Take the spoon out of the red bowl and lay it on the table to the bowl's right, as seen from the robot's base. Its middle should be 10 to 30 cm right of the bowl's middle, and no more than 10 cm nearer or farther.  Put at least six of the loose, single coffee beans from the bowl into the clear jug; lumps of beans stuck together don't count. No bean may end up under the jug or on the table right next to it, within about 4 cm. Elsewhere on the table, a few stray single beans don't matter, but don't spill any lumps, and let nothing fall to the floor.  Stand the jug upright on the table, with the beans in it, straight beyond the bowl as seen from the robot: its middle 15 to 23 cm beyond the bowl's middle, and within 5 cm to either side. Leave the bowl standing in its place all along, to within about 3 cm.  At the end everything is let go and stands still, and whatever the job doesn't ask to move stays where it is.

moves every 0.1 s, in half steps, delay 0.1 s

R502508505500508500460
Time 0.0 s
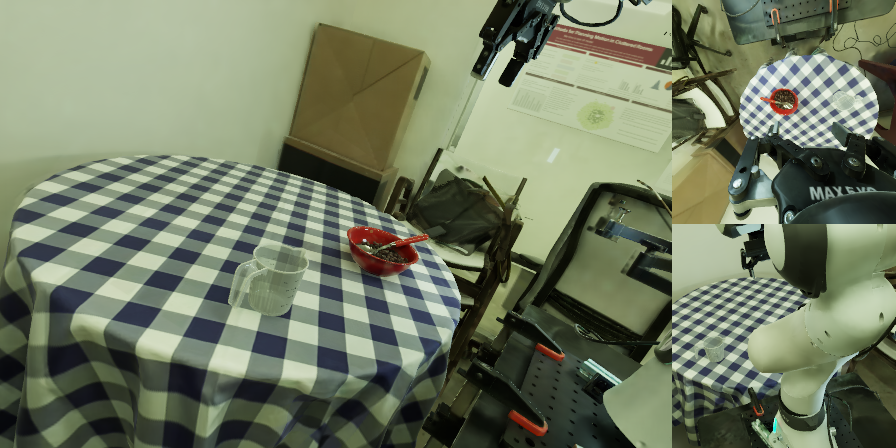C521 R549488388496598521427512433088e641408294

R502516513501516503460
R506530526501530503460
R508544539503542504470
R510554547504550505479
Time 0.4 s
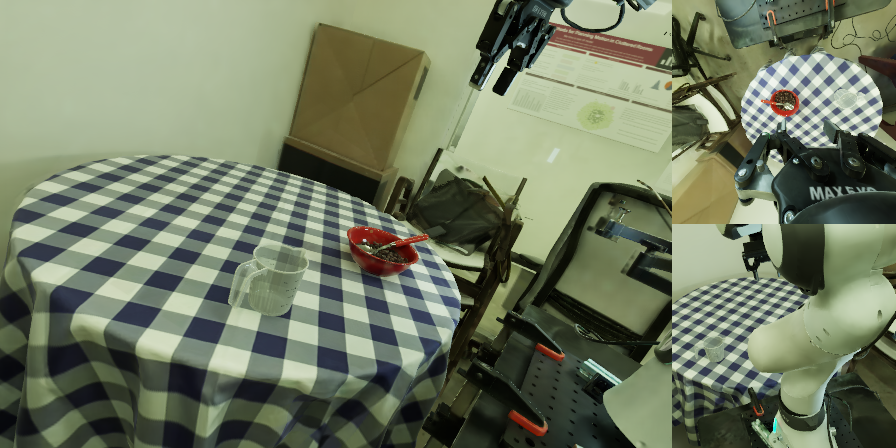C521 R549490389497598521421510439062e639407295

R510558552504554505488
R509558553505556503500
R509558553507556504500
R509556553508556502500
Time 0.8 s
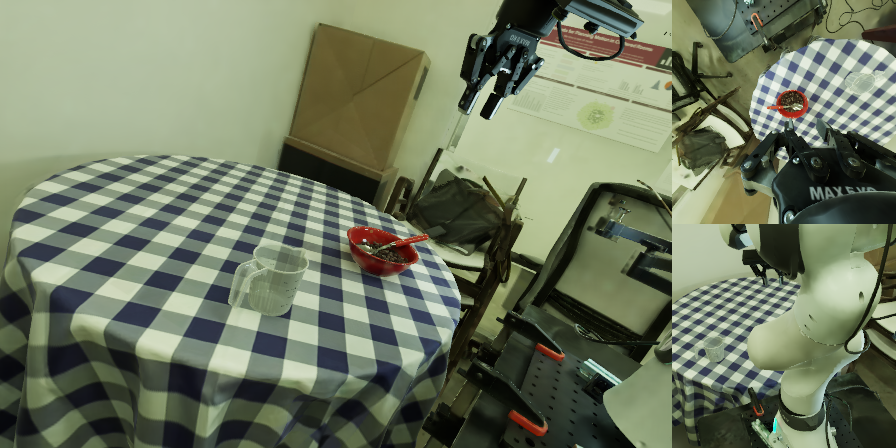C521 R551498395500598522408508462046e632405297

R509556553508556502500
R509556553508556502500
R509556553508558502500
R508556555508558502500
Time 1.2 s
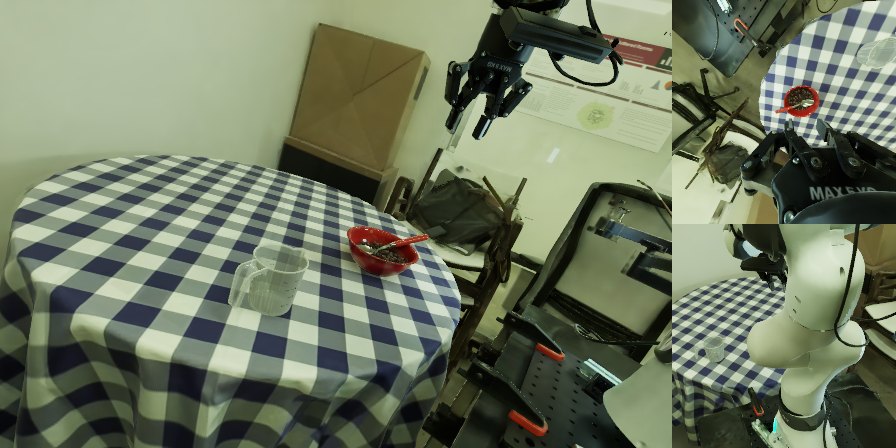C521 R552506401505597523401507490046e623402302

R506556554508556502500
R504554558508556502500
R502552558508556502500
R502552558506556501500
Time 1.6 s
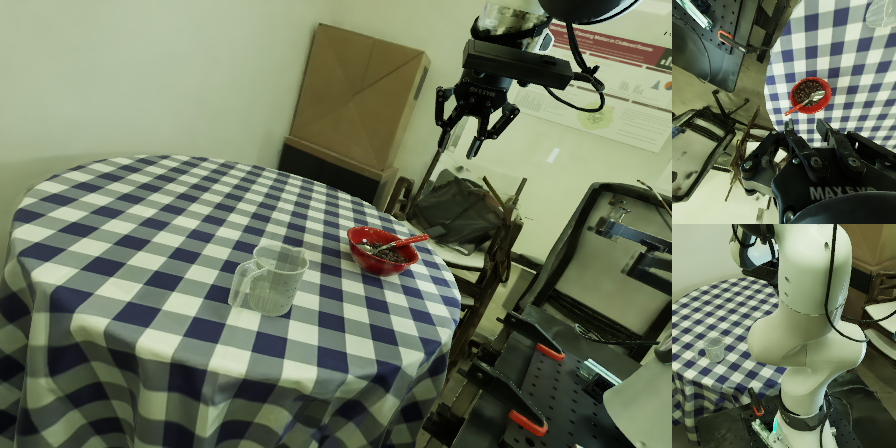C521 R555515407511596524402506519046e616400309

R499554559505556503500
R499554559506556501500
R498556561508556502500
R496558560508556502500
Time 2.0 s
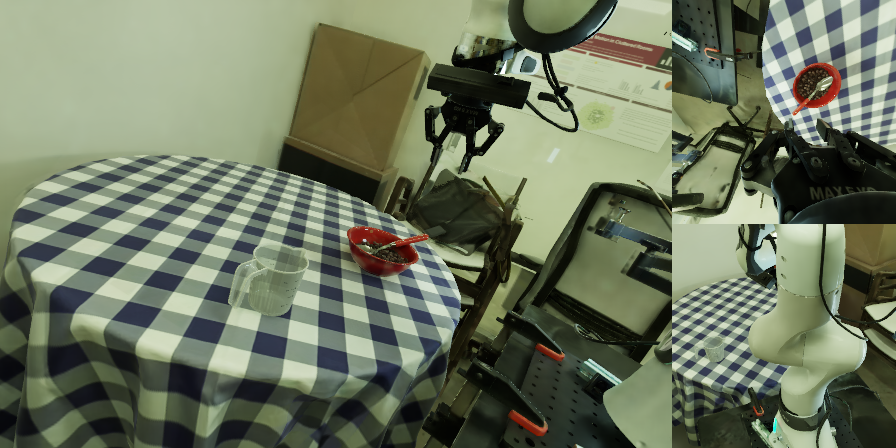C521 R557522413517596523410505542046e610400318

R497558558508556502500
R497560558506556501500
R499562559506556501500
R503568559505556498500
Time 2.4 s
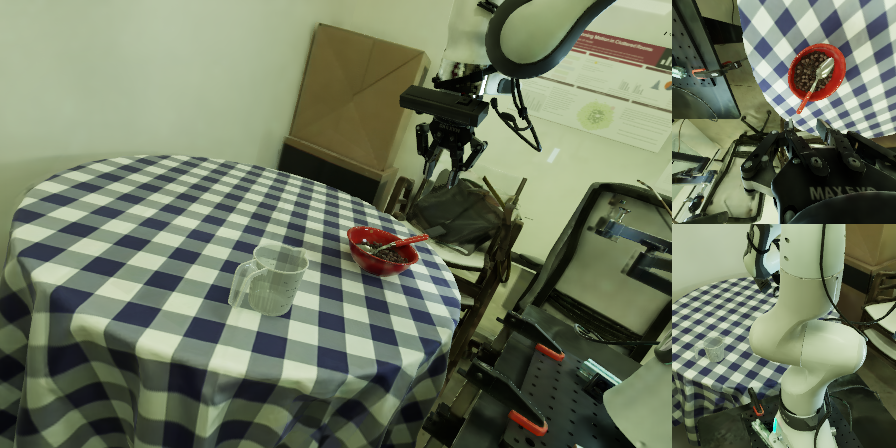C521 R558531421523595521427502569046e605401333

R508574559504556497500
R513582558505552496500
R517582555503548495500
R518576549502540497500
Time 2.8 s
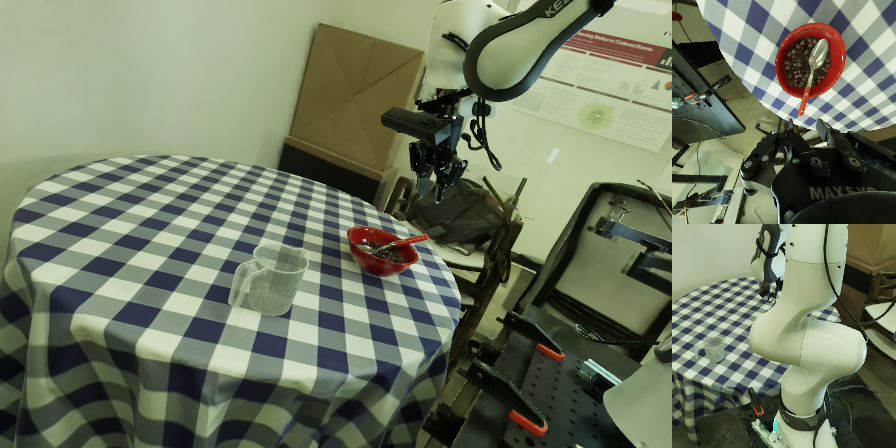C521 R560542427528595517448500585046e603405348

R510552535502528497500
R509540528502518497500
R508532523502512497500
R510528519503510495500
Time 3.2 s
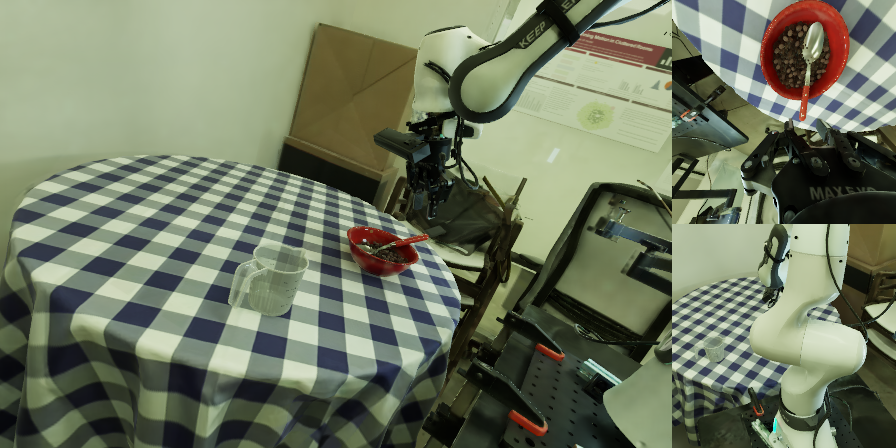C521 R562551431530595512460501592046e601410358

R510526519503508495500
R506524517504506497500
R505522516504506497500
R504520514
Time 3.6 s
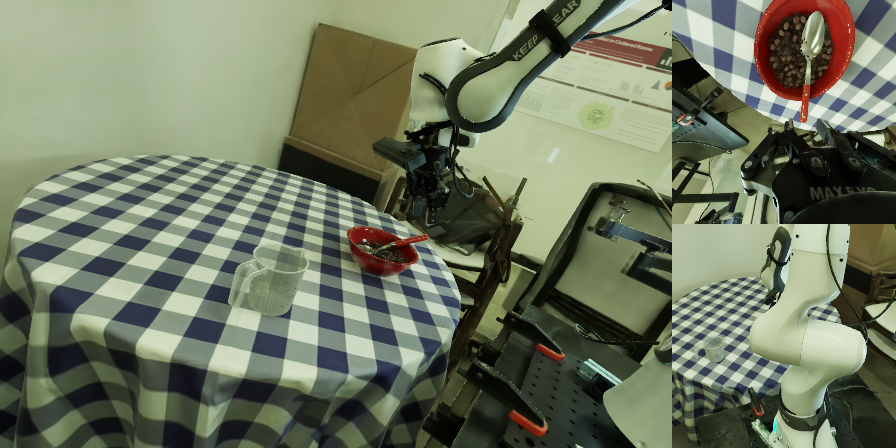C521 R563555433532594511464501593046e600412362

R501520514
R501520514
R499516513
R498510512
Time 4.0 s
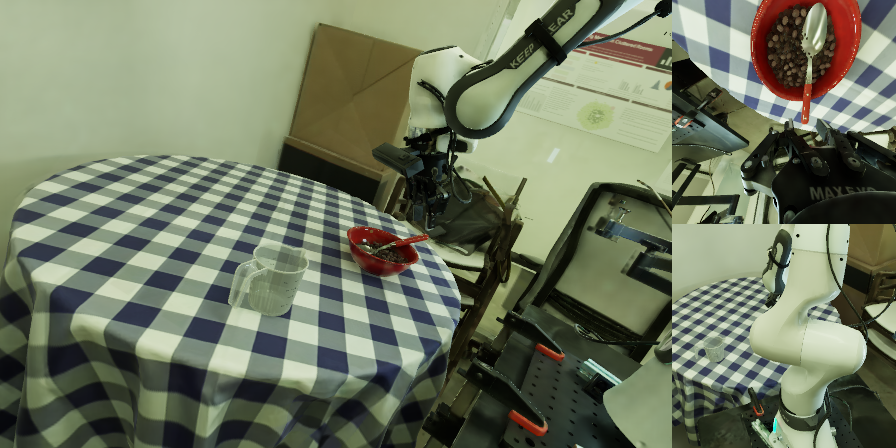C521 R565558433533594511465501594046e600414363

R496506511
R496502511
R494502510
R495502509
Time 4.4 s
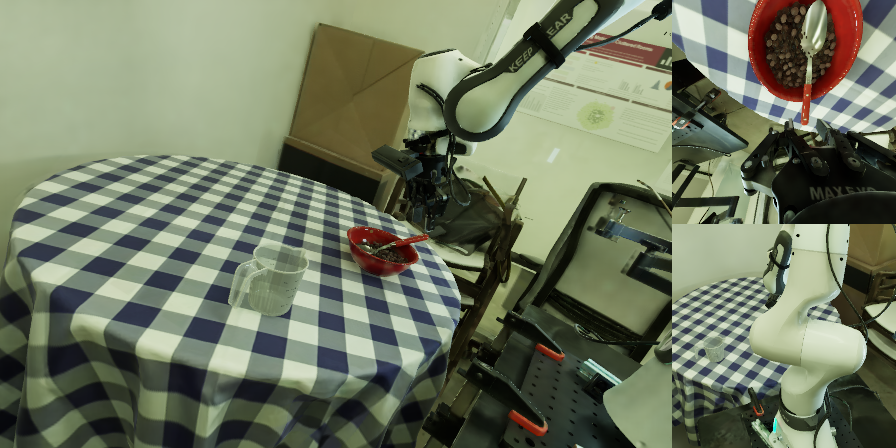C521 R565559434533594511465501594046e600414364

R497502505
hold
hold
hold
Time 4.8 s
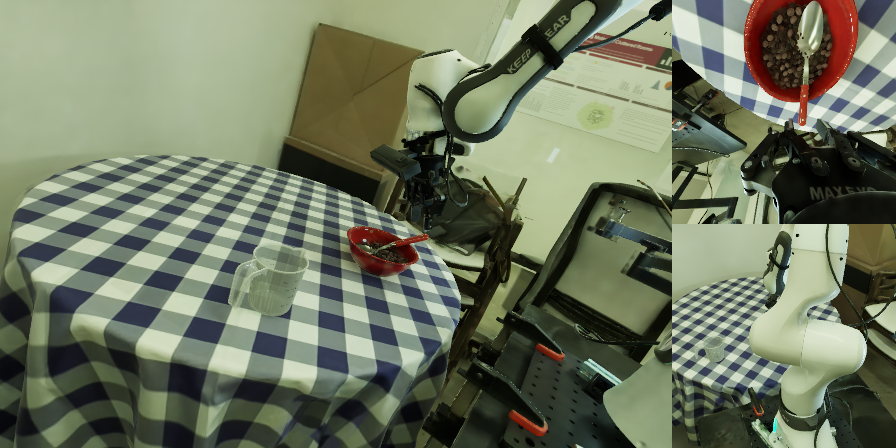C521 R564559434532594512465500594046e599415365

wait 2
R503510502
R507520504
R510528506
R511532504
R509530505
R506526506
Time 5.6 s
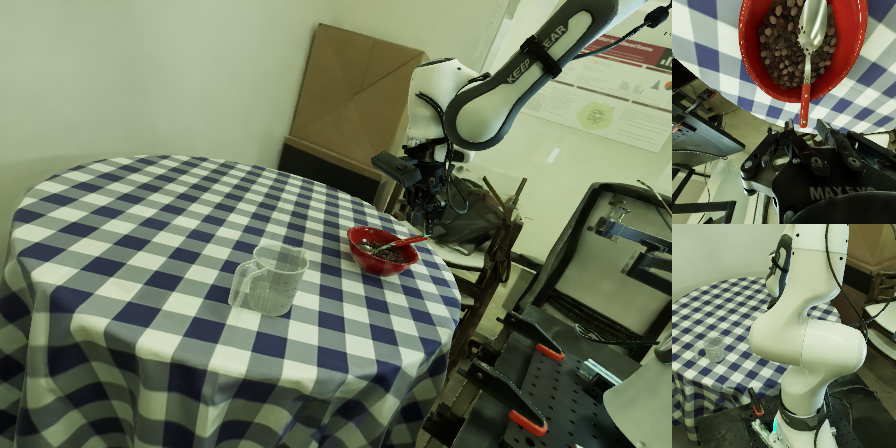C521 R566563435532594513465500594046e599416367

R504520505
R503518504
R503518504
R503516504
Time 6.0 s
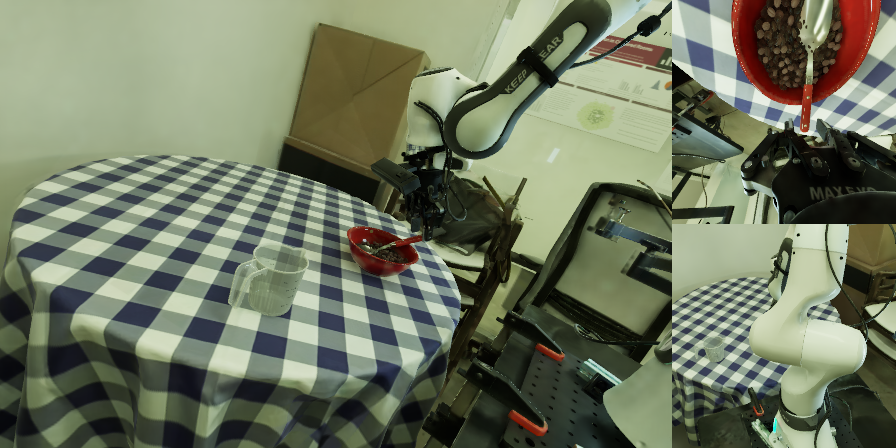C521 R567566436532594512465500594046e598418369

R503512504
R501506503
hold
hold
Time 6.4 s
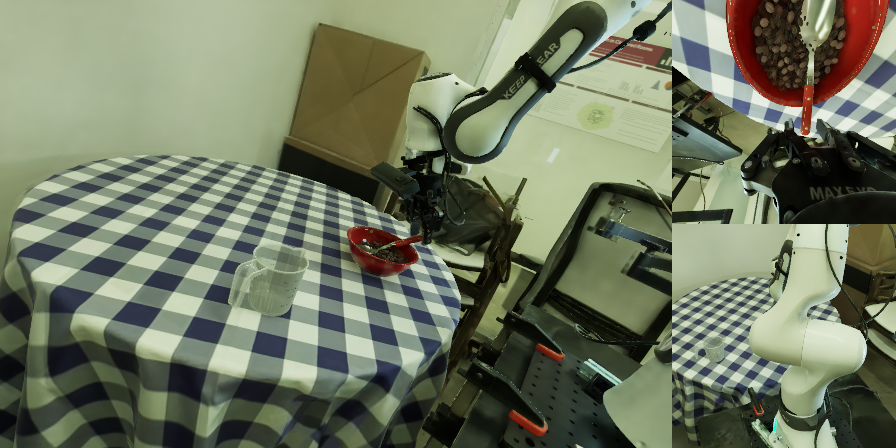C521 R567568436532594512465500594046e598419370

R497500501500502500460
R500500500500502500460
R500500500500500500460
R501500498498500499467
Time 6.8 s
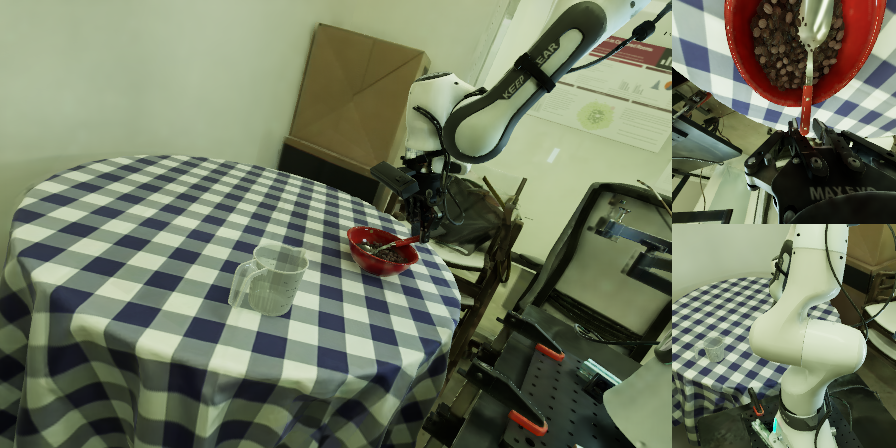C521 R567568436532594512465499594029e598419370

R501500498498500499476
R501500498498500499484
R501500498498500499484
R501500498498500499484
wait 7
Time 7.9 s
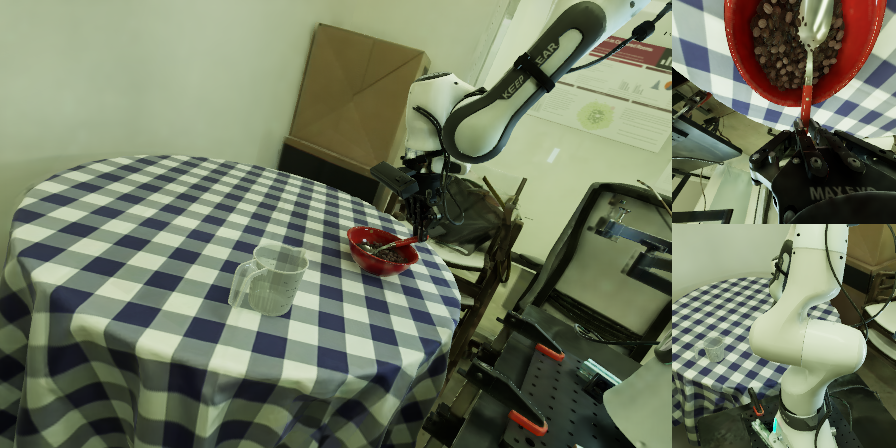C521 R567568436533594512466500594016e598419370

hold
hold
hold
R504490500500500504490
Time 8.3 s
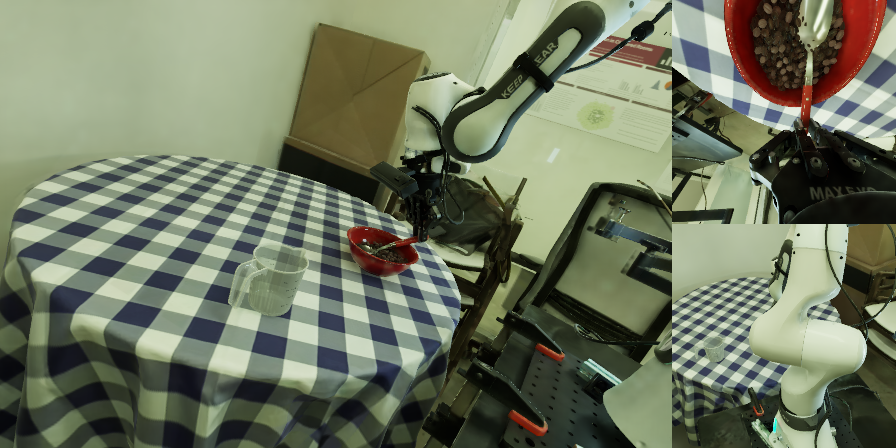C521 R567568436533594512466500594016e598419370

R509480500497500510490
R522450501493500521490
R535418503491500532490
R542416531493498537490
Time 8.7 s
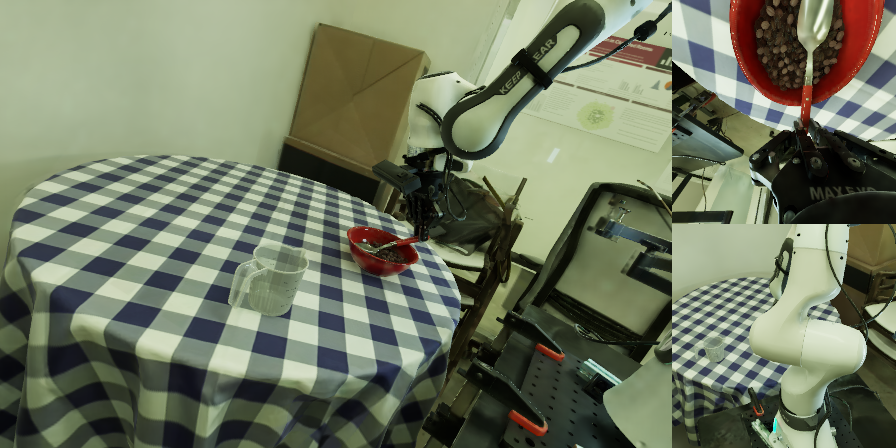C521 R568566436529596507467503594016e600418370

R547422551497498535490
R538446551499498527490
R524474559500498521490
R511494570499498518490
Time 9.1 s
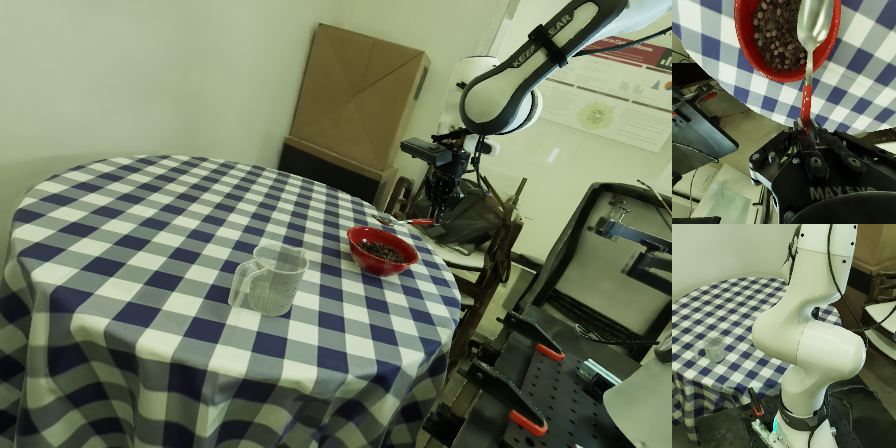C521 R574557443515599503467502594016e607414366

R505506585500498516490
R503520596500500516490
R507528602498500515490
R509532599497500514490
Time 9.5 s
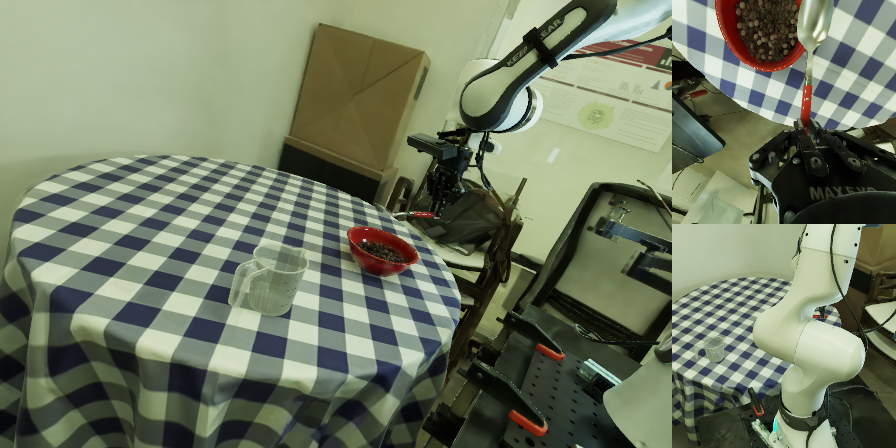C521 R576557454507600502465501594016e610418371

R508550585498500512490
R506566572497502510490
R504558550498502508490
R502564533
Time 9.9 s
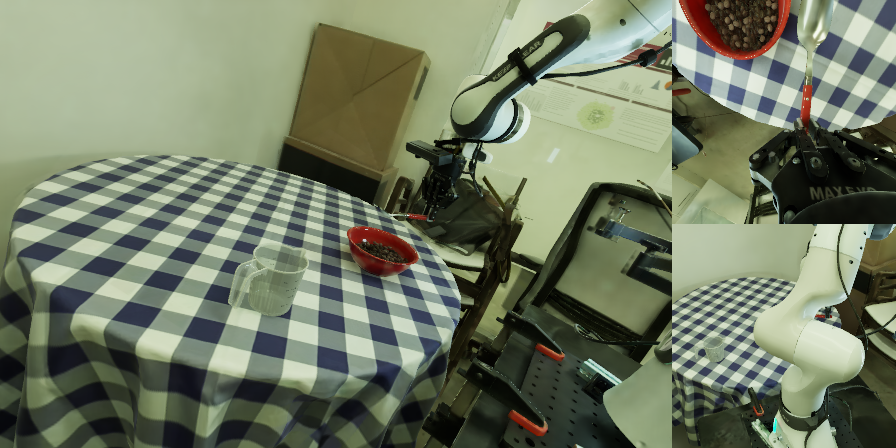C521 R578564465502600500465501594016e612426380

R502562524
R503558520
R503540520
R501534519
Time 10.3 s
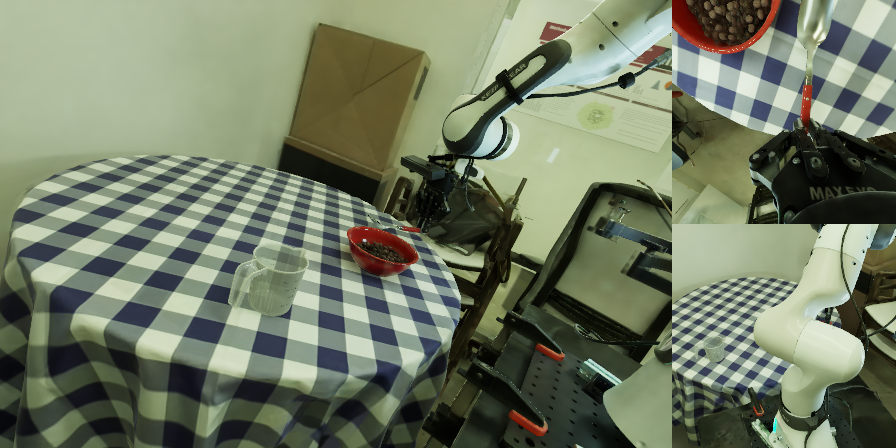C521 R578574466500600497466503594016e613433386

R501528519506500501490
R501526519506500501490
R504524518507500499490
R504522518507500499490
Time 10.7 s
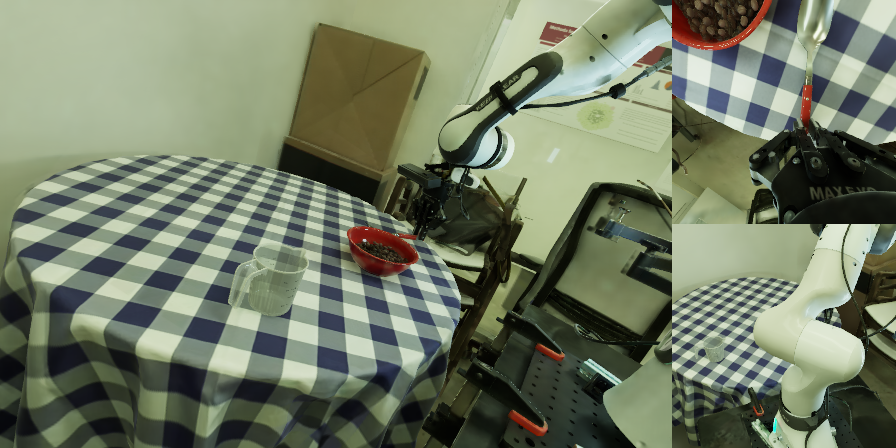C521 R577579467499600497466503594016e612436388

R504516518507498499490
R504514518507498499490
R504514518507500499490
R505514516507500499490
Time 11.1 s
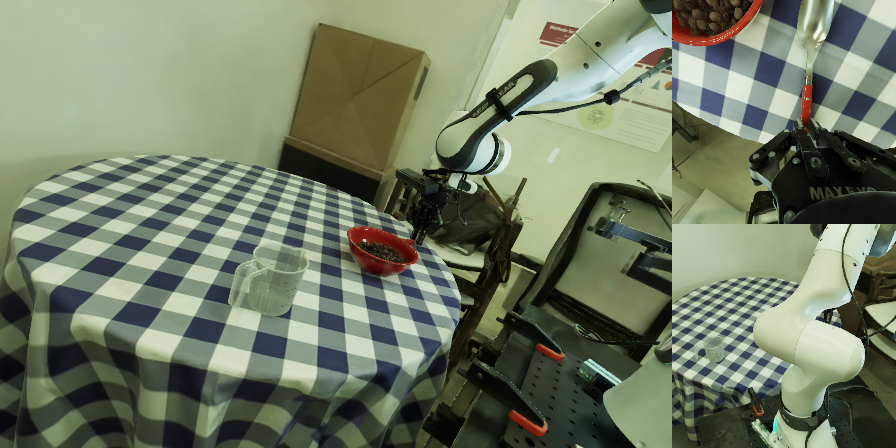C521 R577583467499600496466503594016e612438390

R505508516507500499490
R505504516507500499490
R505500516507500499490
R505500516507500499490
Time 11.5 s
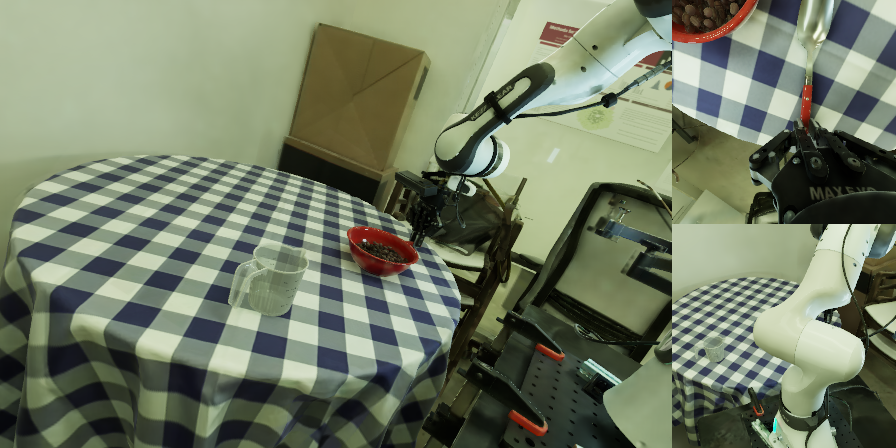C521 R577584467499600496466503594016e612439390

R506500515507500499520
R506500515507500499520
R505500512505498498520
R503500506504500497512
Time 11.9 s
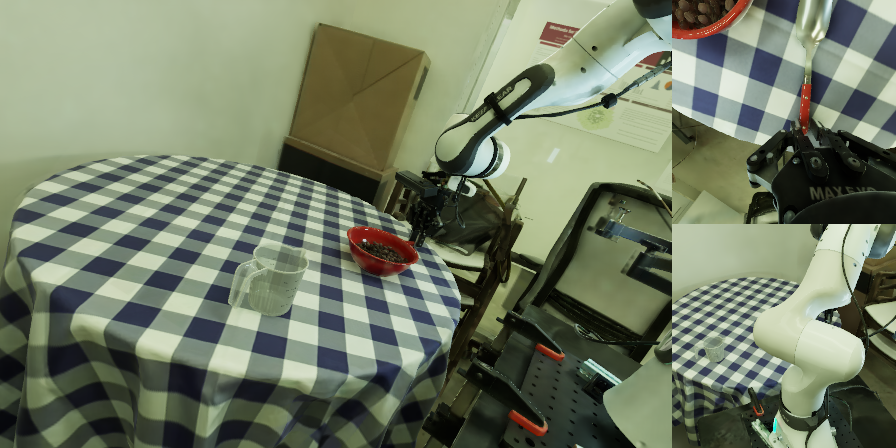C521 R578584468498600498466501594029e612439391

hold
hold
hold
hold
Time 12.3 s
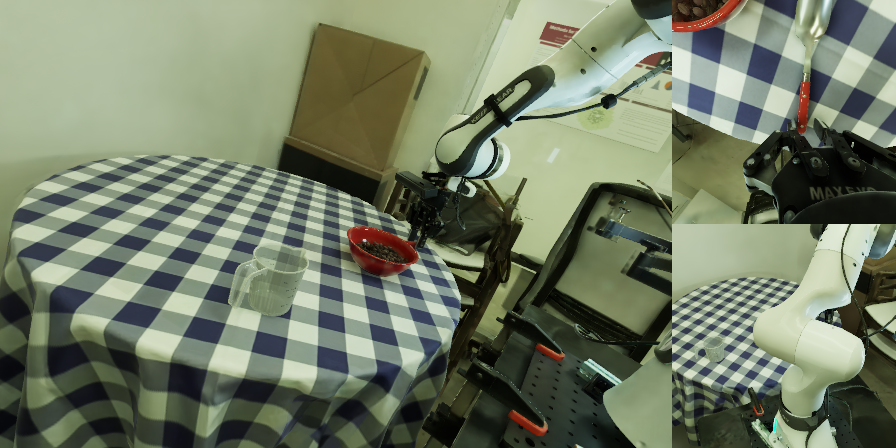C521 R578584469499600499465500594037e612440391

hold
hold
hold
hold
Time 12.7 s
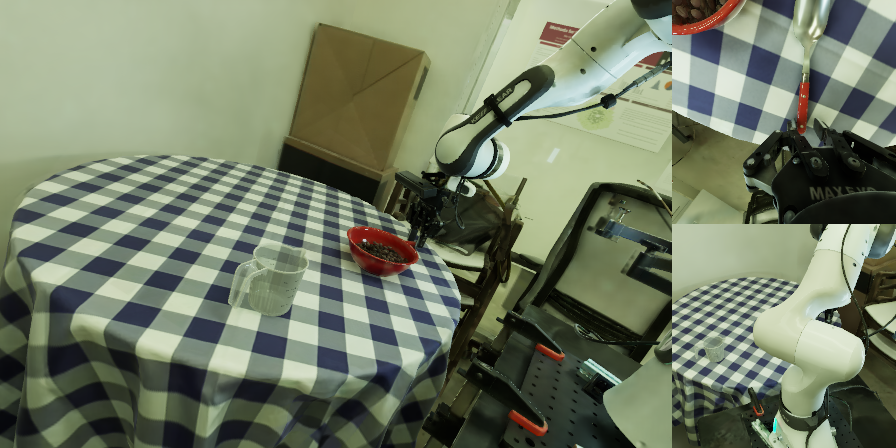C521 R578584469499600500466500594037e612440391

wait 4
R501486498
R501474498
R499438497
R500402496
R487378465497492501500
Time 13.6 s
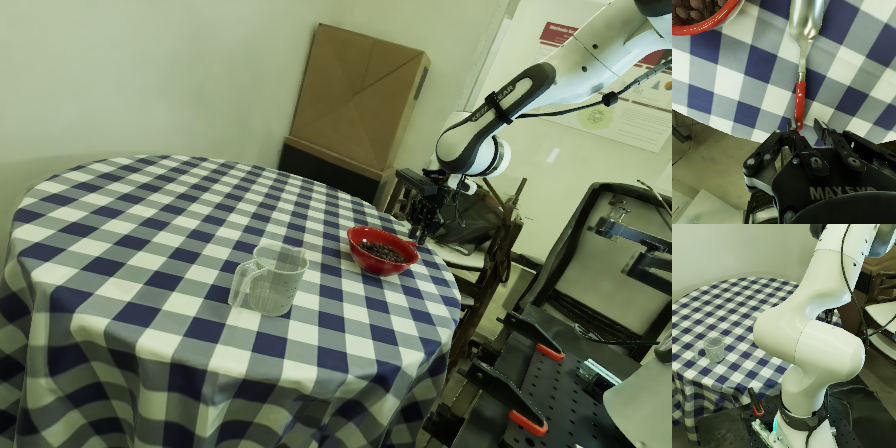C521 R578581471499600501466499594037e612438389

R474366432495486502500
R463396399495480502490
R464430381493476501490
R466462373493474501493
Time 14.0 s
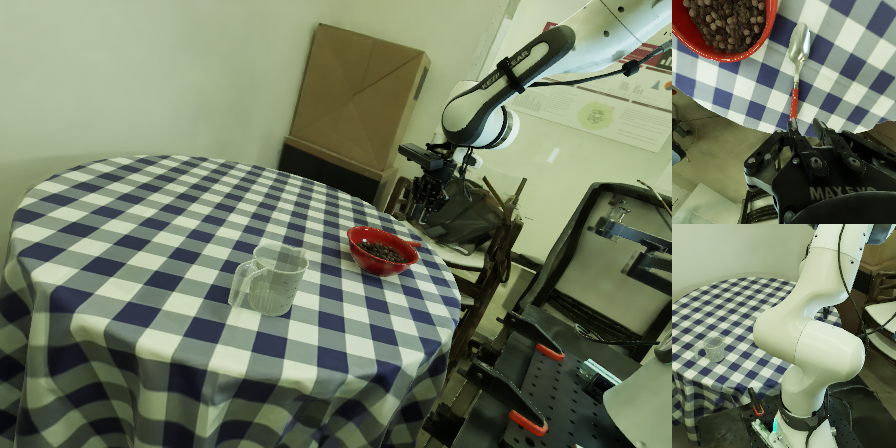C521 R573565467500600503462497592031e611428382

R480482401493480501500
R476488408496478503500
R472488411498476503500
R464488404498474503500
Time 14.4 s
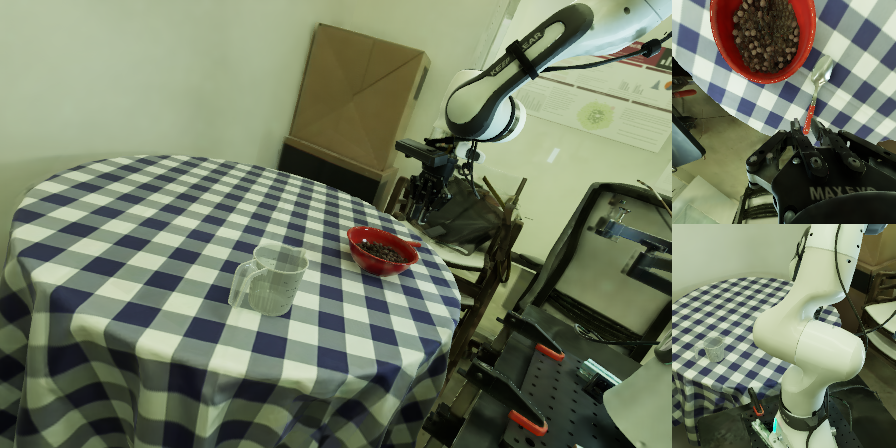C521 R568563454501600500453500588027e609421376

R473488421499478502500
R470484419501478503500
R469484416501476503500
R465484407502472501500
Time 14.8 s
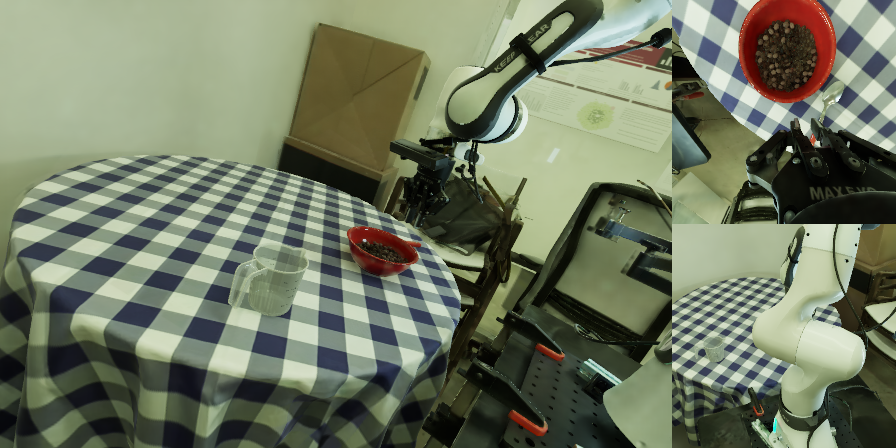C521 R562563443500600500446500584027e607418372

R476486425502478501500
R476492425502478501500
R479498431502478501500
R479502431500478500500
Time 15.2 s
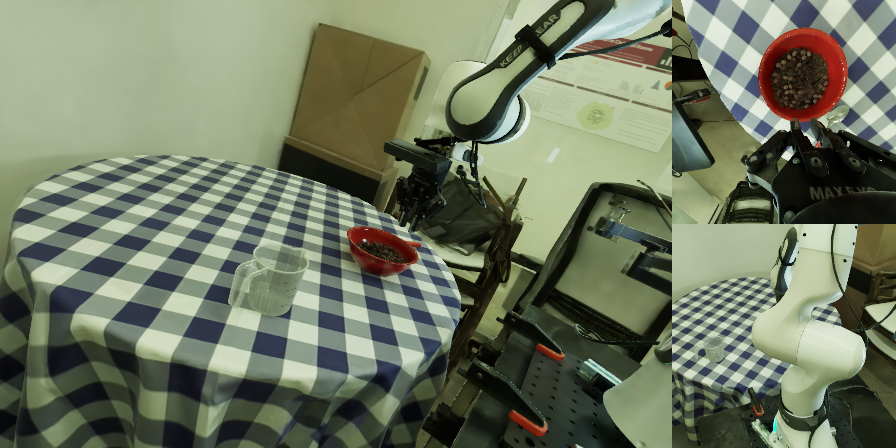C521 R556563433500600500438500579027e605415368

R485502446500482500500
R490508457502486501500
R496512470502488501500
R499516477502492501500
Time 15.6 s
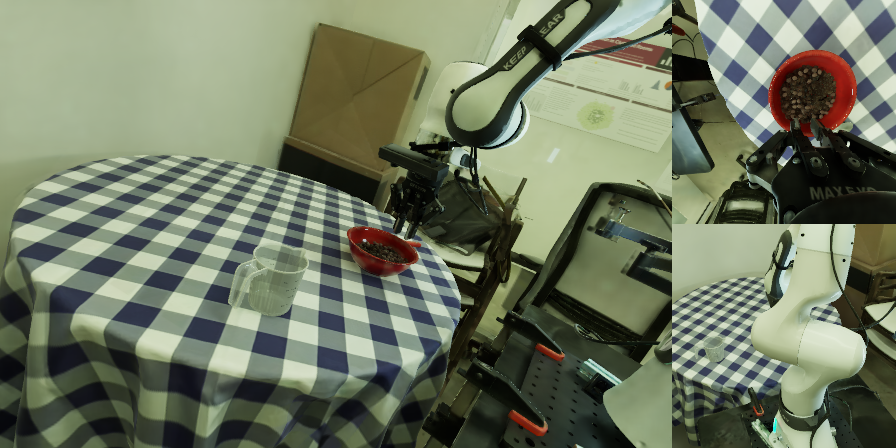C521 R553565426501600500432501574027e603415366

R499518481502494501500
R498520483
R497520485
R497522489
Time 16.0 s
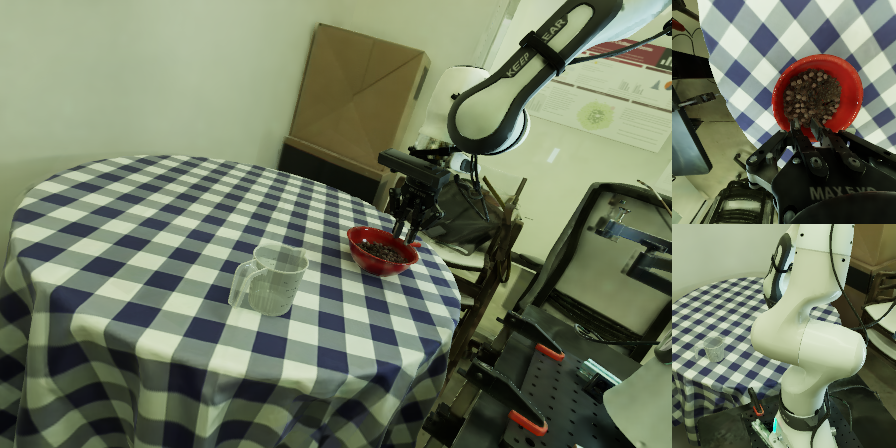C521 R553567424501600501430500572027e602415367

R498522492
R498524495
R498518495
R497512496
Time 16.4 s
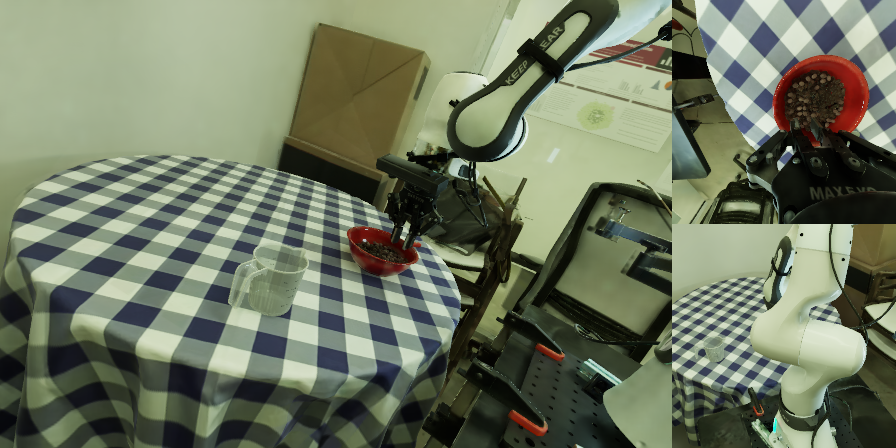C521 R553570423501600501430500572027e602416368

R497508498
R497504498
R497504498
R497504498
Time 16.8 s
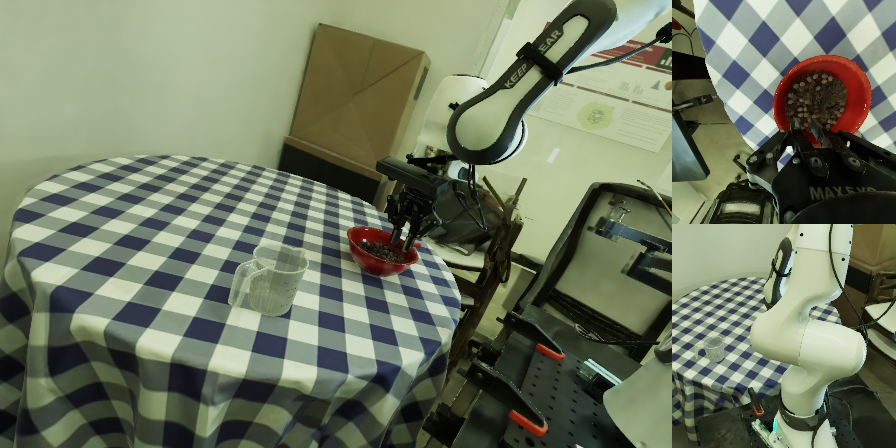C521 R553570423501600501430500572027e601417369

hold
hold
hold
hold
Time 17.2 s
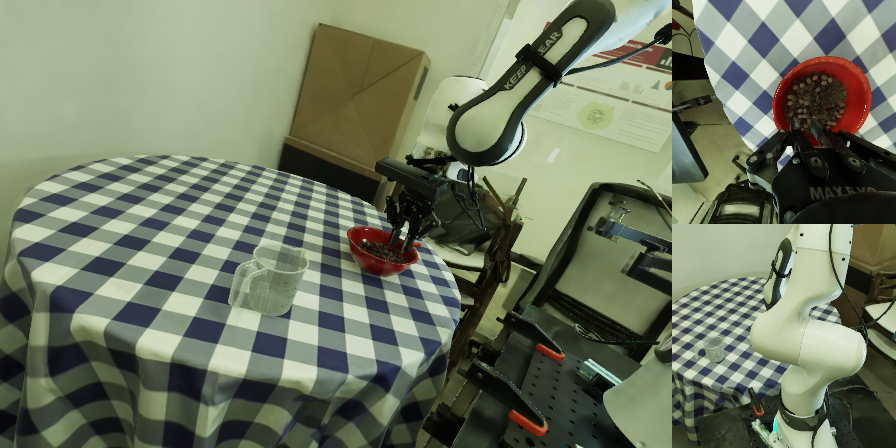C521 R552571422500600501430500571027e601417369

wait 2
R496506495
R491512491
R491514491
R493518492
R496518495
R499520497
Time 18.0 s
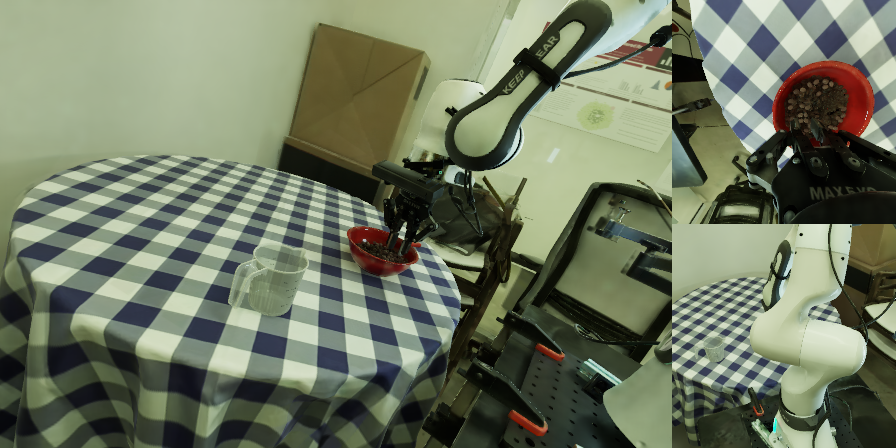C521 R551573421500600501430500571027e600418370

R498518499
R497518501
R496518503
R497516505
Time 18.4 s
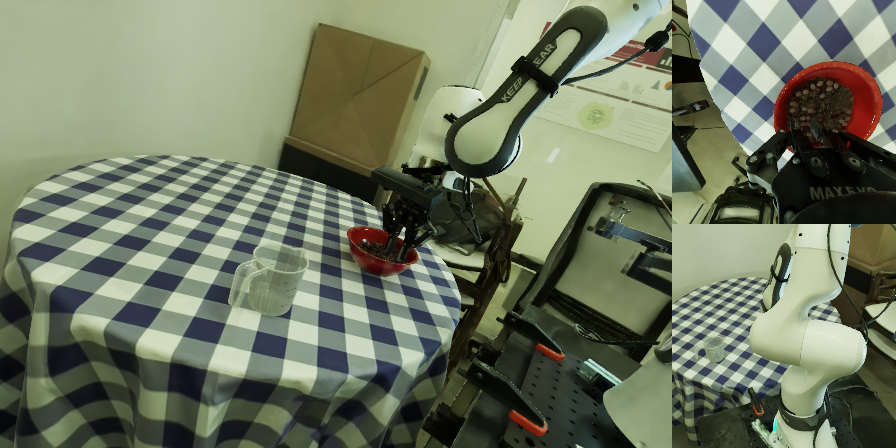C521 R551575420500600501430500571027e599419371

R497510505
R496506507
R496504507
R497502505
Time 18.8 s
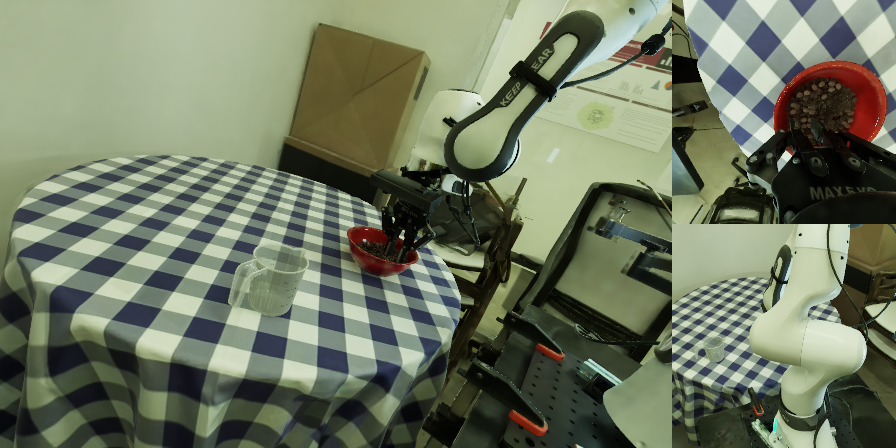C521 R551577420500600501430500571027e598420372

R497502505
R497502505
R498502503
hold
hold
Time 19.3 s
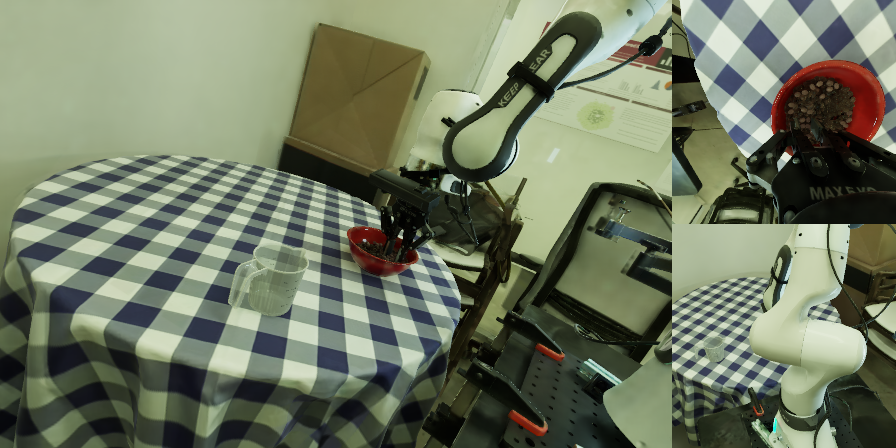C521 R551577421500600501430499571027e598421372

hold
hold
hold
R503500499498498499474
R503500499498498499474
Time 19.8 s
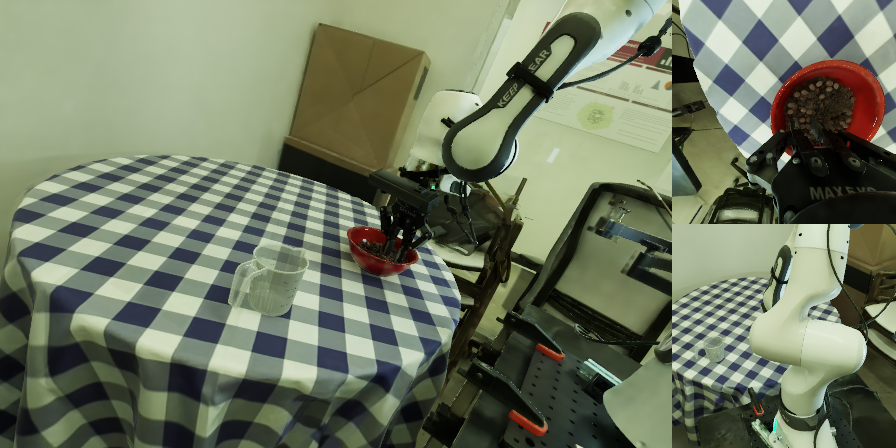C521 R551577421500600501430499571025e598421373

R503500499498498499477
R504500497498498499485
R502500497498498499485
R502500497498498499486
hold
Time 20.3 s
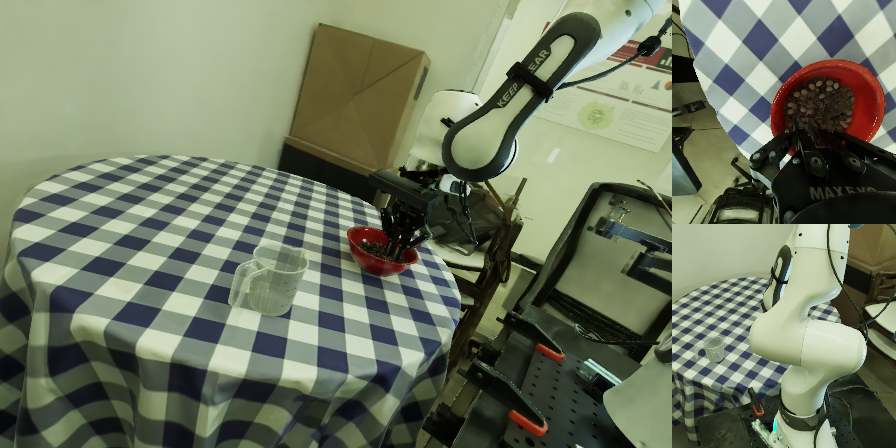C521 R551577421500600501430500571015e598421373

hold
hold
hold
hold
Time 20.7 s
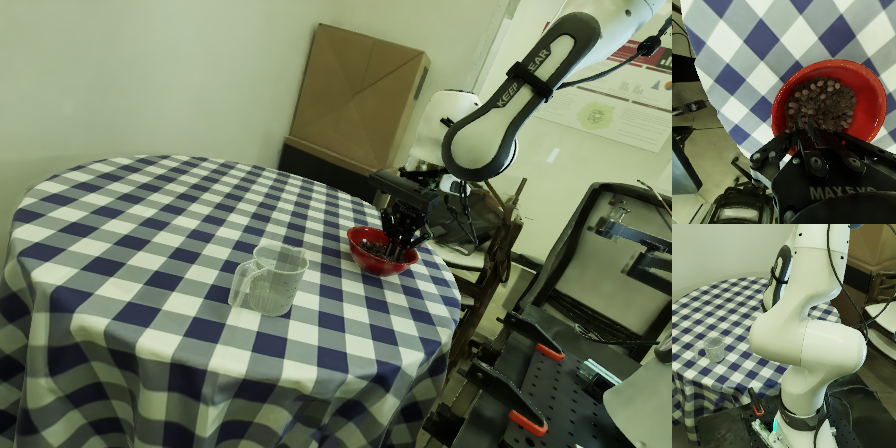C521 R551577421501600500430500571015e598421373

hold
hold
hold
R500486500
R500472500
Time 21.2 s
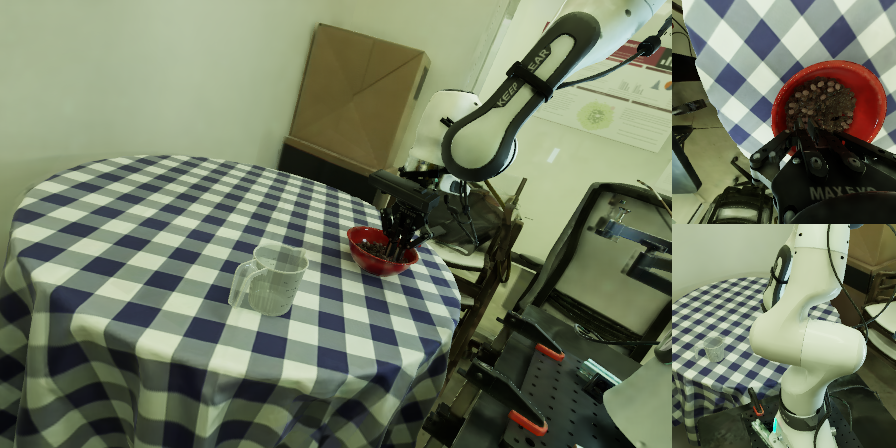C521 R551577421501600500429500571015e598420372

R498434499
R497398498502500501490
R472380473503488499490
R453378444505476498490
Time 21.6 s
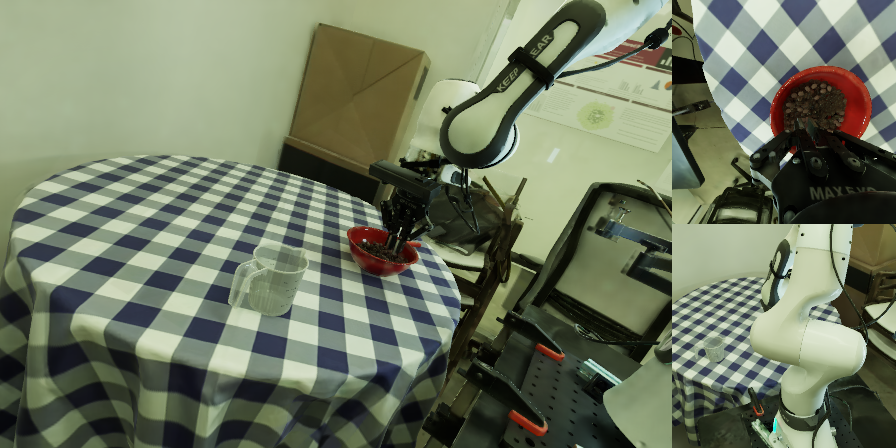C521 R549571421499600499429501570015e600418369

R444410420504470497490
R443444413504470497490
R446472417504470497490
R465488439503480499490
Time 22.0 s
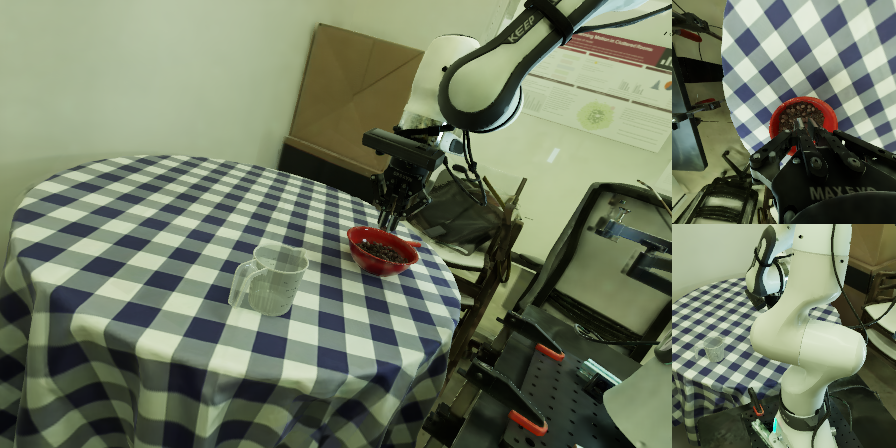C521 R538559412500600500419500558014e600411359

R462492444503480499490
R457492446503476499490
R446490440503472499490
R454492451504478500490
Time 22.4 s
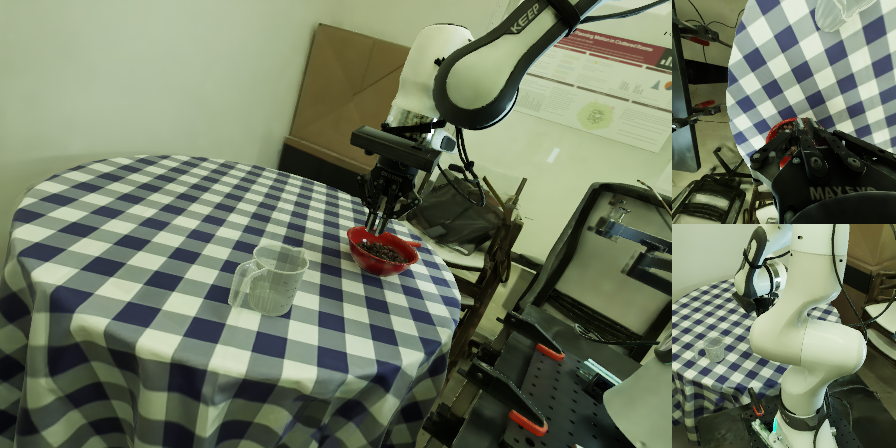C521 R530559402500600499412500548014e597411357

R452492450504478500490
R449494448504476500490
R440496443503472499490
R452496455503478499490
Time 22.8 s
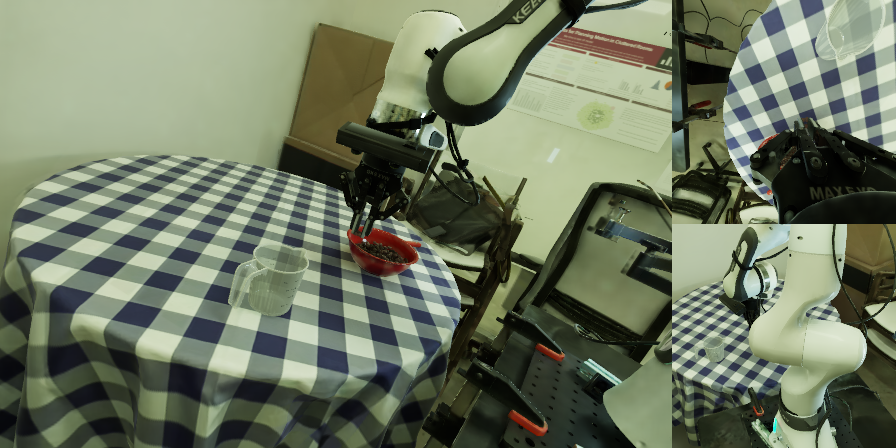C521 R522558394500600499407500537014e594410355

R445498455503476499490
R440500455503474499490
R431500447503472499490
R441502458503478499490
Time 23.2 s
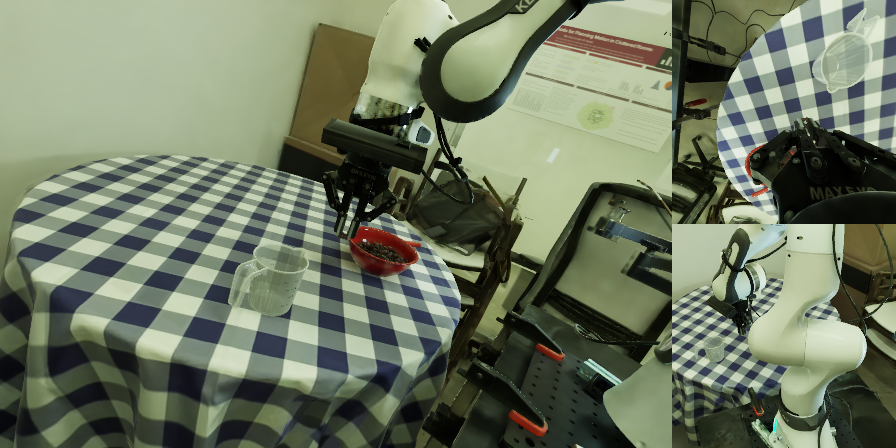C521 R515558385500600500403500525014e591411354

R438502456502478501490
R438502456502476501490
R436502455502476501490
R444502461503480499490
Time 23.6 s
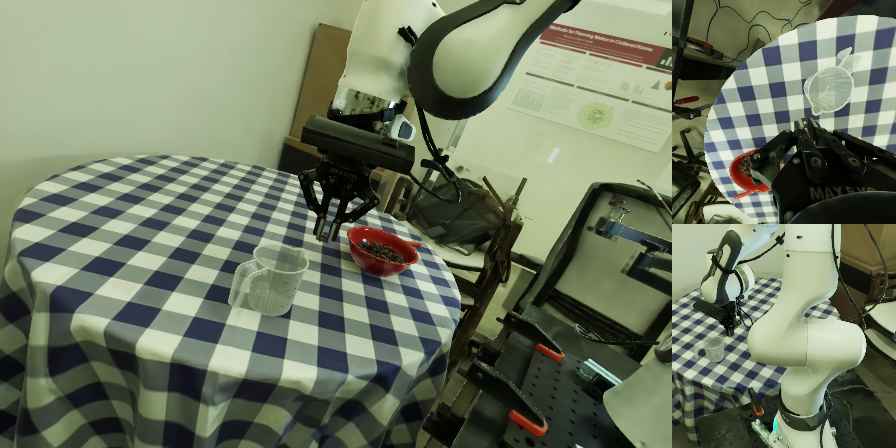C521 R506558377500600500401500513014e587412354

R451502468503482499490
R457502474503484499490
R463502479502486501490
R469502482502488501490
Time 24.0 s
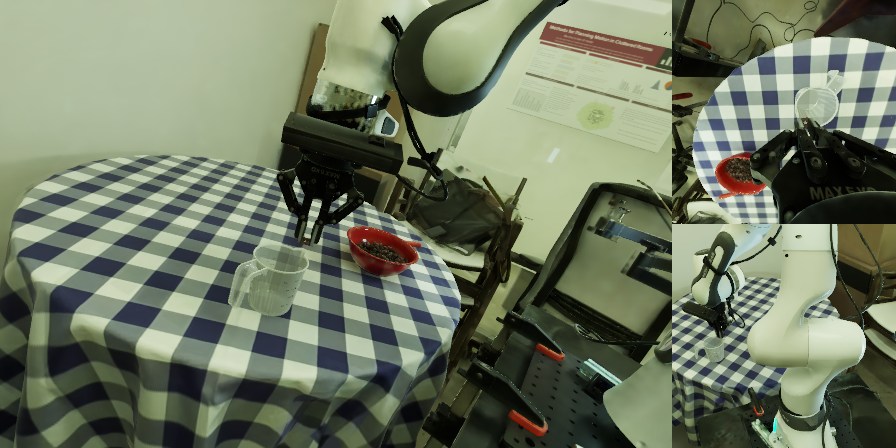C521 R500558371500600500400500504014e584414354

R473502487502490501490
R476502489503492499490
R476500489503492499490
R476500489503492499490
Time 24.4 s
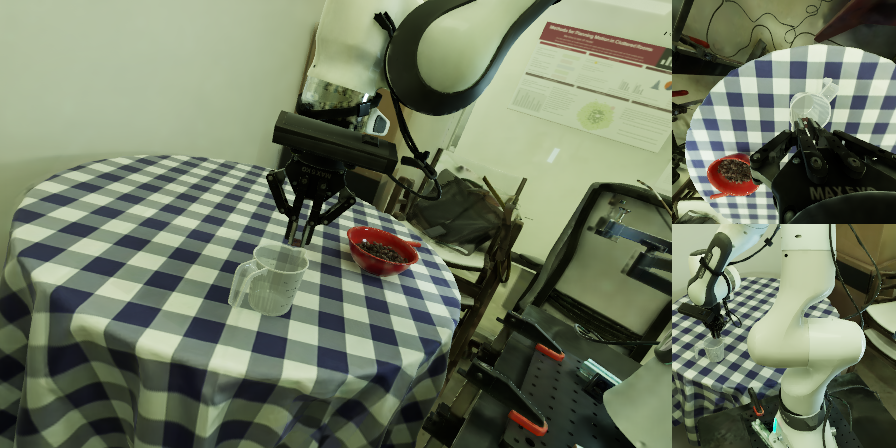C521 R497558369500600499400500499014e583415354

R476500489503492499490
R480500491
R484502496
R489502499
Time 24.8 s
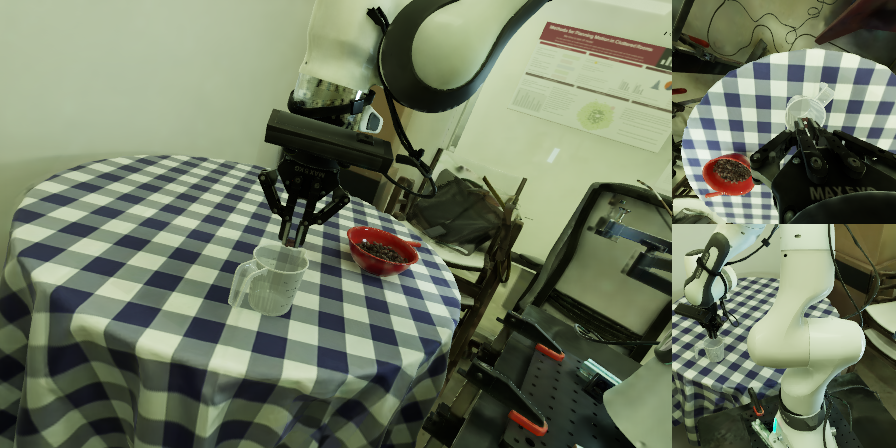C521 R495558367500600499400500496014e582415354

R492502502
R492500502
R492500502
R494500503
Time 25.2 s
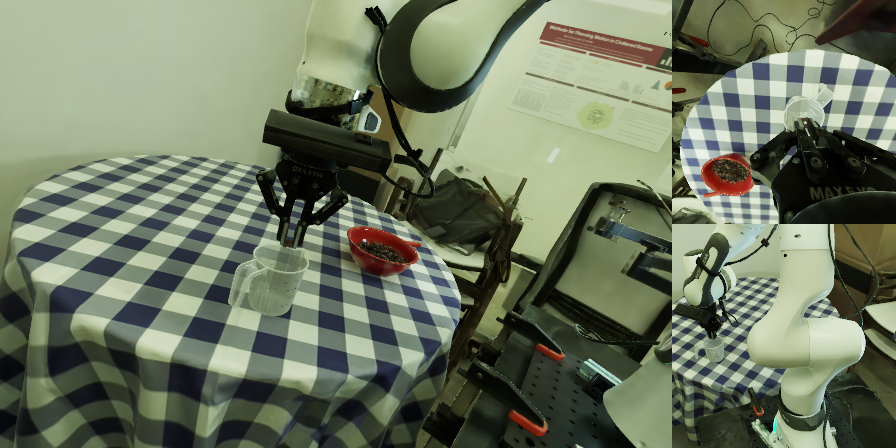C521 R494558366500600500400500495014e581415354

R496502503
hold
hold
hold
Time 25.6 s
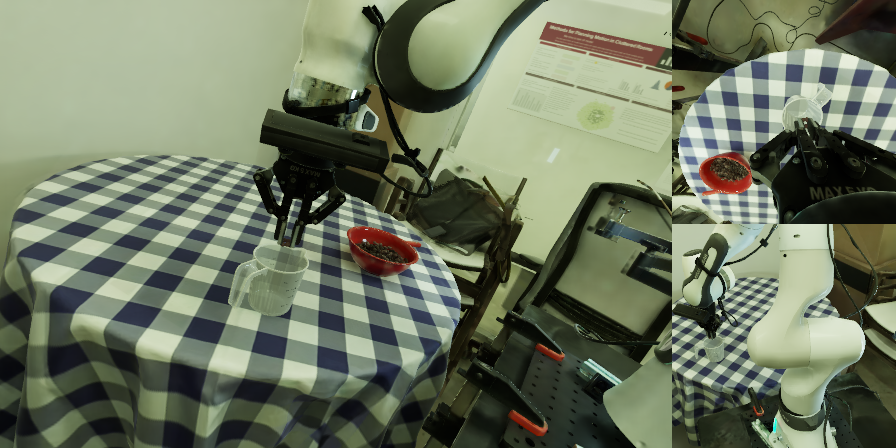C521 R493558367500600500400500494014e581416354

hold
hold
hold
hold
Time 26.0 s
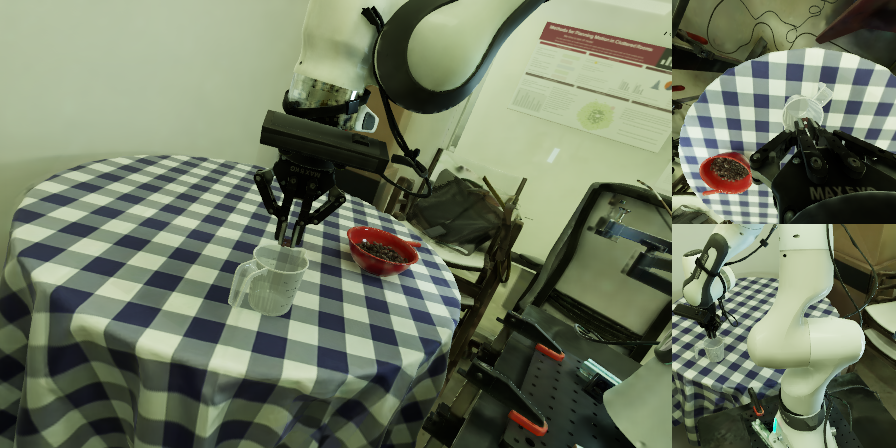C521 R494558367500600500400500494014e580416354

R500508500
R500518500
R500536500
R498548499
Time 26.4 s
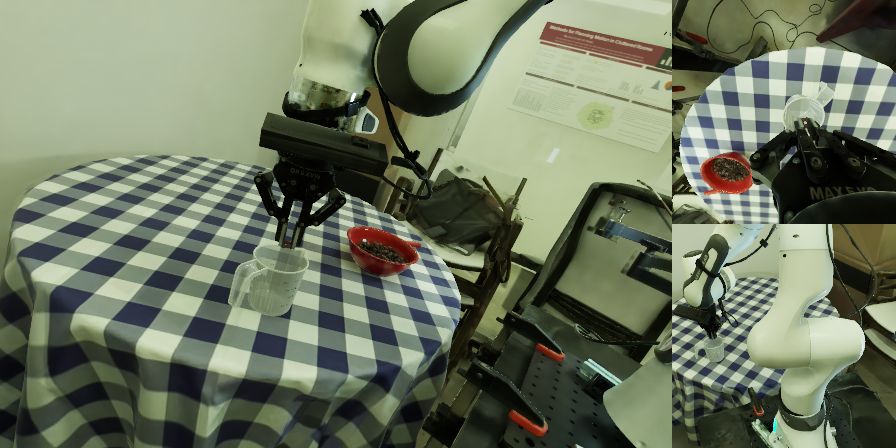C521 R494559367501600501400501495014e580416354

R495552497
R493548496
R490542497
R489532499497500505490
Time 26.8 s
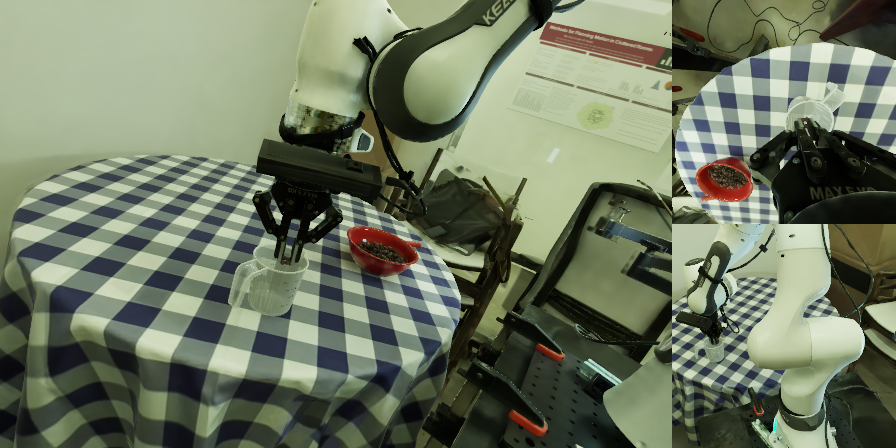C521 R495566367502600501400502495014e577419357

R489526499499500506490
R489522499
R490516497
R490516497
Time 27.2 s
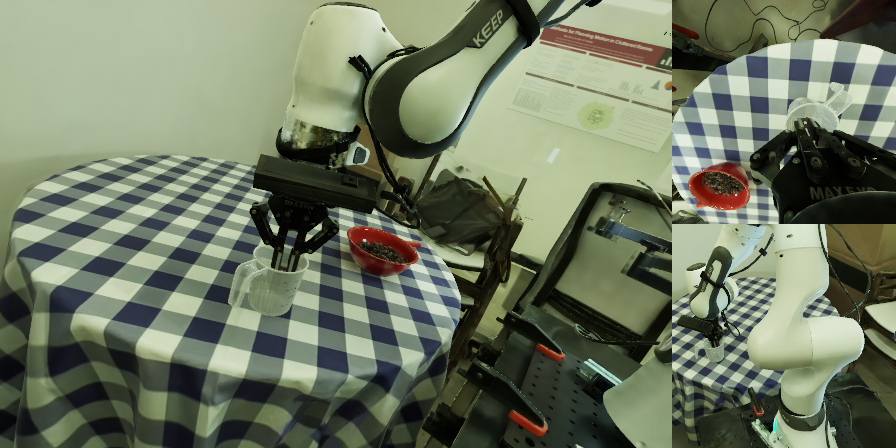C521 R495570367502600501400502495014e574422358

R492516498
R492514498
R492510498
R492506498
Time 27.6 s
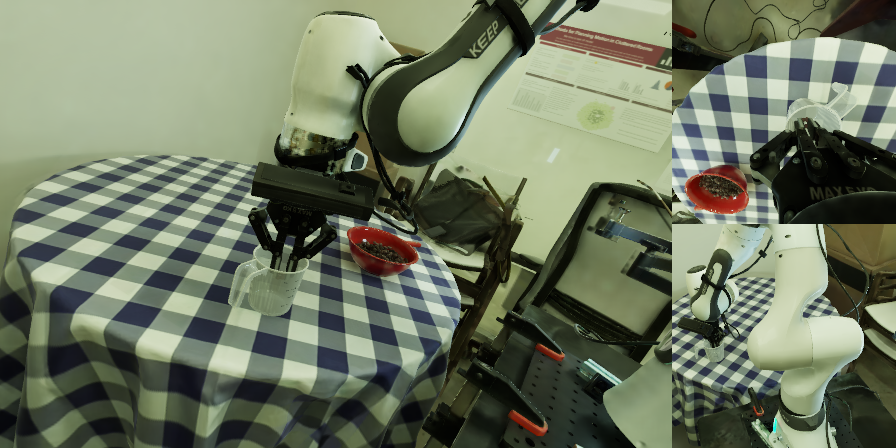C521 R495572367502600501400502495014e573423359

R492502498
R492500498
R495500497498500503514
R497502496499500502507
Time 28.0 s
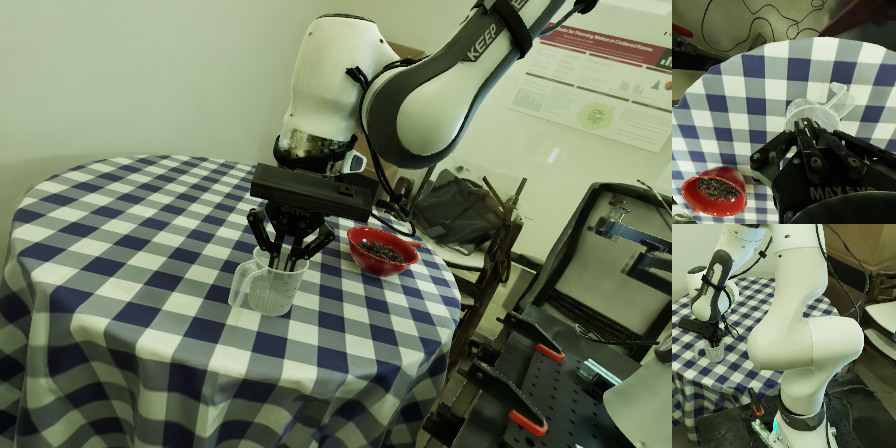C521 R494572367501600501400501495014e573423359

R499502497499500502507
hold
hold
hold
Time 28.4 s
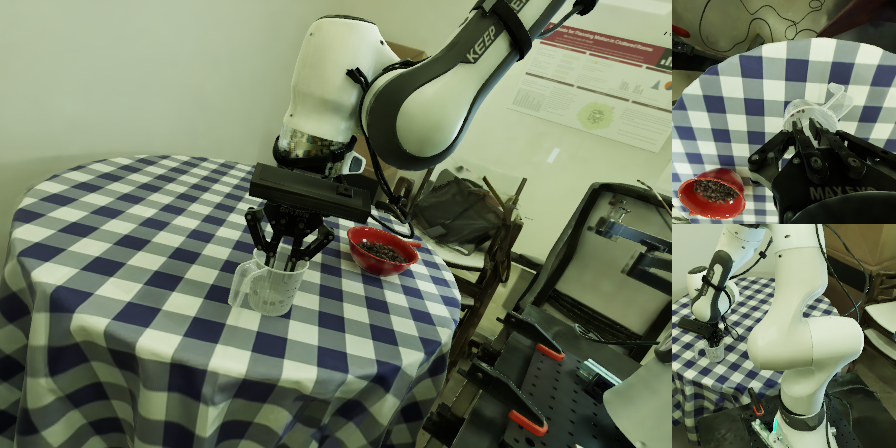C521 R493573367500600501400500495021e573424359

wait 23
R502484501
R502470501
R504432500
R505398498
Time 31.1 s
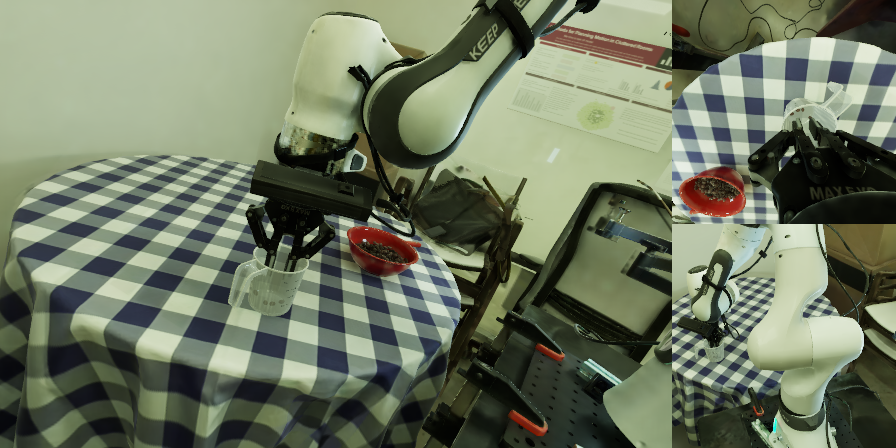C521 R493572367499600501400499495021e573423359

R530404517497490496500
R555426538498478495500
R575454554498470495500
R584480559497466494500
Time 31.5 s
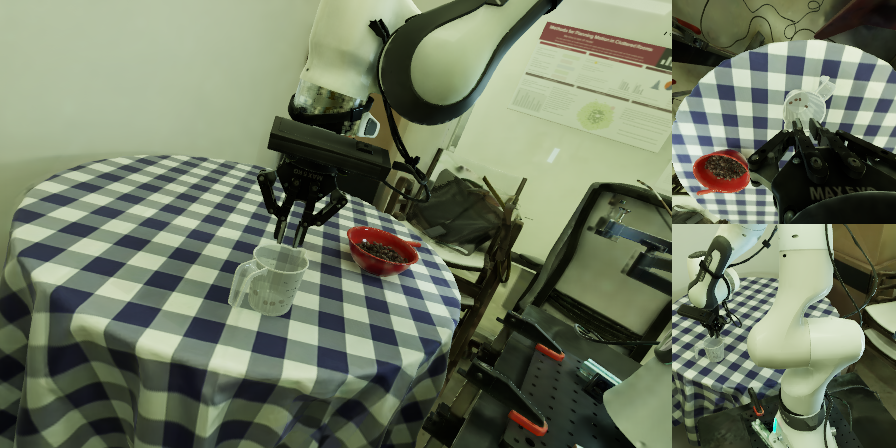C521 R495559372497600502400498491021e581416355

R583496560496466495500
R576502556495464497500
R552500538494472499500
R547500538496470500500
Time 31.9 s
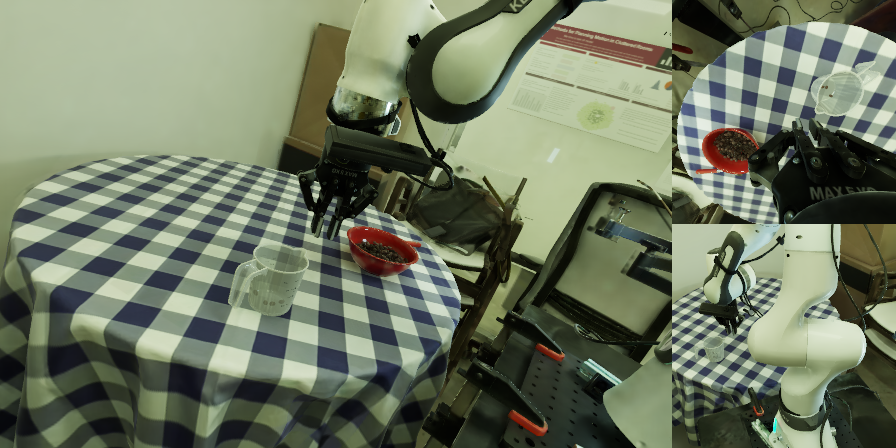C521 R508558383500600502403501475021e588413355

R546498540496468500500
R552498550496466503500
R543498542496472503500
R546500544496472503500
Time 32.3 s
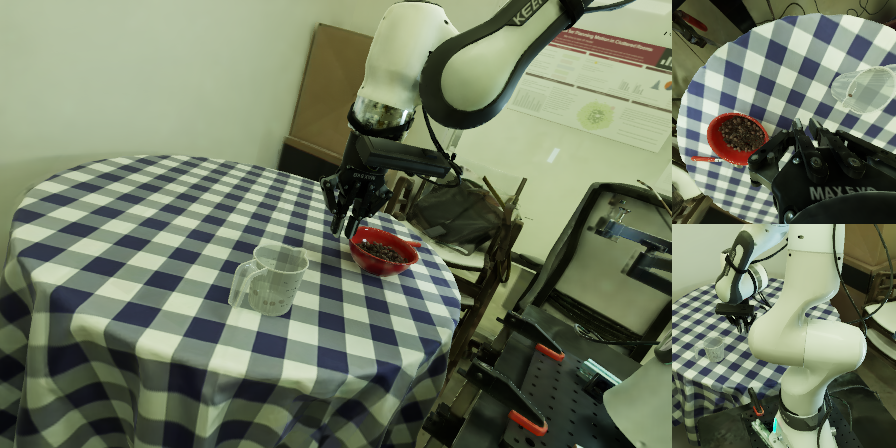C521 R517559391501600502408501462021e592412357

R547500547496468503500
R552500554496466503500
R542498544496472503500
R544498548496472503500
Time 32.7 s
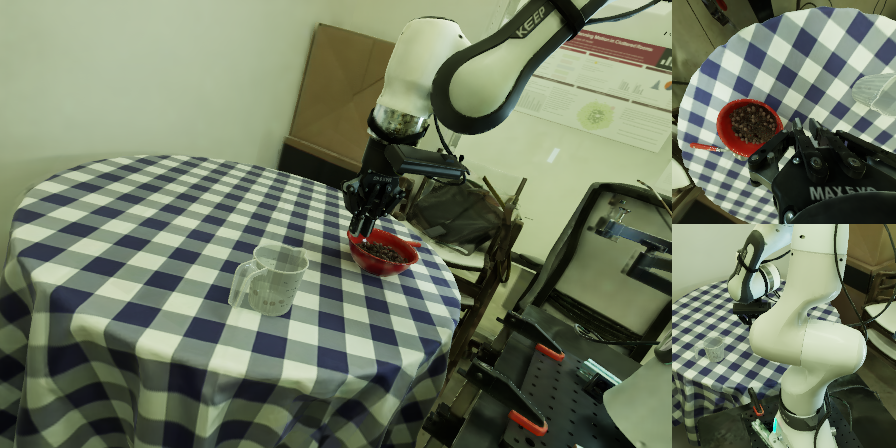C521 R525560399501600501414501449021e596412359

R545500551496468503500
R551500556498464503500
R540500548498472503500
R542508549498472503500
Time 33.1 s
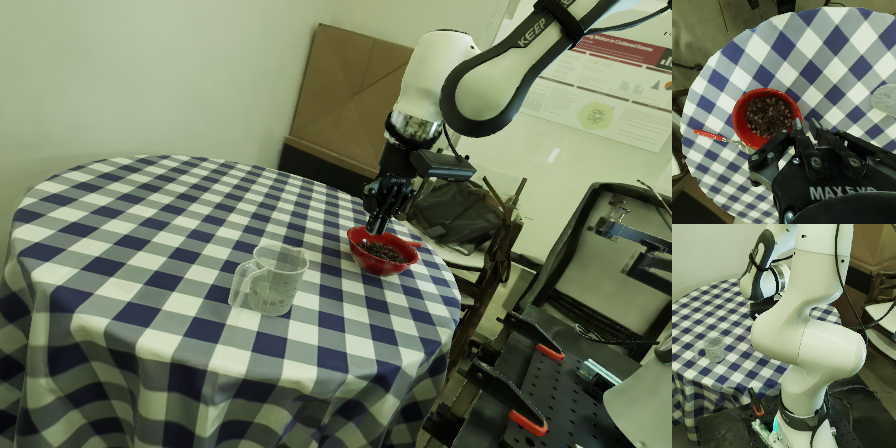C521 R534560407501600501422501438021e600412361

R540516548499470502500
R537520548499470502500
R524520539496476503500
R513532530495482504500
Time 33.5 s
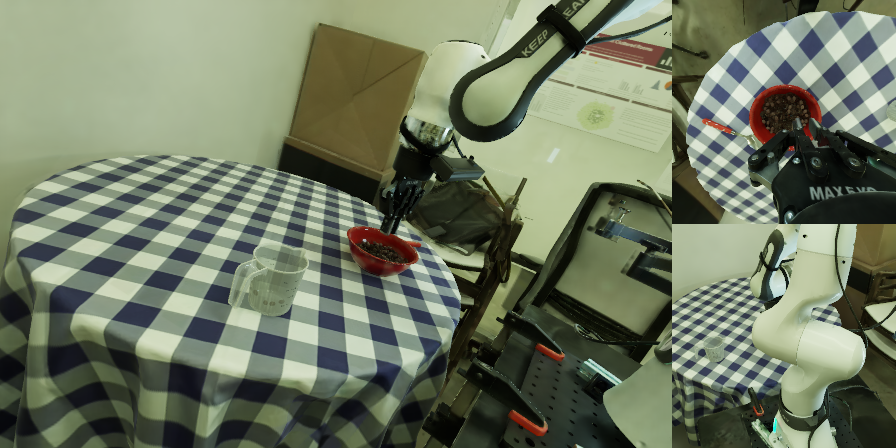C521 R542561414501600502430502429021e603412362

R501538523495486504500
R494540522498488503500
R493540521498490503500
R490536522498490503500
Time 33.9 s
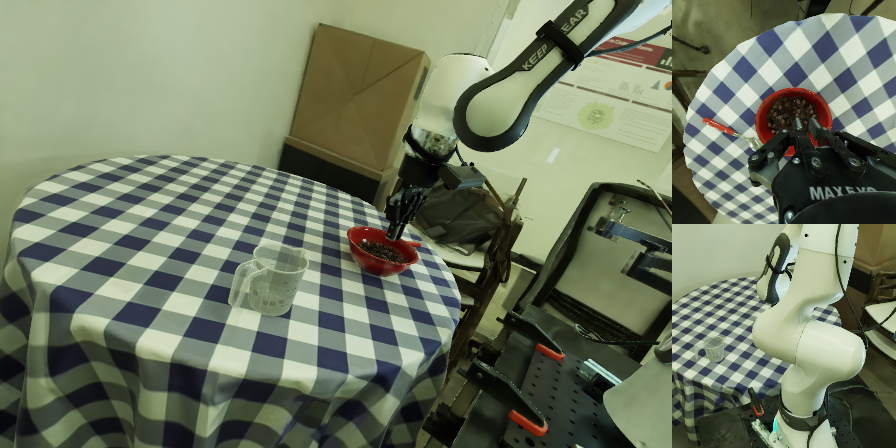C521 R545564416501600501433502426021e604413365

R487530520496492503500
R483528518496492503500
R480528516498492503500
R481530514499494502500
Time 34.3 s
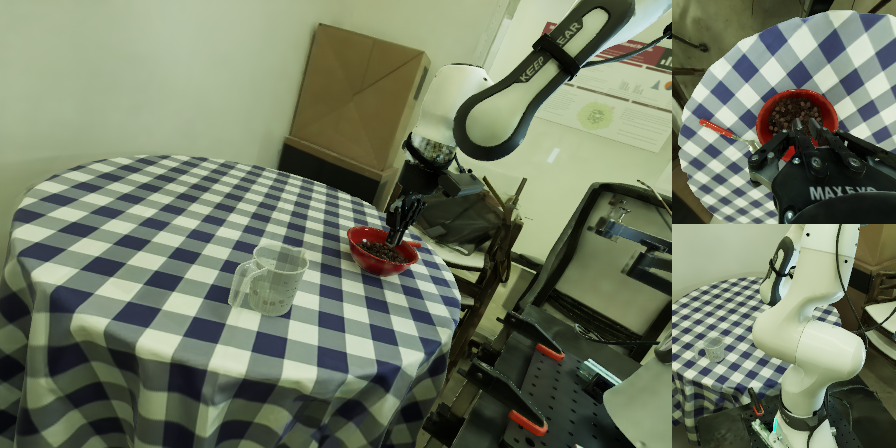C521 R547568417500600501435501424021e605416368

R481528513499494502500
R480522512
R480516512
R481512513
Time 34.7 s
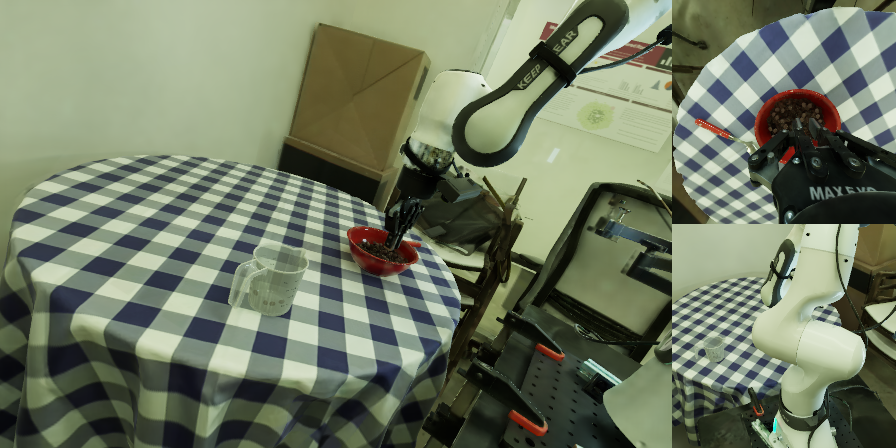C521 R547570417500600500436501423021e604417370

R481512513
R484512512
R489510508
R495506504
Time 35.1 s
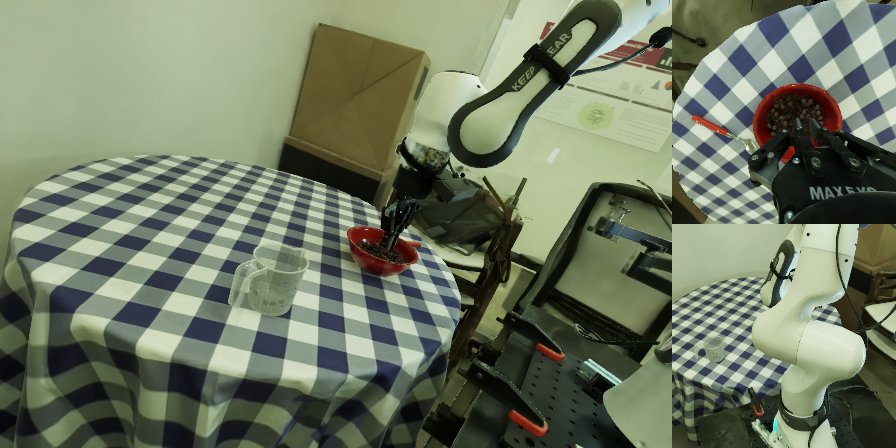C521 R545571419500600501437500423021e603418371

hold
hold
R504496497
R504496497
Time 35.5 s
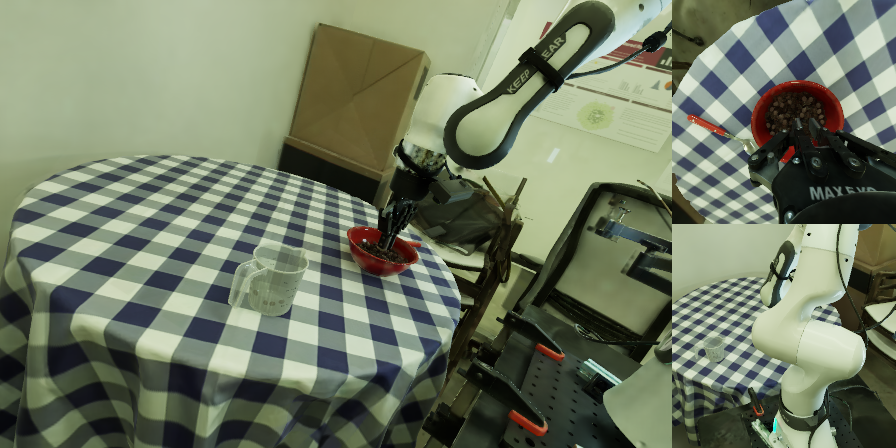C521 R544572419499600500437500423021e603419372

R504496497
R504496497
R504496497
R504496497
R504496497
R504496497
R504496497
R504496497
R504496497
R504498497
R504498497
R504498497
hold
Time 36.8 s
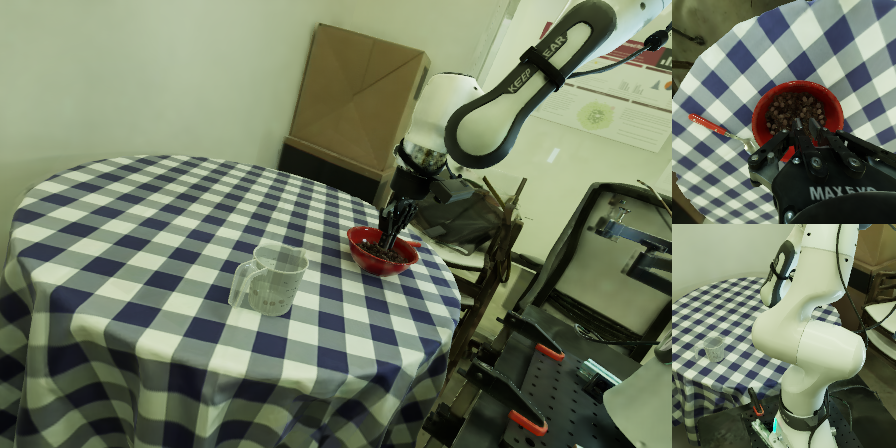C521 R544571419499600500437500422021e603419372

hold
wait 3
R506506494500496500500
R510512490500492500500
R510512490500492500500
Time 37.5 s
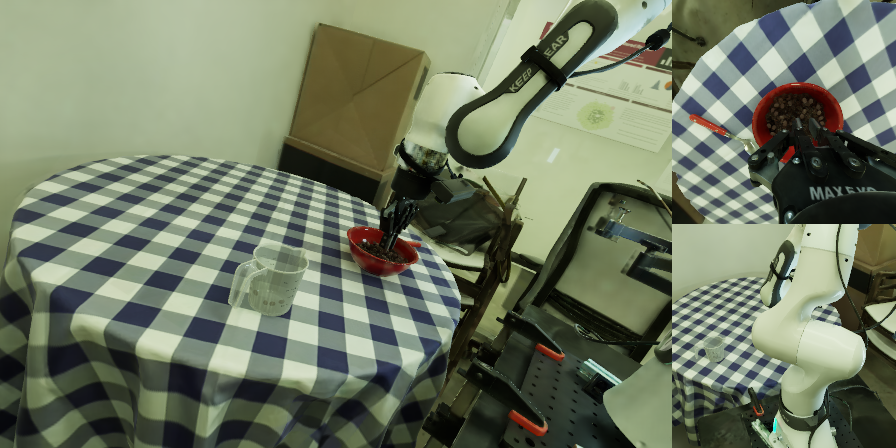C521 R545571418500600500438500422021e603419372

R507516495499494502500
R504518500
R502520501501496503500
R499522502
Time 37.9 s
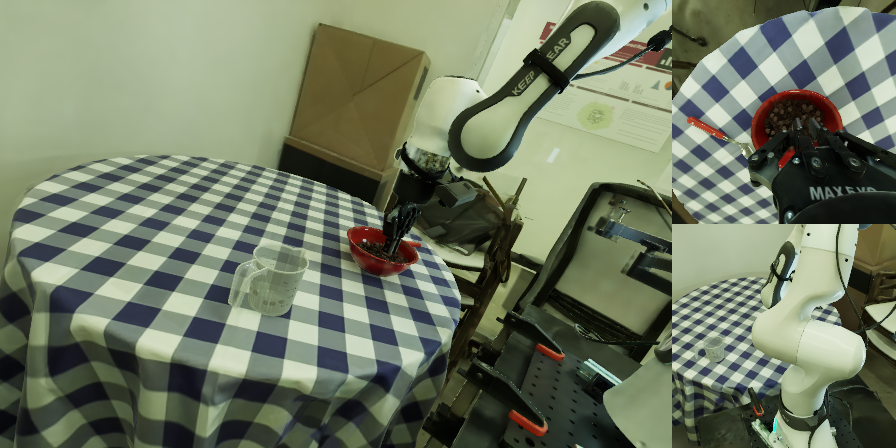C521 R547573417501600499440500420021e603419372

R495526502
R489530503502498505500
R486528504502498505500
R485526503502500505500
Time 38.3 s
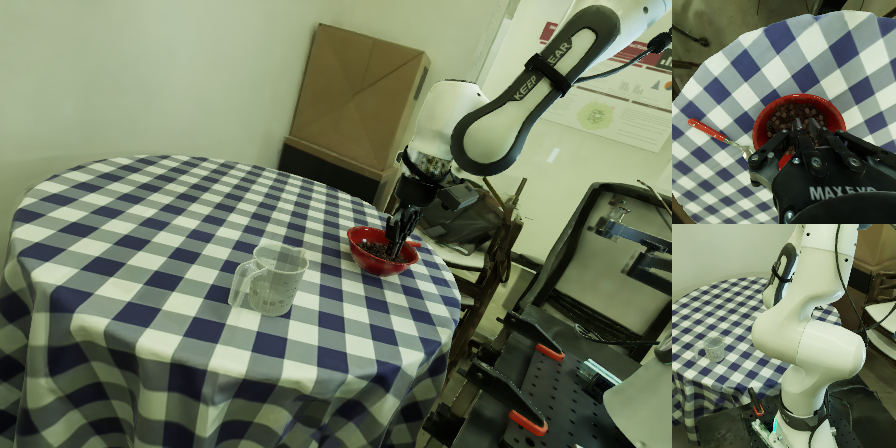C521 R548574417502600499441501419021e603419372

R484520505502500505500
R484518505502500505500
R483516506502502505500
R483516506502502505500
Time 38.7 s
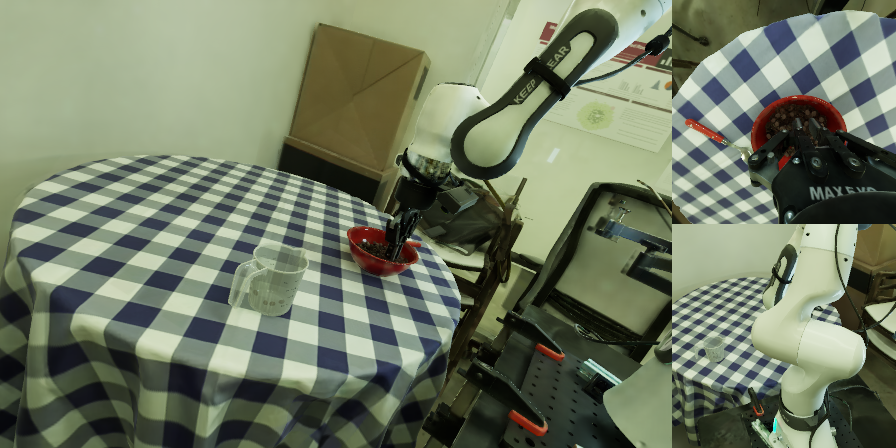C521 R548575416502600500442501419021e603420373

R485514506
R488512505
R491506504
R495502504
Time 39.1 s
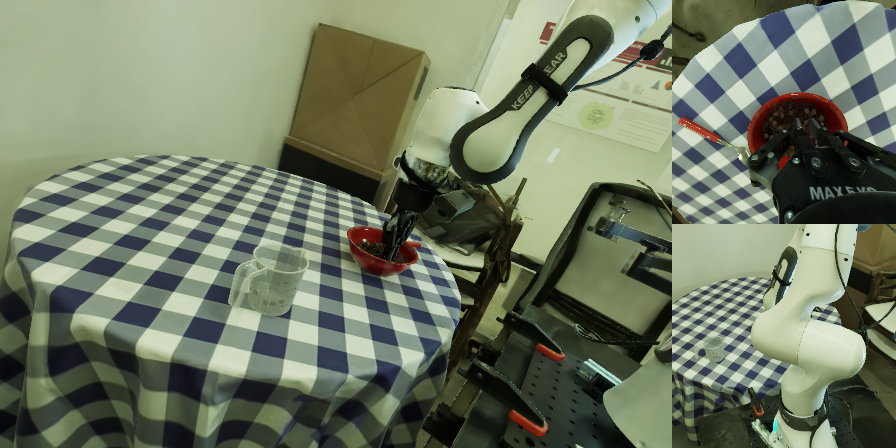C521 R547577417500600500441500419021e602421374

hold
hold
hold
hold
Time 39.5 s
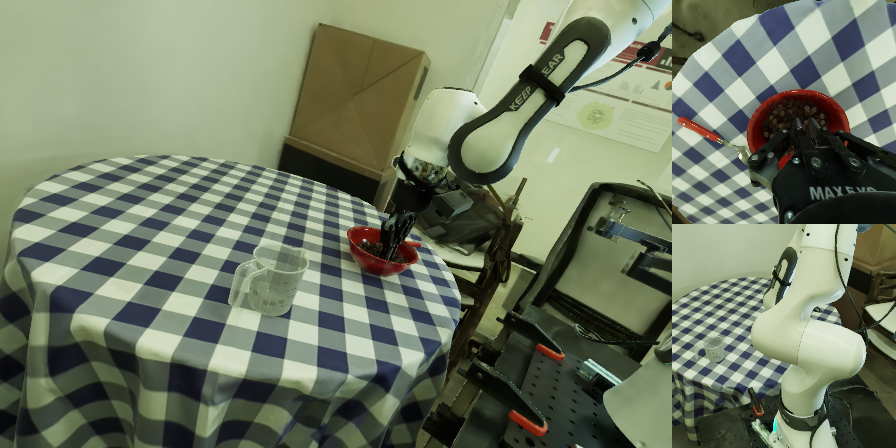C521 R546577417500600500441500419021e602422375

hold
R501500498500500500479
R501500498500500500479
R501500498500500500483
R502500497500500500492
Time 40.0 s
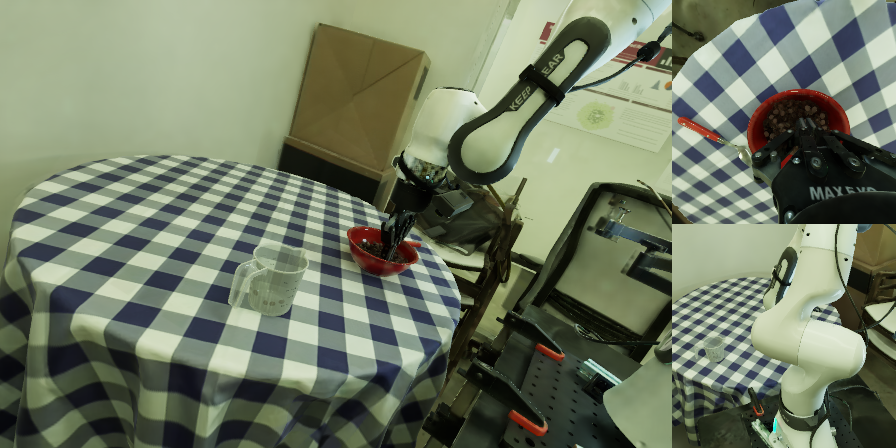C521 R546577417500600500441500419007e602422375

R502500497500500500495
R502500497500500500495
R502500497500500500495
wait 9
R500486500
R500474500
R498440499
R497406496500498500495
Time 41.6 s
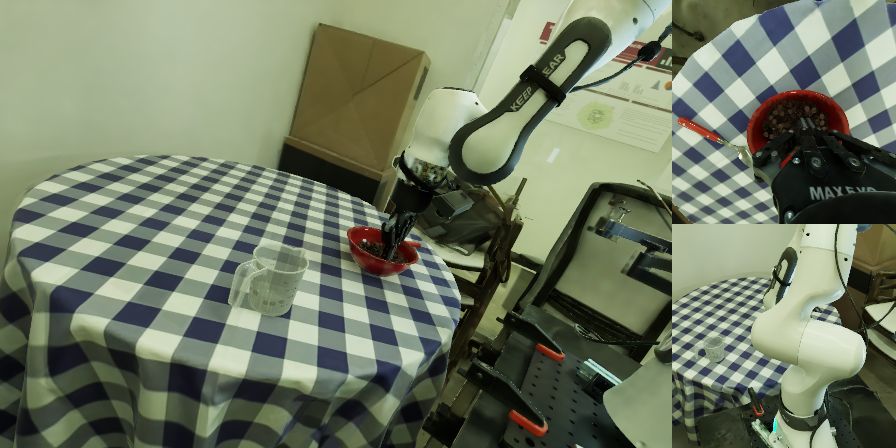C521 R546576417499600500441500420006e602421374

R480384475498486499495
R466376454500476496495
R456406436500468496495
R450440426501466494495
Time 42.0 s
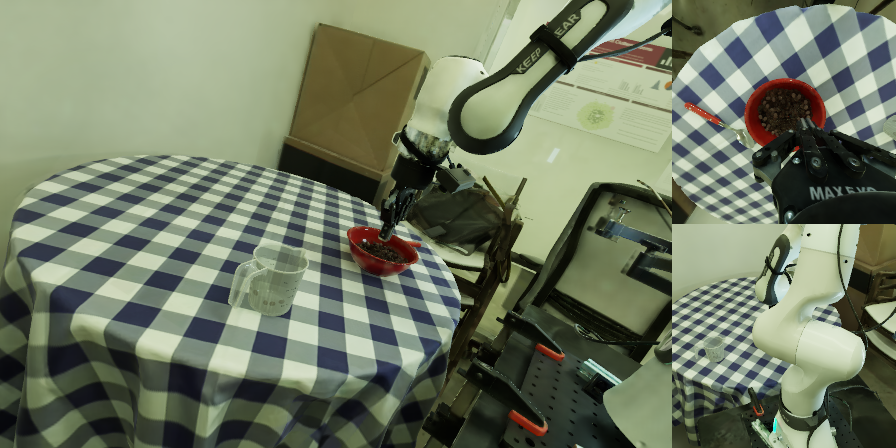C521 R539564414497600500444499417006e604415366

R450468426498466495495
R470484451497476496495
R464488454497474496495
R456488455497472496495
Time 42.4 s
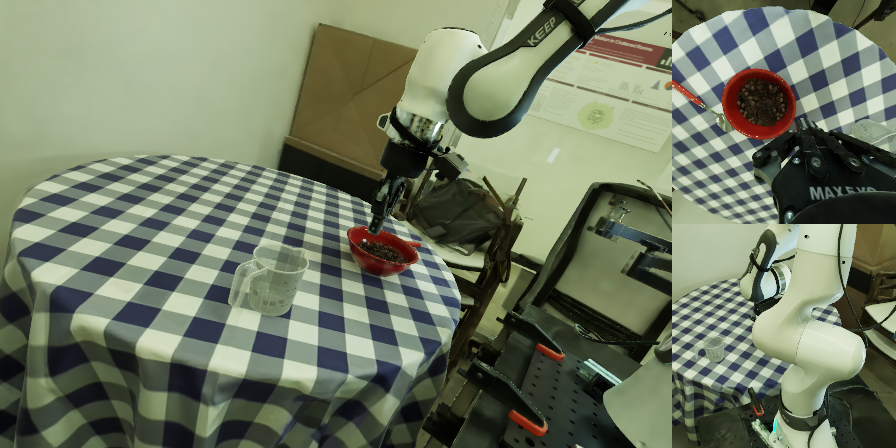C521 R532559404498600501455500411006e602411360

R444488445497468496495
R455488458497474496495
R450490458499474497495
R446490458499472497495
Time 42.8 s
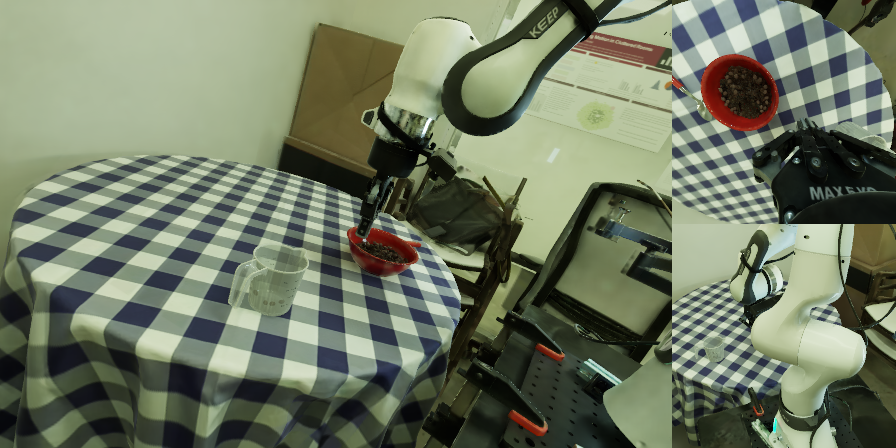C521 R524559395498600500467500406006e598411359

R435492452499466497495
R446492465499474497495
R440492464497472496495
R436494462497472496495
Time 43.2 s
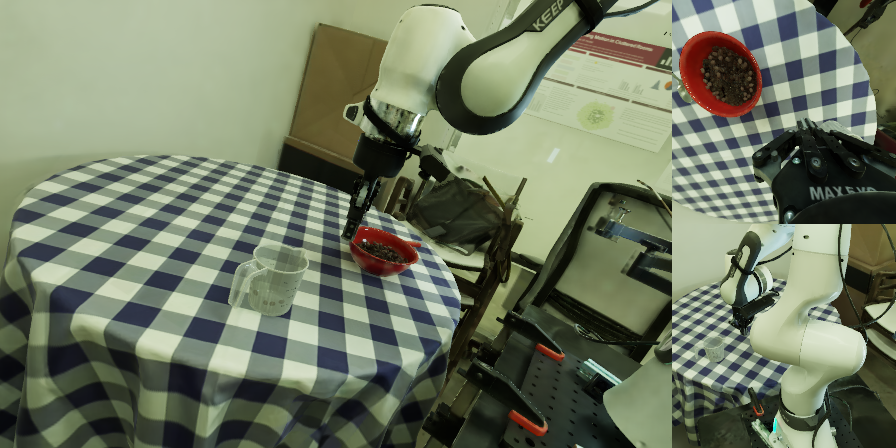C521 R517558387498600501478500402006e595411358

R425494453497468496495
R439496466497474498495
R436496462497472498495
R439496466498472499495
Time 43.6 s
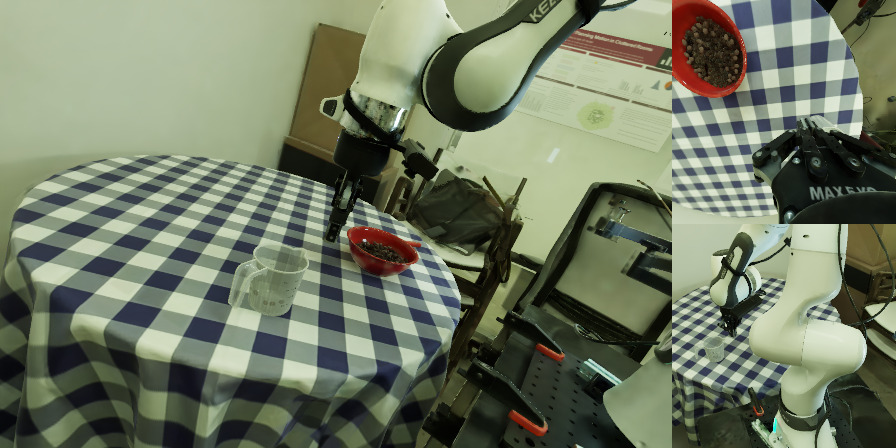C521 R509558379499600501490500401006e592413358

R437494465499472497495
R443494470499476497495
R449494476497478496495
R454494483497480496495
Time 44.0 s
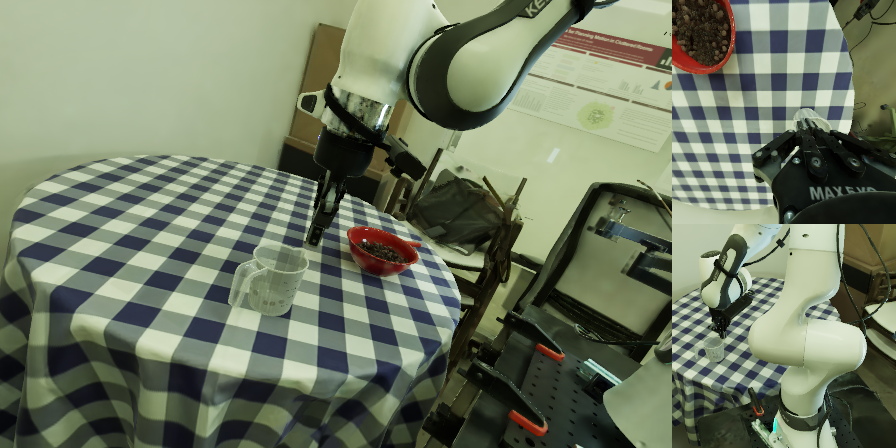C521 R503559372498600501500501400006e588414358

R458494488497482496495
R464494491498484499495
R467494493498486499495
R471494495499488497495
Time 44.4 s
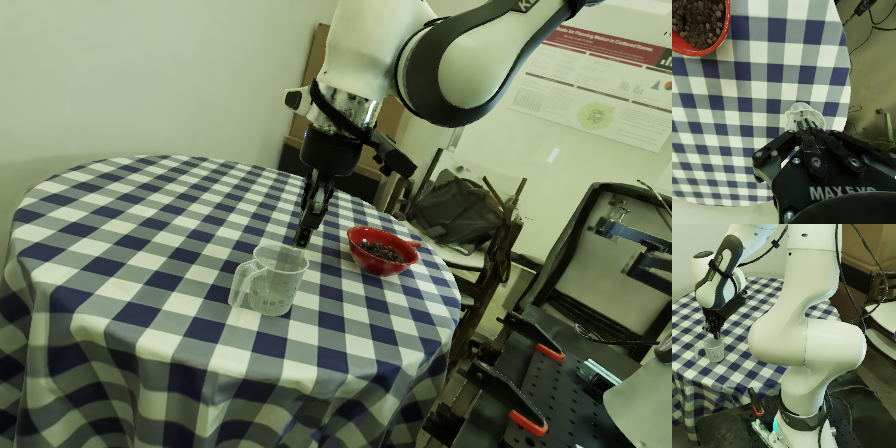C521 R499559369499600500506501400006e586416359

R472492496499488497495
R471492495499488497495
R472492496499488497495
R476492498497490496495
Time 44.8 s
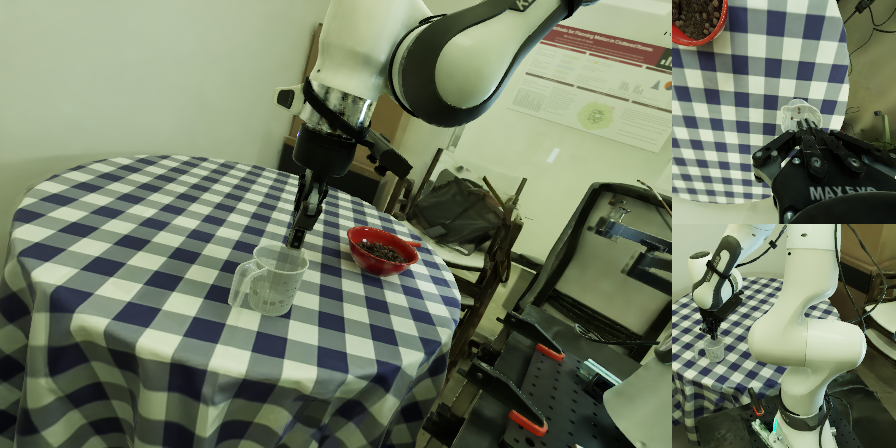C521 R497559367499600501509501400006e585416359

R480492503497492496495
R483492506497494498495
R484492507498494499495
R486492508498494499495
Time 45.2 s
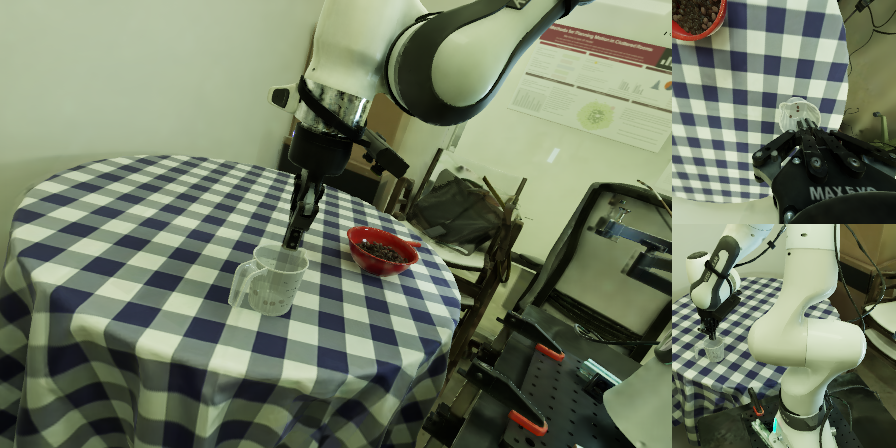C521 R495559366499600501511501401006e584417359

R486492508498494499495
R490492506
R492494502
R497498501
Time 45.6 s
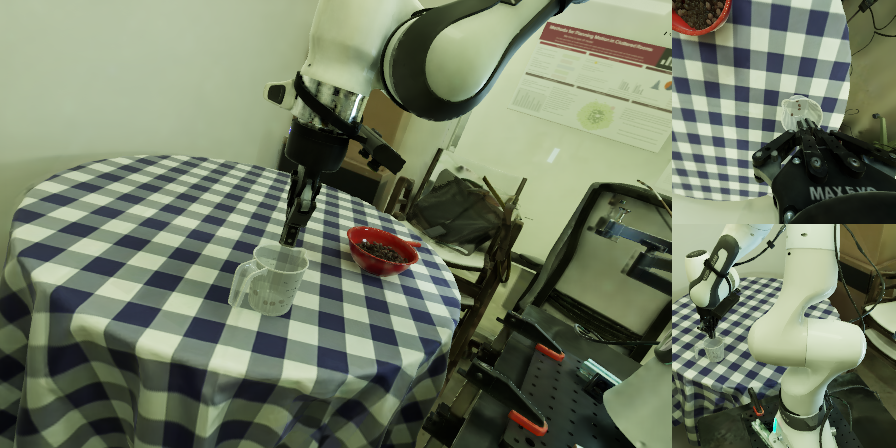C521 R494558367499600501513501401006e584417360

hold
hold
hold
hold
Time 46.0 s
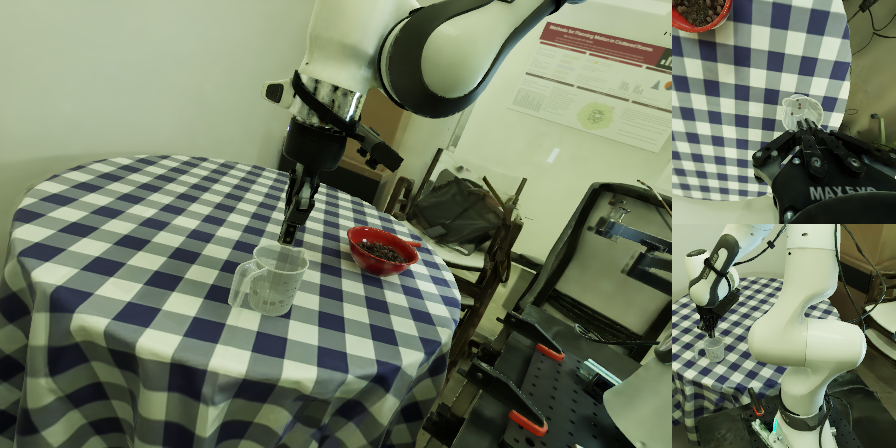C521 R494558367499600500514500401006e584418360

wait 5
R502508501
R502516501
R501536503
R500552504
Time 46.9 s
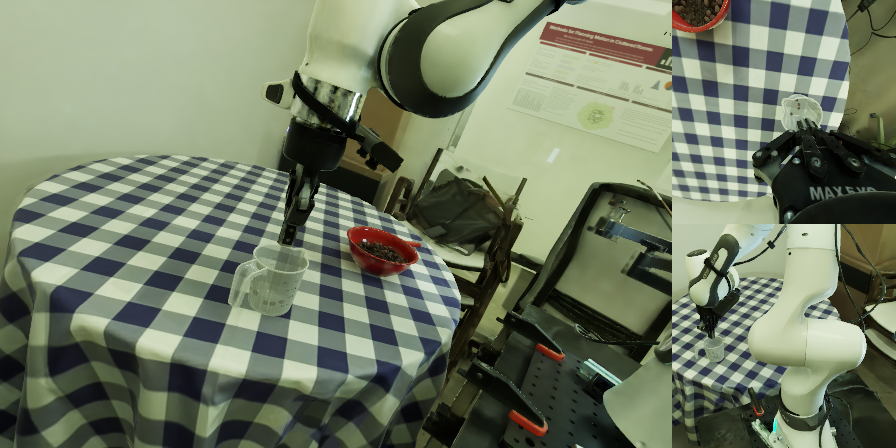C521 R494558367500600499513499401006e584418361

R497556505
R489554503
R482548504
R479540504
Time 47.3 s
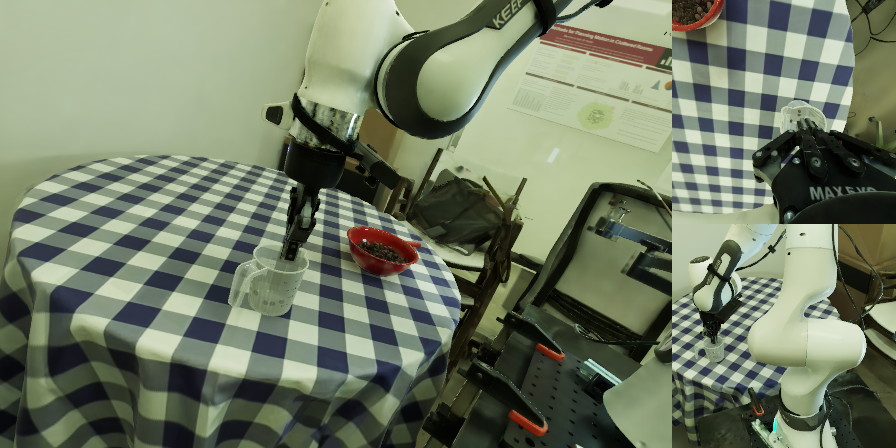C521 R496565367501600498515498401006e581421363

R479534504504502505495
R481530505504504505495
R482524504504504505495
R484524505504504505495
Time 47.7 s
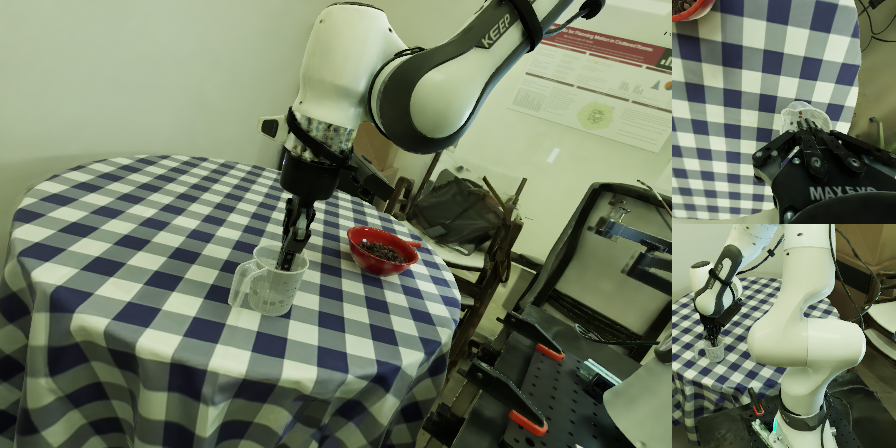C521 R495569367501600498515497401006e579423365

R484524505504504505495
R484522505504502505495
R484518505504502505495
R484514505505504503495
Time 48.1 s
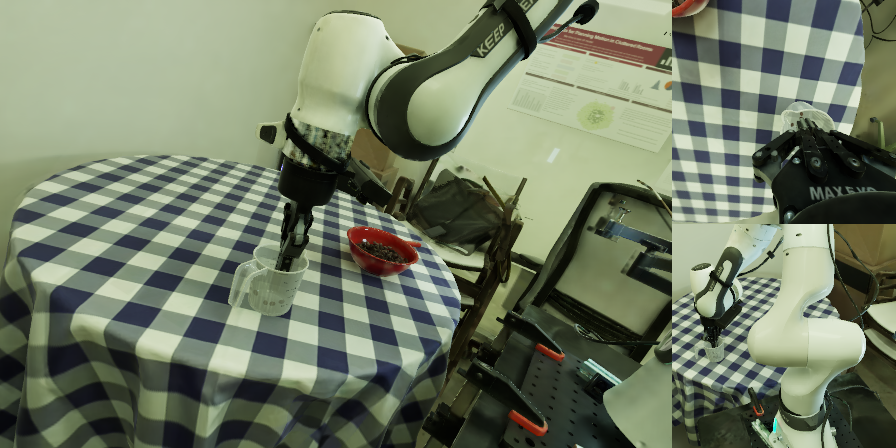C521 R495571367501600497515497401006e578425366

R484512505505504503495
R486510504505504503495
R487508502504502505514
R493506501503502504512
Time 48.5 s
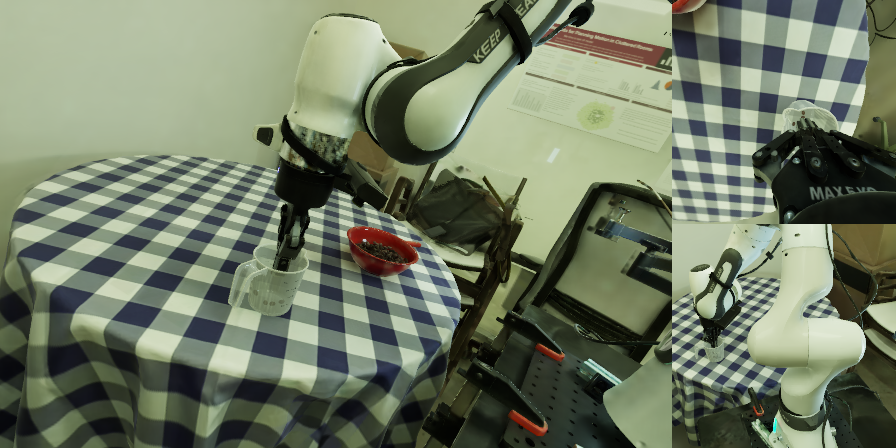C521 R494572367501600499514499401006e577425366

R497504501502502501511
hold
hold
hold
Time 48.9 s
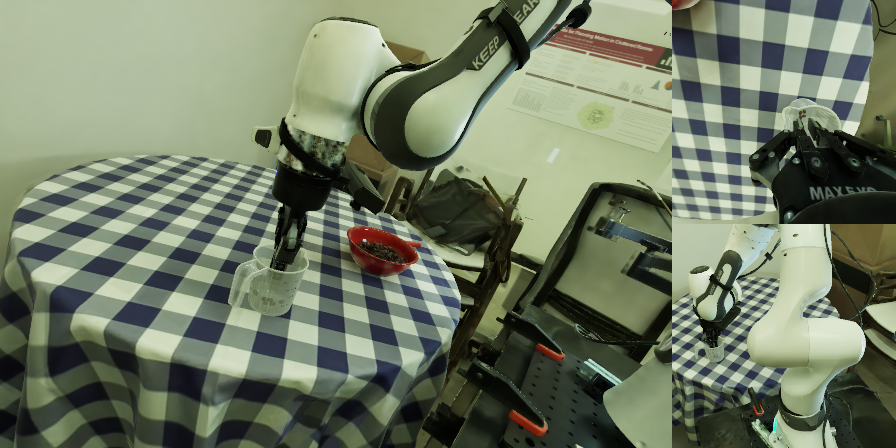C521 R493573368500600500513500401017e576426366

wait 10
R502488501
R502476501
R502444501
R502414501
R503404495498486499500
R508408491499472497500
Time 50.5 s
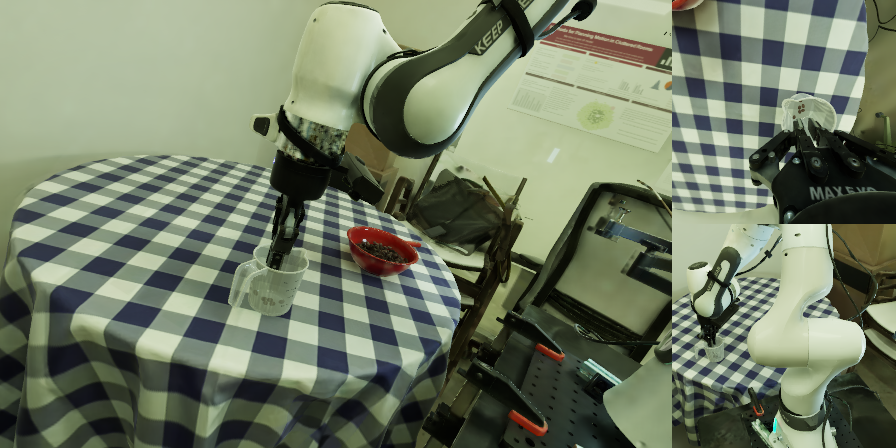C521 R491567367498600500513500401017e578424364

R510436483500460496530
R511462476500452496530
R508484470497448496527
R505494471497448496518
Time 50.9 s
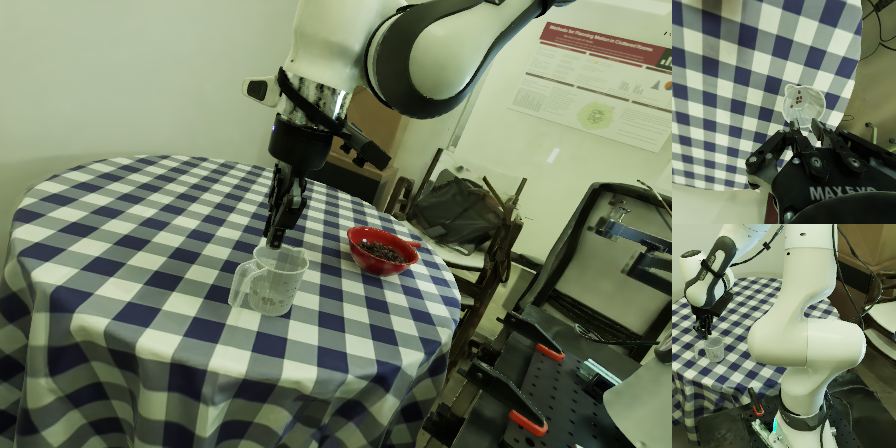C521 R488558365498600501530501405033e581420361

R501498473497446496509
R496500475497446496500
R493504475497446498500
R489504478497452498500
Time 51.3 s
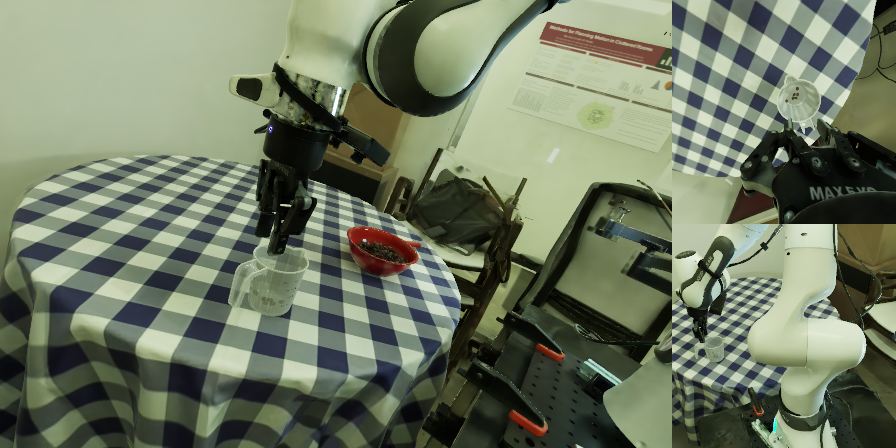C521 R488558361499600501553501415047e580420361

R488502484497458498500
R487502486497462498500
R486500488497464498500
R486500488497466498500
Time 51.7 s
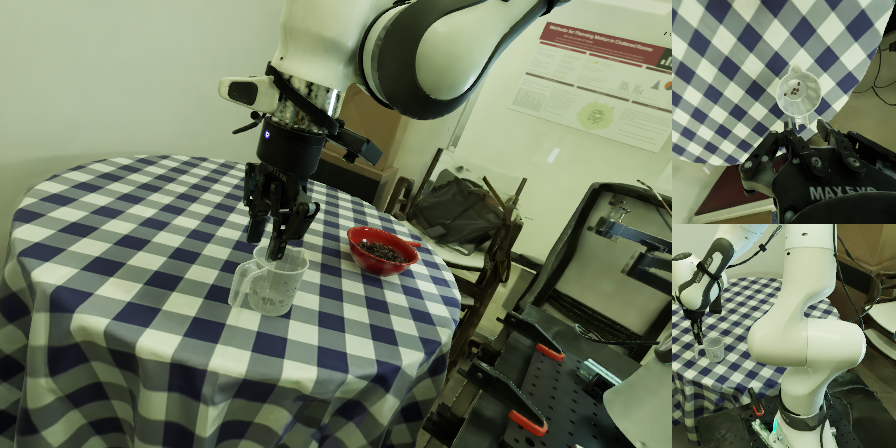C521 R487559357499600501568501427047e580421362

R487500490497470498500
R489500491497474498500
R491498495497482498500
R494498499498488499500
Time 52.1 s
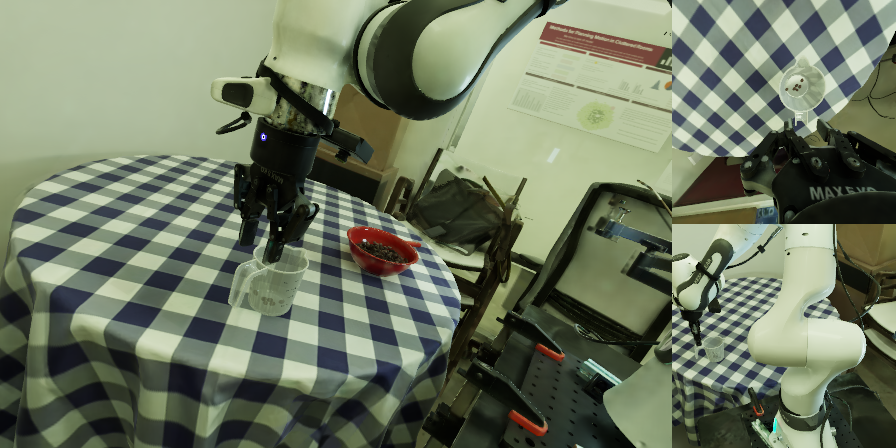C521 R485559356500600501577501436047e579422363

R496496500498490499500
R497496501498492499500
R497496501498494499500
R497496501
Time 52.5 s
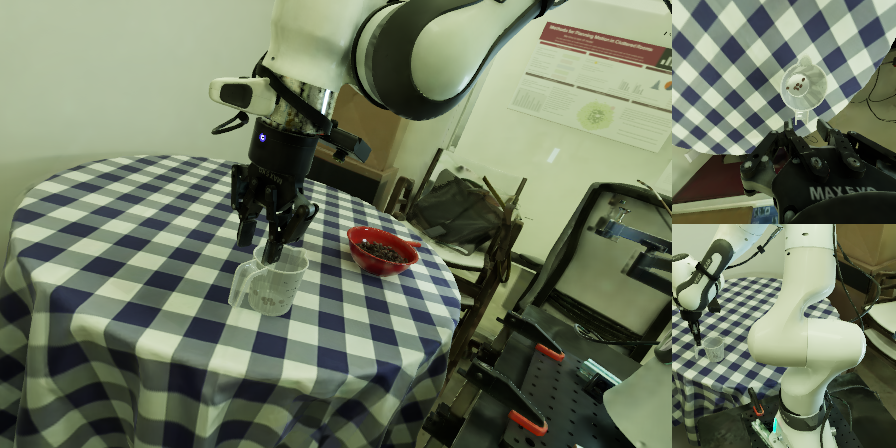C521 R485559356500600501579501438047e579423364

hold
hold
hold
hold
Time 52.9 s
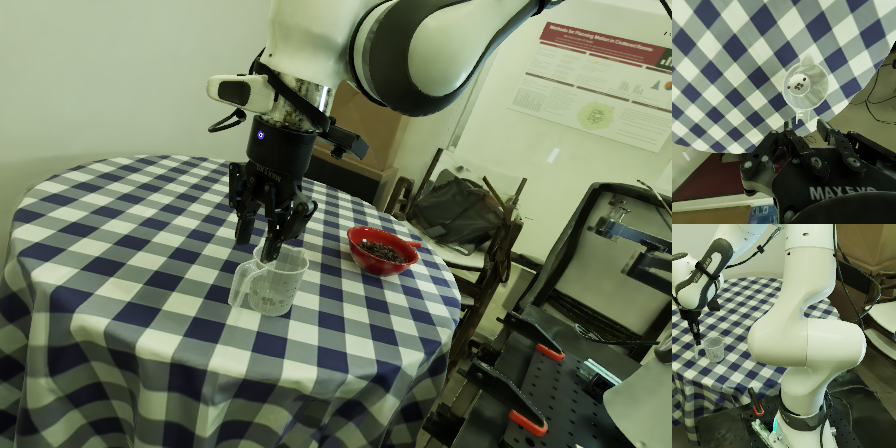C521 R485559356500600500580500440047e579423364

hold
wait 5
R501510498
R500522500
R500532500
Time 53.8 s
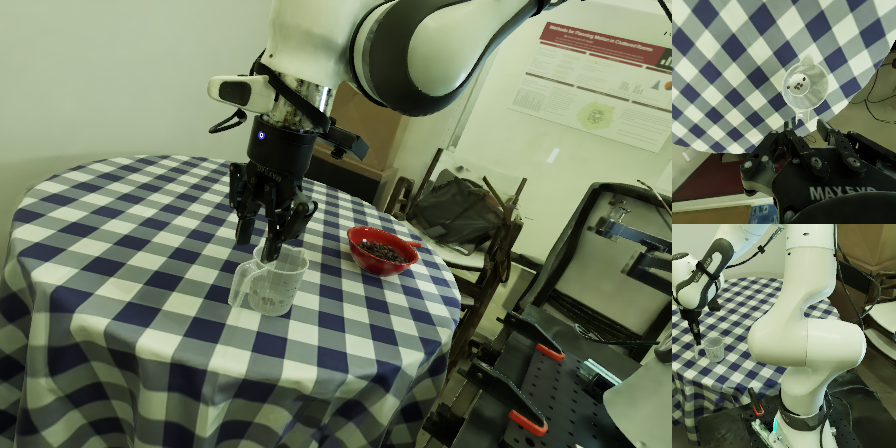C521 R485559356500600500580500439047e579423365

R499538502
R495538504502502501500
R489536503
R485530503
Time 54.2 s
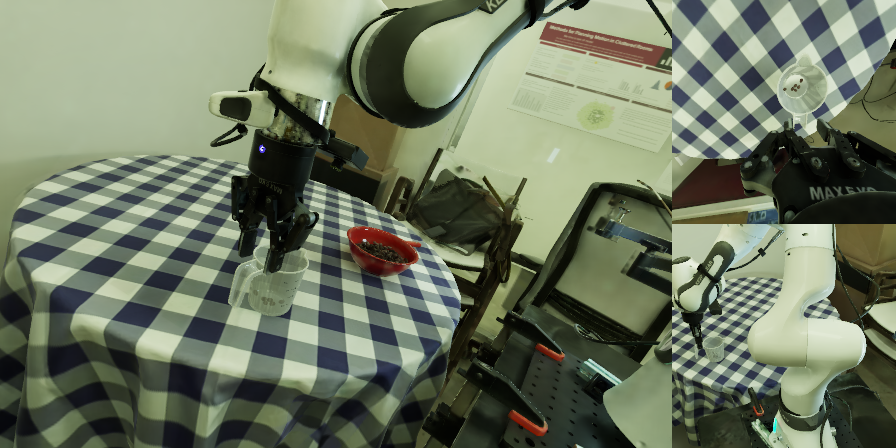C521 R486563355502600498579497439047e578425366

R484528505504502505500
R484526505503504506500
R484526505503504506500
R485522503506504506500
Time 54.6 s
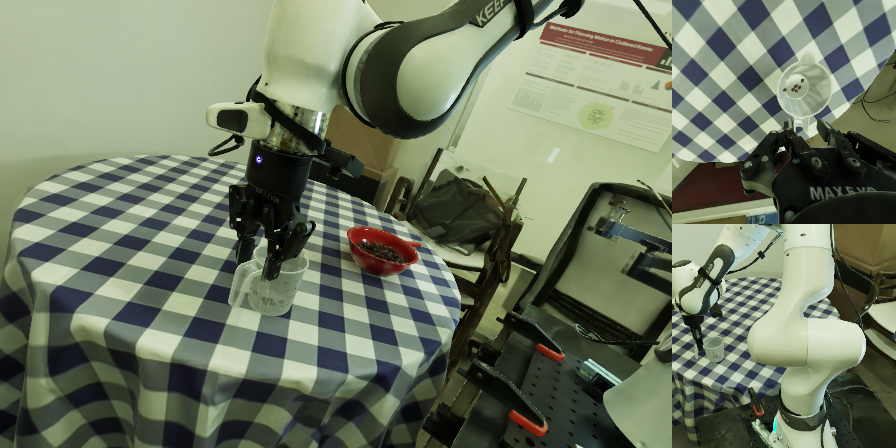C521 R486566355503600497580496439047e576427367

R485516503506504506500
R486512501506504506500
R485508503504504505500
R486508504504504505500
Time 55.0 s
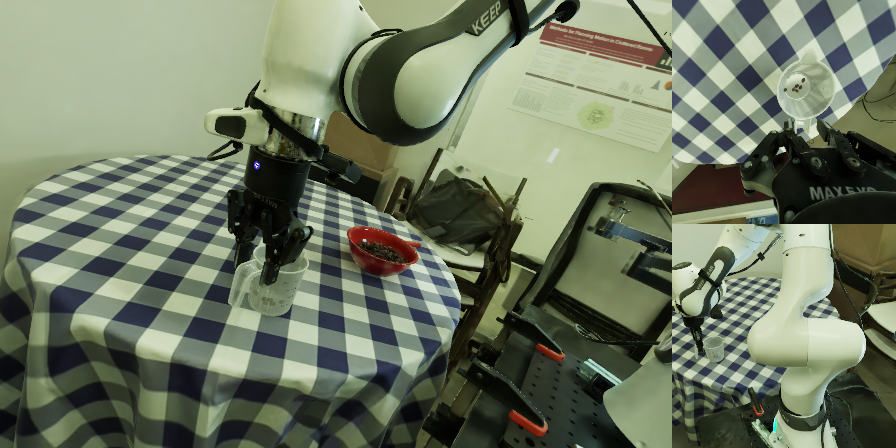C521 R486568355502600497579496439047e575428367

R488508505504504505500
R490508501504502505460
R494506499503500504460
R497502501502500501460
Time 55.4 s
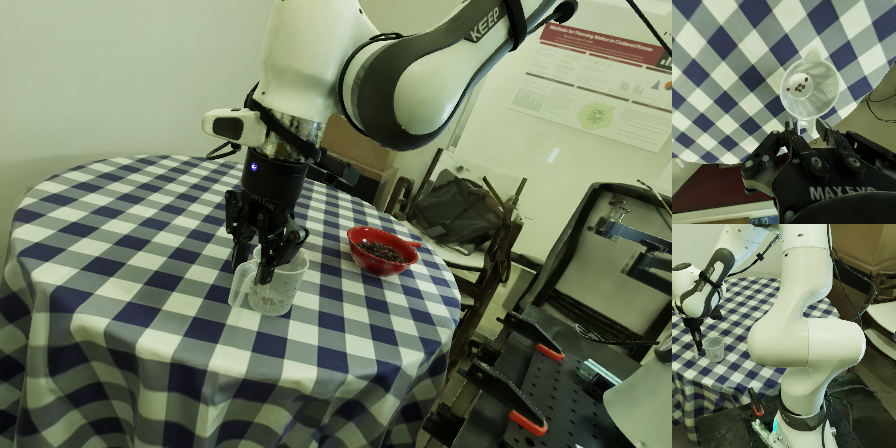C521 R485568356501600499579499438039e574428367

R499500502500500500466
R501498503500500500475
R501498503500500500476
R502498501500500500476
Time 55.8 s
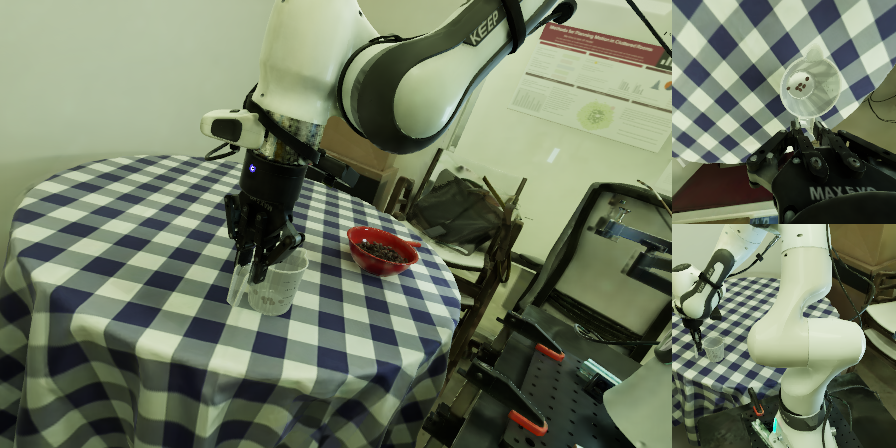C521 R484569356500600499579500438025e574428367

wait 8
R503486499
R504472497
R508444518
R513420537
R523428566
R533446585
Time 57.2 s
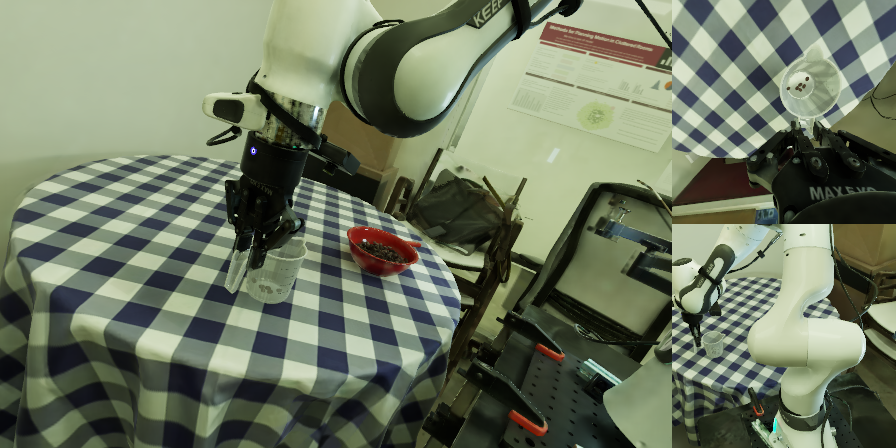C521 R483563359498600499578501437025e577426367

R536470591501496494490
R531484563498496495490
R525490562497496494490
R522490567497496494490
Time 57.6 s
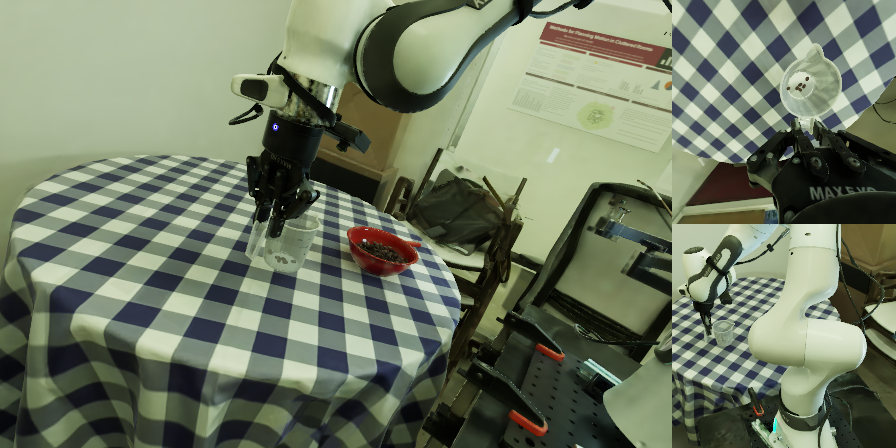C521 R486558372498600501577502437025e582424368

R519488580497496494490
R514490565496496495490
R515494568496496495490
R515498571496496495490
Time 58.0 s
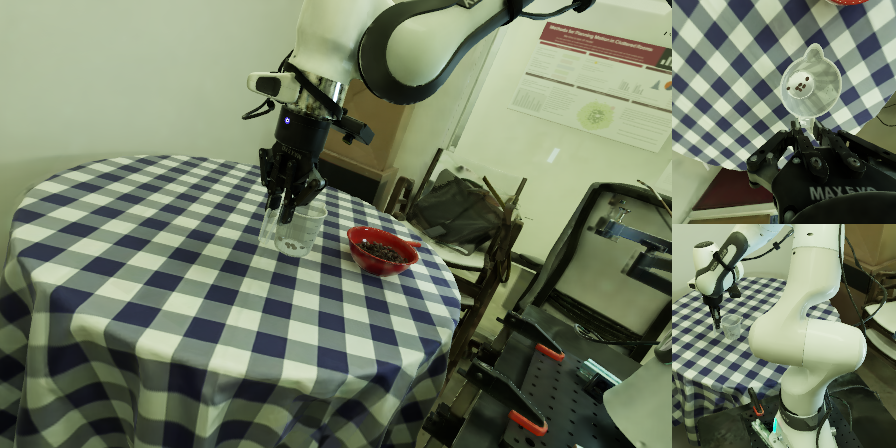C521 R488557382498600502577502436025e585424369

R517502580494496494490
R513504562493496496490
R514506565493496496490
R515508568493496496490
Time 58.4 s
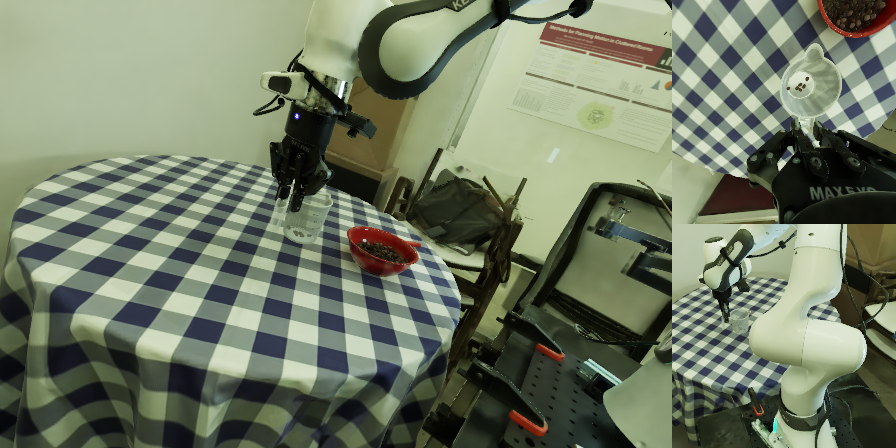C521 R490556395498600503577503436025e587425372

R516508578493496496490
R511506561492496498490
R514508565492496498490
R516510569490496497490
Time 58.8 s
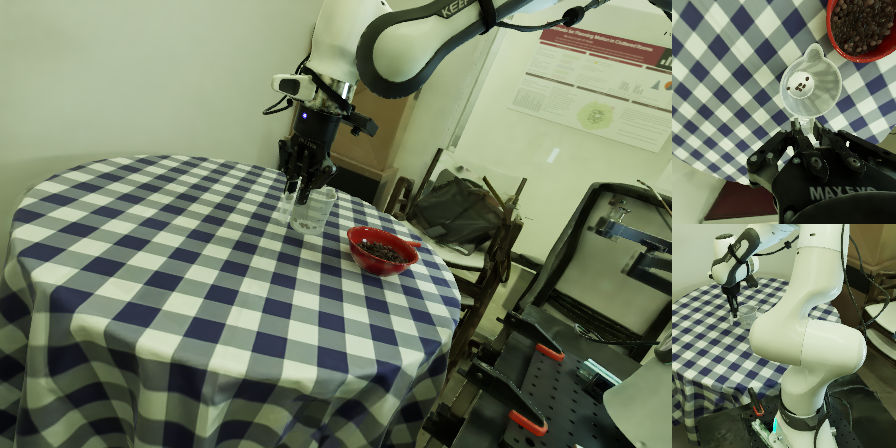C521 R492556407498600503577503437025e589427375

R520512578491496495490
R514512561493496496490
R515514563492496498490
R517514564492494498490
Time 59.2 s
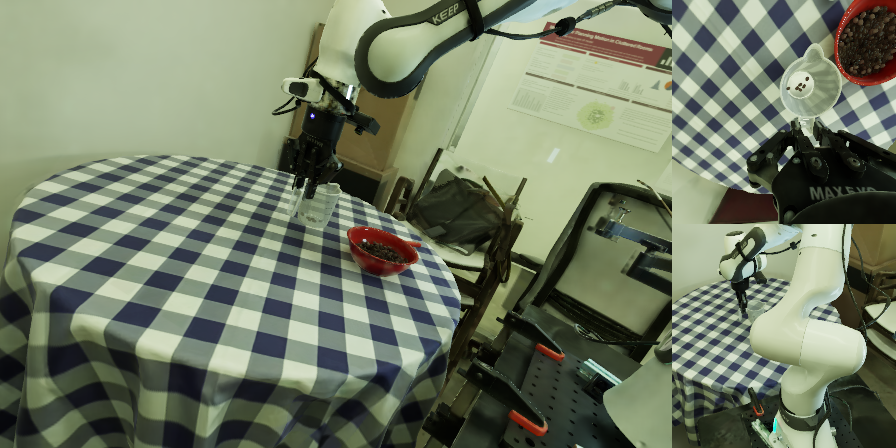C521 R495556419499600503577503436025e590430378

R520516575490494497490
R517514560490496497490
R517516564490496497490
R517516567492496498490
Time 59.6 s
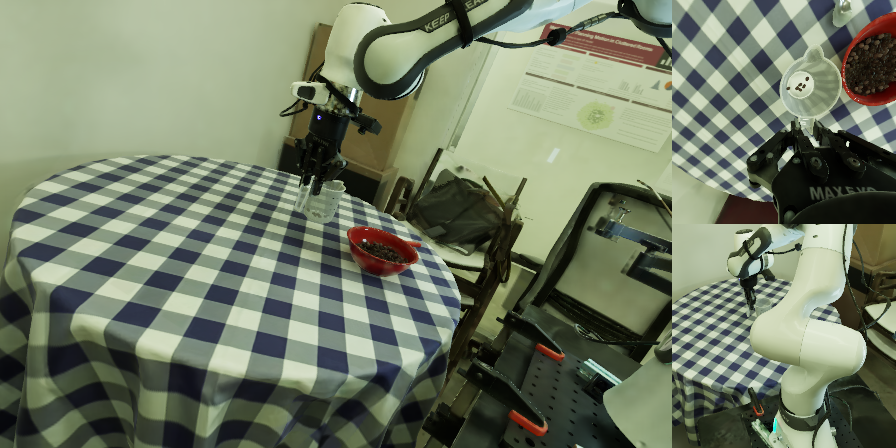C521 R498557430499600503578503437025e591433382

R515516571491496500490
R516524566491496500490
R513530555489496499490
R510532540489496499490
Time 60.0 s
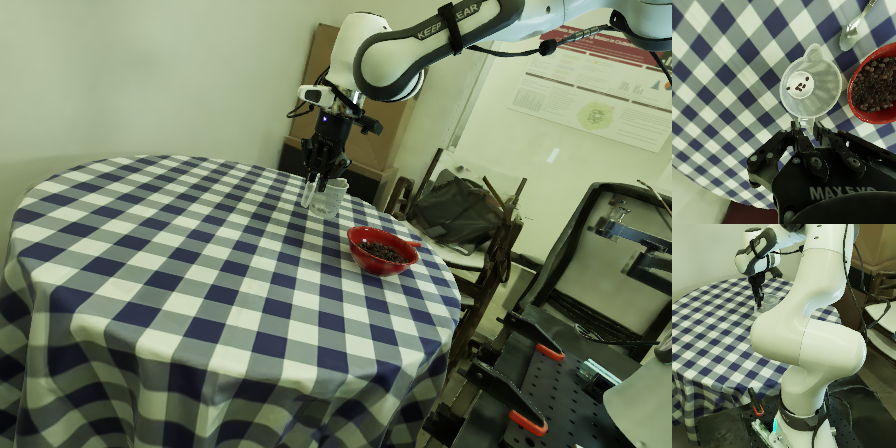C521 R501558441499600504578503437025e592437385

R503536523489496499490
R501538510491496500490
R501536503492496498490
R500534500492496498490
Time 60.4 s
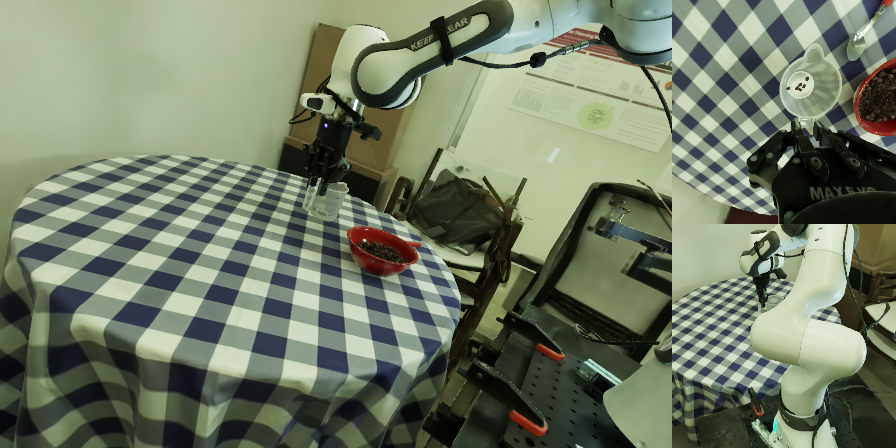C521 R502562446499600502577502437025e591441387

R498528499495496497490
R498526499495496497490
R497526498497496498490
R497528498497496498490
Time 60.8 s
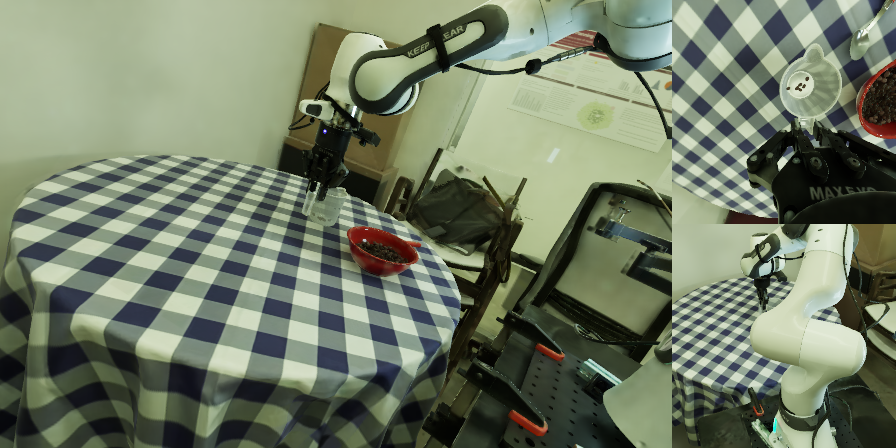C521 R502565446499600501577501436025e591443388

R498526499497496498490
R497520501
R496516500
R496512500
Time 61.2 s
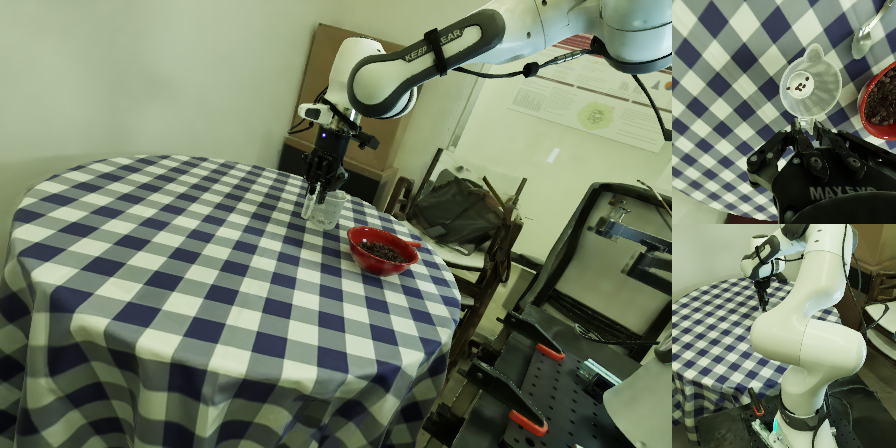C521 R503567446500600500577500436025e590444389

R496512500
R496512500
R496512500
R498508499
R499504497
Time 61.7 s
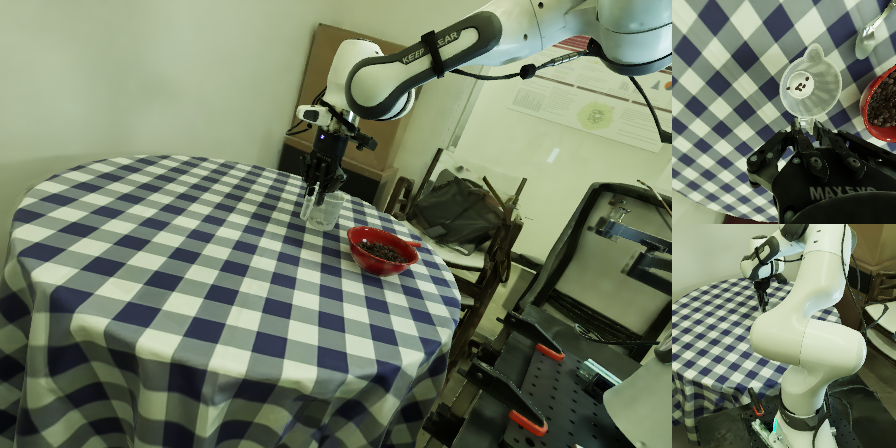C521 R502568446500600500578500438025e590445389

hold
hold
R502500497
R502500497
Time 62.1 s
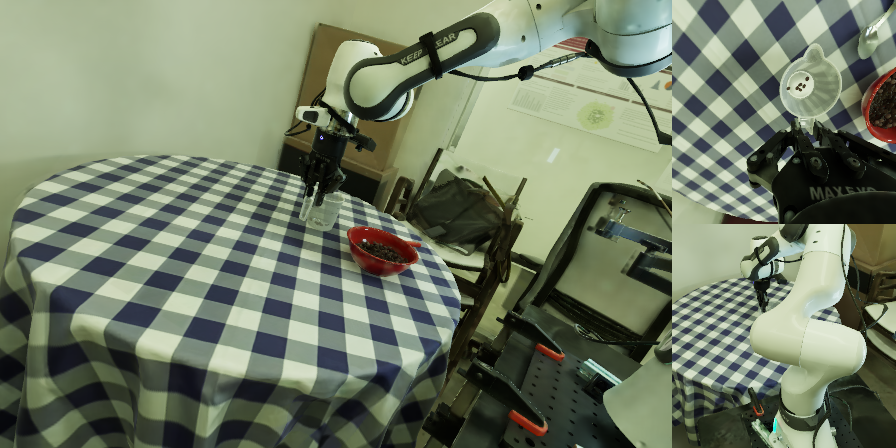C521 R502568446500600500578500438025e589446389

R502500497
hold
hold
R503500499500500500525
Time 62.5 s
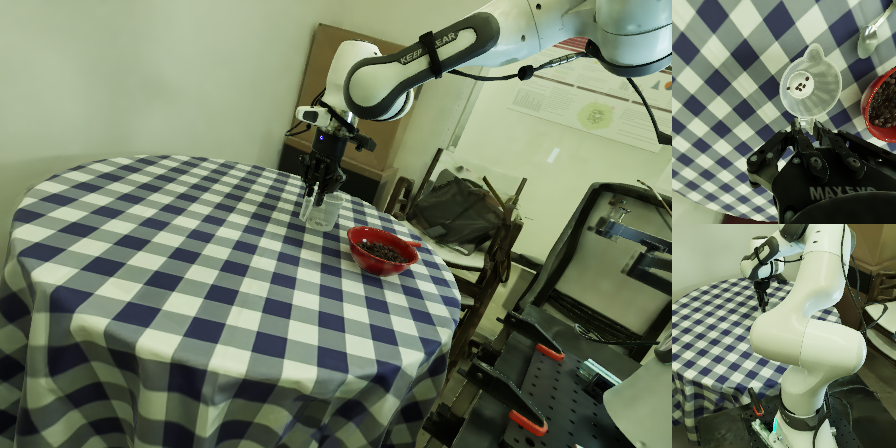C521 R502568446500600499578500438025e589446389

R503500499500500500525
R503500499500500500525
R503500499500500500517
R500500500500500500508
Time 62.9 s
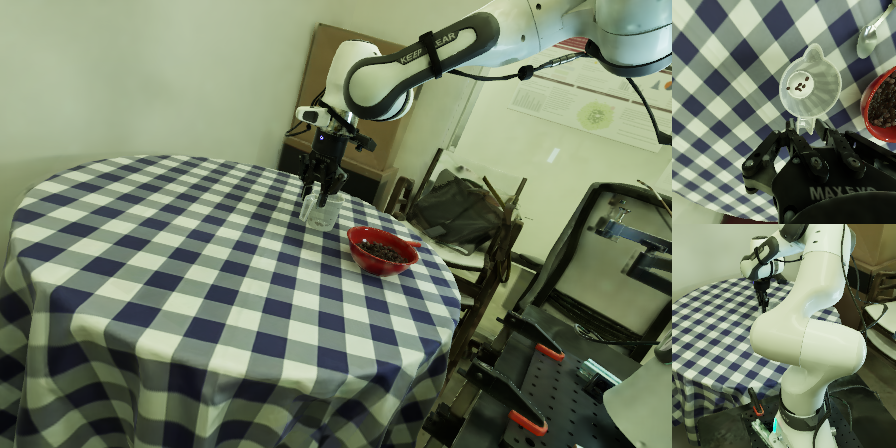C521 R502569446500600499578499438046e589446389

R500500500
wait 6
R500488500
R500478500
R500448500
R503420499
R503402499
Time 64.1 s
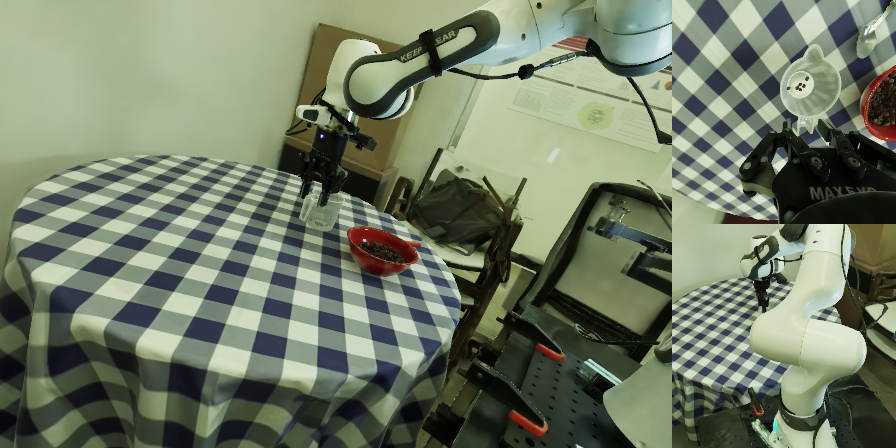C521 R501567446500600499578499438050e589445389

R506396497
R509416496
R513440493
R514466492
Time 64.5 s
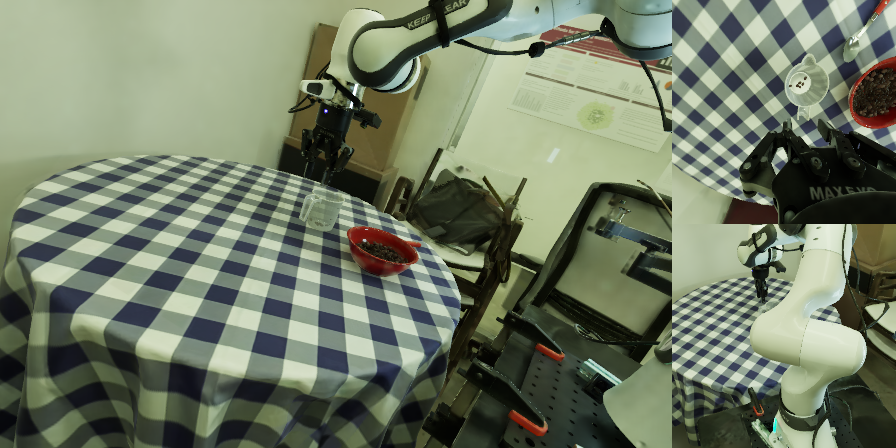C521 R500554447500600500578500438050e590439386

R514484492
R515490490
R512492491
R512492491
R512490491
R511490492
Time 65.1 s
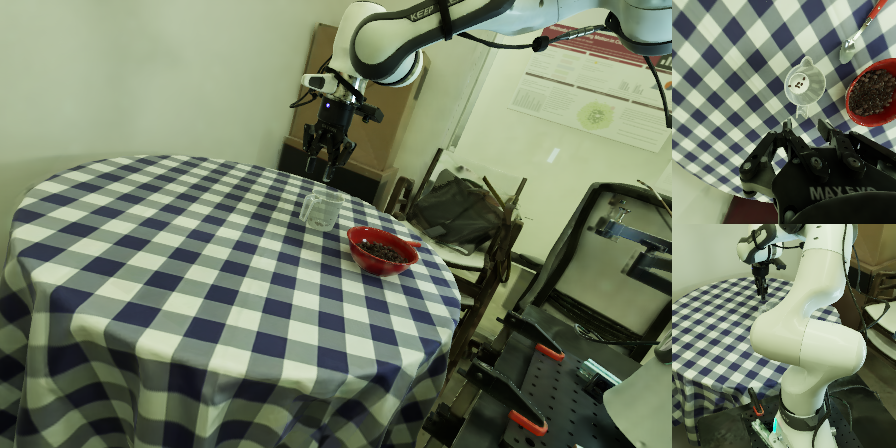C521 R501552447500600499578499438050e591438385

R510490494
R506492497
R502496497
hold
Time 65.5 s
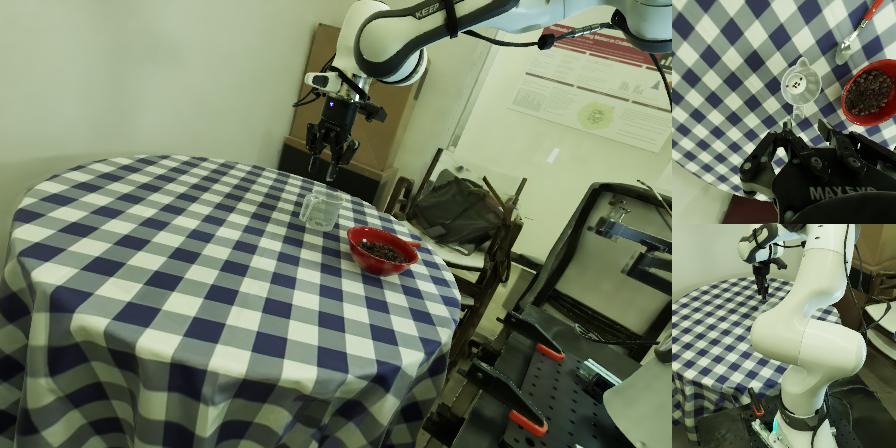C521 R502551446500600499578499438050e592437385

hold
R496502503
R496502503
R496502503
R496502503
R496502503
R496502503
R496502503
R496502503
R496502503
R496502503
R496502503
R498502503
R496502503
R496502503
R498502503
R498502503
R498502503
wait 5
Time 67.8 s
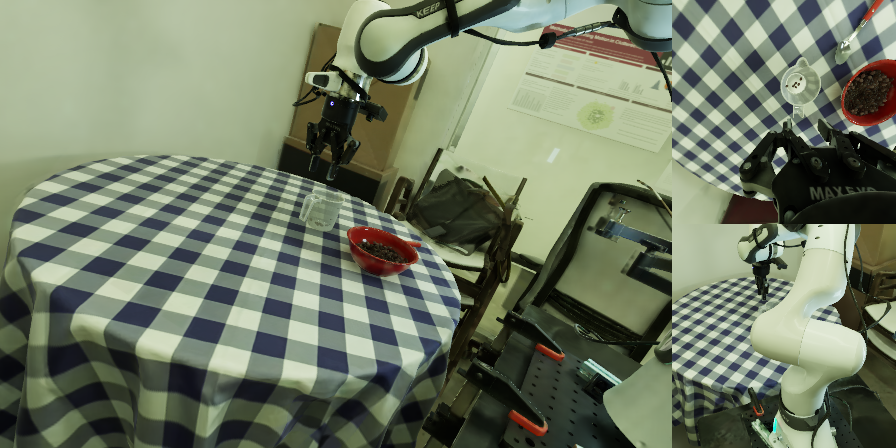C521 R502551446500600499578499438050e592436385

hold
hold
hold
hold
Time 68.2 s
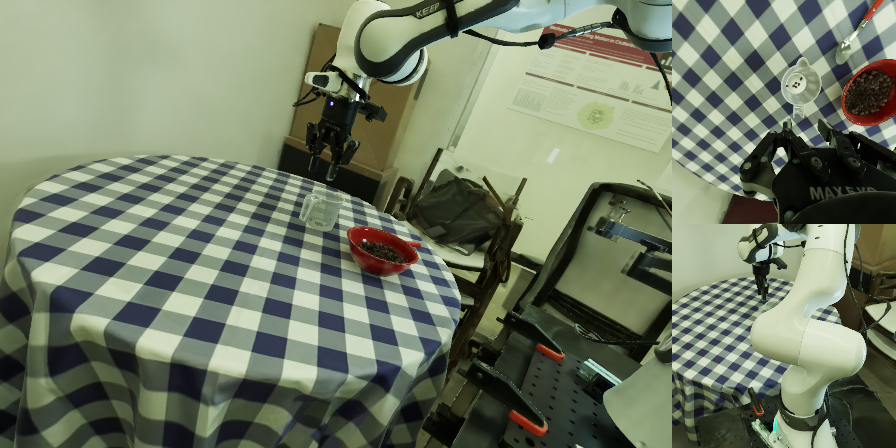C521 R502551446500600499578500438050e592436385

done
